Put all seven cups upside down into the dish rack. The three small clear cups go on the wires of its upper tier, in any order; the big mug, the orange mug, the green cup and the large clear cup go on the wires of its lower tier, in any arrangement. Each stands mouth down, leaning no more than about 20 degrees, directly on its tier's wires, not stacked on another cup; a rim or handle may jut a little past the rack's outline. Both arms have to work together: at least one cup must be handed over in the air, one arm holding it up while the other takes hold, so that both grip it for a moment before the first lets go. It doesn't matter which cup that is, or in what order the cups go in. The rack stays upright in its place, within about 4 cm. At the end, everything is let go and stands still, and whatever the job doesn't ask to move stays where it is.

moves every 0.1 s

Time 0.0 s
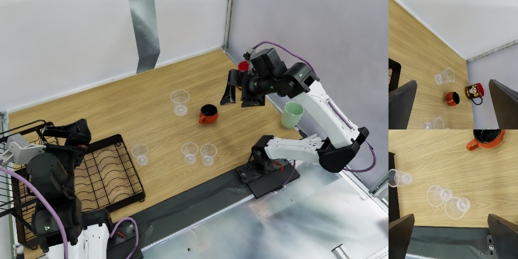C551 R531673417447567552585544530087 L421647368471505596553418520087

R487495505498498497460
R474490510495496494460
R473488511495496494462
R467487513496497495489
R467489511497498495493
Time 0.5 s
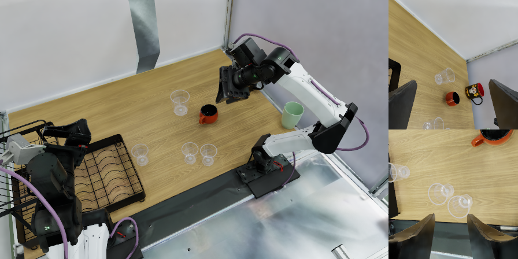C551 R521673421452577542587537532039 L421647368471505596553418520087

R462484510498497496500
R457486510499498496500
R457494510498499494500
R458500507498499493500
R459499505499499494500
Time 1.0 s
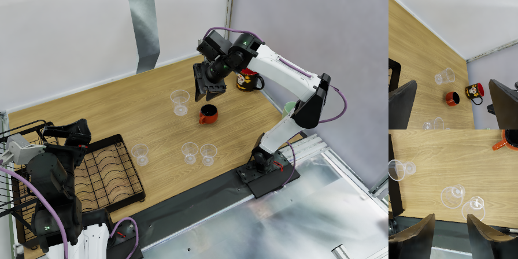C551 R503673424457584533588530537039 L421647368471505596553418520087

R459499504500500495500
R460502502500499495500
R461508500501499494500
R462510498501499494500
R462511496501499494500
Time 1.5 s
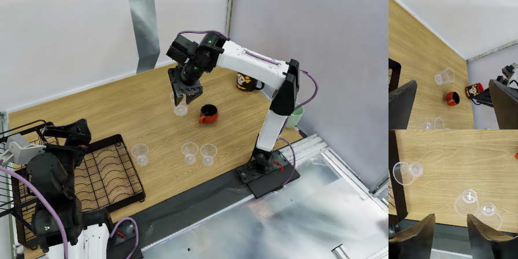C551 R486678423463589528588523542039 L421647368471505596553418520087

R463512495502500494500
R464514494502500494500
R466516492502500494500
R468518490502500494500
R469520490503500495500
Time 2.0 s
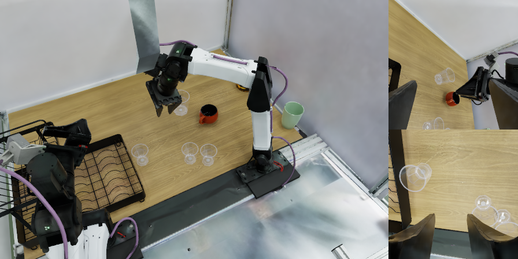C551 R470687419470592525587515546039 L421647368471505596553418520087

R471521489503499495500
R472522488503499495500
R470522488504499496500
R472521488504500497500
R480514492504501498500
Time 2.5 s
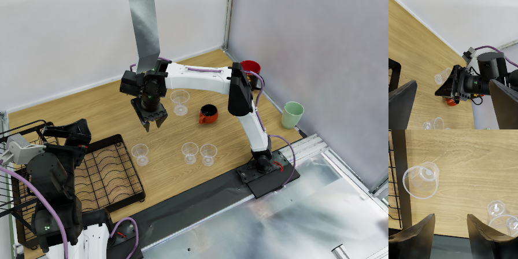C551 R460699413478595524586507551039 L421647368471505596553418520087

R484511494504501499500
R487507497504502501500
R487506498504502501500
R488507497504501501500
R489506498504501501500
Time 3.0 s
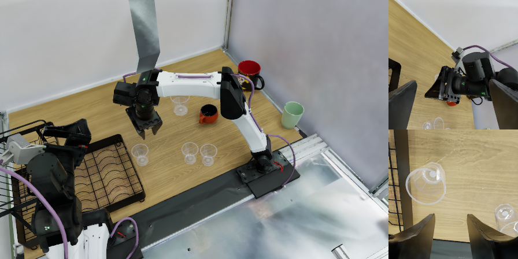C551 R456705410481595524585504552039 L421647368471505596553418520087

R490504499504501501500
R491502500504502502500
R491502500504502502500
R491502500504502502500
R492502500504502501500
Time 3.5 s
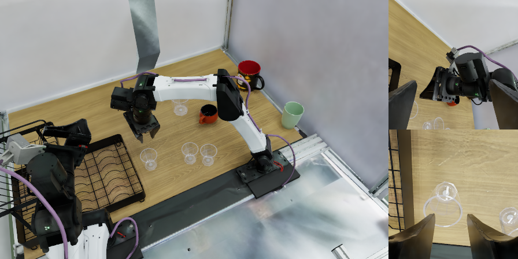C551 R454709409482595524585503553039 L421647368471505596553418520087

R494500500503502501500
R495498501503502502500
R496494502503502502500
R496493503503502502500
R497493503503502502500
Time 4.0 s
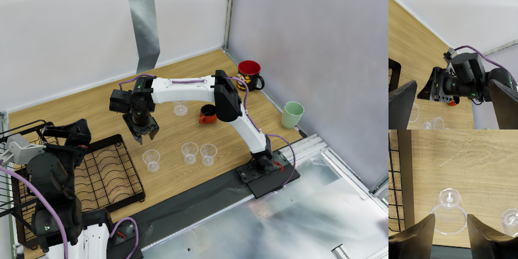C551 R454710408482595524585502553039 L421647368471505596553418520087

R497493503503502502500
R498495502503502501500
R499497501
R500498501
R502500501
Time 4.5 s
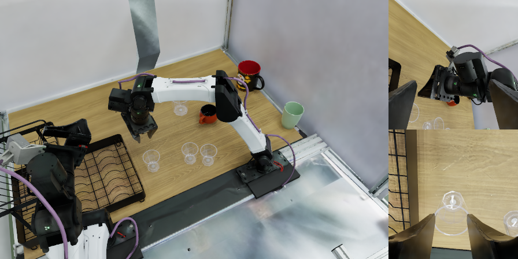C551 R452708409480594527586503551039 L421647368471505596553418520087

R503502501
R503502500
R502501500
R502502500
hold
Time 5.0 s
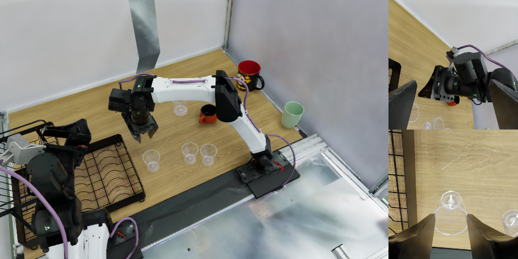C551 R453708409481594528586502551039 L421647368471505596553418520087

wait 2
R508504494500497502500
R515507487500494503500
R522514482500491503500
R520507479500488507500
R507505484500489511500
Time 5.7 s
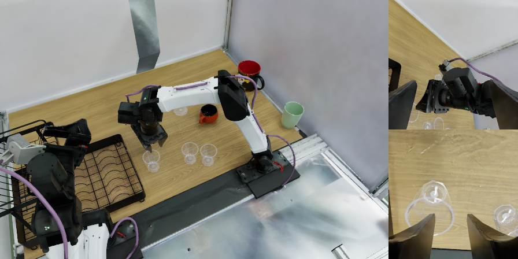C551 R463718405486595527583497556039 L421647368471505596553418520087

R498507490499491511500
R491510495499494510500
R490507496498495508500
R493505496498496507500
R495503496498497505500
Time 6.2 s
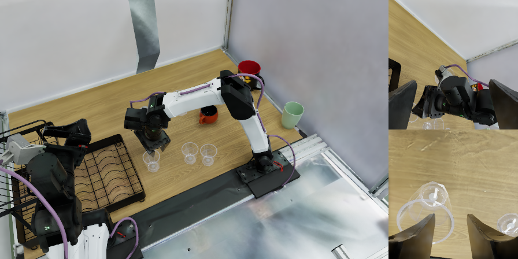C551 R463723404480594527580500560039 L421647368471505596553418520087

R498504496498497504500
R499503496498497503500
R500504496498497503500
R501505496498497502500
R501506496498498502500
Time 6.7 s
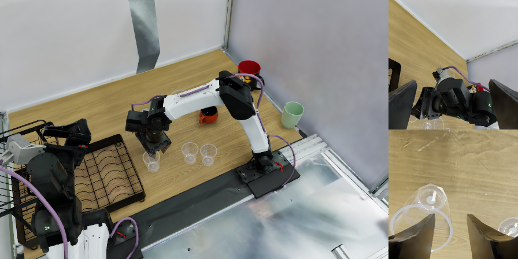C551 R464726404481594527580500560039 L421647368471505596553418520087

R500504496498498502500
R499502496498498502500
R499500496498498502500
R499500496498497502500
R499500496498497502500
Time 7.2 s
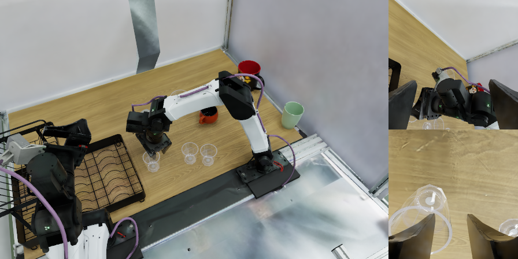C551 R464727404480594526580500560039 L421647368471505596553418520087

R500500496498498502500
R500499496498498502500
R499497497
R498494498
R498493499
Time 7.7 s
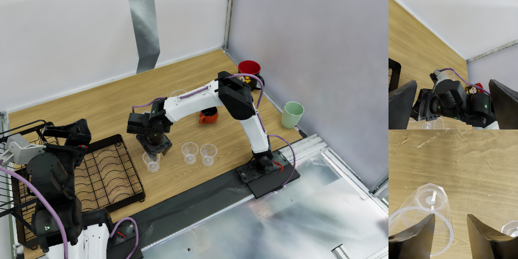C551 R464729403480595524579501561039 L421647368471505596553418520087

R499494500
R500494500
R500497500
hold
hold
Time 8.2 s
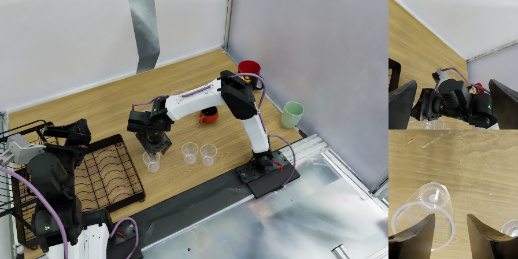C551 R463727403477594524579503562039 L421647368471505596553418520087

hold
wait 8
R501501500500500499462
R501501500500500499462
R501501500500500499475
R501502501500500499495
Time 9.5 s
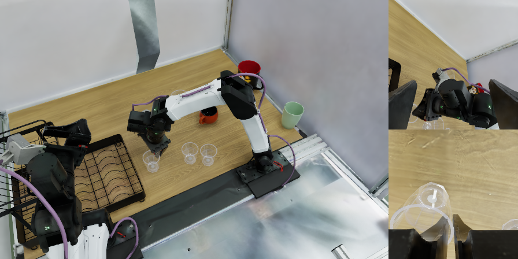C551 R463726403477594524579503562006 L421647368471505596553418520087

R501502500500500499495
R500501500500500499495
R500489500 L501500504501501498500
R500476500 L503501508501502496500
R500462504497500504495 L504502513502504494500
R500451507493501510495 L506501517503505493500
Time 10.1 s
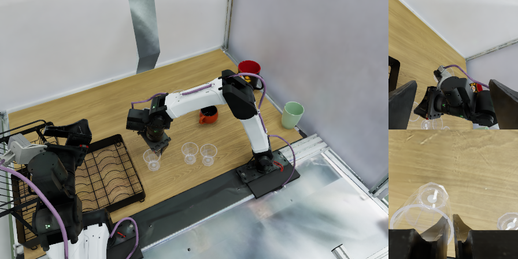C551 R464723402479595523579502562006 L421649369472507596550416520087

R504452511488501516495 L508499520504507492500
R506451515484502521495 L508497521505507492500
R506458517481502524495 L510495521506508491500
R502464514480501525495 L511494520507508491500
R494468509480499526495 L512494520507509491500
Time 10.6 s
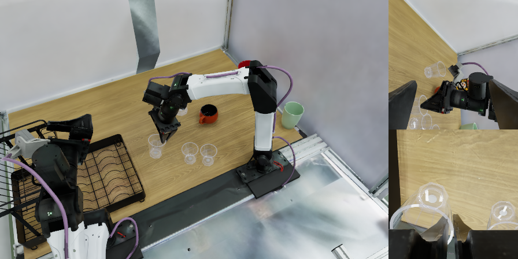C551 R470710408462592509579527554006 L423651376478508597542411517087

R490466506480498527495 L512494519507509491500
R486462505480498529495 L511494518507508491500
R485458505481498530495 L511494518507508491500
R485456505481498530495 L511494517507508491493
R484454505480498531495 L512494516507508491493
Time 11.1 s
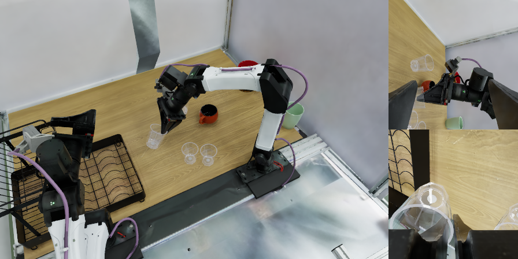C551 R470703412441580491571556543006 L425653382486508599533406512083

R484453504480498531495 L513495516506508491495
R485451503479498531495 L513495515506509491500
R485449502479498531495 L513495515506508490500
R485446501479497531495 L512496515506508490500
R484443501480497531495 L513497514506508490500
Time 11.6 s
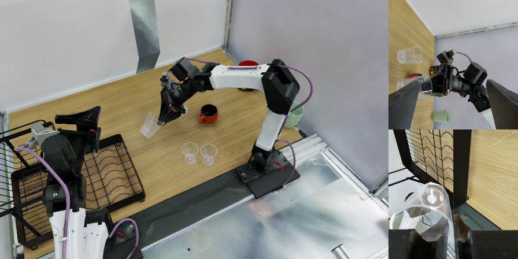C551 R467694415423559477555581523006 L429656388494507600523403509081

R485442500480496531495 L513496513506509491500
R485441498480495531495 L514496513506509491500
R485440496480494531495 L515496513505509491500
R484441494480493530495 L516496513505508491500
R485444492482493527495 L516496511505508492500
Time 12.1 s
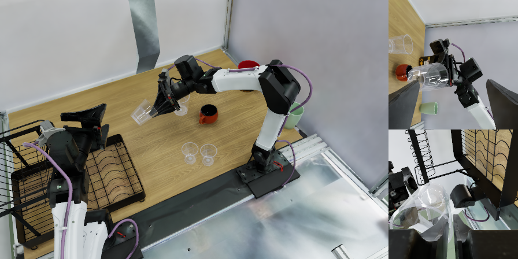C551 R461681414410529467531595501006 L433658393502507600512401507081

R487453493486493523495 L514495509505507493500
R489463492489493518495 L510493507505505495500
R491470492492494515495 L510492506505504496500
R492475489494494513495 L510492505505504497500
R494480489495494511495 L509494505504503498500
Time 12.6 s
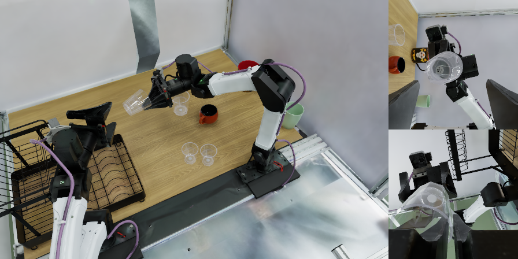C551 R456672413408511462516598488006 L437659395508506599507400505081

R495482490496495510495 L506495505504502498500
R496485492497495509495 L505495505504501498500
R496486492498496509495 L505495505504501498500
R497487493498496508495 L504495504504500498500
R499489494499496507495 L502493503504500499500
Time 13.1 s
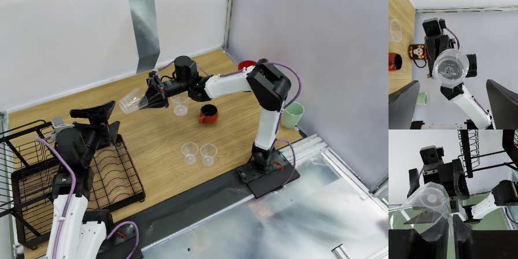C551 R453669411409504460511598483006 L439660397511505599505400505081

R501491496500497506495 L501494501503499499500
R502493497501497506495 L500493501503499500500
R502494497502497505495 L500494501503499500500
R502496497502497505495 L500494500503500500500
R502497497502498504495 L500494500
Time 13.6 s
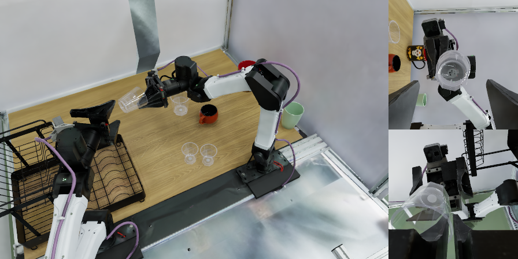C551 R453667411409501458508598483006 L439659397510504599505400503081

R501497498501499503495 L500496500
R501497499 L500497500
R500498500
hold
hold
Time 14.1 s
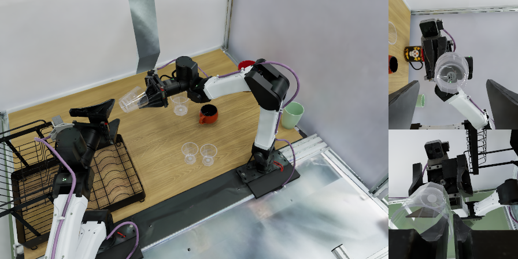C551 R454666410409499458506599484006 L439658397510502599505400502081

hold
hold
L505500510499502501500
L510499520498503502500
L517500527497503503500
L523495528499503503500
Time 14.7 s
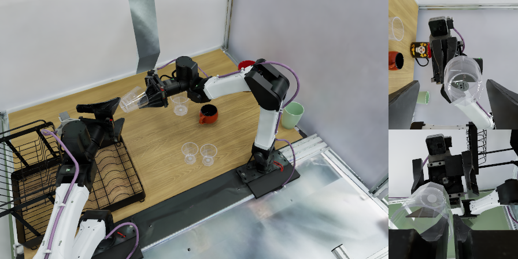C551 R454666410409499458506599484006 L442662403514509599505401509081

L521486522504501503500
L515483517506499503500
L507484512506497503500
L504484508505496503500
L501484505505497502500
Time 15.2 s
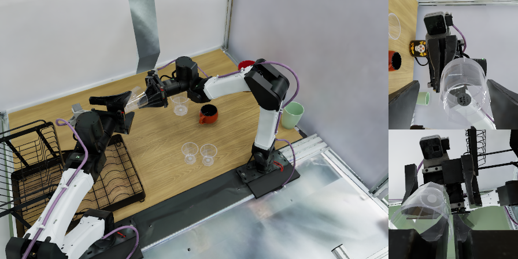C551 R453667411409499459507598483006 L448662409514509599506401509081

L501486503504498502500
R501499498 L502485501505499502460
R501499498 L502485500504500502460
R501499498 L503488500503500502466
R501497499 L502495499500500502483
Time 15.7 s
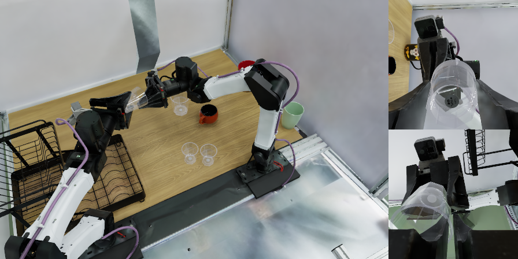C551 R453667411409500458508598483006 L448660410513506599506400505054

R501498499 L502495499500500502483
R501498499 L502496499501501502483
R501499499502499501533 L501496500
R501499500501499501533 L501497500
R502499501501500500529 L501497500
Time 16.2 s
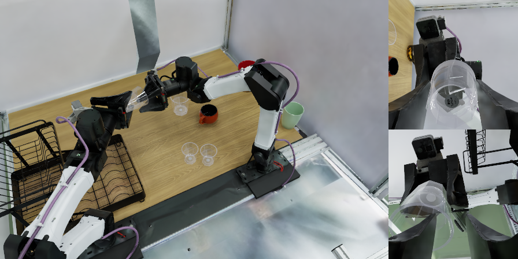C551 R454667410410499457507599484037 L449660411513507599509401506054

R502499503 L501497498
R506499508 L500496497
R510499513 L499496497
R516500519 L494495492
R521500525 L488497489500500500490
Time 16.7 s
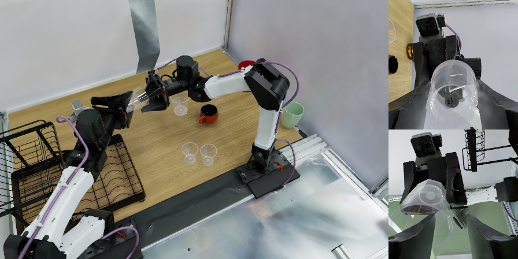C551 R456667412410499456507599485038 L449659409515506599508400504054

R526505526503502498500 L477497486496498505490
R529509522508501496500 L467499486491496509490
R529515514514501493500 L461500486486495514490
R528522508518501490500 L460502485483495517490
R526526504521500487500 L460508483479496519490
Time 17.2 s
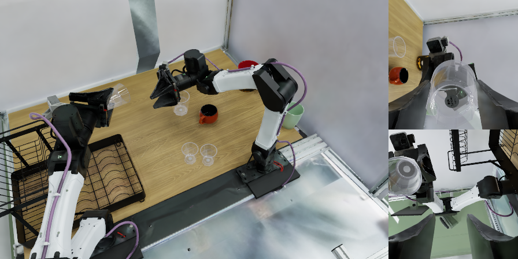C551 R464672418410510458512599497038 L434650404505510599520402509054

R524527503523500486500 L461514482477497519490
R524527503523500485500 L461517481476498519490
R525529502523500484500 L461521481475498518490
R521523502517501487500 L475524486479501513490
R520522502517501486500 L476521484480501512490
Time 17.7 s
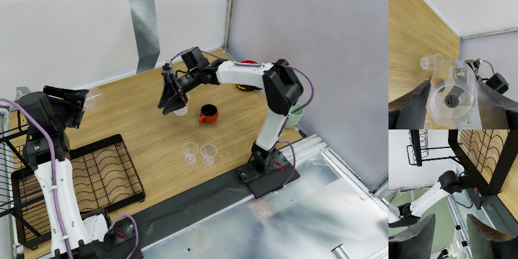C551 R470680417414533460526594522038 L418648399492528596540413529054

R521521500518501486500 L474517482480501513490
R516513501515501489500 L478512485484500510490
R517512500517500489500 L471510484484498511490
R518512497518499487500 L470514482482499512490
R515509498515499489500 L475514485484499509490
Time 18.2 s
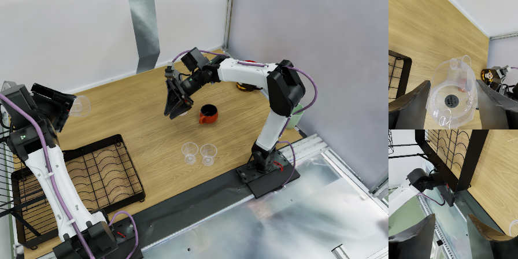C551 R476687417421551467537584539038 L407648394483541590552426543054

R517510498516498488500 L470509482485498511490
R519511499517498487500 L470513482483500511490
R516509499515499489500 L475513484485500508490
R518508498516498488500 L469511482484499510490
R519508499517499487500 L469512480483500510490
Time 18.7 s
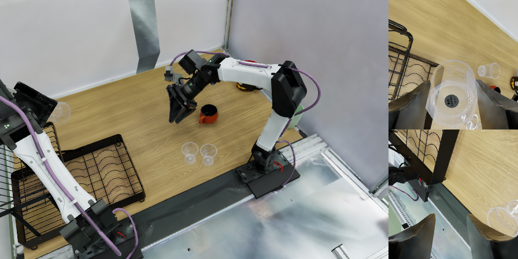C551 R480692415430566473545571555038 L395648389474550583560441554054

R517506501515499489500 L474511483485500508490
R518507501516499488500 L468513481484499509490
R520508502517499487500 L468516479482500509490
R517505502515499489500 L472513481484499507490
R519505502516498487500 L466516481482499509490
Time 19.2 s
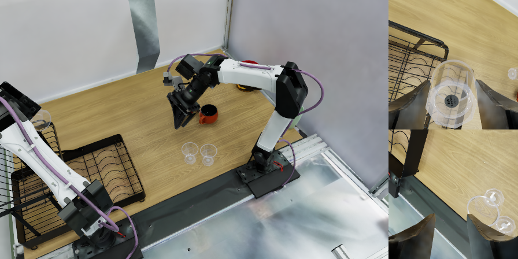C551 R485696413441579482550553568038 L383648384466557575567459562054

R521506503518498486500 L465521481480500509490
R523508502520498484500 L462527482477501509490
R525510502522497483500 L460532483475501509490
R526509504522498482500 L468539489473503507490
R526508507521499483500 L475540492474504505490
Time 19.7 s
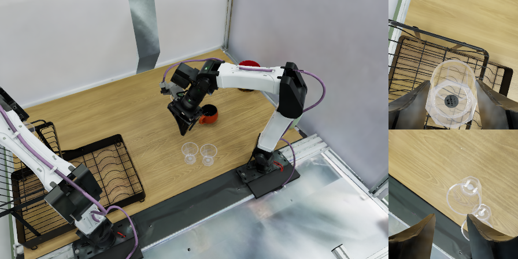C551 R490701410457590495551528581038 L370656382460568562573483566054

R522505508518500486500 L482534494479503503490
R519505509514501489500 L489531495483502501490
R515505509511502492500 L493529494487501500490
R513506508509502493500 L496529494489500499490
R513507506507502494500 L496529495491500498490
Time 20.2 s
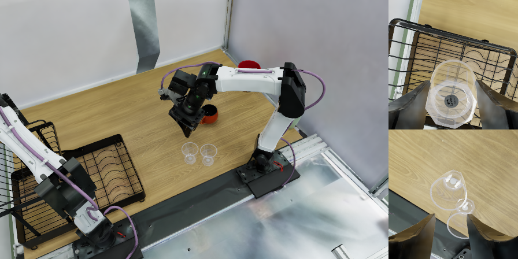C551 R493703411465594506550513586038 L367664381460575552576495565054

R513509505506502494500 L496524497493499499490
R513510505505503494500 L495520498494499499490
R512509504505503494500 L495518499495499500490
R511508504505502495500 L496518499495499499490
R510508504504502495500 L496520499495499499490
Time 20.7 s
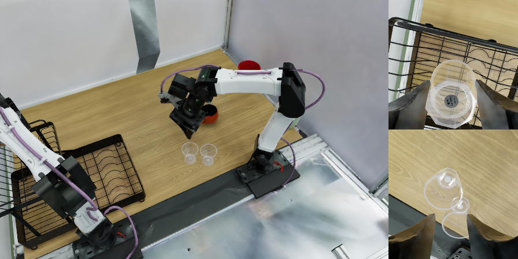C551 R495705410469595509549508587038 L366668381460577550577498564054

R510508504504503496500 L497517498495499499490
R508505505503503497500 L498514497496499499490
R507504504503503497500 L499511497497499499490
R506503505502503498500 L499511497497499498490
R506503505502503498500 L499511497497499498490
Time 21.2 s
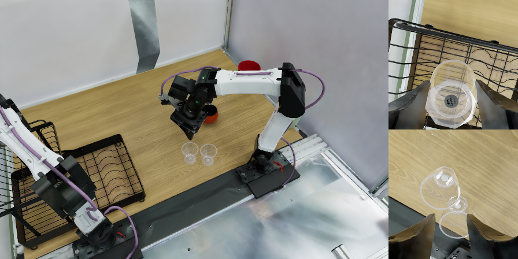C551 R496706411470595511549506587038 L365669381460577549577499564054

R506503504502503498500 L500511497497499498490
R505502503501502499500 L500510497497498498490
R503500502 L500507497498499499490
R502499501 L499503499
hold
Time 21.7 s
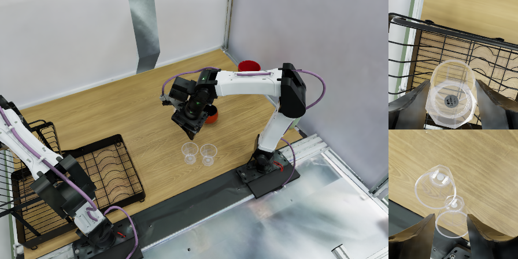C551 R497707411472595512550504587038 L365672381461579547577500564054

hold
hold
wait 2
R495514502501500502500 L494503506501499501490
R489527504501499504500 L488506512502498503490
R488529505501499504500 L487508514502498503490
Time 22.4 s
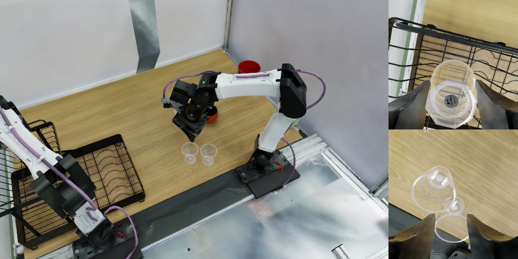C551 R498712411472595512550504586038 L364672382459578547577501564054

R487528505502499505500 L489512513
R486523505502499505500 L493512510
R489525505501499503500 L495512506
R492522504 L497509505
R493519503 L499506504
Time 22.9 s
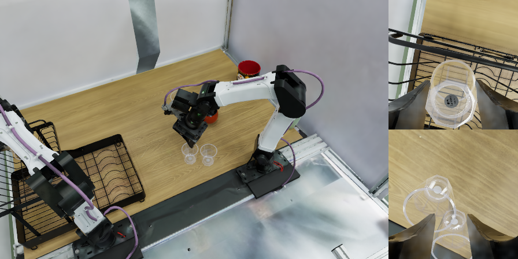C551 R497720411469594513550504586038 L361678384459578547576502565054

R495517503500499500500 L500503503501498500490
R497515502 L501501502
R497514502500499498500 L502500500
R499514502 L503501500
R500514502 L503502499
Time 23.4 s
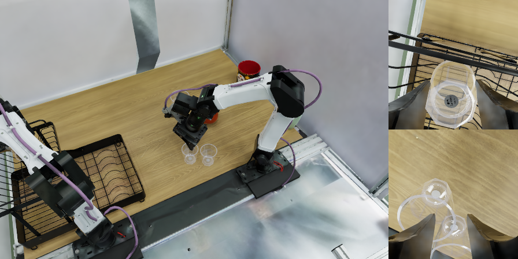C551 R497724411470594513550504586038 L361680385458578546576502565054

R500513501500499497500 L503501499
R499510502 L503499499
R497507502 L504499499
R497506502 L505499498
R497505502 L505499498
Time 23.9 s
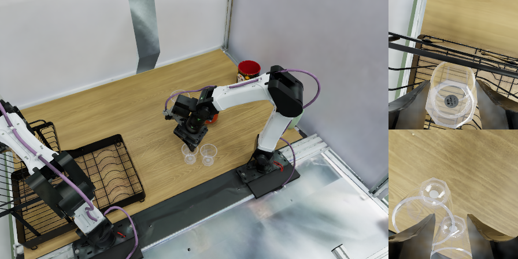C551 R497726411471595513550504586038 L361680385457578547576502565054

R497505502 L505499498
R498504502 L504499499
R498502502 L503499499
R498499501 L502499499
R498498501 L502499498
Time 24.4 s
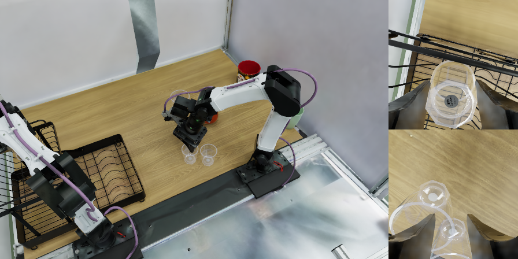C551 R497727412472595513550503586038 L362680385458578547575501566054

R499498501 L501499499
hold
hold
R499498500
hold
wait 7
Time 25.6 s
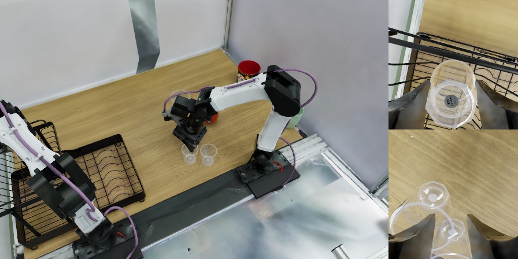C551 R497727412472595513550503587038 L362680384458578546575501566054

hold
hold
hold
hold
R500500500500500500462 L499499501500500500517
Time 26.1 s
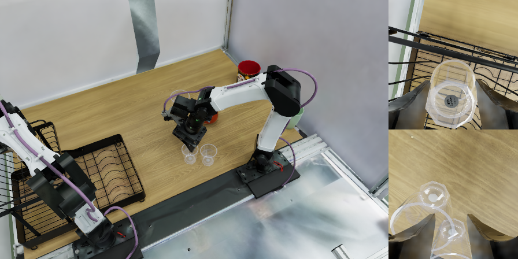C551 R497727412472595513550503587032 L363680384458578546575501566054

R500500500500500500462 L499499501500500500517
R500500500500500500475 L499500501500500500515
R501501499499500500495 L500503500
R501501500499500500495 L500504500
R501501500499500500495 L500504500
R501501499 L500504500
R501490499 L500502500
R501478499 L500501500
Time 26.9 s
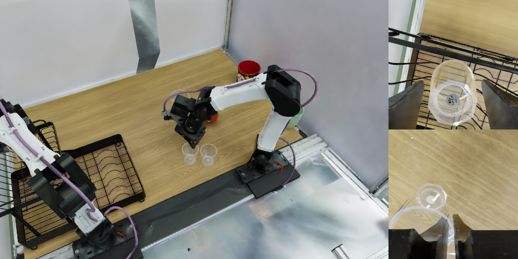C551 R497726412472595513550503587007 L362679385457577547575501566070

R495463499497501504495 L500487500
R488452500494501509495 L500474500
R484455500491502514495 L506461501502501497500
R483463498489502516495 L513458501504501494500
R486476495489501514495 L519468500503501491500
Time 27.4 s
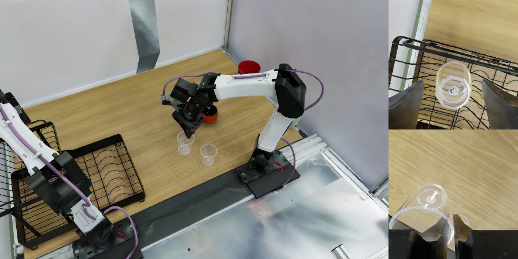C551 R492713414462592509552513584007 L361666386456575550575501566070

R482477494487500515495 L531478503506501485500
R476473495486501519495 L541485506509501479500
R476474496489501518495 L537493505508501481500
R472471497489501522495 L540492508511501480500
R470468496488501524495 L543491510513501479500
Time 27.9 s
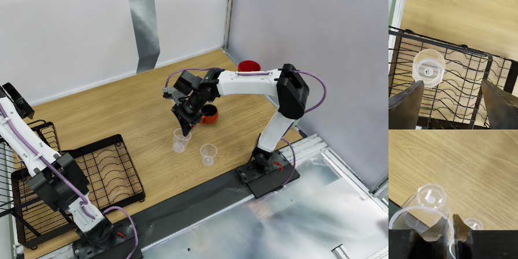C551 R488709414450587499552531580007 L371660387468577556574483565070

R468464497486501528495 L550489513516501476500
R468463498485502529495 L555486514519502476500
R469464496484501529495 L558487513520502475500
R471467494483500529495 L559490513520502474500
R473468493483500528495 L555491516520502475510
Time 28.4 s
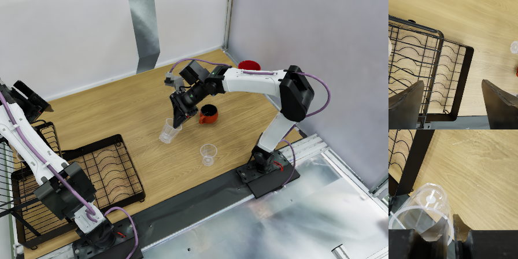C551 R480699416428569491545556570007 L389658391489572569566453559071

R473466493483500529495 L551491519520502475510
R473461494484499530495 L548491519520502475508
R474458495484499531495 L547490519520502475500
R475456495485499531495 L546489518520502475500
R476454495485498530495 L545488518520503475500
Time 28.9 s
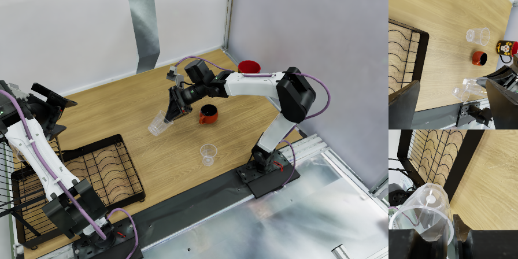C551 R472692417412545485530578555007 L407660395508560580548428549080

R477452494485498530495 L543488516520503475500
R477450495485497531495 L542488516520503475500
R477453494485497530495 L540489514520504475500
R477457494484497529495 L539488513520504475500
R477459493485497527495 L535487512519504476500
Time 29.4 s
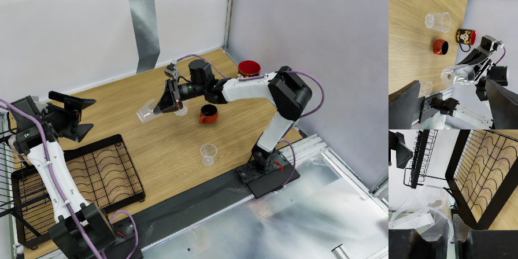C551 R463680418403514482506592539006 L422662399524541588524410535080

R479460490486496526495 L531486510518504478500
R483463488490496523495 L524485508515504482500
R486468486493496520495 L520485508513503486500
R490474487495497516495 L517485508511503490500
R491479489496498513495 L515489507509502493500
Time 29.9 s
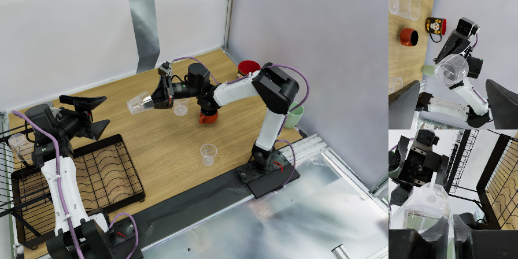C551 R457672416402493479487595528006 L432661401534524591507403523080

R492483491496499511495 L511492506507501494500
R492485492497499509495 L508494505506499496500
R492485492498500509495 L507495505505499496500
R492485492498500509495 L507496504505499497500
R492484493499500509495 L506497504505499497500
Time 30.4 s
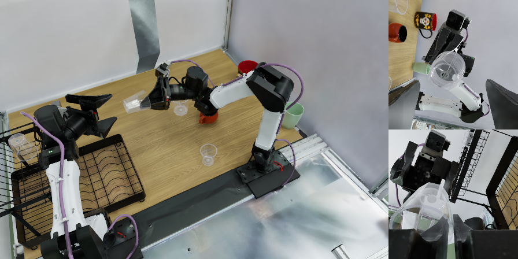C551 R454670415403487480482596523006 L436660403536519591502402520080

R493485494499500508495 L503498503504499498500
R495486496500500507495 L501497502504499499500
R497485496501500507495 L499496502503499500500
R498485496502499507495 L499497501503499500500
R498486496502499507495
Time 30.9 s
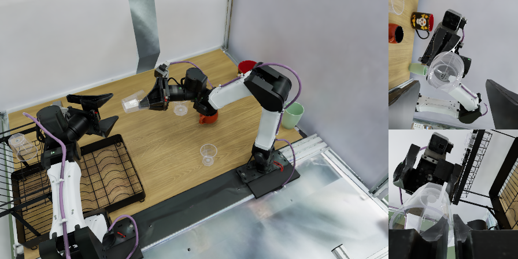C551 R453669414403485480481596522006 L437659403536517592500402518080

R498486495502499506495
R498488496502499505495
R499492496501500504495
R500495499
R500500500
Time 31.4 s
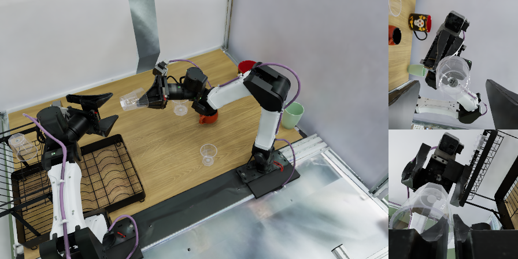C551 R453665413404480479475594523006 L437659403536515592500401516080

R500502501
R500504501
R500504500
R500504500
R500504500
R500504500
R500504500
R500504500
R500504500
R500504500
R500504500
R500504500
R500504500
R500503500
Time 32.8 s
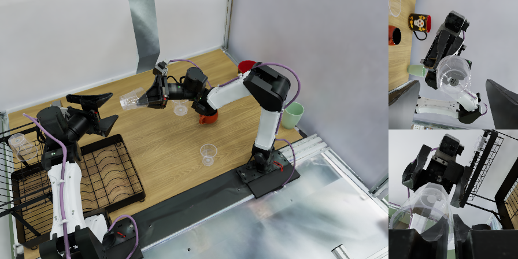C551 R453666413404480480475594523006 L437659403536515592500401516080

R500503500
R500502500
hold
hold
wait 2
L508502506499502500500
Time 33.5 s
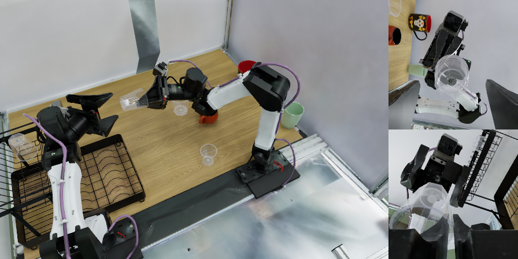C551 R453666413404480480476594523006 L437659403536515592500401516080

L517503512499503501500
L525504518499503501500
L526502521500501501500
L519499521
L513495519502496501500
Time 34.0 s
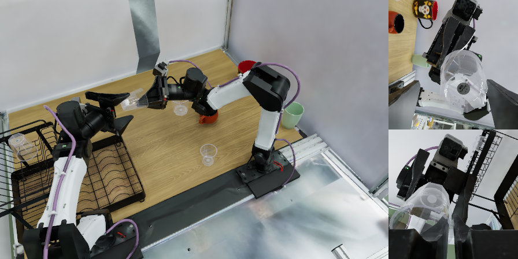C551 R453666413404480480476594523006 L449663407543520588503402521080

L506491515504495500500
L503489513504496500500
L500489511504496500500
L500490509504497500500
L500490507504499500460
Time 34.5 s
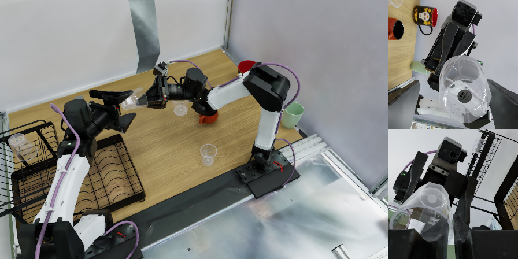C551 R452666414404480481476595522006 L450663410539520590503402520075

R501500498 L501490505503500500460
R501499498 L501492504502500500467
R501495498 L501496503500500500484
R501495499 L501496503501500500484
R501495499 L502496502501501500484
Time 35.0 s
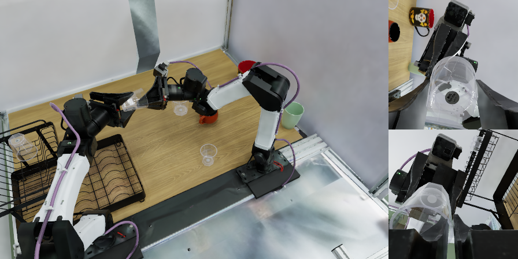C551 R453667414404481481477595522006 L450662411538518591502402518053

R501495498502499502533 L502496501
R501495498502499502533 L501497501
R502495498502499502529 L501496501
R502496500 L499493499
R508498505 L498492498
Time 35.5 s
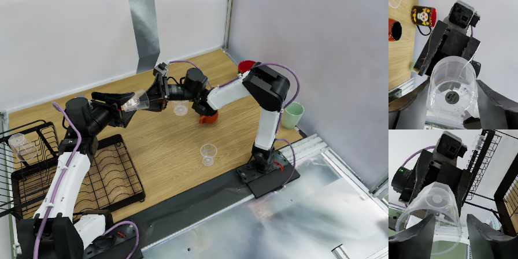C551 R453667413404480479476594522038 L451663412539519590502402520053

R513499508 L498492498
R520500513 L491491494
R526501518 L484491491502499501490
R533505518502502495500 L473491484498498507490
R537508514504502491500 L466493479494496513490
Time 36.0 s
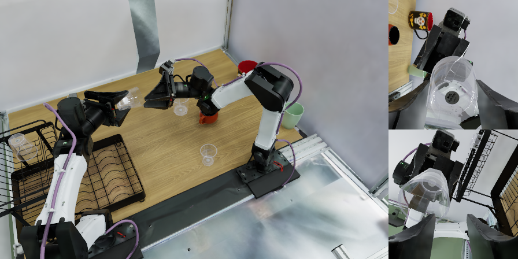C551 R459668417404482479477594525038 L445658410535518592504402518053

R537516507507502485500 L463496474490496518490
R533525502509503480500 L464503471487496520490
R522530501506502480500 L475514475486499515490
R521540501505503476500 L476519475484499515490
R521546503505504473500 L474520474483499516490
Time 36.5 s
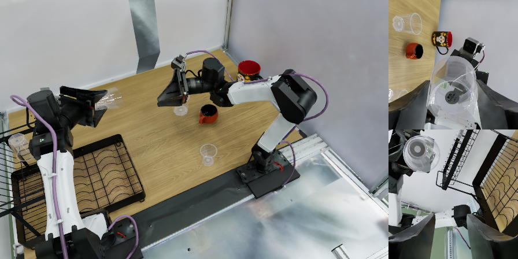C551 R469670417402498480490592538038 L431652402522530593522406525053

R519541504504504476500 L477516478485499513490
R523535502506504476500 L474512476485498514490
R524530502508504477500 L474514474484499515490
R521525504507504480500 L478514477485499512490
R524525503509505479500 L473513476486498513490
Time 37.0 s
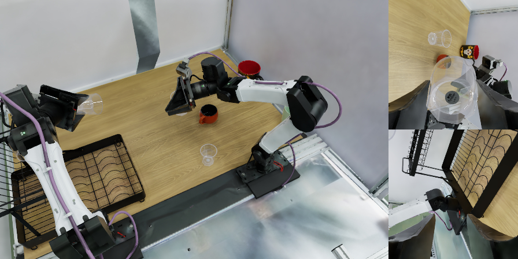C551 R476679415404522482512588546038 L418650395507542590538415537053

R526528502509505477500 L473514474484499514490
R523525502508505479500 L477513477486499512490
R526524500508504478500 L473510475486498513490
R528525499509504477500 L472514473484498514490
R526522498507503479500 L474512475486498511490
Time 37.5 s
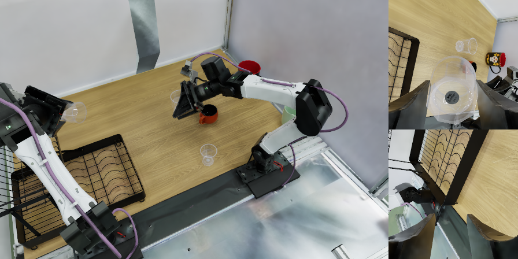C551 R483686416411544490532578554038 L407649388493552585550428548053

R528521496508503478500 L470512474485497513490
R530521495509503477500 L470514472484498513490
R528518496508502480500 L474513475485499511490
R530517496509502479500 L470513473484499512490
R533517497509503477500 L470515472483499512490
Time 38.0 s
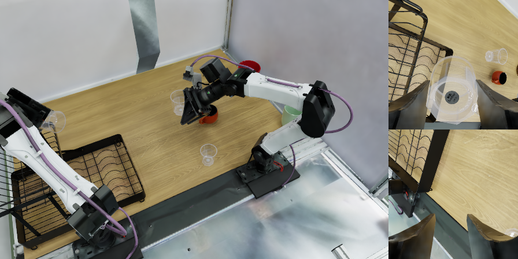C551 R490692414422562496547563561038 L394648380479559578559445558053

R530515497508503479500 L473514474485499510490
R533514497509503478500 L470515473484499511490
R536516498510503477500 L469516472483500512490
R532513499508503479500 L473515476485500510490
R535513498509503477500 L471521477482502511490
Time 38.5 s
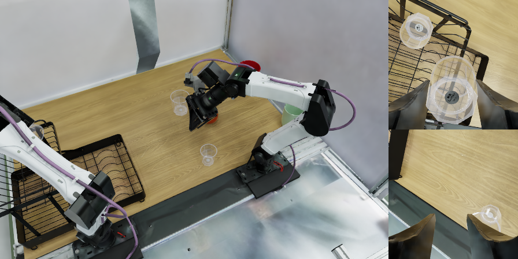C551 R498697411437578504559545567038 L382650372465565568565465567053

R538513499510504475500 L471526478480503511490
R542515498512504472500 L472535481477506510490
R543515499512504472500 L475541486476507508490
R539513502510505476500 L481539491479506505490
R533513504507506480500 L485536494484505503490
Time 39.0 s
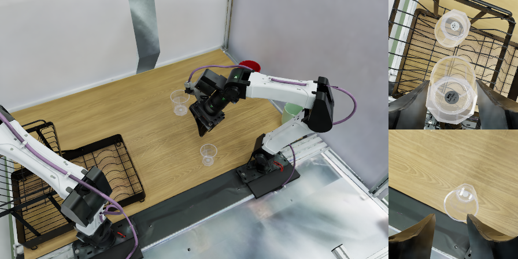C551 R508701409456589514565521573038 L374659367460574555572488568053

R527513504505506483500 L490530497488504503490
R523513503504505486500 L492528498491503502490
R520513502503505487500 L495524498493503501490
R519512502502505488500 L497519498495502501490
R520513501501505488500 L498517498495502501490
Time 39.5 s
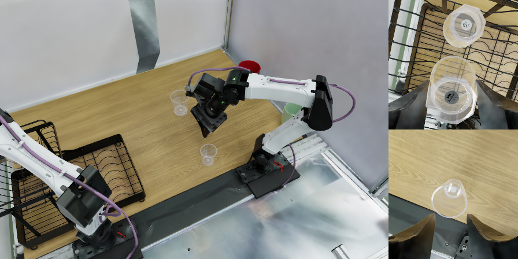C551 R510702410463591519568512573038 L372666366460577549574496567053

R520514500501505488500 L499517499496502501490
R521515500501504489500 L500517499496502500490
R521516500501504488500 L500517499496502500490
R521515500500504489500 L500514499496502500490
R518512500500504490500 L501512499497502500490
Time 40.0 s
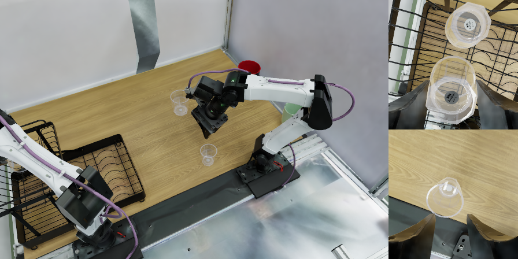C551 R511704410466592521568509573038 L371669367459578548575499566053

R518511500500504491500 L502510499
R517511500500504491500 L502509498
R517511500499504491500 L503509498
R517510500499504491500 L503509498498501498490
R515509500499503492500 L503508498
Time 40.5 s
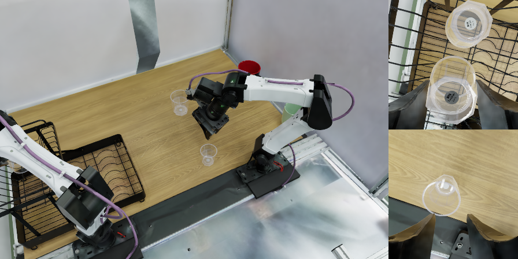C551 R513705410470593521570506572038 L371671366460578547576499565053

R512506500500503494500 L502505499
R507503500500502496500 L501503499
R503501500
hold
hold
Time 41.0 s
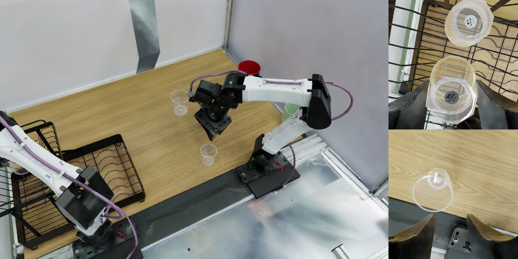C551 R516707409476595521572502570038 L371672366461579547576499565053

R498498500
R498498500
R498498500
R498498500
R498498500
R498498500
R498498500
R498498500
R498498500
R498498500
R498498500
R498498500
R498498500
R498498500
R494513500501498503500 L497505504500499501490
R490527500501496505500 L494510507499498502490
R490531500501496505500 L492510507500498503490
R495535500500497503500 L492510507500498503490
R495529500500498504500 L492508506501498503490
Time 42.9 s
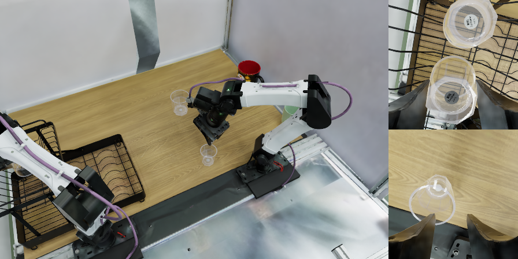C551 R515715410474594522570503571038 L371676367461580545576501564053

R495528499500498503500 L494507505501498503490
R498525498 L495506505501498503490
R499521498 L496503504501498503490
R501518498499499500500 L496501504501498502490
R504518498 L496500503
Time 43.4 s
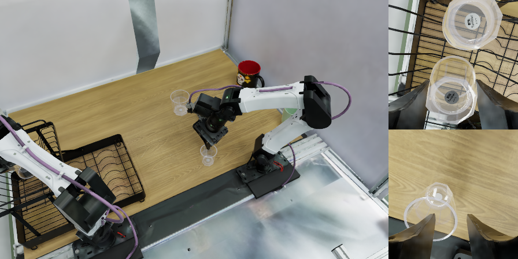C551 R514721410472593522569504572038 L371679367461580545576501565053

R505517498 L497501503
R506518497498499498500 L497502503
R507518497498500497500 L498502503
R506517497498500497500 L497500503
R506515497 L497499503
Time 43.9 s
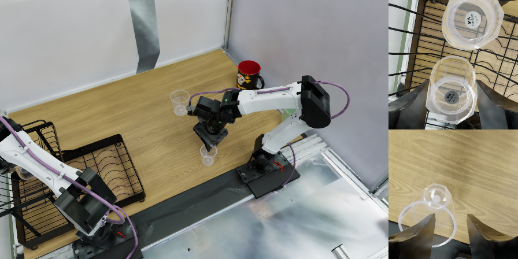C551 R515724409473594522569503572038 L371680367461580545576501565053

R506512497 L497499503
R505510498 L497499503
R505509498 L497499503
R505509498 L497499503
R506509497 L498499502
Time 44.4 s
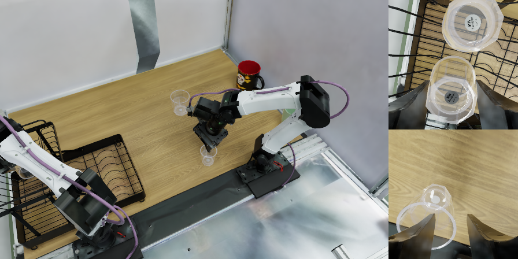C551 R515725409474594521569503572038 L371680368459580545576502565053

R505508497 L498499501
R503505498
R500502499
hold
hold
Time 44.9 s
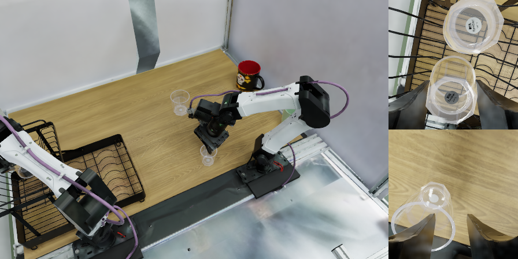C551 R516727409474594520569503572038 L370680368459579545575502566053

hold
hold
hold
R501500500500500500462 L500500500499501499518
R501500500500500500462 L500500500500501499518
R501500500500500500475 L500500500500501499516
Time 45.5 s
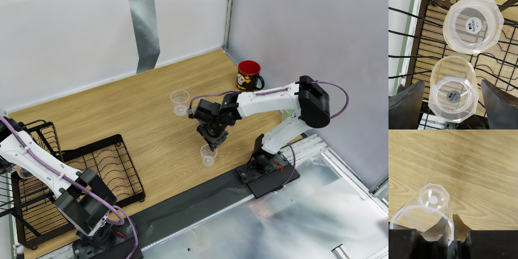C551 R516727409474595520569503572006 L370680368459579545575502566069

hold
hold
hold
hold
R500488500 L501497500
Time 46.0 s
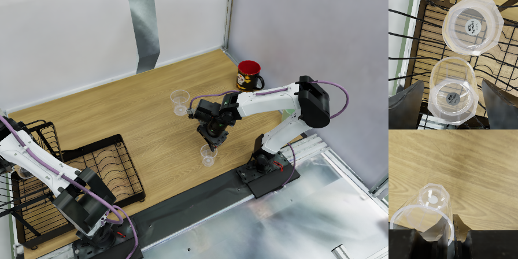C551 R516727409474595520569503572006 L370680368459579545576501566070

R500476500 L502496500
R494463501498500505496 L502484500
R486451502496501510496 L502473499
R478454502494501516496 L507463502501500497500
R477462502492501518496 L515461504502500493500
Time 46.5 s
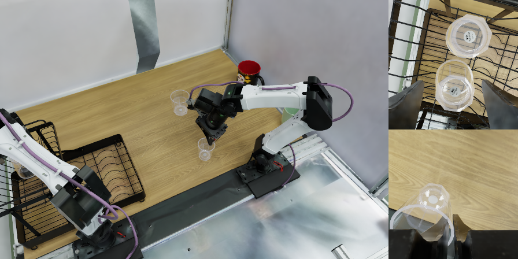C551 R513717409467593518569511571006 L369669370457577548576502565070

R481474500492500515496 L520471503502500491500
R476475500491500518496 L531480508505501484500
R467472501491500522496 L541488513509501479500
R468472502494500521496 L537494512508500481500
R464468503493500524496 L540494516510500479500
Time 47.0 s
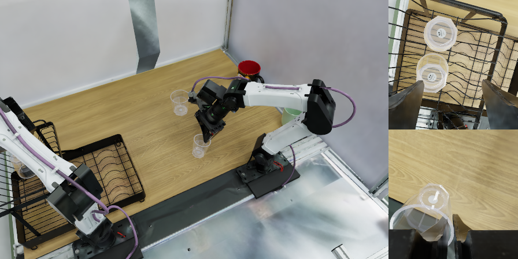C551 R508713409455589509568528567006 L376660373468577555576487564070

R461465503492500526496 L542493519511500478500
R457462505490502529496 L546492523514501475500
R454460505489502531496 L549493525515501474500
R454458503489501532496 L550496525515501473500
R455459502488501532496 L552497525515501473500
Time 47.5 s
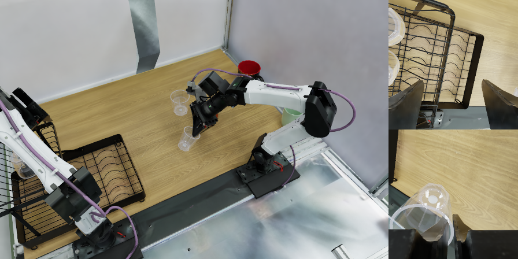C551 R497705411433574501560553560006 L391657381488574566570459558070

R457460501487501531496 L552499524516501473510
R458460501487501531496 L548497525517500474510
R458458502487500531496 L545495526518500475508
R458457504487500531496 L542494527518501475500
R460455504486500531496 L540495527517501475500
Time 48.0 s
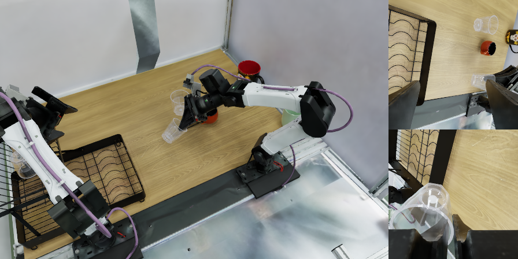C551 R484697412414551495543576549006 L408659389510563577555432549080

R461453504487500531496 L539495526517502475500
R462450504487499532496 L537495525517502475500
R462447504488499532496 L536495524517502475500
R462445503488499532496 L535494522517502474500
R464444501488499532496 L534492521517503474500
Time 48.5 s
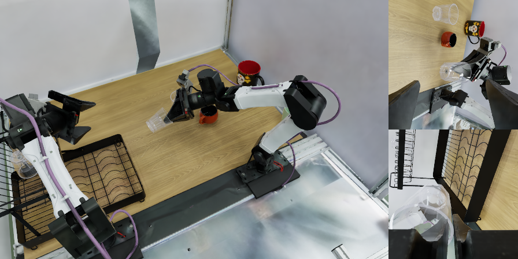C551 R472688414403525492521592533006 L422661396528545585532412536080

R466443499489498532496 L531491519516503476500
R469445496490497530496 L526490516515503478500
R475449495492497527496 L521489513513502482500
R480453495495498523496 L518490511511502486500
R483456496497499520496 L517490510509501489500
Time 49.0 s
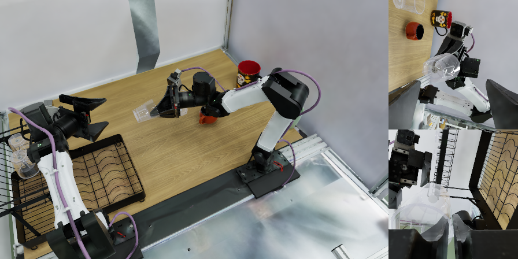C551 R462679413401502488499598520006 L431661400539527588511404525080

R485459497499500518496 L515492509508501492500
R486463499499501516496 L512495507506500493500
R487463500500501515496 L508497507505499495500
R487463500501501514496 L506499506504498496500
R488463500501501514496 L507500506503498496500
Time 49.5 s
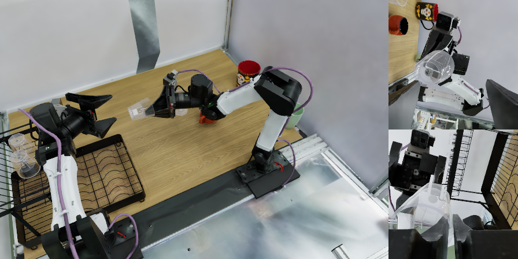C551 R458676412401494488492598516006 L436660402543519588504402520080

R488465500501501514496 L507501506503498496500
R490468501501501512496 L505501505503498497500
R492471501501501511496 L501501504502497498500
R494472502502501510496 L499501503502497499500
R496472501503501510496 L499502502501497500500
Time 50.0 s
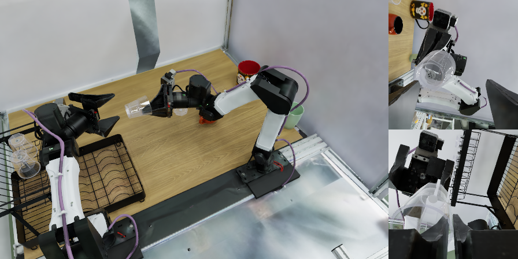C551 R456674412401490489489598514006 L438660403544517588501402518080

R496474501503501509496 L499502501
R496475501503501509496 L499503501
R496477501502501508496 L500503500
R498485500501500506496 L500502501
R499494500
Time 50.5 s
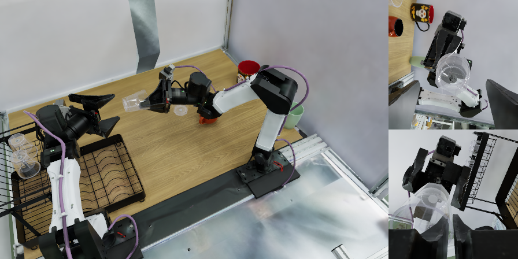C551 R455667412402482489480597517006 L438660403542517589501402518080

hold
R500503501
R500502500
R500502500
R500502500
R500502500
R500502500
R500502500
R500502500
R500502500
hold
R500502500
R500502500
R500502500
hold
R500502500
hold
L509501506501501500500
L518502512501503500500
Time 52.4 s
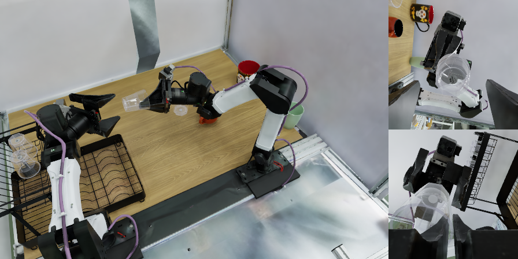C551 R455668412402482489480597517006 L439660404543517589501402518080

L527503518
L529503521
L523502519
L517501517501495500500
L507500514501494500500
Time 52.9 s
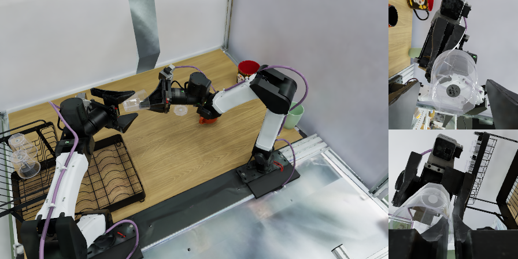C551 R455668412402482489480597516006 L452662409549517585503402518080

L503501512501494500500
L500499509501495500500
L499498506502496499500
L498498505502497499460
L497498504502497499460
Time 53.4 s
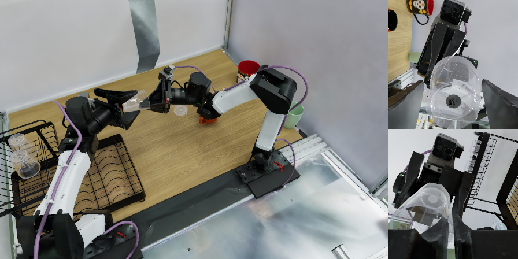C551 R455668412402482489480597517006 L454662411547517587503402518064

L498499503501498500467
L498500503501498500478
L498500503501498500478
L498500503501498500478
R501500500500500500534 L498500502
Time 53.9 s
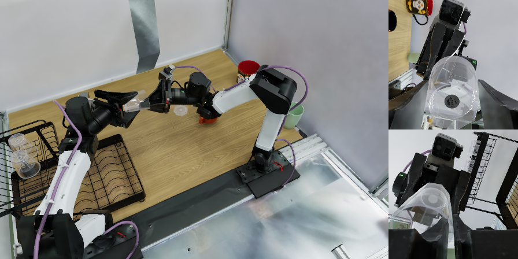C551 R455668413402482489481597517008 L453662411547517587502402518059

R501500500500500500534 L498500502
R502500500501500500529 L498499502
R503500501 L500498500
R509500504 L501497498
R514501506 L501497497
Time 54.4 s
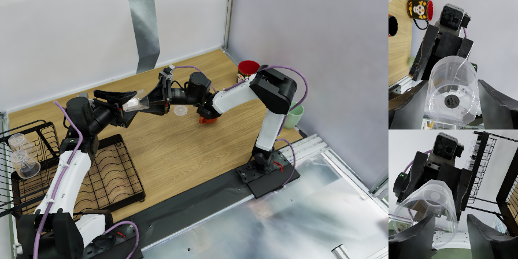C551 R455668413402483489481597516039 L453663412544517588502402518059

R522502510 L495497495
R529500513 L488497493
R535498519501502499500 L481495487498499504490
R537496523502504496500 L476494481496498508490
R530497518502503496500 L483495480496499509490
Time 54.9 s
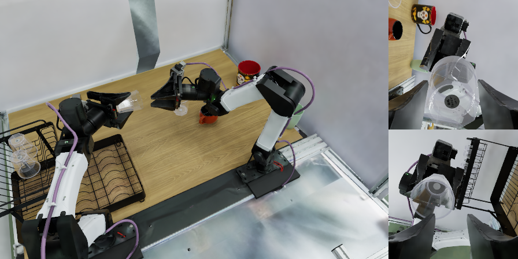C551 R465669421401485493484597517039 L447662410540519589504402519059

R527505522500505491500 L484492478496499511490
R524515525500506486500 L483496477494499513490
R523521529499508483500 L481499478492498513490
R526519533499509481500 L479498476492497514490
R526515533500509481500 L479500474491498515490
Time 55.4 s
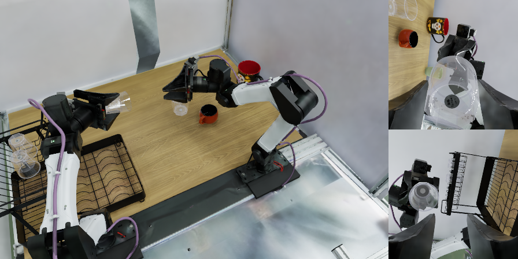C551 R474672432400499504500599515039 L438659405532528591516404524059

R523511530500508483500 L482501474491498514490
R525510531501508483500 L481501473490498514490
R526513530500507482500 L482502472490498514490
R525512528500507482500 L482502473490498513490
R527511529500507482500 L481502473490498514490
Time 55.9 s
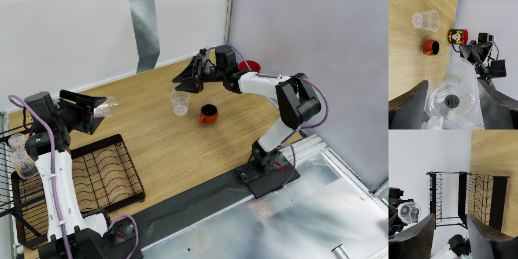C551 R483675446403518517520597513039 L429656399520538590529410532059

R529512528500507481500 L481503473489498514490
R527514526500507482500 L482504475489498513490
R529516529499508481500 L481504473489497514490
R529520531498508480500 L480504472488497514490
R528519529497508481500 L482504473489497513490
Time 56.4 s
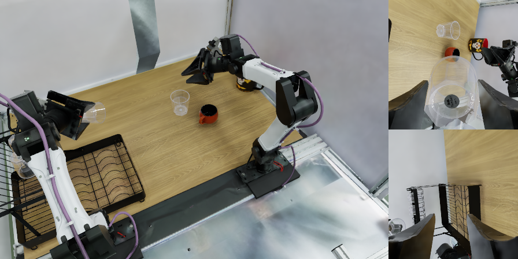C551 R492677458410536526539592509039 L421654391507547588541418540059

R530518531498509480500 L481503473488497513490
R532517529498509479500 L482504472488497513490
R530515527498508481500 L484503473488497512490
R533515529498509480506 L482502471488497513490
R535516529498509479506 L482503470488497513490
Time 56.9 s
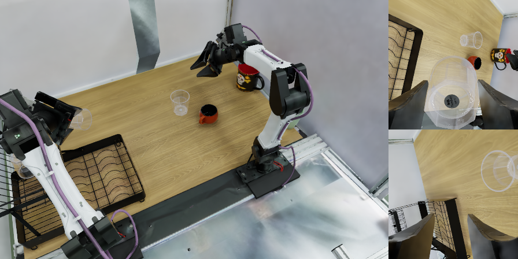C551 R502681470423553535557582502042 L412652384493554584551430550059

R532515525498508481505 L483503471488498512490
R535514527498508480500 L484503470488498512490
R537514527497509479500 L484503469487499512490
R535512525497508481500 L486503471488499511490
R537512526497509480500 L485502469488499511490
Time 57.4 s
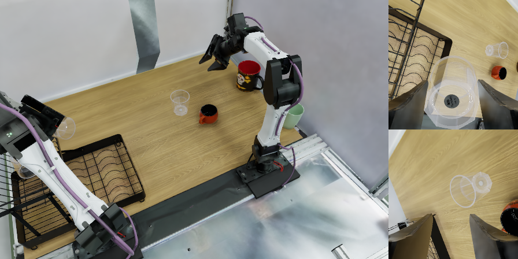C551 R512684482440568542572569493045 L403651376479560577557444560059

R539513525497509479500 L486503468487499512490
R536511523497508481500 L488502470488499510490
R538511525497509480500 L488502469487500511490
R541512525496509479500 L487503468486500511490
R538510521496508480500 L488503470487500510490
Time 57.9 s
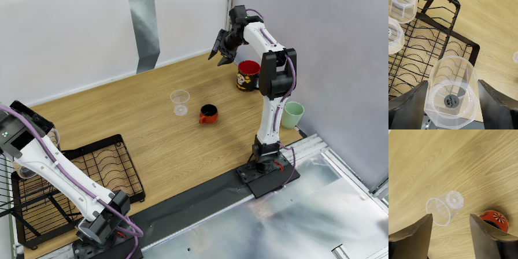C551 R522686494459579546583553484045 L395650367465564568561461568059

R540511523496509479500 L487505469486501510490
R542512522496510479500 L487507468486502510490
R539510519496509481500 L488506471487502509490
R542510521496509480500 L488511474486505508490
R545510521495510478500 L487515476485507507490
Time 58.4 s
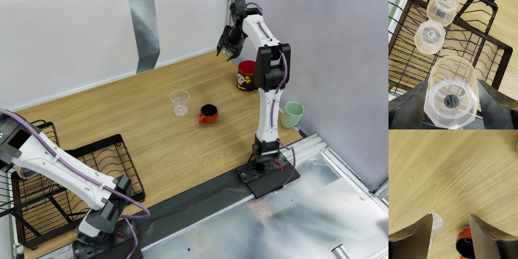C551 R533689504480586548590535474045 L387652358454567559564479574059

R541508518496509480500 L489516479486507506490
R543510518495509479500 L488525482485508503490
R543511514494509479500 L490529488485510500490
R542509515495509480500 L489530491486510500490
R535508507495507484500 L491521493489508500490
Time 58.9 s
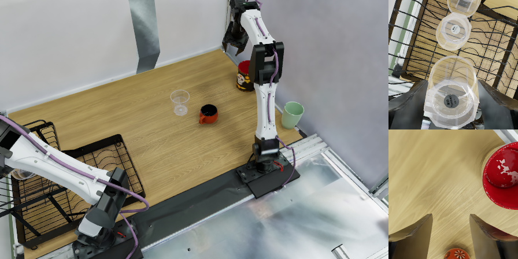C551 R543692515502588548592518464045 L381660353457574551570493571059

R530510500495506487500 L494519494492506501490
R525509497495504489500 L497517495494505501490
R522507499496504490500 L499518495495504500490
R520508501497503491500 L501515496496504500490
R519508500497503492500 L501511497497503501490
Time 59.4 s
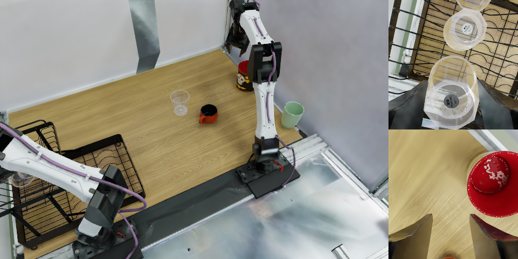C551 R548695516511588546591509460045 L378667352459578548573497568059

R518507499497503493500 L502510497498503501490
R518506500497503493500 L502509497498503500490
R518508501497503493500 L503509497498503500490
R517507501497502493500 L503510497498503500490
R516504499497502494500 L504508498
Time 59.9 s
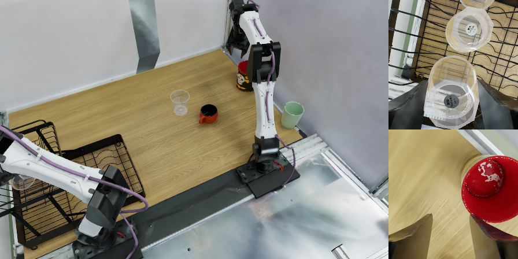C551 R550698517515589544591505459045 L377671352459578547575499566059

R514501498498501495500 L505504497
R513499497498501496500 L505501498
R512499496498501496500 L505501497
R512499496498501496500 L506501498
R512499496498501496500 L506502497
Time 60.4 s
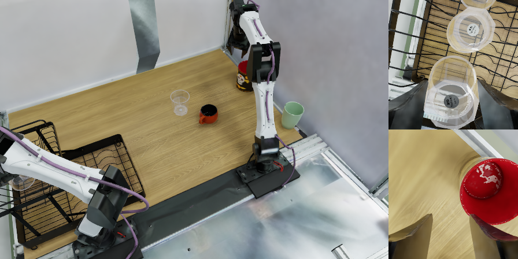C551 R551698518516588544591504459045 L377671352458578547575500566059

R511499496498501496500 L506502498
R508499497499501497500 L506502498
R504500498 L505502499
R500501498 L505503499500500497490
R499501499 L504502500
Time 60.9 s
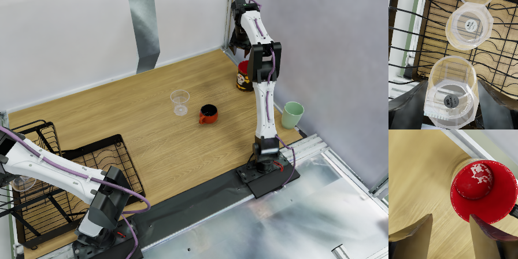C551 R554697517519588543591501457045 L378671351459578547576501565059

R499501499 L502501500
R498501499
R498501499
R499501499
R499501499 L500500502
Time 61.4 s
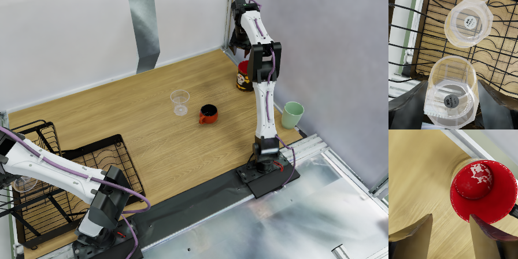C551 R554697517519588543590501457045 L379672351460579547576500565059

R499501499
R498501499
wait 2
R499498501
R499498501
R499498501
R499498501
R499498501
R499510510504499500500 L496506502499499501490
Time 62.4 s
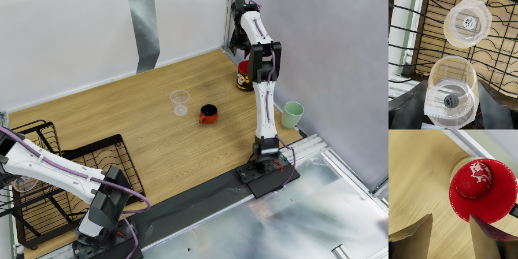C551 R554698517519589542590500457045 L379672351460579547576499565059

R499522519508498500500 L492513503
R499525522510498500500 L490514503498498502490
R500523518510499500500 L491512502498498503490
R499511517511499501500 L493508501498498504490
R499506513510500501500 L495508499498498504490
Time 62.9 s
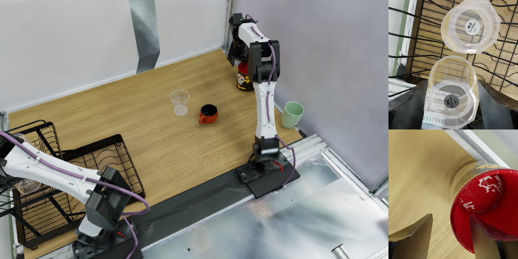C551 R554715519519589542591500459045 L378679353463581546576498565059

R500502510509500501500 L496507498498498504490
R500500507507500500500 L496504498498498504490
R500499505505500500500 L496502498498499504490
R501496504505500500500 L496500498499499504490
R501495503504500500500 L497500498499499503490
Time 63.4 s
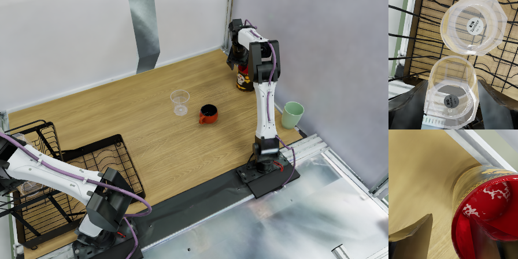C551 R554720519519588544591501459045 L378681353463581545576498565059

R501496501503500500500 L498499498499499503490
R501495501 L498499498498499503490
R501496501 L498500498498499503490
R501496500502500500500 L498500498498499503490
R501492502 L498500498499499503490
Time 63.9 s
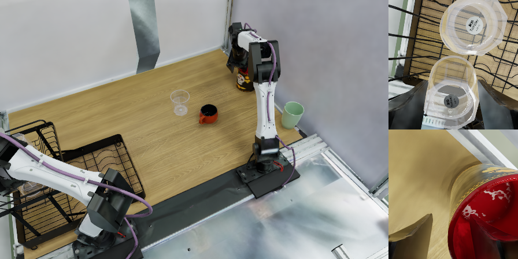C551 R554723518519588543591500459045 L378682353462581545576498565059

R500489502 L498500498
R500489502 L498500498
R501489502 L498499498
R501489502 L498499498
R500490502 L498499498
R500490502 L498499498
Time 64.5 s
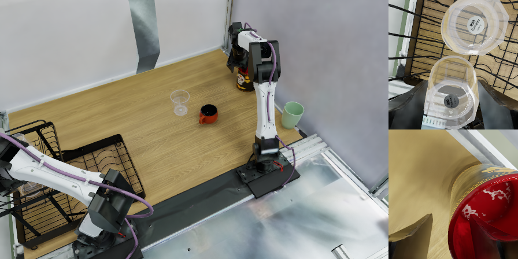C551 R554723518519588544591500459045 L378682352461581545575500566059

R500492502
R501495502
R501498502
hold
hold
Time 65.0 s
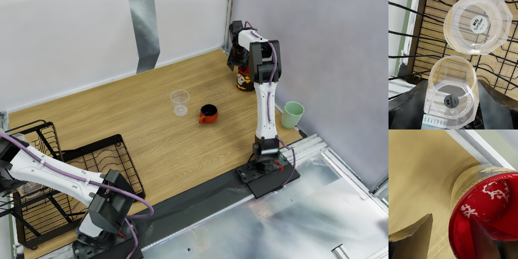C551 R554721518519587545591501459045 L378682352461581544575501566059

R500500501500500500460 L500499501500500500514
R500500501500500500460 L500500501500500500514
R500501500500500500468 L500500501500500500513
R499502499499500500494
R500502500500500500494
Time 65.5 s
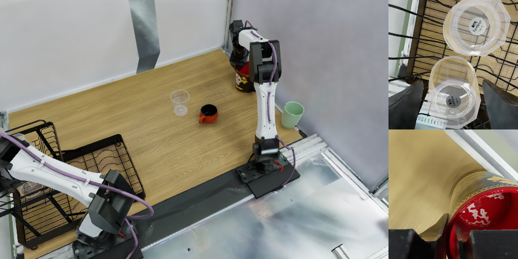C551 R554720519519587545591501459007 L377682352460580544575501566072

R500502500500500500494
hold
R500489500 L501499499
R500476500 L501497499
R495466495502496497494 L501491500
R490458493505491494494 L501484500
R484463487509486491494 L501476500
R479462480511482488494 L502473499
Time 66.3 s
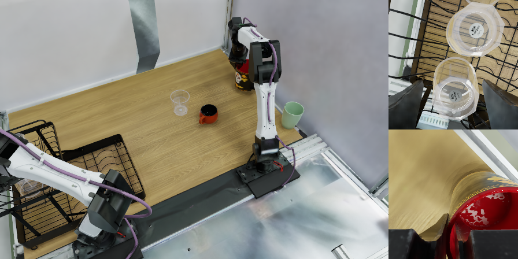C551 R551716515518588545594499465007 L376676353458579545575502566072

R477462478514480487494 L506472502500500496500
R478462483517479486494 L510471504501501493500
R481465491519480486494 L517475512503501490500
R484468493520480485494 L522480518505501487500
R485469494520481485494 L527487524507502484500
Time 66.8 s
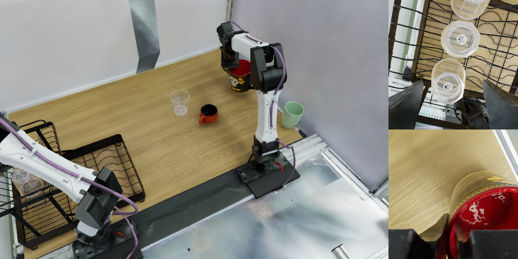C551 R541711503513582555599490492007 L378665357461579548576498565072

R484469494521481485494 L528490525508502482500
R483467495522481486494 L527491526509501482500
R483465495523481486494 L528491527510501482500
R483465496523481486494 L528491527510502483500
R483464496523482486494 L528490527510502483500
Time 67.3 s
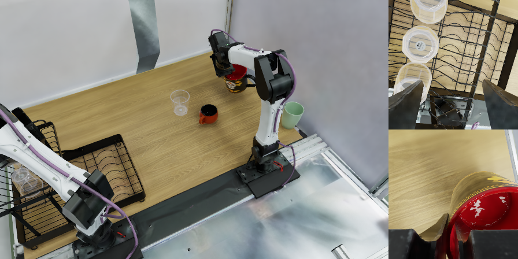C551 R533708494506574567596477517007 L386662366475579556576480562072

R483464496524482487494 L527491526510502483500
R483465496524482487494 L526492526510502482500
R483465496524482488494 L526493525509502482500
R483463496524483488494 L526492525509502482500
R482463497525483489494 L526492525509503483500
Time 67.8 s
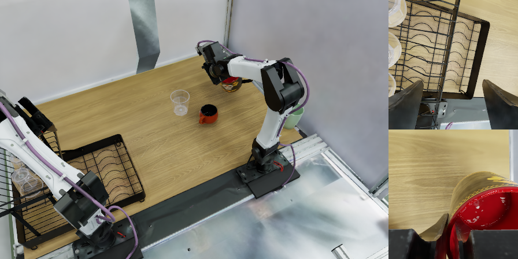C551 R525705485495566575584462539007 L393660375489577563572462558072

R481462496525483489494 L526492524509503483500
R481462495525483490494 L524493524509503483500
R481462495525483491494 L523494525509503483500
R480462495526483491494 L522496526509503483500
R480462494526483492494 L522498526509504483500
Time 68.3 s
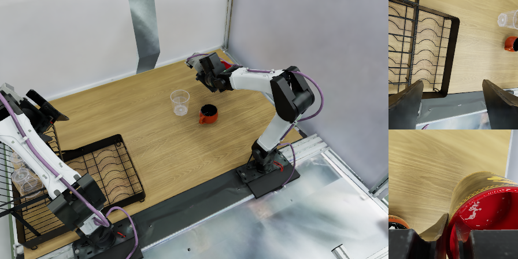C551 R518703476482558579565447554007 L402658382503572569566446553072

R479462494526483492494 L521498525509504483500
R478461493526483493494 L521496524509504483500
R477460493526483494494 L521495524509504484478
R477460492526483495494 L522494524509504484478
R476460492526483496494 L522494523509505484484
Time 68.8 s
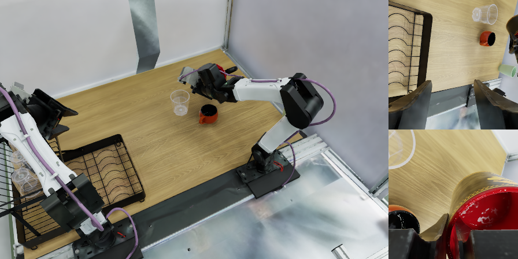C551 R511701468468551579541432561007 L409659390517565574557432547050

R476461491525483496494 L521493522509505484500
R474461490525482497494 L521492521509505484500
R473461489525482497494 L521492521509505484500
R472461487525481498494 L522492520509505484500
R471461486524481499494 L522492520509505484500
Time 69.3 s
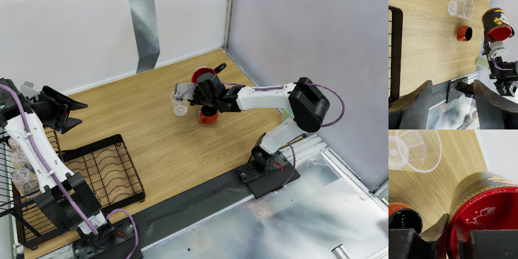C551 R504700459455547576515420558007 L415660397531557576545421541050

R470461485523480500494 L521491518510506484500
R469461485523480501494 L521489518510506484500
R468462484523479501494 L521488517510506485500
R467463482523479502494 L521488517509506485500
R466463481522478502494 L521487516509507485500
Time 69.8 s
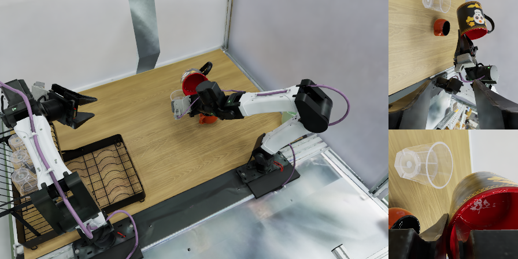C551 R497699450442545568490413549007 L422660404543546578532412534050

R465461481522478503494 L520487515509507485500
R464460481522478504494 L520488515509507485500
R464459480522478505494 L520489515509507485500
R463459479521478505494 L519488514509507485500
R462460479521478506494 L518486514509507485500
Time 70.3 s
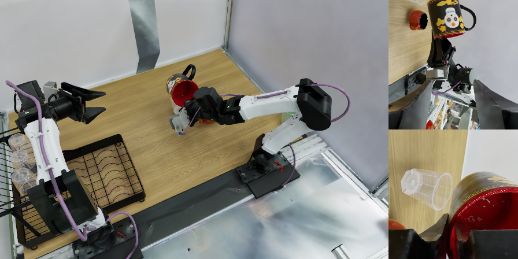C551 R489699442430546555467411533007 L429660410553533578517406529050

R461460479521478506494 L517485513509508485500
R460460479521478507494 L517485513509508485500
R458461478520477507494 L516487513508508486500
R456462478520477507494 L516489513507509486500
R454460477520476507494 L514490514506509486500
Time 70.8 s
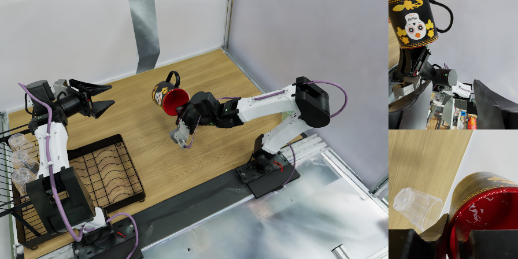C551 R481701433423549541450414511007 L435657415563518576502402521050

R451456477520476509494 L514492513506508486500
R451451478519477511494 L512493512505508487500
R451446481517479513494 L511492509505507489500
R455444484516482515494 L509491508505506492500
R462446489513487517494 L506494504504504495500
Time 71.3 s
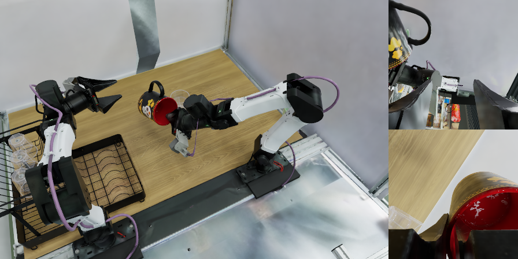C551 R473702426420553528443419489007 L439656420569506572490402518050

R465450492511489516494 L507496504503504496500
R466453494509491516494 L507498504502503497500
R465452495509491517494 L508501505501503498500
R465451496508491517494 L508503505501502498500
R465450495508491517494 L507504506
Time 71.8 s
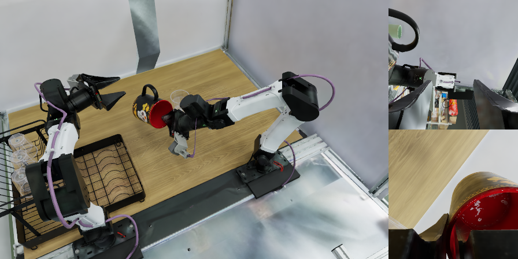C551 R470702424420555523441422481007 L442654420572502570487402516050

R465450496508492518494 L506504507500501498500
R466450497508493518494 L505504507
R470451498507494518494 L501504507
R472451498506495519494 L499504505
R474449499506496520494 L498504504
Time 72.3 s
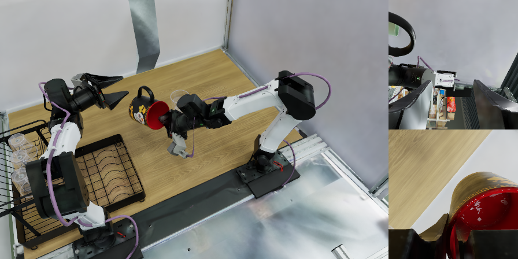C551 R467703423420556521440423477007 L444654421573501568486402516050

R474449499506497520494 L498504504
R474449500505497520494 L498504504
R475449500505497520494 L498504504
R476451500505497520494 L499504503
R479457499504498518494 L500502501
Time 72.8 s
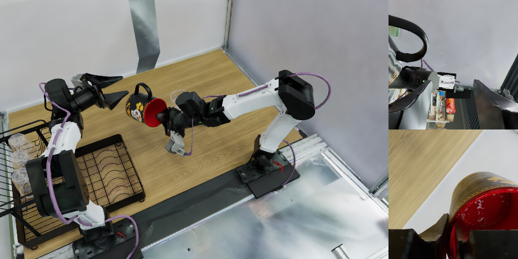C551 R464698424417552521444421474007 L444655422572501569485403517050

R484464500504498516494
R487472500503499513494
R490477501502500511494
R493482502501500509494
R494485501501500507494
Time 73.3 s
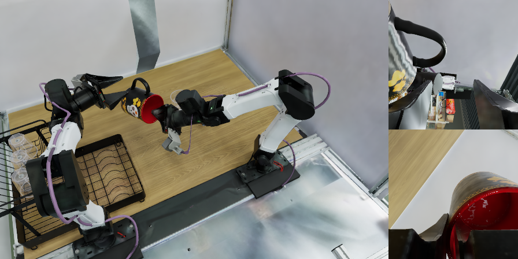C551 R461693423413544521451417472007 L444655422572501569485403517050

R496488501501500506494
R497492501500500504494
R499495501
R500498501
hold
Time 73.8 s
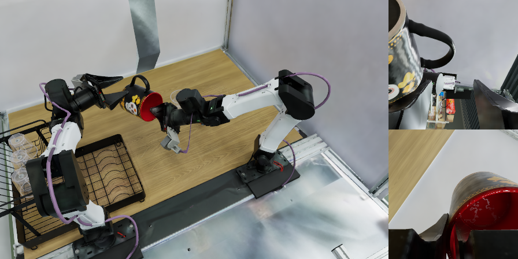C551 R460690423411541521455416471007 L444655422572501569485403517050

hold
L503505506496498502500
L506511513491497504500
L512511518486496506500
L515507522484496508500
L516501523486496508500
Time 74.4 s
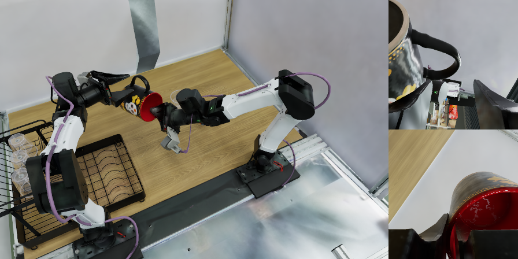C551 R460690423411541520455416471007 L449656426571511570491403524050

L515501520488497507500
L511503516489497506500
L509503513493497503500
L508501511496498501500
L508499509
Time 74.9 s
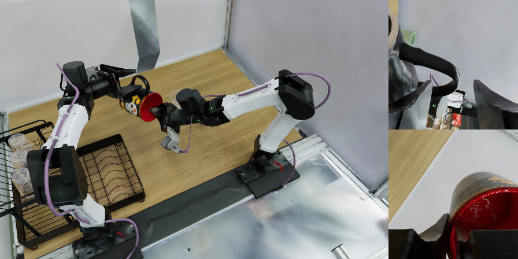C551 R460690423411541520455416471007 L455657431569520570497405531050

L507497509500499499500
L504495508
L504494507501500499500
L505494506
L507496506500501498500
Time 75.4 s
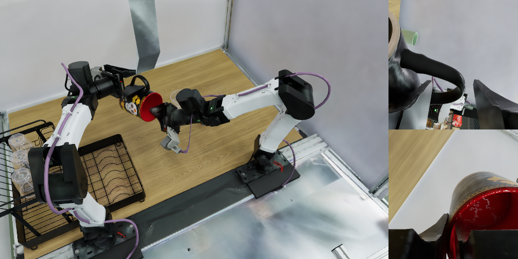C551 R460690423411541520455416471007 L457658432569521569498405531050

L506495505
L503494505
L500493505
L499494505
L499494504
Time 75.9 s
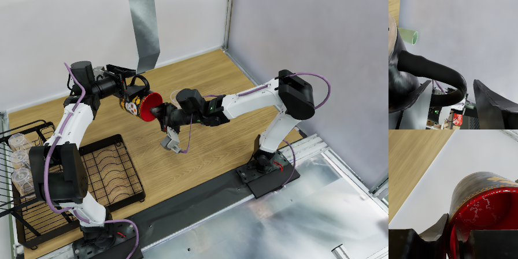C551 R460690423411541520455416471007 L459658432569521569498405531050

L499494504
L499494504
L499493503
L500493502
L500496500
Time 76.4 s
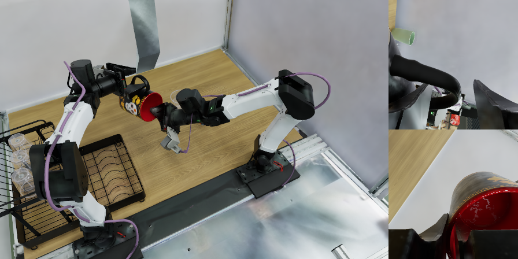C551 R460690423411541520455416471007 L458657434569520569496405531050

hold
hold
hold
L500501499500500501460
L500501499500500501460
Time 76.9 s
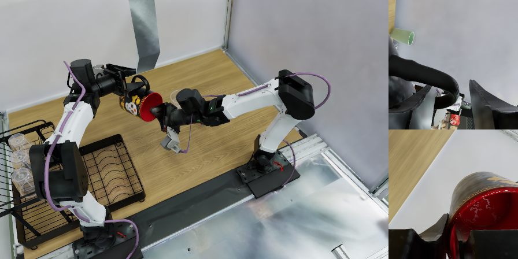C551 R460690423411541520455416471007 L458656434569520569496405531027

L500501499500500501460
L500501499500500501487
L500501499500500501487
L500501499501500501488
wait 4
R500500499500500500540
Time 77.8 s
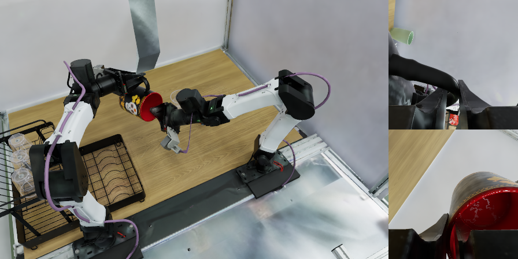C551 R460690423411540520455415471009 L458656434569520569495405532013

R500500499500500500540
R502501499500500500540
R507515498499501495519 L501497499
R512515495499501494514 L500497499
R517518491499501493508 L500497499
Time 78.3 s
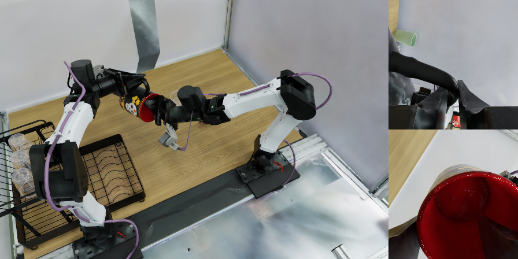C551 R459684423408534520462413470063 L458657434569521569497405531012

R524520485499501492500 L499497500
R530520481499501492500 L498498501
R534521477499501492500 L495499504
R534525477499501490500 L492500507
R534530481496503489500 L486501510503496504490
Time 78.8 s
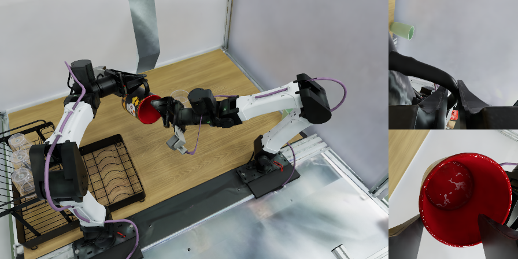C551 R467678416407529521466411469064 L459657432572520566496406533011

R534536488494506488500 L482501513505494506490
R534544499490511487500 L478501512509489510490
R533558507486515484500 L477497510513485513490
R526574510487513478500 L483491505512488510490
R519582509490510474500 L489482501512492506490
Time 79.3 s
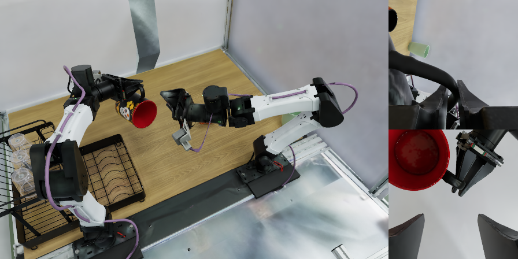C551 R474667415405516527478405480064 L454666435561528574503406533011

R515584505494506472500 L494470499513496503490
R513582502496504471500 L496466498513498501490
R512581501496503471500 L497467498512499501490
R512581500497502471500 L497468498512500500490
R511576500497501473500 L498470498511500500490
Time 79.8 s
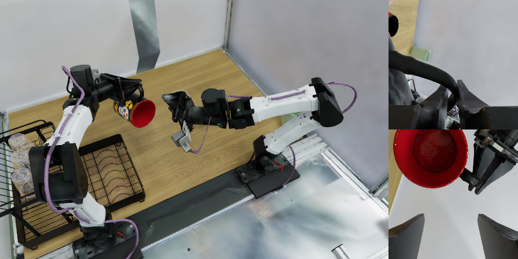C551 R475674415407523529471406484064 L453664435559526576505405529011

R517565505494506477500 L494474498514496504490
R523545509491510484500 L491480499515491508490
R526527513488515490500 L488489498515487513490
R528519516487517494500 L486499498513485516490
R529516518486518495500 L485507499511483517490
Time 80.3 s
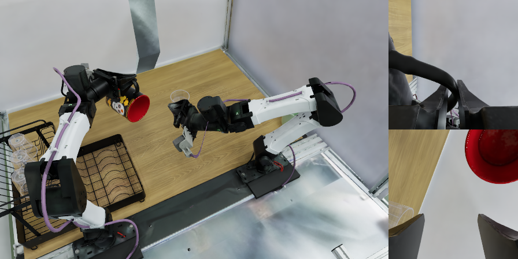C551 R481686419415537537460408500064 L449656432549518586512402514011

R529514519485519496500 L486511501510482518490
R528513521485519496500 L488513500508482520490
R528511522485520496500 L489511499508482521490
R528506525485521497500 L488509497508482522490
R527503524485521498500 L486511496507481522490
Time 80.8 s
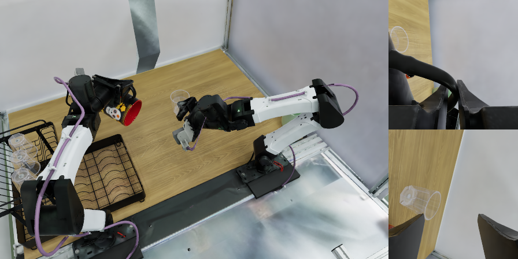C551 R488690424423544547463410524064 L447659429529518594530405509011

R526503524485520498500 L485513495505480523490
R526506524485520497500 L485515496504480523490
R526508524485520496500 L484517496502479524490
R526509523485520496500 L482520495500479524490
R526510522485519496500 L481522495499478524490
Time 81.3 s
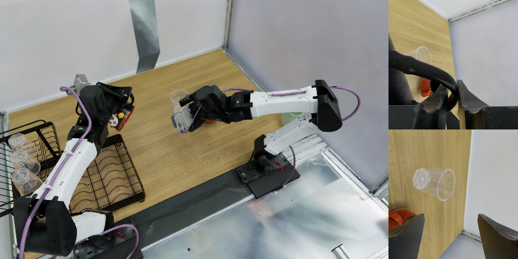C551 R494691433434550556475415547064 L445662424508516598549414511011

R526511521485519496500 L480525494498478524490
R525511520484519496473 L479528493496477525490
R524511518483518496473 L479528492495477525490
R523511517483517496480 L478527492495476525490
R524511516483517497500 L477526491494476525490
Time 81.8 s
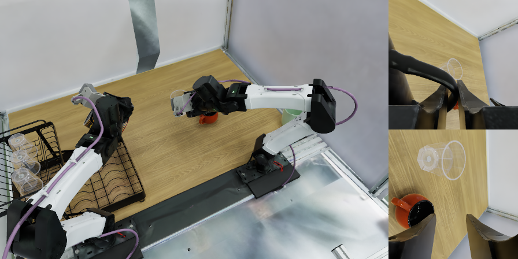C551 R500694442447558562490424564037 L442670420485518597565427523011

R523511515483517497500 L476528491493476525490
R523512515482517497500 L475529490492476525490
R522512514482517497500 L474532490490475525490
R523511514482517497500 L475537490488475525490
R523512512481516498500 L474541490485475526490
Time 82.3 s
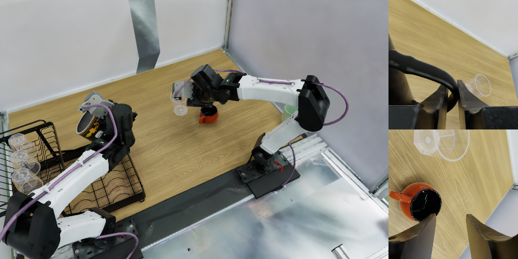C551 R506697451460567562508435576037 L438675416462515591571441539011

R523511511481516498500 L474545489482476526490
R523511511481516498500 L472546488480476527490
R522511510481516498500 L471546487479476527490
R521512509481517498500 L469546487477477527490
R522512508481517498500 L468547486475477527490
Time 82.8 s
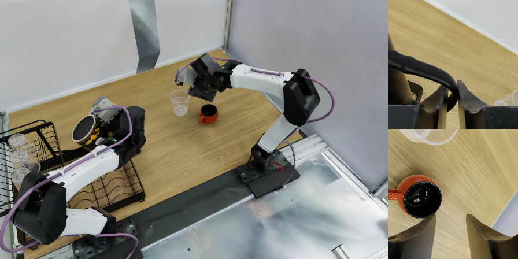C551 R511700459472576558528448581037 L432684416441515579569457559011

R522512507481517498500 L466546485474478527490
R522511506480517498500 L463545485472477528490
R522511506480517498500 L461543484471477528490
R521511504481516498500 L459539483471477528490
R518509498484512498500 L466530482474481525490
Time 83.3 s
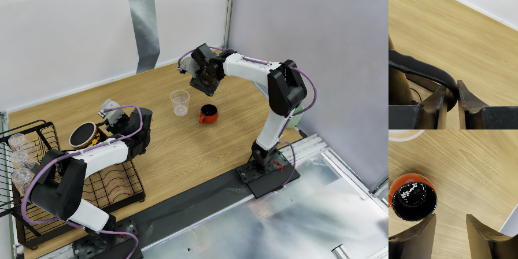C551 R516704466482584551547462580037 L424696417427517566562478575011

R516509493486508498500 L471526480478484522490
R514508491488505498500 L474523479480487520490
R513507492489504498500 L475523479481487519490
R513507493490504497500 L475524479481488519490
R512506493491503497500 L476526477479489519490
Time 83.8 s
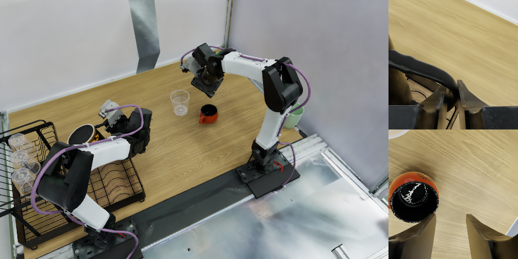C551 R517708467485587546553468578037 L421699417422516561558482579011

R511504493492502497500 L477526476479489519490
R511504493492502498500 L477527475479489519490
R511504494492502498500 L477528474478489519490
R511504493492502498500 L478527474478490519490
R510503493493501497500 L479524474478490519490
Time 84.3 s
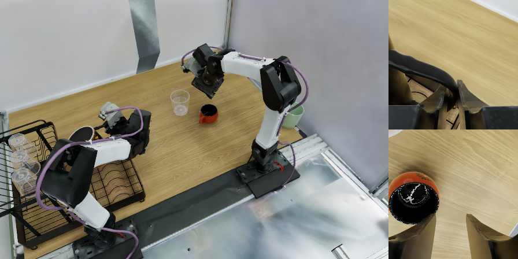C551 R518710467486588544555470578037 L419702418421515559557483580011

R509501492493501497500 L481521474479491518490
R509500492494500497500 L481520474479491518490
R509499492494500497500 L481520474479491518490
R509499492494500497500 L481520474479491518490
R509499492494500497500 L483518475480491517490
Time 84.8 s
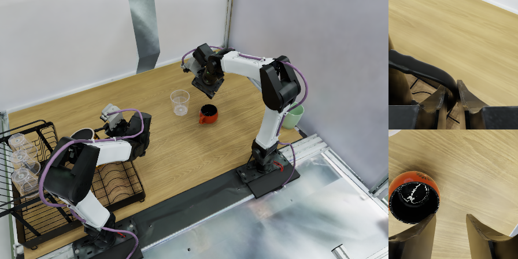C551 R518710467486589544556471578037 L418706416419514557556492582011

R508500493495500497500 L486510480485492513490
R507502492495499497500 L489503484490494510490
R506503493496499498500 L491499487493495507490
R503502496498499498500 L494498491496496505490
R502501499 L496499494497498503490
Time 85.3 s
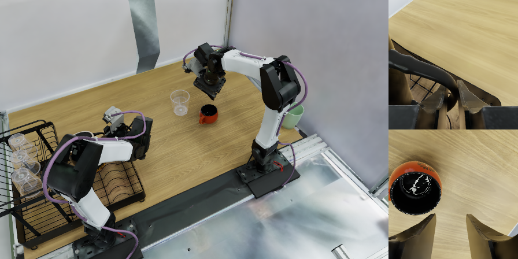C551 R520710465488591539556474579037 L415707411415512551552507585011

L498499497
hold
hold
hold
R497514505502504502500 L495498505506501498490
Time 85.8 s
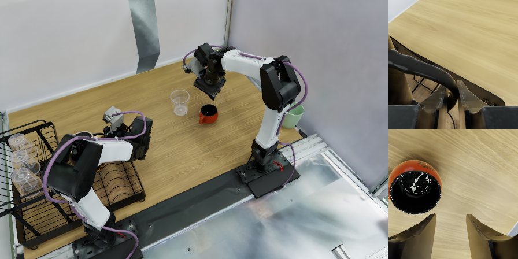C551 R520710465488591539555473579037 L414707411414511550551508586011

R494528510504509504500 L489497508511502497490
R494530510504509504500 L489497509512502497490
R497540506502508502500 L482498508513504497490
R498540504502506501500 L479501508514506497490
R500539501502504501500 L472508501512507497490
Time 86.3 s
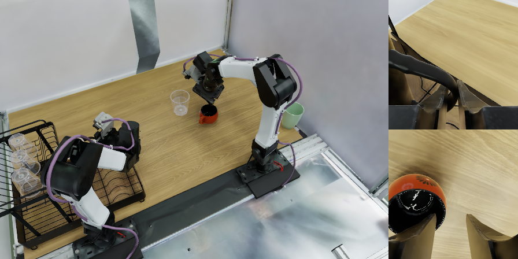C551 R519721467489591540559474576037 L404710407411507545546502589011

R503539497500503499500 L469510499510508498490
R503527498 L482502507510510498490
R500515500 L487499510509512498490
R499507501502502501500 L490498512508513498490
R500504501502502501500 L491501510507513498490
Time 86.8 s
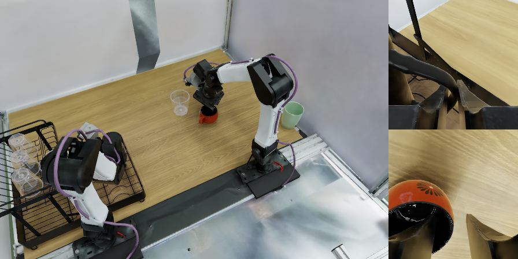C551 R520729466490591539560474576037 L391714401409506542542500591011

R502505499 L492504509506512498490
R502505498 L497504512506512499490
R502505498 L501505515506512499490
R501502499 L502503516507512499490
L504499517508512499490
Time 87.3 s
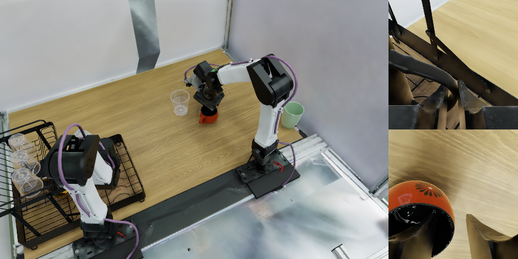C551 R520730466490591540561474575037 L386718398409507541541502591011

L505497516507511499490
L507498516506511499490
L507500516505511499490
L507504515504510499490
L507503515504510499490
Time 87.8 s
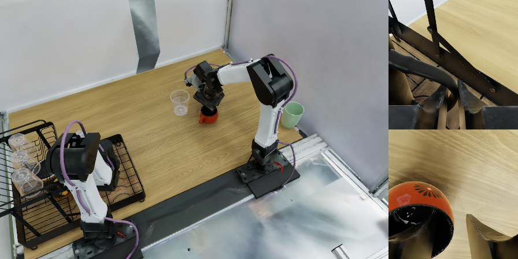C551 R520730466490591540561473574037 L386721397409508541541503591011

L507499516505510499490
L507495516506510499490
L507494516507510499490
L508494516507510499490
L508494516507510499490
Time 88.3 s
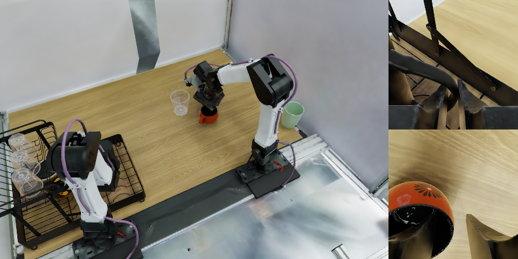C551 R520730466490591540561473574037 L386721398409508542542502591011

L507495516506510499490
L507496514505509499490
L506497512504507499490
L504498508503505499490
L503499505502503499490
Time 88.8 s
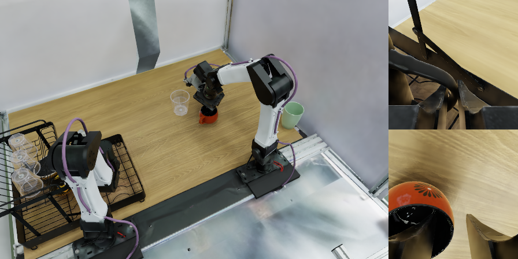C551 R520730466490591540561473574037 L387720401413507548548499588011

L501499503
hold
hold
hold
hold
R501500499500500500464 L500500500501500500520
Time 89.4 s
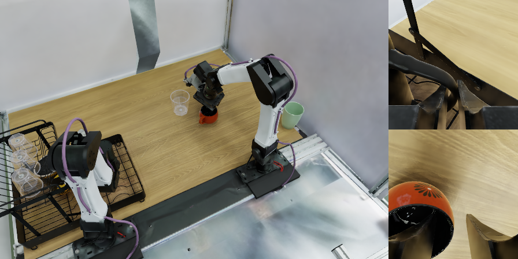C551 R520730466490591540561473574031 L388720402413507549549499587011

R501500499500500500464 L500500500501500500520
R501500499500500500477 L500500500501500500518
L500502499
L500503499
L500504499
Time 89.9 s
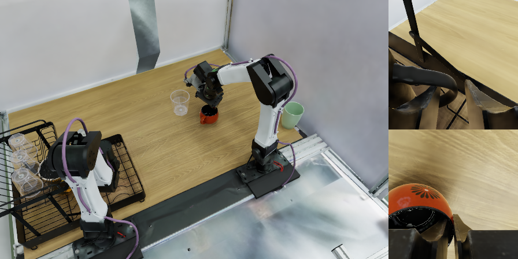C551 R521730466491591540561473574006 L388719402413506550549497587030

L500503499
R500493499 L501503498
R500486499 L501503498
R500475499 L503502497
R499465500 L505501496
R494460499502500507496 L516497490
R489458498503499513496 L525492483
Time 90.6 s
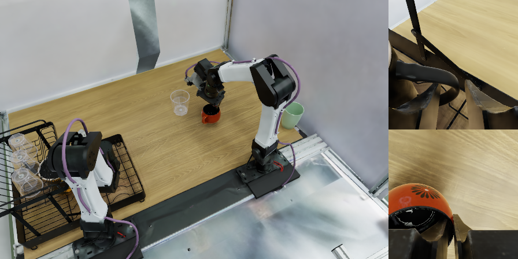C551 R522725464492592538561474575006 L389719401413506550550498587030

R487465492503498518496 L535488481499500497500
R486473487502497520496 L536487480499500496500
R487482484500497521496 L528495485497501492500
R487487485499498521496 L521504492494503489500
R482486489500498523496 L517511502492507485500
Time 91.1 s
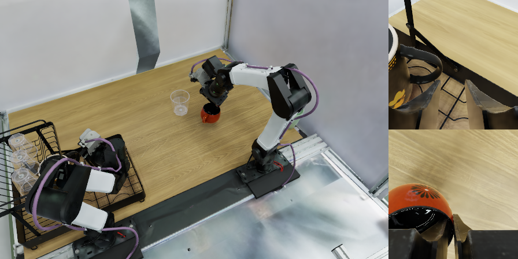C551 R521719456475589537562485577006 L401710399417509555554485583030

R478483492501498524496 L519512508492511482500
R474481493502497525496 L523513511492515480500
R473479494502497525496 L524512512492516478500
R471478494502497526496 L525509512493516476500
R470477495502497526496 L525505512494516475500
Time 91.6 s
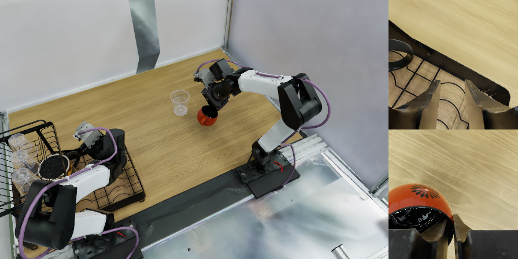C551 R517717450456582536562499579006 L409710404432529567562474574030

R468476495502497526496 L526501511495516474500
R467475496502497526496 L528498510495516474500
R465473496502497526496 L530495509496515473500
R464472495502496527496 L531492508496515473500
R463470495502496527496 L532490507496515473500
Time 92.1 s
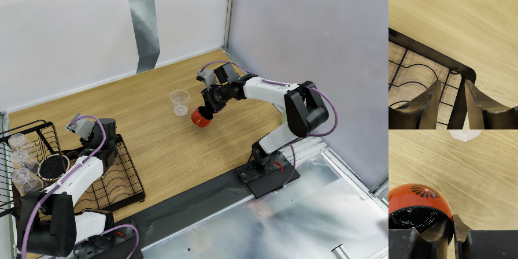C551 R511714446440572534561513578006 L417707409455548575563457565030

R463468494502495528496 L531488506496515473500
R462466494503495528496 L531486505496515472540
R461464492503494528496 L532485504496515472540
R460462492503494528496 L532485503496515472540
R461461492503493528496 L533486503495516472519
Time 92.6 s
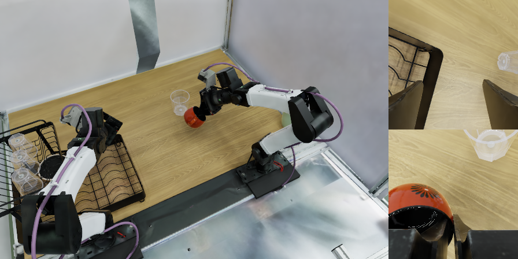C551 R503711442425557533555528579006 L425701412483559579556440557077

R461459492503493528496 L532486502495515472515
R462458491503493528496 L531483501495515471505
R462456491503493528496 L532481500496515471500
R463454490504493528496 L531479500497515471500
R464452490504494529496 L531478499497515471500
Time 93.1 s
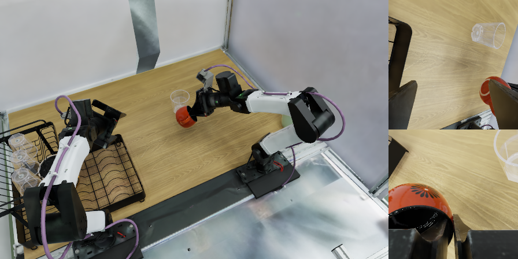C551 R494707438413541529546540579006 L433695414513563577543427553086

R464452490504494529496 L530477499496516471500
R464451489504494529496 L529475498496516471500
R465451490503494529496 L529474497497516470500
R465451489503494528496 L528474495497515470500
R467451489503494528496 L527473494497515470500
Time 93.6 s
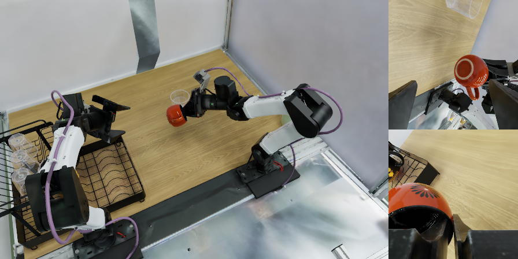C551 R484700434405521524532551580006 L440689415542557571526418551086

R467449488503495528496 L526472495497515470500
R468447489504496529496 L524471495497516470500
R469447490503497528496 L523472494497515471500
R473449492504498527496 L520472495498514474500
R478452494504498524496 L517473495499512477500
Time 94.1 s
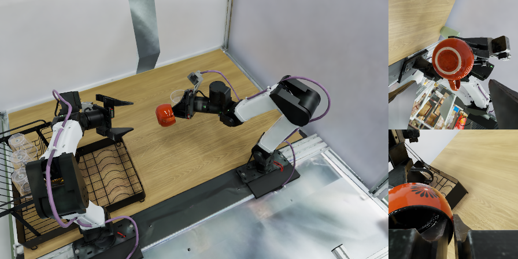C551 R474693428402502519517557580006 L446684414566544561507416554086

R481454496504499522496 L516475497500510482500
R484457497504500519496 L515478499501508485500
R485460498504500517496 L514481499501507488500
R485461499504500516496 L514483500501506490500
R485462500505500516496 L514487499500506491500
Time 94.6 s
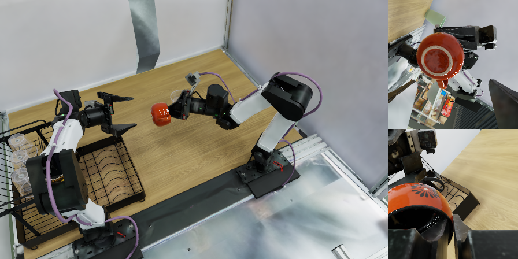C551 R470691426402494518511559580006 L448679415573535558498415553086

R485461500505500515496 L515489498500506491500
R485459499505500516496 L516491498500506492500
R486457500505500516496 L513493497499506493500
R489459502505500515496 L511497496498505494500
R491462503505500513496 L509499495498505495500
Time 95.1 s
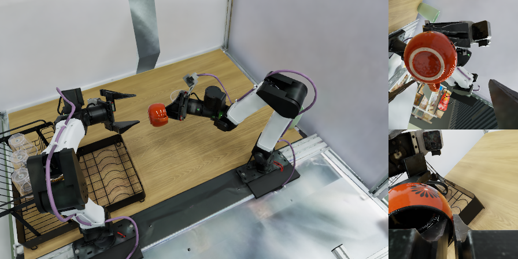C551 R467690425402491518509560580006 L451677416576531557495415552086

R492463503505500513496 L508499495498504496500
R492463503505500513496 L508500494498505496500
R492464503505500512496 L508500494498505496500
R494467502505500511496 L507501494498504497500
R497476501504500509496 L505501496498503498500
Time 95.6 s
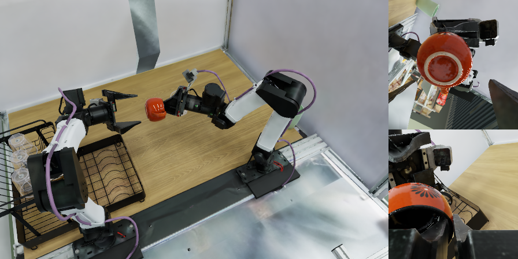C551 R465683426403483518505558582006 L452677415579529554495416553086

R500487499502500505496 L503500498
R500495499
hold
hold
hold
hold
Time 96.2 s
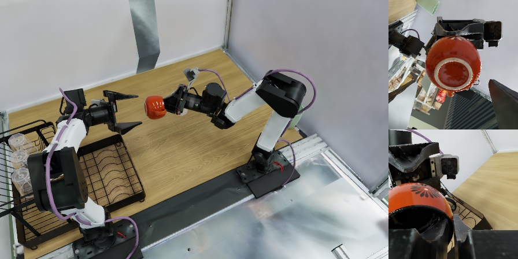C551 R465680426404479517503557582006 L453677415580529553495416554086

hold
hold
hold
hold
L499498501
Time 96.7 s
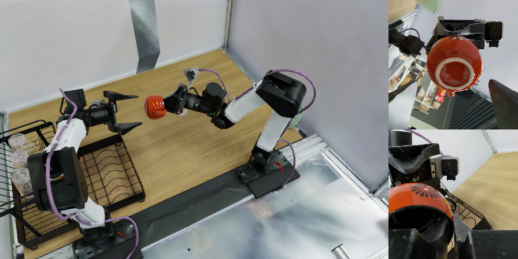C551 R465680426404479517503557582006 L453677414580529553494417555086

L499498501
L499498501
hold
hold
hold
hold
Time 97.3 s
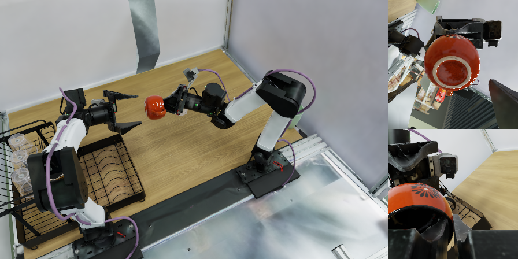C551 R465681426404480517503557582006 L453677415580529553494416555086

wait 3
L507502503
L515504506
L522505508
L524506510
L516508509498497499500
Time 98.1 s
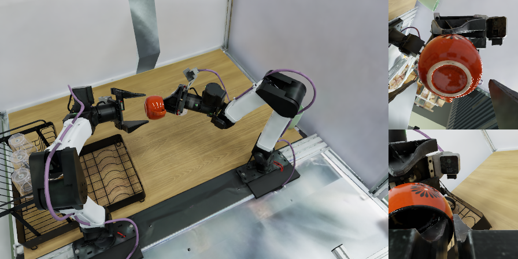C551 R465681426403480517503557582006 L460676416581529551497415553086

L513509509498496499500
L510509508498496499500
L511509507498496500500
L509508506498497500500
L508507506498497500500
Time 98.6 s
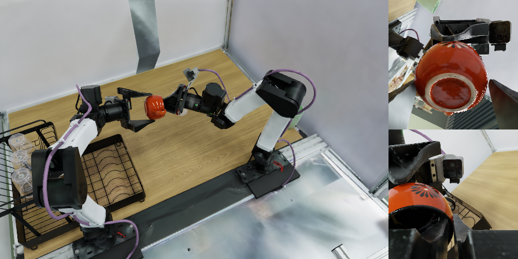C551 R465681426404480518503557582006 L464677417581530551497416554086

L507507505499497499500
L507507505499497499500
L507507505499497499500
L506507504499497499500
L504507504499497500500
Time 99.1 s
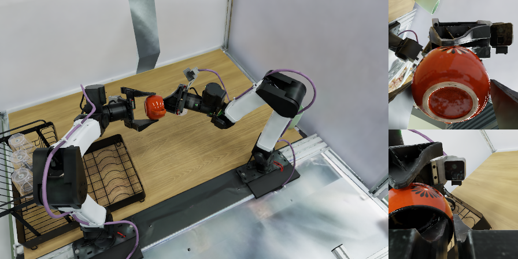C551 R465681426404480518504557582006 L467677418580529552496416554086

L502506503
L500506502499498500479
L500506502499498499480
L500505502499498499484
L500505502499498499485
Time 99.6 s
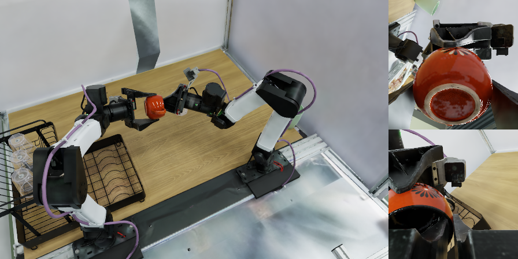C551 R465681427404480518504557582006 L467678418580530552496416554082

L500505502499498499485
L500504502
L500504502
L500503502
L500503502
L500503502
L500503501
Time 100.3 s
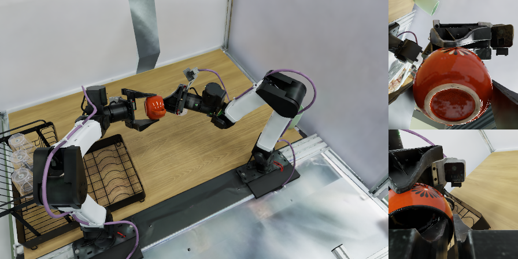C551 R465681427404481518504557582006 L467678418580529553495416554082

L500503501
L500503502
L500503502
L500503501
R501499499501499501532 L500503501
R501499499501499501532 L500502501
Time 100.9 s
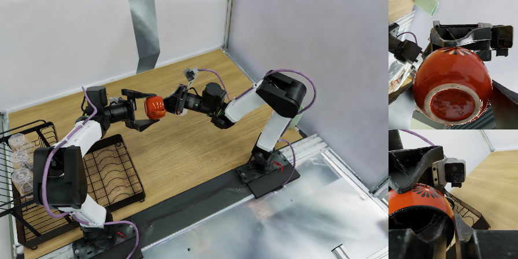C551 R465681426404480518504557582022 L467679419579530553495416555082

R502498499501499501527 L500502501
R503503501 L500497500
R509506503 L500495498
R514509505 L500495498
R523510507498500498500 L493495496502502501490
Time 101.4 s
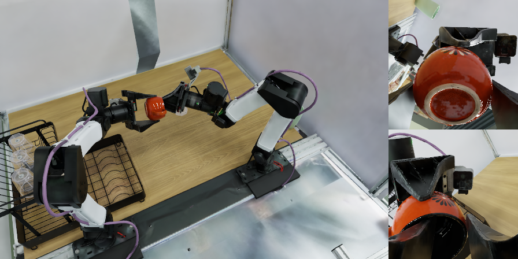C551 R467677426404476516501555584037 L467680419579530554494417555082

R529514508498501497500 L485496494
R532521513496502491500 L478503488502503509490
R530526518494502486500 L474508482502504515490
R525532525491503478500 L474511477503507521490
R519542529488504471500 L475512474504508525490
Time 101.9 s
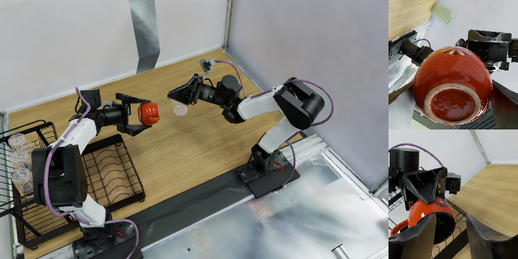C551 R478674433405478520506553585037 L460685416575541552506418556082

R512549531486505466500 L475514472504509527490
R509549532486506464500 L473517471503508528490
R510552532485506463500 L472518470502509528490
R512554531485507462500 L470518469502509529490
R513554530485507462500 L469516469502509529490
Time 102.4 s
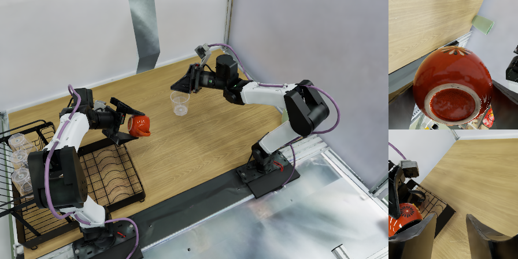C551 R481676445404507528527554580037 L451693409564561547535423553082

R513557530484507462500 L469515469501509529490
R515559530484508461500 L468514470501509528490
R518558530484509461500 L468514471500510528490
R520555528485510462500 L466514471500510528490
R522551526486510463500 L466513470499510529490
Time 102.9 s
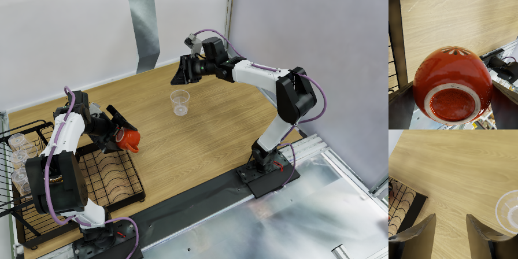C551 R481682457415540533550549571037 L441700401546578542563438547082

R525550524487510463500 L465512470500509529490
R526549523487510462500 L465512470499509529490
R528547522487509462500 L464515469498509528490
R529545521486509462500 L464520467495509528490
R530544517486509462500 L465523466494509528490
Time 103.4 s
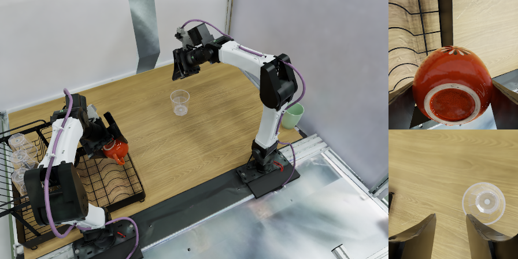C551 R483687469435566537571534562037 L430705394523588541583460538082

R531543514486509462500 L465522466494508528490
R533542511486509462500 L467521468494508528490
R533540507486508464500 L469518471495508526490
R531537501487506469500 L474513478496507522490
R529537495488504473500 L480513485497506517490
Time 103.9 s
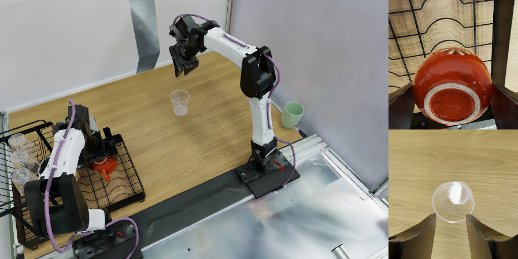C551 R486692478460584537584517552037 L420713385501594535593486533082

R527536490489503477500 L484512490498505513490
R523533490490502480500 L487512492499504511490
R519531491491501483500 L489511493499504509490
R517529492491501484500 L491508494500503508490
R516528493492501485500 L492506495500503507490
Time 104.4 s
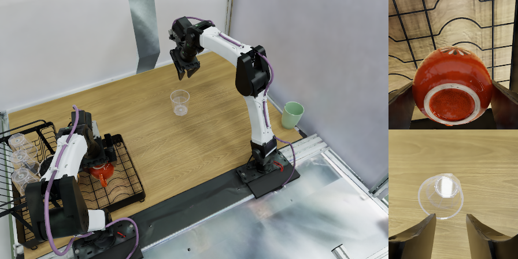C551 R489696479470589535586510549037 L418718383495594534595494531082

R515528493492501486500 L492506494500503507490
R515528492492501486500 L493506494499503507490
R515526491492500487500 L493505494499503506490
R514523491492500488500 L494502495499502505490
R514521490493500489500 L495500496499502504490
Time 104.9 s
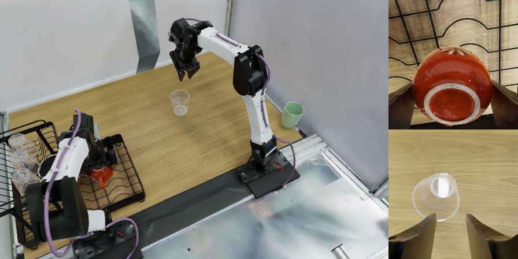C551 R490698480474590534587507548037 L417720383492593535596497529082

R513520490493500489500 L495499496499502503490
R514521490493500489500 L496499496499502503490
R513521489493500489500 L496499495499501503490
R512520490493499490500 L496499495499501503490
R510514491495499493500 L497500496
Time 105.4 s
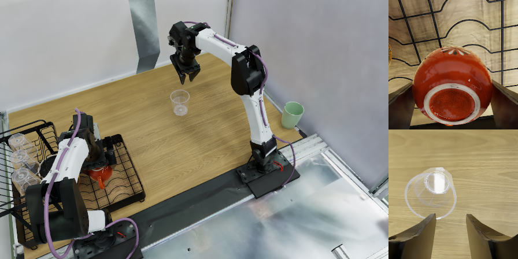C551 R492702478480593530588503548037 L416719383490593536596499528082

R508507494497499496500 L498501496
R505501497 L500502496
R503500498 L501502496
R502500499 L501501497
L501501498
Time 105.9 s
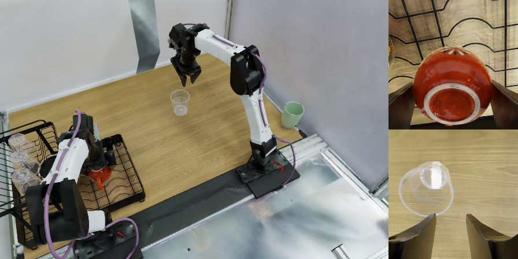C551 R493703477482594528587502549037 L415720382489593535596501528082

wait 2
R500497500
R499496501
R499496501
R499496501
R499496501
R499496501
R499496500
R499496500
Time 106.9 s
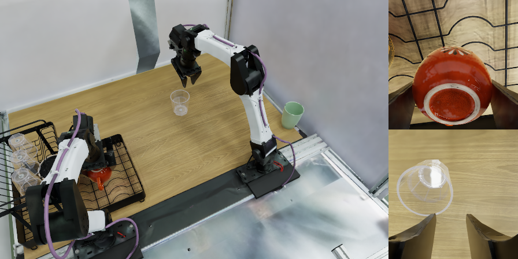C551 R493704477483595528587501549037 L415720382489593535596501527082

R498497500
R498498501
hold
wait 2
R496515504500505501500 L501505503
R493528507501508502500 L502510505502499501490
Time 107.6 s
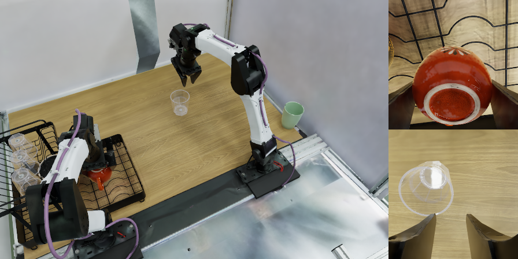C551 R493704477482594529588502548037 L416720382490593534596501527082

R493533507501510502500 L502512505
R495535506501508501500 L501514505
R495529506502505501500 L499512505502499502490
R496528505502503501500 L498511505502499502490
R498525503 L498509505
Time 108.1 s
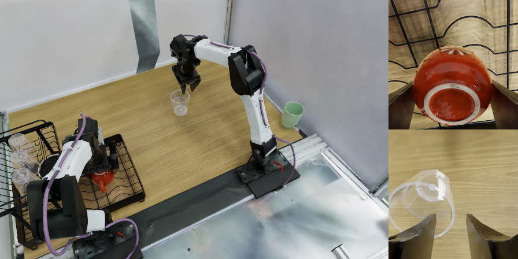C551 R492716478483594529590503543037 L417725381490594533596501526082

R498520502501502499500 L498507504
R499516502 L498505503
R500514501 L498505502501499501490
R502516499499501498500 L498504502
R503516497498501497500 L498504502
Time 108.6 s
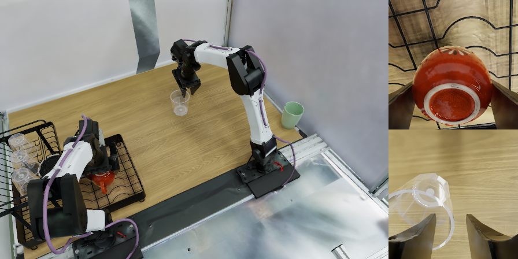C551 R492720478482594530590503543037 L417726381489594533597502526082

R502515498499501497500 L498504501
R502516497499501497500 L498504501
R503515497498501497500 L498504501
R502512498498501497500 L498502502
R501510499 L498501502
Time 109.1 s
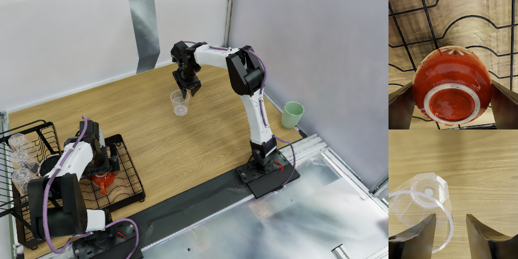C551 R493721477483594529590503543037 L417727381490594533597502526082

R501510499 L498501502
R501510499 L498501502
R501509499 L498501502
R501509499 L499500502
R500508499
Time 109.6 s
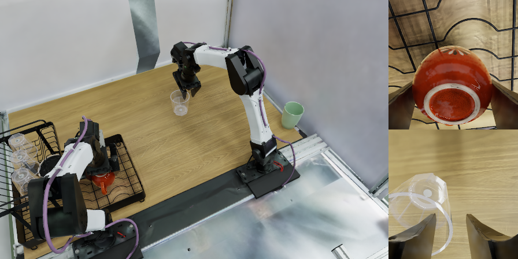C551 R493723477484594529591502542037 L416728381489594534596502527082

R500506499
R500502499
hold
R500498500
R500498500
hold
R500498500
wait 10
R500498500501500500464 L500500500499500500514
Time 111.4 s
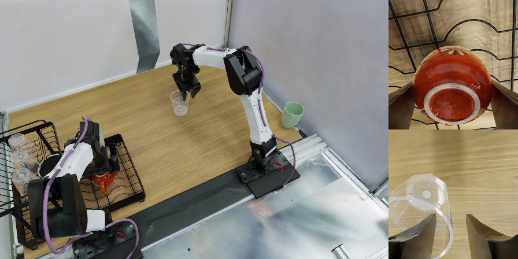C551 R493724477485595528591502542031 L416728382488593534596502527082

R500498500501500500464 L500500500499500500506
R500499500501500500477 L500500500499500500505
R501499500500500500495
R500499500500500500495
R500499500500500500495
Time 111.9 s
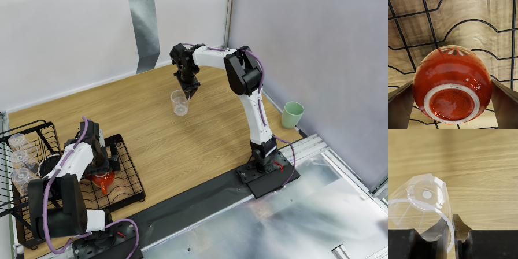C551 R493724477485595528591501542006 L416728382488593534596502527086

R500490500 L500499500
R500481500
R500469498500500503495 L500496500
R498458497500500506495 L500494500
R497459491500501512495 L500482500
R496461485498501518495 L500471499
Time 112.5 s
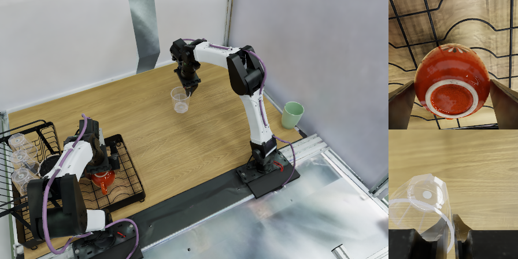C551 R493717475484595528591503542006 L416725382488593534596503527086

R494468483498502521495 L504461504502500497500
R494478482496502522495 L510457506504500494500
R493487489497503520495 L513463504503500492500
R491490491496503521495 L522470509505501487500
R489487491497503523495 L529476514507501483500
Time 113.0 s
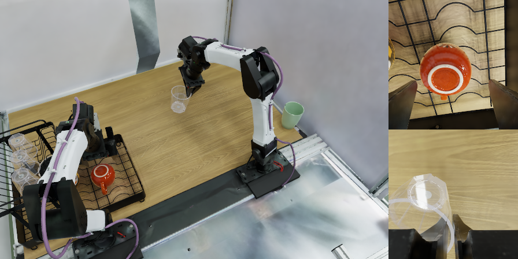C551 R493712467467591524589521540006 L418710387492592539596496528086

R489485494498502521495 L528484514507501483500
R488481492499502523495 L531484520509502481500
R486478491499502525495 L532483525511502478500
R487480487497502527495 L533480531514502475500
R487478485496502528495 L533477537516503474500
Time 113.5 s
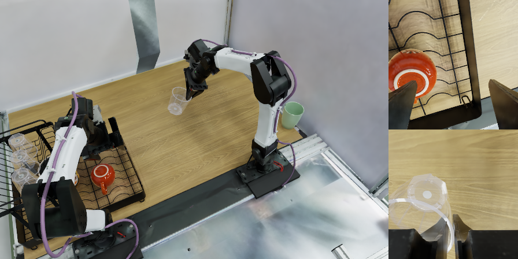C551 R493709461451584522584540535006 L428705393512588547593474526086

R485476487497502529495 L530477539518503473500
R484474486497502530495 L528476540519503473500
R483473485497501530495 L525476540519503472500
R483472485497500531495 L524476538519503472500
R483470485497500531495 L524478535518504471500
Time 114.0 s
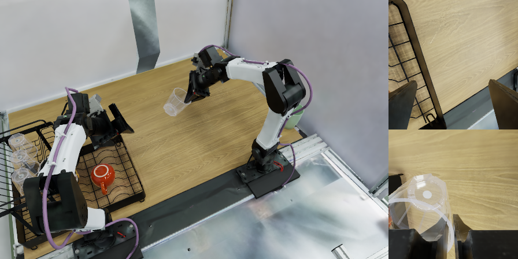C551 R491706453432570521573562529006 L437698405535572560581444518086

R484470485497500531495 L523480532517505471500
R484468484496499531495 L522478530517505471500
R485466484497499531495 L521476529518506472500
R485465484497498531495 L520474526518506472500
R486464483497498530495 L519472524518506472500
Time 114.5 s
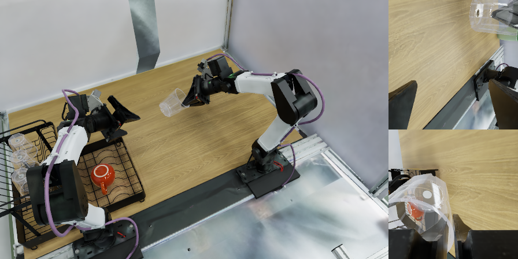C551 R488701445416550519554581522006 L445694415555548568560420508086

R485463481497497530495 L516470521518507472500
R484463479497496530495 L514468517519507472500
R483463476497495530495 L511467511519508473500
R481463473497494530495 L510466506519508473500
R481462473498494529495 L507465500519509475500
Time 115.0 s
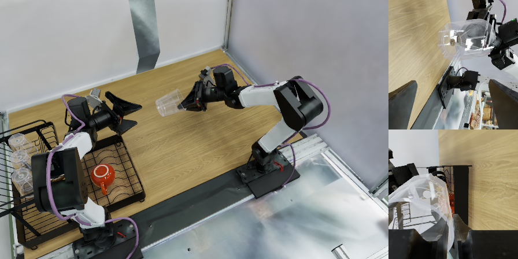C551 R484697437406529517531594513006 L450688421568519570530405496086

R482461476499494528495 L505466496518508479500
R485463481500495525495 L503469493516507483500
R487467486501496521495 L505472492515506488500
R489475490501497516495 L506478492512505492500
R490481492501498513495 L507485492510504494500
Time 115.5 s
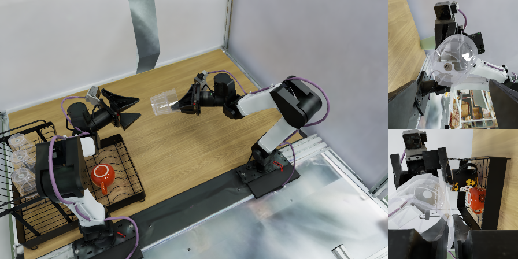C551 R479689430401509512510599511006 L451680422573497569510402484086

R491485494502499511495 L507490492508504496500
R492489495501499509495 L508494492507503496500
R492490495501499509495 L509496493505503497500
R492490495501499509495 L509497493505503497500
R494491497502500507495 L506498494505502498500
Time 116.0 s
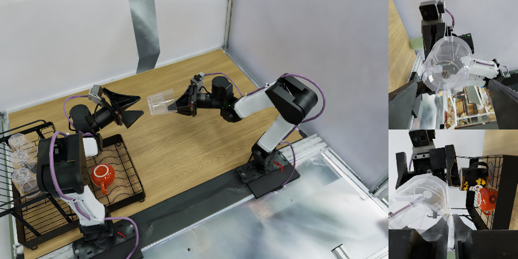C551 R476688427401503510504599509006 L454677422575490566504402480086

R497492499502500506495 L503499495504501499500
R499492501503500505495 L501501495503500500500
R500493501503500505495 L501501495503500500500
R500494501503500504495 L501502495
R500495500502500504495 L500502495503500501500
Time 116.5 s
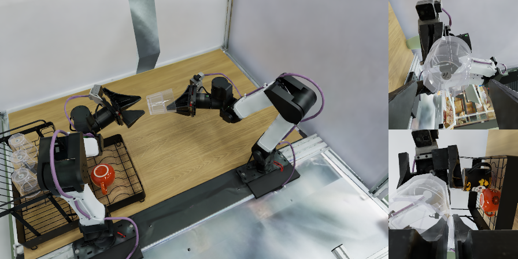C551 R475687427401501511502599510006 L454676421575488565503402479086

R500496501502500504495 L500502496
R500497500502500503495 L500501498
R500497500
R500496500
R500497500
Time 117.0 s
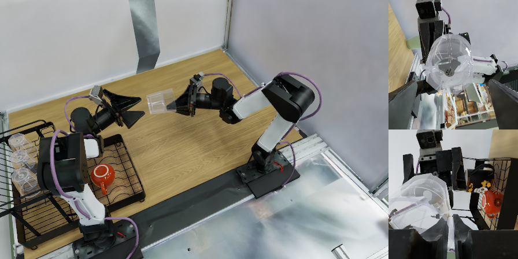C551 R475686427401498511499599512006 L454677420575487565503403477086

hold
hold
hold
L509501505
L519501511
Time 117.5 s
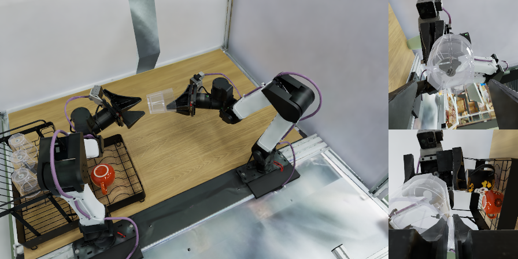C551 R475686427401498511499599512006 L455677420575487565504403476086

L529501514500501500500
L534500516
L528496517
L523494516
L514494514500497500500
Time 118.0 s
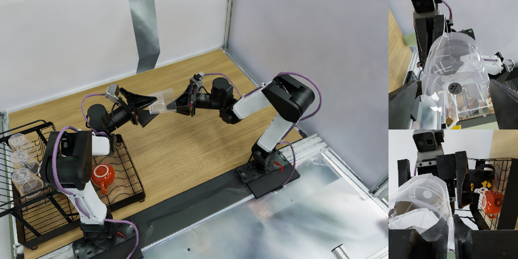C551 R475686427401498511499599512006 L468678422578488562503403476086

L509495513500497500500
L505496511
L503496510
L502495508500498500464
L502495507500499500464
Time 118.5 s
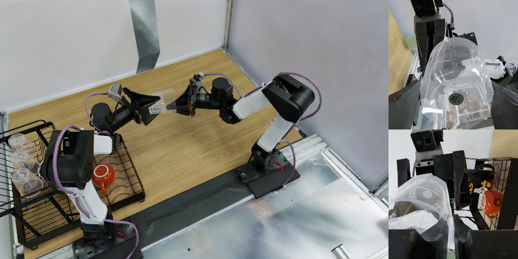C551 R475686427401498511500599511006 L470678424577488563504403476074

L501494506500499500473
R500497499 L502496506500499500483
R500497499 L502497505500499500483
R500497499 L501497504500499500483
R500498498501499501535 L501497503
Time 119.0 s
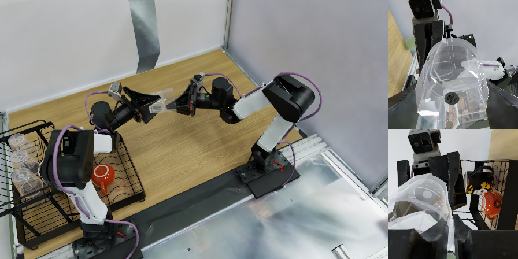C551 R475686428401499513500599510008 L470677425576488563504403477069

R500498498501499501535 L501498503
R501498498501499500531 L501498502
R503499498 L499497500
R509500500 L497496499
R514503503 L497496498
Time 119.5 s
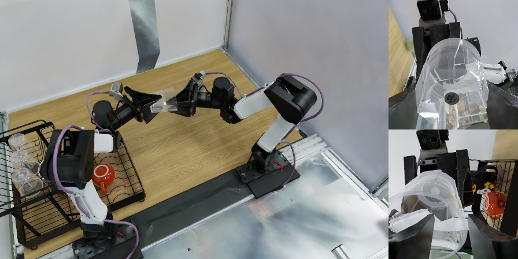C551 R476683427401496511497599513041 L470678426576489564505402478069

R525506507 L490497496
R534511511498500497500 L483498494502501502490
R542515513498502492500 L479504492501501510490
R544518512498502488500 L477509490500500518490
R543525512498503481500 L480511487500501524490
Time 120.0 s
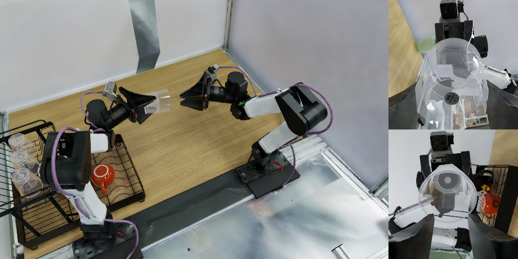C551 R489680432401496515499598518041 L464680426575496566513403479070

R542534512497504475500 L483508484501503527490
R541541514495505471500 L483512484500503528490
R541540514495505469500 L482520484497503528490
R531536507493503476500 L487523485495503521490
R534536503492503475500 L486523484494504520490
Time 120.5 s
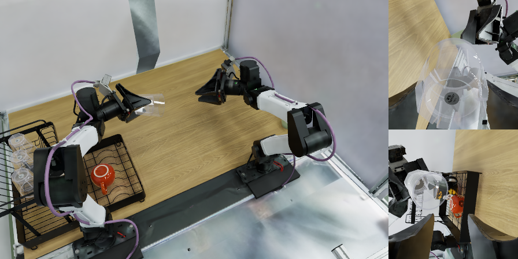C551 R503686440406520526526594522041 L458682424573516566542413476070

R538536501492503475500 L484520483495504521490
R535528501493503479500 L485513485497503518490
R539523501495503479500 L483509484498503519490
R541525499494502477500 L483510482498503520490
R538523499494503480500 L485508483497503517490
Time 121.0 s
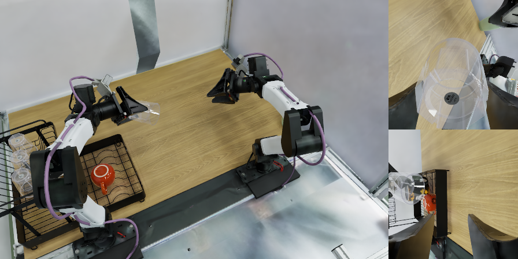C551 R516690444415540532548585520041 L452687422568535564561424477070

R541523500494503478500 L482508483497503518490
R544525497493503477500 L481509482497503519490
R541522497492503479500 L482507483497503517490
R544519497493503479500 L481507483497504518490
R546518494492502479500 L480508482496504518490
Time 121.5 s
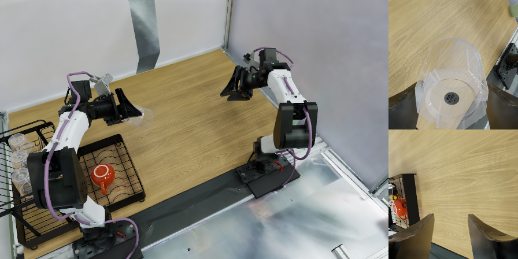C551 R531693447428558538567572518041 L446689420560550562576439476070

R544516494492502480500 L481507483496504517490
R546514494492502480500 L480509483495504517490
R547513491491501480500 L479511482494504517490
R546512491491502481500 L480511483493504516490
R548511490491502480500 L479512483492504517490
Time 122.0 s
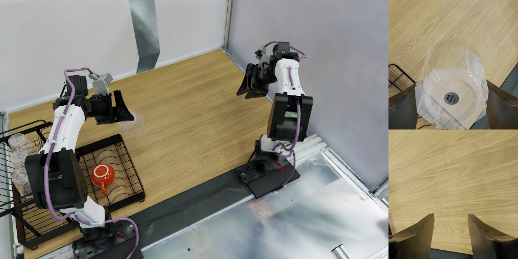C551 R547694450446573542583553514041 L438690417549564559587457474070

R548510489491501480500 L479514484492504517490
R547509489490501481500 L479514483492504516490
R549508490490502481500 L479514483492504516490
R549508489490502482500 L479514484491504516490
R549507488490502482500 L479514485491504516490
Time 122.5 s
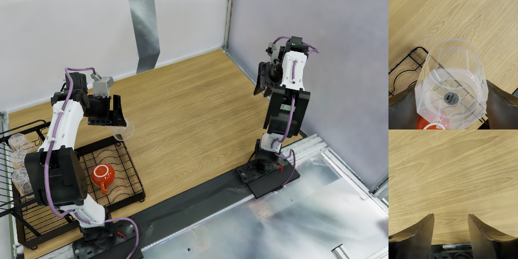C551 R565694451467584544594532510041 L430693414536576554593476472070

R550506488490501482500 L480514485491504516490
R547505488490501483500 L481515484491504515490
R544506488490501485500 L484513485492504514490
R535506487490501488500 L486511487493503511490
R529509487490501491500 L489513489494503509490
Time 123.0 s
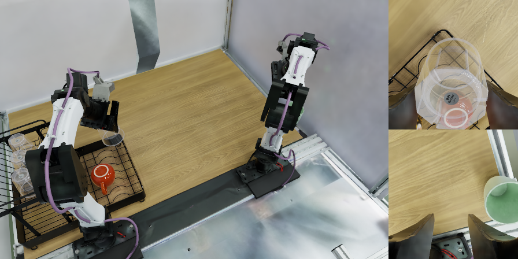C551 R581694451486589543599512508041 L423697412522584549595492470070

R523511488490501493500 L493515490494503506490
R520513488491501494500 L496516490495503505490
R518512490492501495500 L498518490494502503490
R515512491493501496500 L500519490494502502490
R514513492493502498500 L501518491495502501490
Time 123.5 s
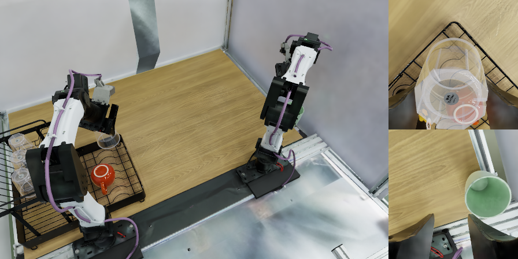C551 R587694450494591541600503508041 L420700411516587546595499469070

R512514492493502498500 L501517492496502501490
R512515491492502499500 L502518493496502501490
R511516491492502499500 L502516493496502501490
R508516490492502501500 L503513494497502500490
R505515489492502502500 L504511494497502499490
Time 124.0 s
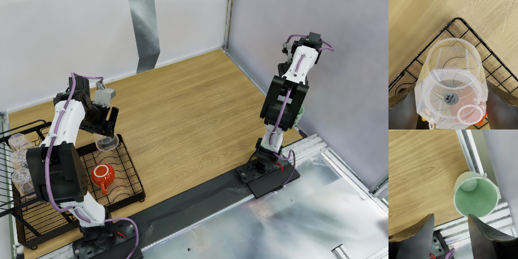C551 R591695451499591542600498507041 L419702410514588545595502468070

R502515489492502502500 L505511494497501499490
R501515488491502503500 L505511494497501498490
R500515488491502503500 L505510494497501498490
R499515488491501503500 L505508494497501498490
R499514489492501503500 L504504496
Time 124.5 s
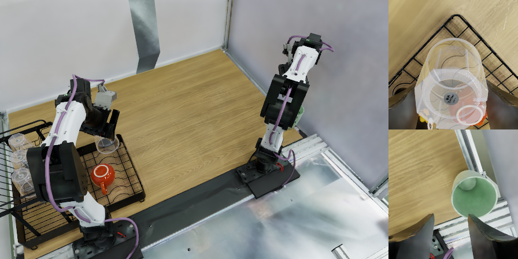C551 R592697450499592539600499506041 L419704409514589544595501468070

R498510490494501503500 L504502498
R498504492496501502500 L503501498
R498501495 L502501499
R498500498 L502500499
L502501499
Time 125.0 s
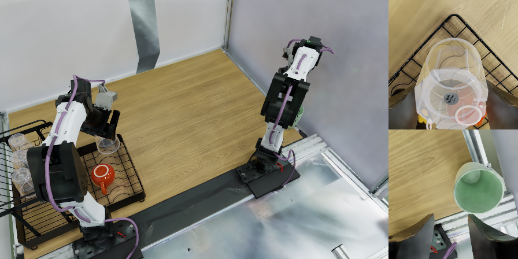C551 R591699448497594535600501505041 L419704409515589543594500467070

hold
hold
hold
R505512507504499499500 L499507501501500501490
R509525512507499498500 L498514503503500501490
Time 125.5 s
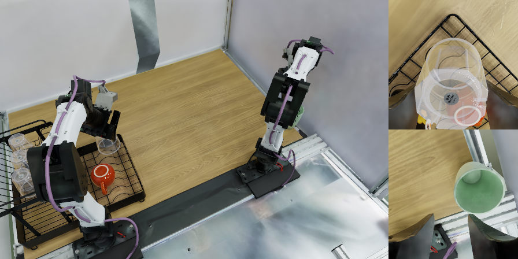C551 R591700448497594534600501505041 L420706408515589543594499467070

R511529515509499498500 L497516505504500502490
R509529514509499498500 L497516507505500502490
R508523516510499497500 L496512510507499502490
R505522514509499498500 L496511509507499503490
R503513512508499498500 L496506508506499502490
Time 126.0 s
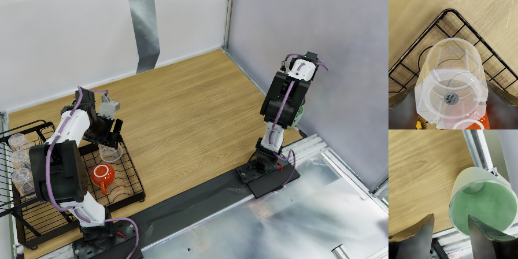C551 R593714447497594534600501505041 L420715407516590542594499467070

R503509511507499499500 L496503508506499502490
R502506510506499499500 L496501509505499502490
R500509507505499500500 L496503506504499502490
R499509505504500501500 L497503505504499502490
R499508505503500501500 L497503504503499502490
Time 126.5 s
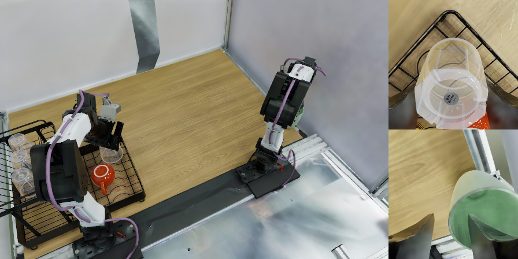C551 R593719447497594535600501505041 L420718407515589543594500467069

R500505506504500501500 L497501505503499502490
R500502507504499500500 L497500504503499502490
R500501507504499501500 L497502503502499502490
R500500507504499501500 L497505501
R500499507504500501500 L497502502
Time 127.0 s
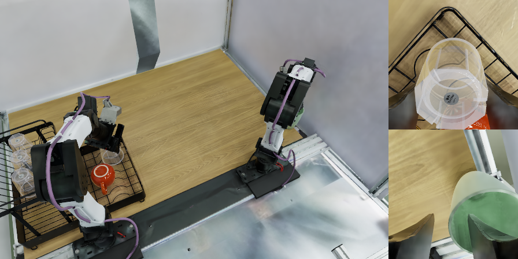C551 R593720447498593535600501505041 L420720406515589543594500467069

R500499506504500501500 L497500503
R500499505503500501500 L497499503
R500500503 L497499502
R500499502 L497499502
R500500501 L497499502
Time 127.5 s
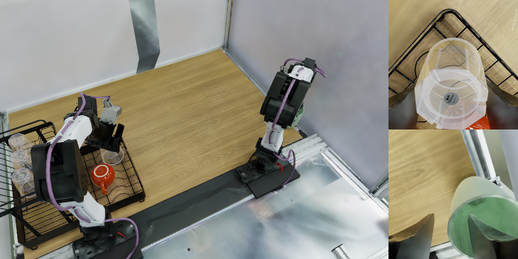C551 R593719449497592538600501505041 L420720407515589544594500467070

L497499502
L497499501
L497499500
L498498500
L498498500
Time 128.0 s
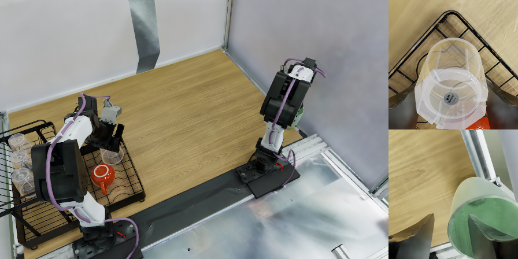C551 R593719449497592539600501505041 L420720407514589544594501467069

L498499500
L499498500
L499499500
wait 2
R500500500500500499460 L500499499500500500514
R500500499500500499460 L500499500500500500514
R500500499500500499473 L500499499500500500513
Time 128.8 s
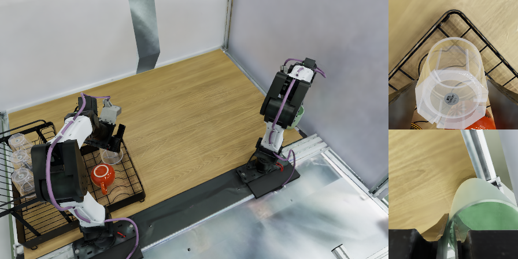C551 R593719449497592539600501505006 L419720407513589544595502467081

hold
hold
hold
hold
R500488500 L501499499
R500475500 L501497499
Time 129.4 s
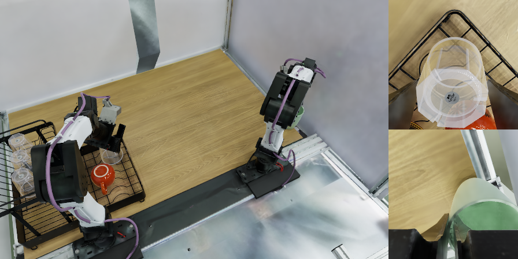C551 R592719449497592538600502505006 L419720407513589545595503468082

R485465499501499503496 L501483500
R470456500504499507496 L501469500
R457461501507499509496 L504458503501500496500
R446470500507499513496 L507454506502499493500
R444479499506499515496 L510458503501499490500
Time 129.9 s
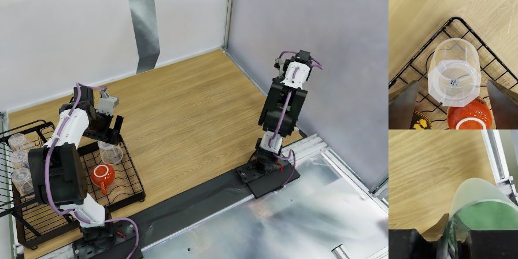C551 R582709448491590543599506508006 L420709409514587547595502467082

R457488499504500513496 L510474499499499490500
R457492496503501515496 L513481499499498487500
R455492495503501516496 L515485501499497484500
R448489496504499518496 L517481505501496481500
R458488498504499515496 L513482507502497485500
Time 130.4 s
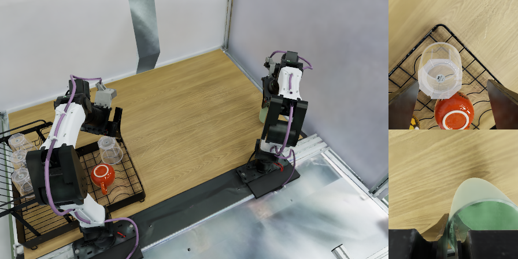C551 R567707447479586546598519511006 L424702410525584548595490469082

R458487498504499516496 L514484508502497484500
R456486497504500517496 L516486508502497482500
R448485496504498520496 L517484510502496480500
R459484499504499516496 L513486510502497484500
R461481499504499518496 L514484513503497483500
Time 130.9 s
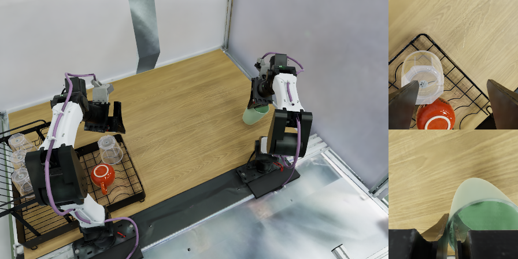C551 R553705444465581547593533513006 L429698411536579550593474473082

R459480499504499519496 L516484515504497481500
R455480496504497521496 L516484516504497480500
R451477494504496523496 L517483518505496478500
R450474494504496524496 L518484518505496476500
R455475495503497523496 L516487517504497478500
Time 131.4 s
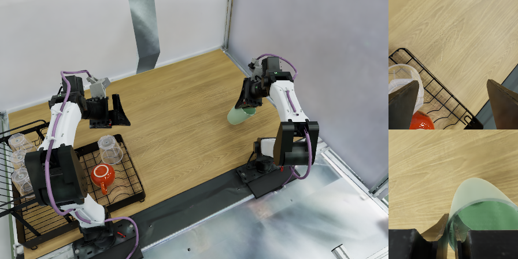C551 R539702441448571548585550517006 L435693414549568554587456476082

R454472494503496524496 L517489515503498476505
R453470493503496525496 L518489514503498475505
R458471494503496523496 L516491513503498477500
R456469492503495524496 L516490513502498476500
R456466492502495525496 L515487513503499476500
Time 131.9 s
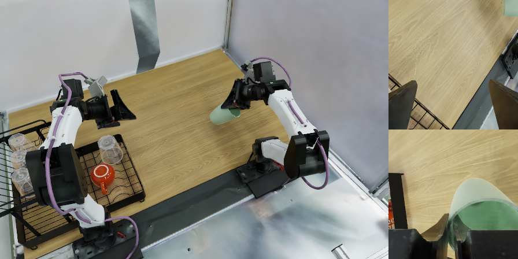C551 R525697437432557546571568520006 L441690417561554557575437480086

R461468493502495522496 L513486512503499478500
R460465491502494524496 L513486512503500477500
R459462491503495525496 L513485511503500476500
R464465492503495523496 L510486510503500479500
R462462490503495524496 L510485509503500477500
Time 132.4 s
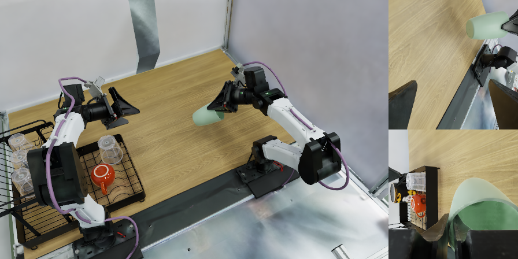C551 R512692431418541540552582524006 L446688419571538559558421482086

R462458492503496525496 L510483508503501476500
R468461495504497522496 L509484507503501479500
R466458492504496524496 L509482505503502478500
R466454493504497526496 L509480504503502477500
R470458495504498523496 L507483502503502480500
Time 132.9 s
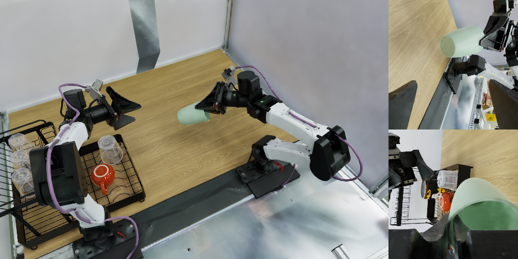C551 R500686426408523533532591526006 L450684420577520560536408484086

R469456491503496524496 L507483500502503480500
R471455495503498524496 L507483501502504481500
R472457494503498524496 L506486500502504482500
R474459493503498522496 L508490500501503485500
R479460496504499520496 L508490500502503489500
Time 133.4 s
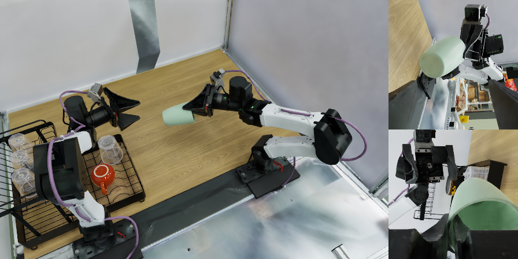C551 R489681422404508526514596524006 L452681420580504560516402485086

R483460498504500518496 L510490500502503492500
R486463499504501516496 L510494501502503494500
R488468498504500514496 L509499501501502495500
R490471498504500513496 L507502502500501495500
R490473498503500512496 L506503502500500496500
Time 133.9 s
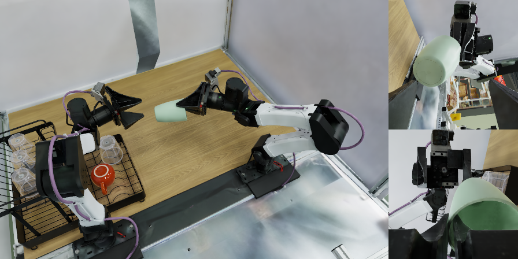C551 R485676421403498525504597526006 L455677419582497557508402483086

R491474498503500511496 L505502503500500496500
R491475497503500511496 L505503504500500497500
R494476498503500510496 L503504505
R496477499503501509496 L502505505
R498479500503501508496 L500505505
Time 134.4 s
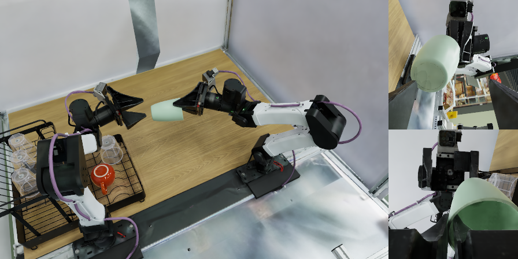C551 R482674420403494525500597526006 L457676418583495556506402483086

R498480500503501507496 L500506505
R498481500502500506496 L500506505
R498482500502500506496 L500506505
R499483500502500506496 L500506505
R499485500502500505496 L500504504
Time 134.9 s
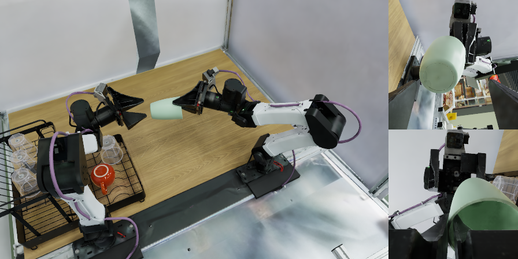C551 R482672420404491525497596527006 L457678419582495557505401484086

R499487500502500504496 L500501502
R499491500
R499494500
R499495500
R500496500
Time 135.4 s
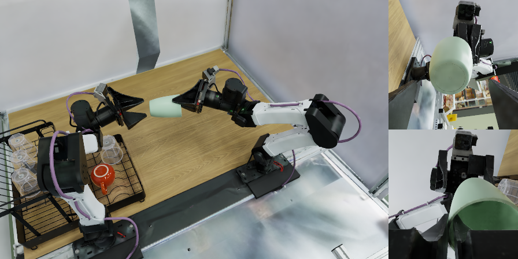C551 R482670420404487525495596528006 L457678419582495557505402484086

hold
hold
hold
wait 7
L508500503500501498500
L517501507501502497500
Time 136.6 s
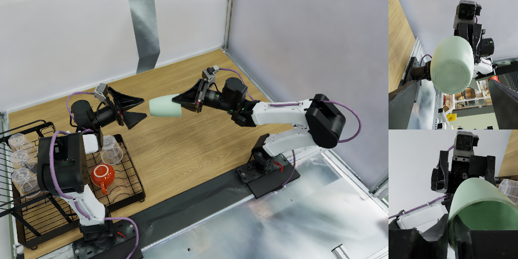C551 R482670420404487525495596528006 L458678419582495557505401484086

L526501509501502497500
L529500510
L524496510
L519492510503497499500
L511493511503497500500
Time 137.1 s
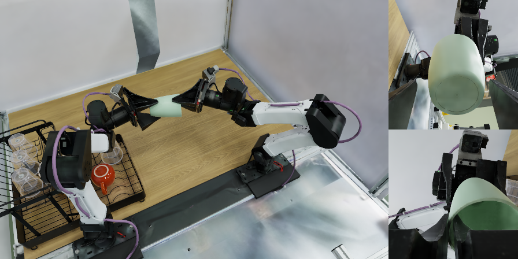C551 R482669420404487525495596528006 L469680420585494553502401486086

L507493511503496500500
L503494510503497500500
L501496509502497500500
L500497508502498500462
L499497508502498501462
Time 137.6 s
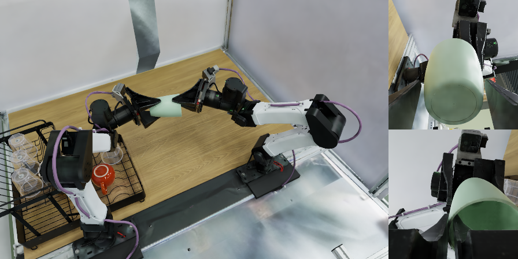C551 R482670420404487525495596528006 L471679420584493554502401485072

L499497507502498501473
L499497507502498501483
L499497506502498501483
L499498506502498500483
R500501500500500500536 L499498505
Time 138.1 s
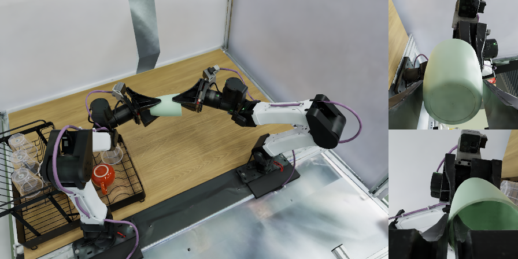C551 R482669420404487526495596528008 L471679421584493554502401485067

R500501499500499499536 L499499504
R501501499500499499530 L499499503
R502501499 L500498498
R508501500 L500498496
R514502502 L500498495
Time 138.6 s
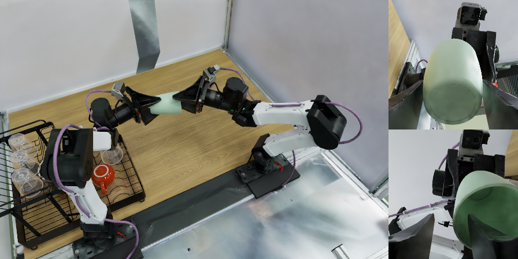C551 R483668420404486525494596529041 L470679423582493557503401484067

R525504505 L492499494501502501490
R533508506 L485500492501502503490
R538515506497499497500 L484505486501501510490
R539521504496498495500 L486508481501500518490
R539524502495496494540 L491510474500500523490
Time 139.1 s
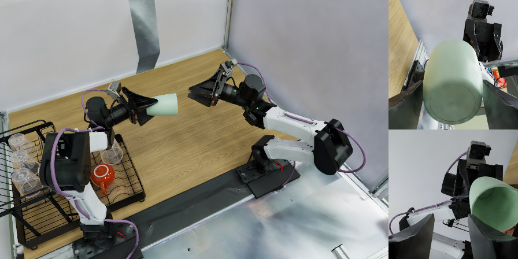C551 R497663423406480528490593535046 L467679421582498557511403481067

R539526501493495493540 L495513470500501526490
R526527498492494494536 L494518470498501528490
R512525495491494494509 L492524471495500528490
R500523493491493495506 L489527470494499529490
R497521497491495495500 L488526467493500529490
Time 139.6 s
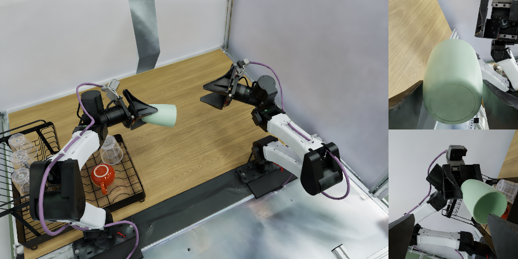C551 R506664422405482525491593535087 L465680413578521559542412476067

R498519501492498496500 L486524465494500529490
R498519503492499497500 L486522462494501529490
R498517504493500497500 L486520459493502529490
R498513504495501498500 L485518458493503529490
R499505503 L483516458493503529490
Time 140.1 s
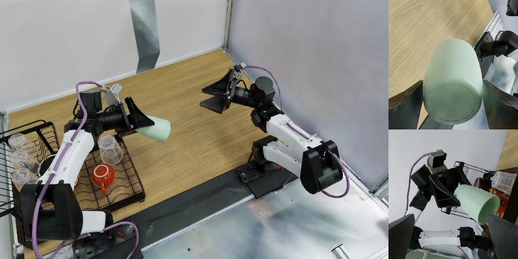C551 R506669423404487524494596528087 L459684403566546559569431477067

L481516457493503529490
L479516456492503528490
L478514456492504528490
L476514456492504528490
L476514456491504528490
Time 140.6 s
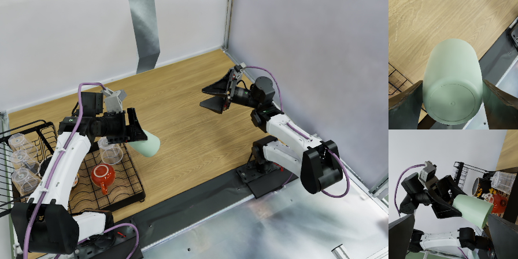C551 R506669423404487525494596527087 L453687392549568555587457475067

L475516455491504528490
L474517456491504528490
L473519458491504527490
L474519461491503525490
L477517467492502521490
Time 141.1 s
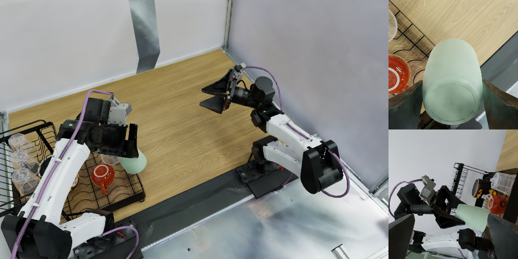C551 R506669423404487525494596527087 L445691380528582550595485471067

L481519473492501516490
L485521478493500512490
L488523480493500509490
L491522482493500507490
L492519483494501506490
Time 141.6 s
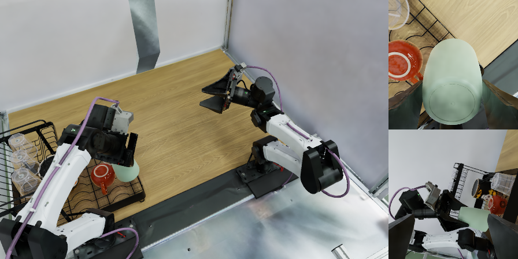C551 R506669423404486525494596528087 L441695376518586548595496470067

L493517485494500505490
L494518485494501504490
L495517485494501504490
L496515487495501503490
L497511489496500502490
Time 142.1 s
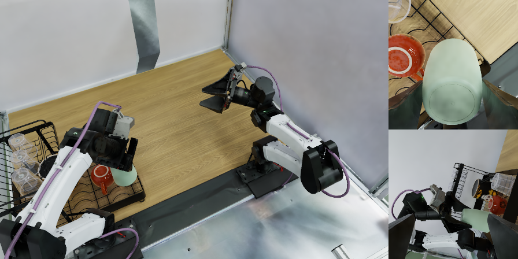C551 R506669423404486525494596528087 L440698374515588546595500469067

L497509490496500502490
L498508491496500501490
L498508491496500501490
L499508491496500501490
L499508491496500501490
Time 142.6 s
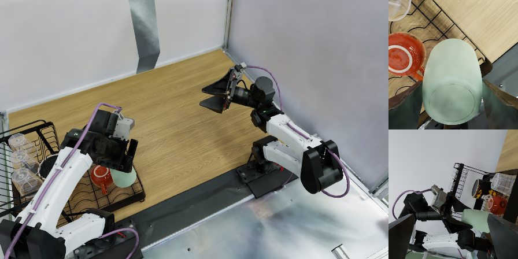C551 R506669423404486525494596528087 L440700374514588545595501469067

L499505492497500500490
L499503494
L499501496
L499501498
hold
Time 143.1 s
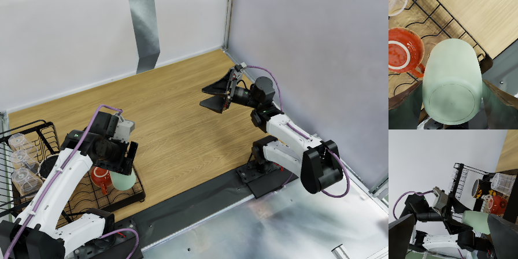C551 R506669423404486525494596528087 L439700372514589543595501469067

hold
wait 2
L501509501
L502518501502499500490
L502525502
L502523505504500499490
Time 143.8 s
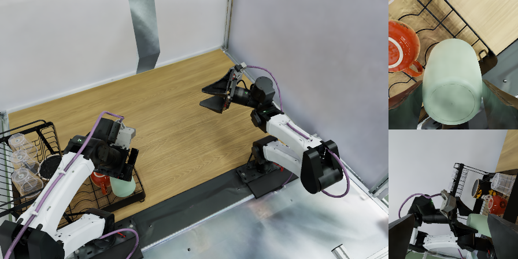C551 R506669423404486525494596528087 L439707369513591540595500469067

L503514509506500499490
L504511511506500499490
L503508510505500499490
L503507509505500499490
L503506508504500499490
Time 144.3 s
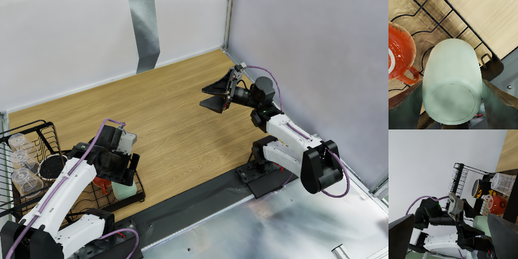C551 R506669423404486525494596528087 L439714369513591540595500469067

L503504508505500499490
L503503507504500499490
L502503506503500499490
L502504505
L502502505
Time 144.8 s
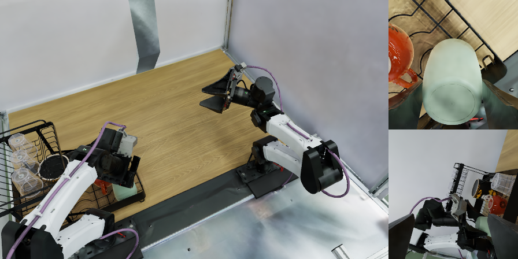C551 R506669423404486525494596528087 L438716369513591540595500469067

L502500506503500500490
L502499506
L502499506
L502499506
L502499506
L502499505
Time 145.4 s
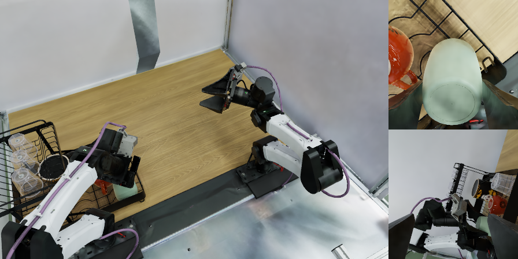C551 R506669423404486525494596528087 L439716369513590541595500469067

L501499504
L500500502
L500500501
hold
hold
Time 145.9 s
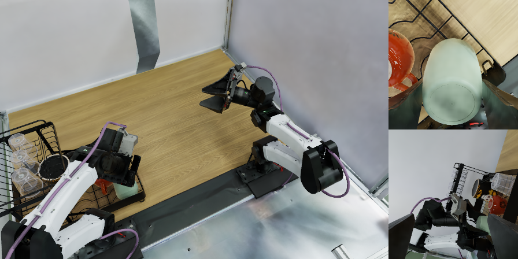C551 R506669423404486525494596528087 L439716370513590543595501469067

hold
L500500500500500500514
L500499500500500500514
L500498500500500500513
L500497499
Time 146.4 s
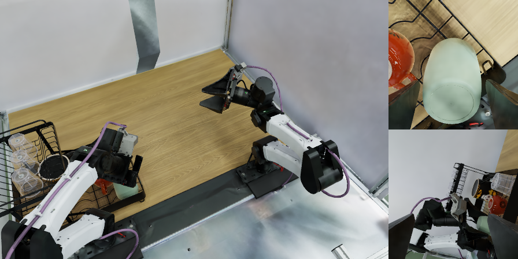C551 R506669423404486525494596528087 L439716370513590543595501469080

L500484499
L500472499
L501452500
L502439499
L507435496497500501507
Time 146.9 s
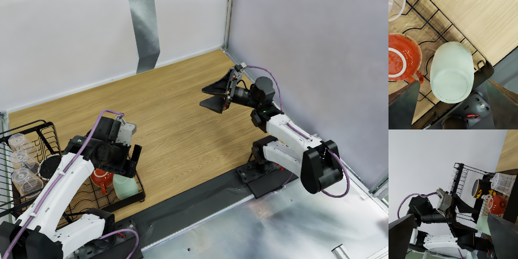C551 R506669423404486525494596528087 L441701374515587547595501469081

L511436493496500501507
L510439489494499502505
L505440488493498502500
L498459486493497502500
L493479485494497502500
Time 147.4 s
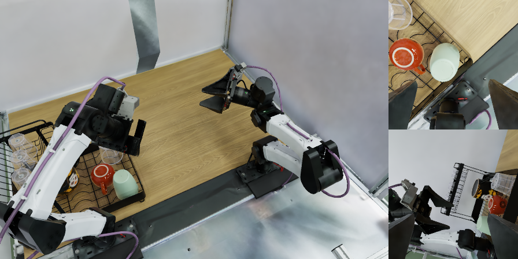C551 R506669423404486525494596528087 L446678376516587547595500468086

L492498483494498503500
L493502486494499503500
L495500490497499502500
L496499492
L497499494
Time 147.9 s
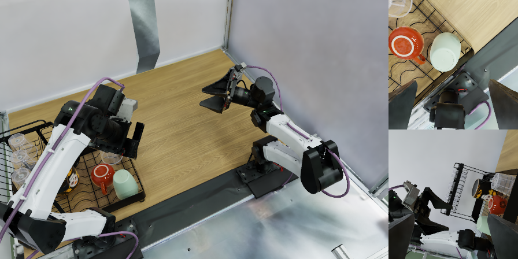C551 R506669423404486525494596528087 L445678372513590542595501469086

L498498497
L499497499
L500497500
L500497501
hold
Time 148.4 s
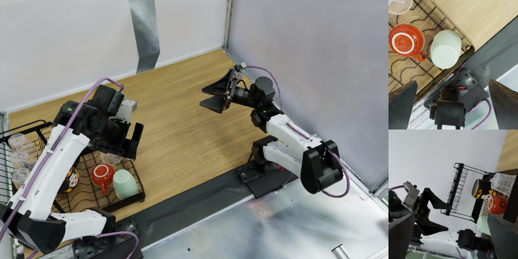C551 R506669423404486525494596528087 L444678372513590542595501470086

hold
hold
hold
hold
hold
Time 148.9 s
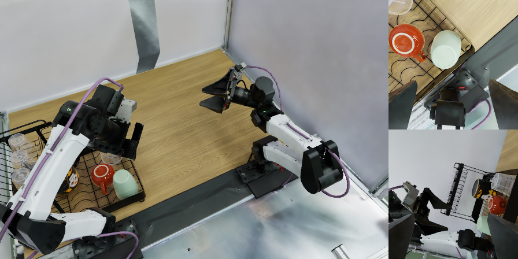C551 R506669423404486525494596528087 L444678372513590542595501470086

hold
hold
hold
hold
hold
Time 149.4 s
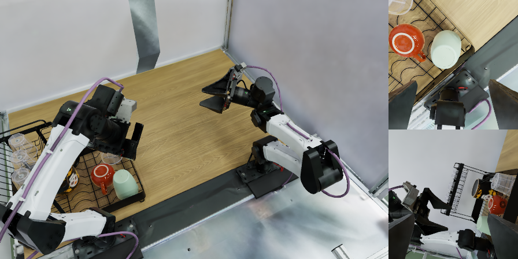C551 R506669423404486525494596528087 L444678372513590542595501470086

hold
hold
hold
hold
hold
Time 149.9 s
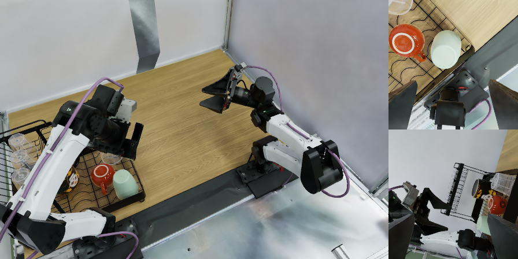C551 R506669423404486525494596528087 L444678372513590542595501470086

done
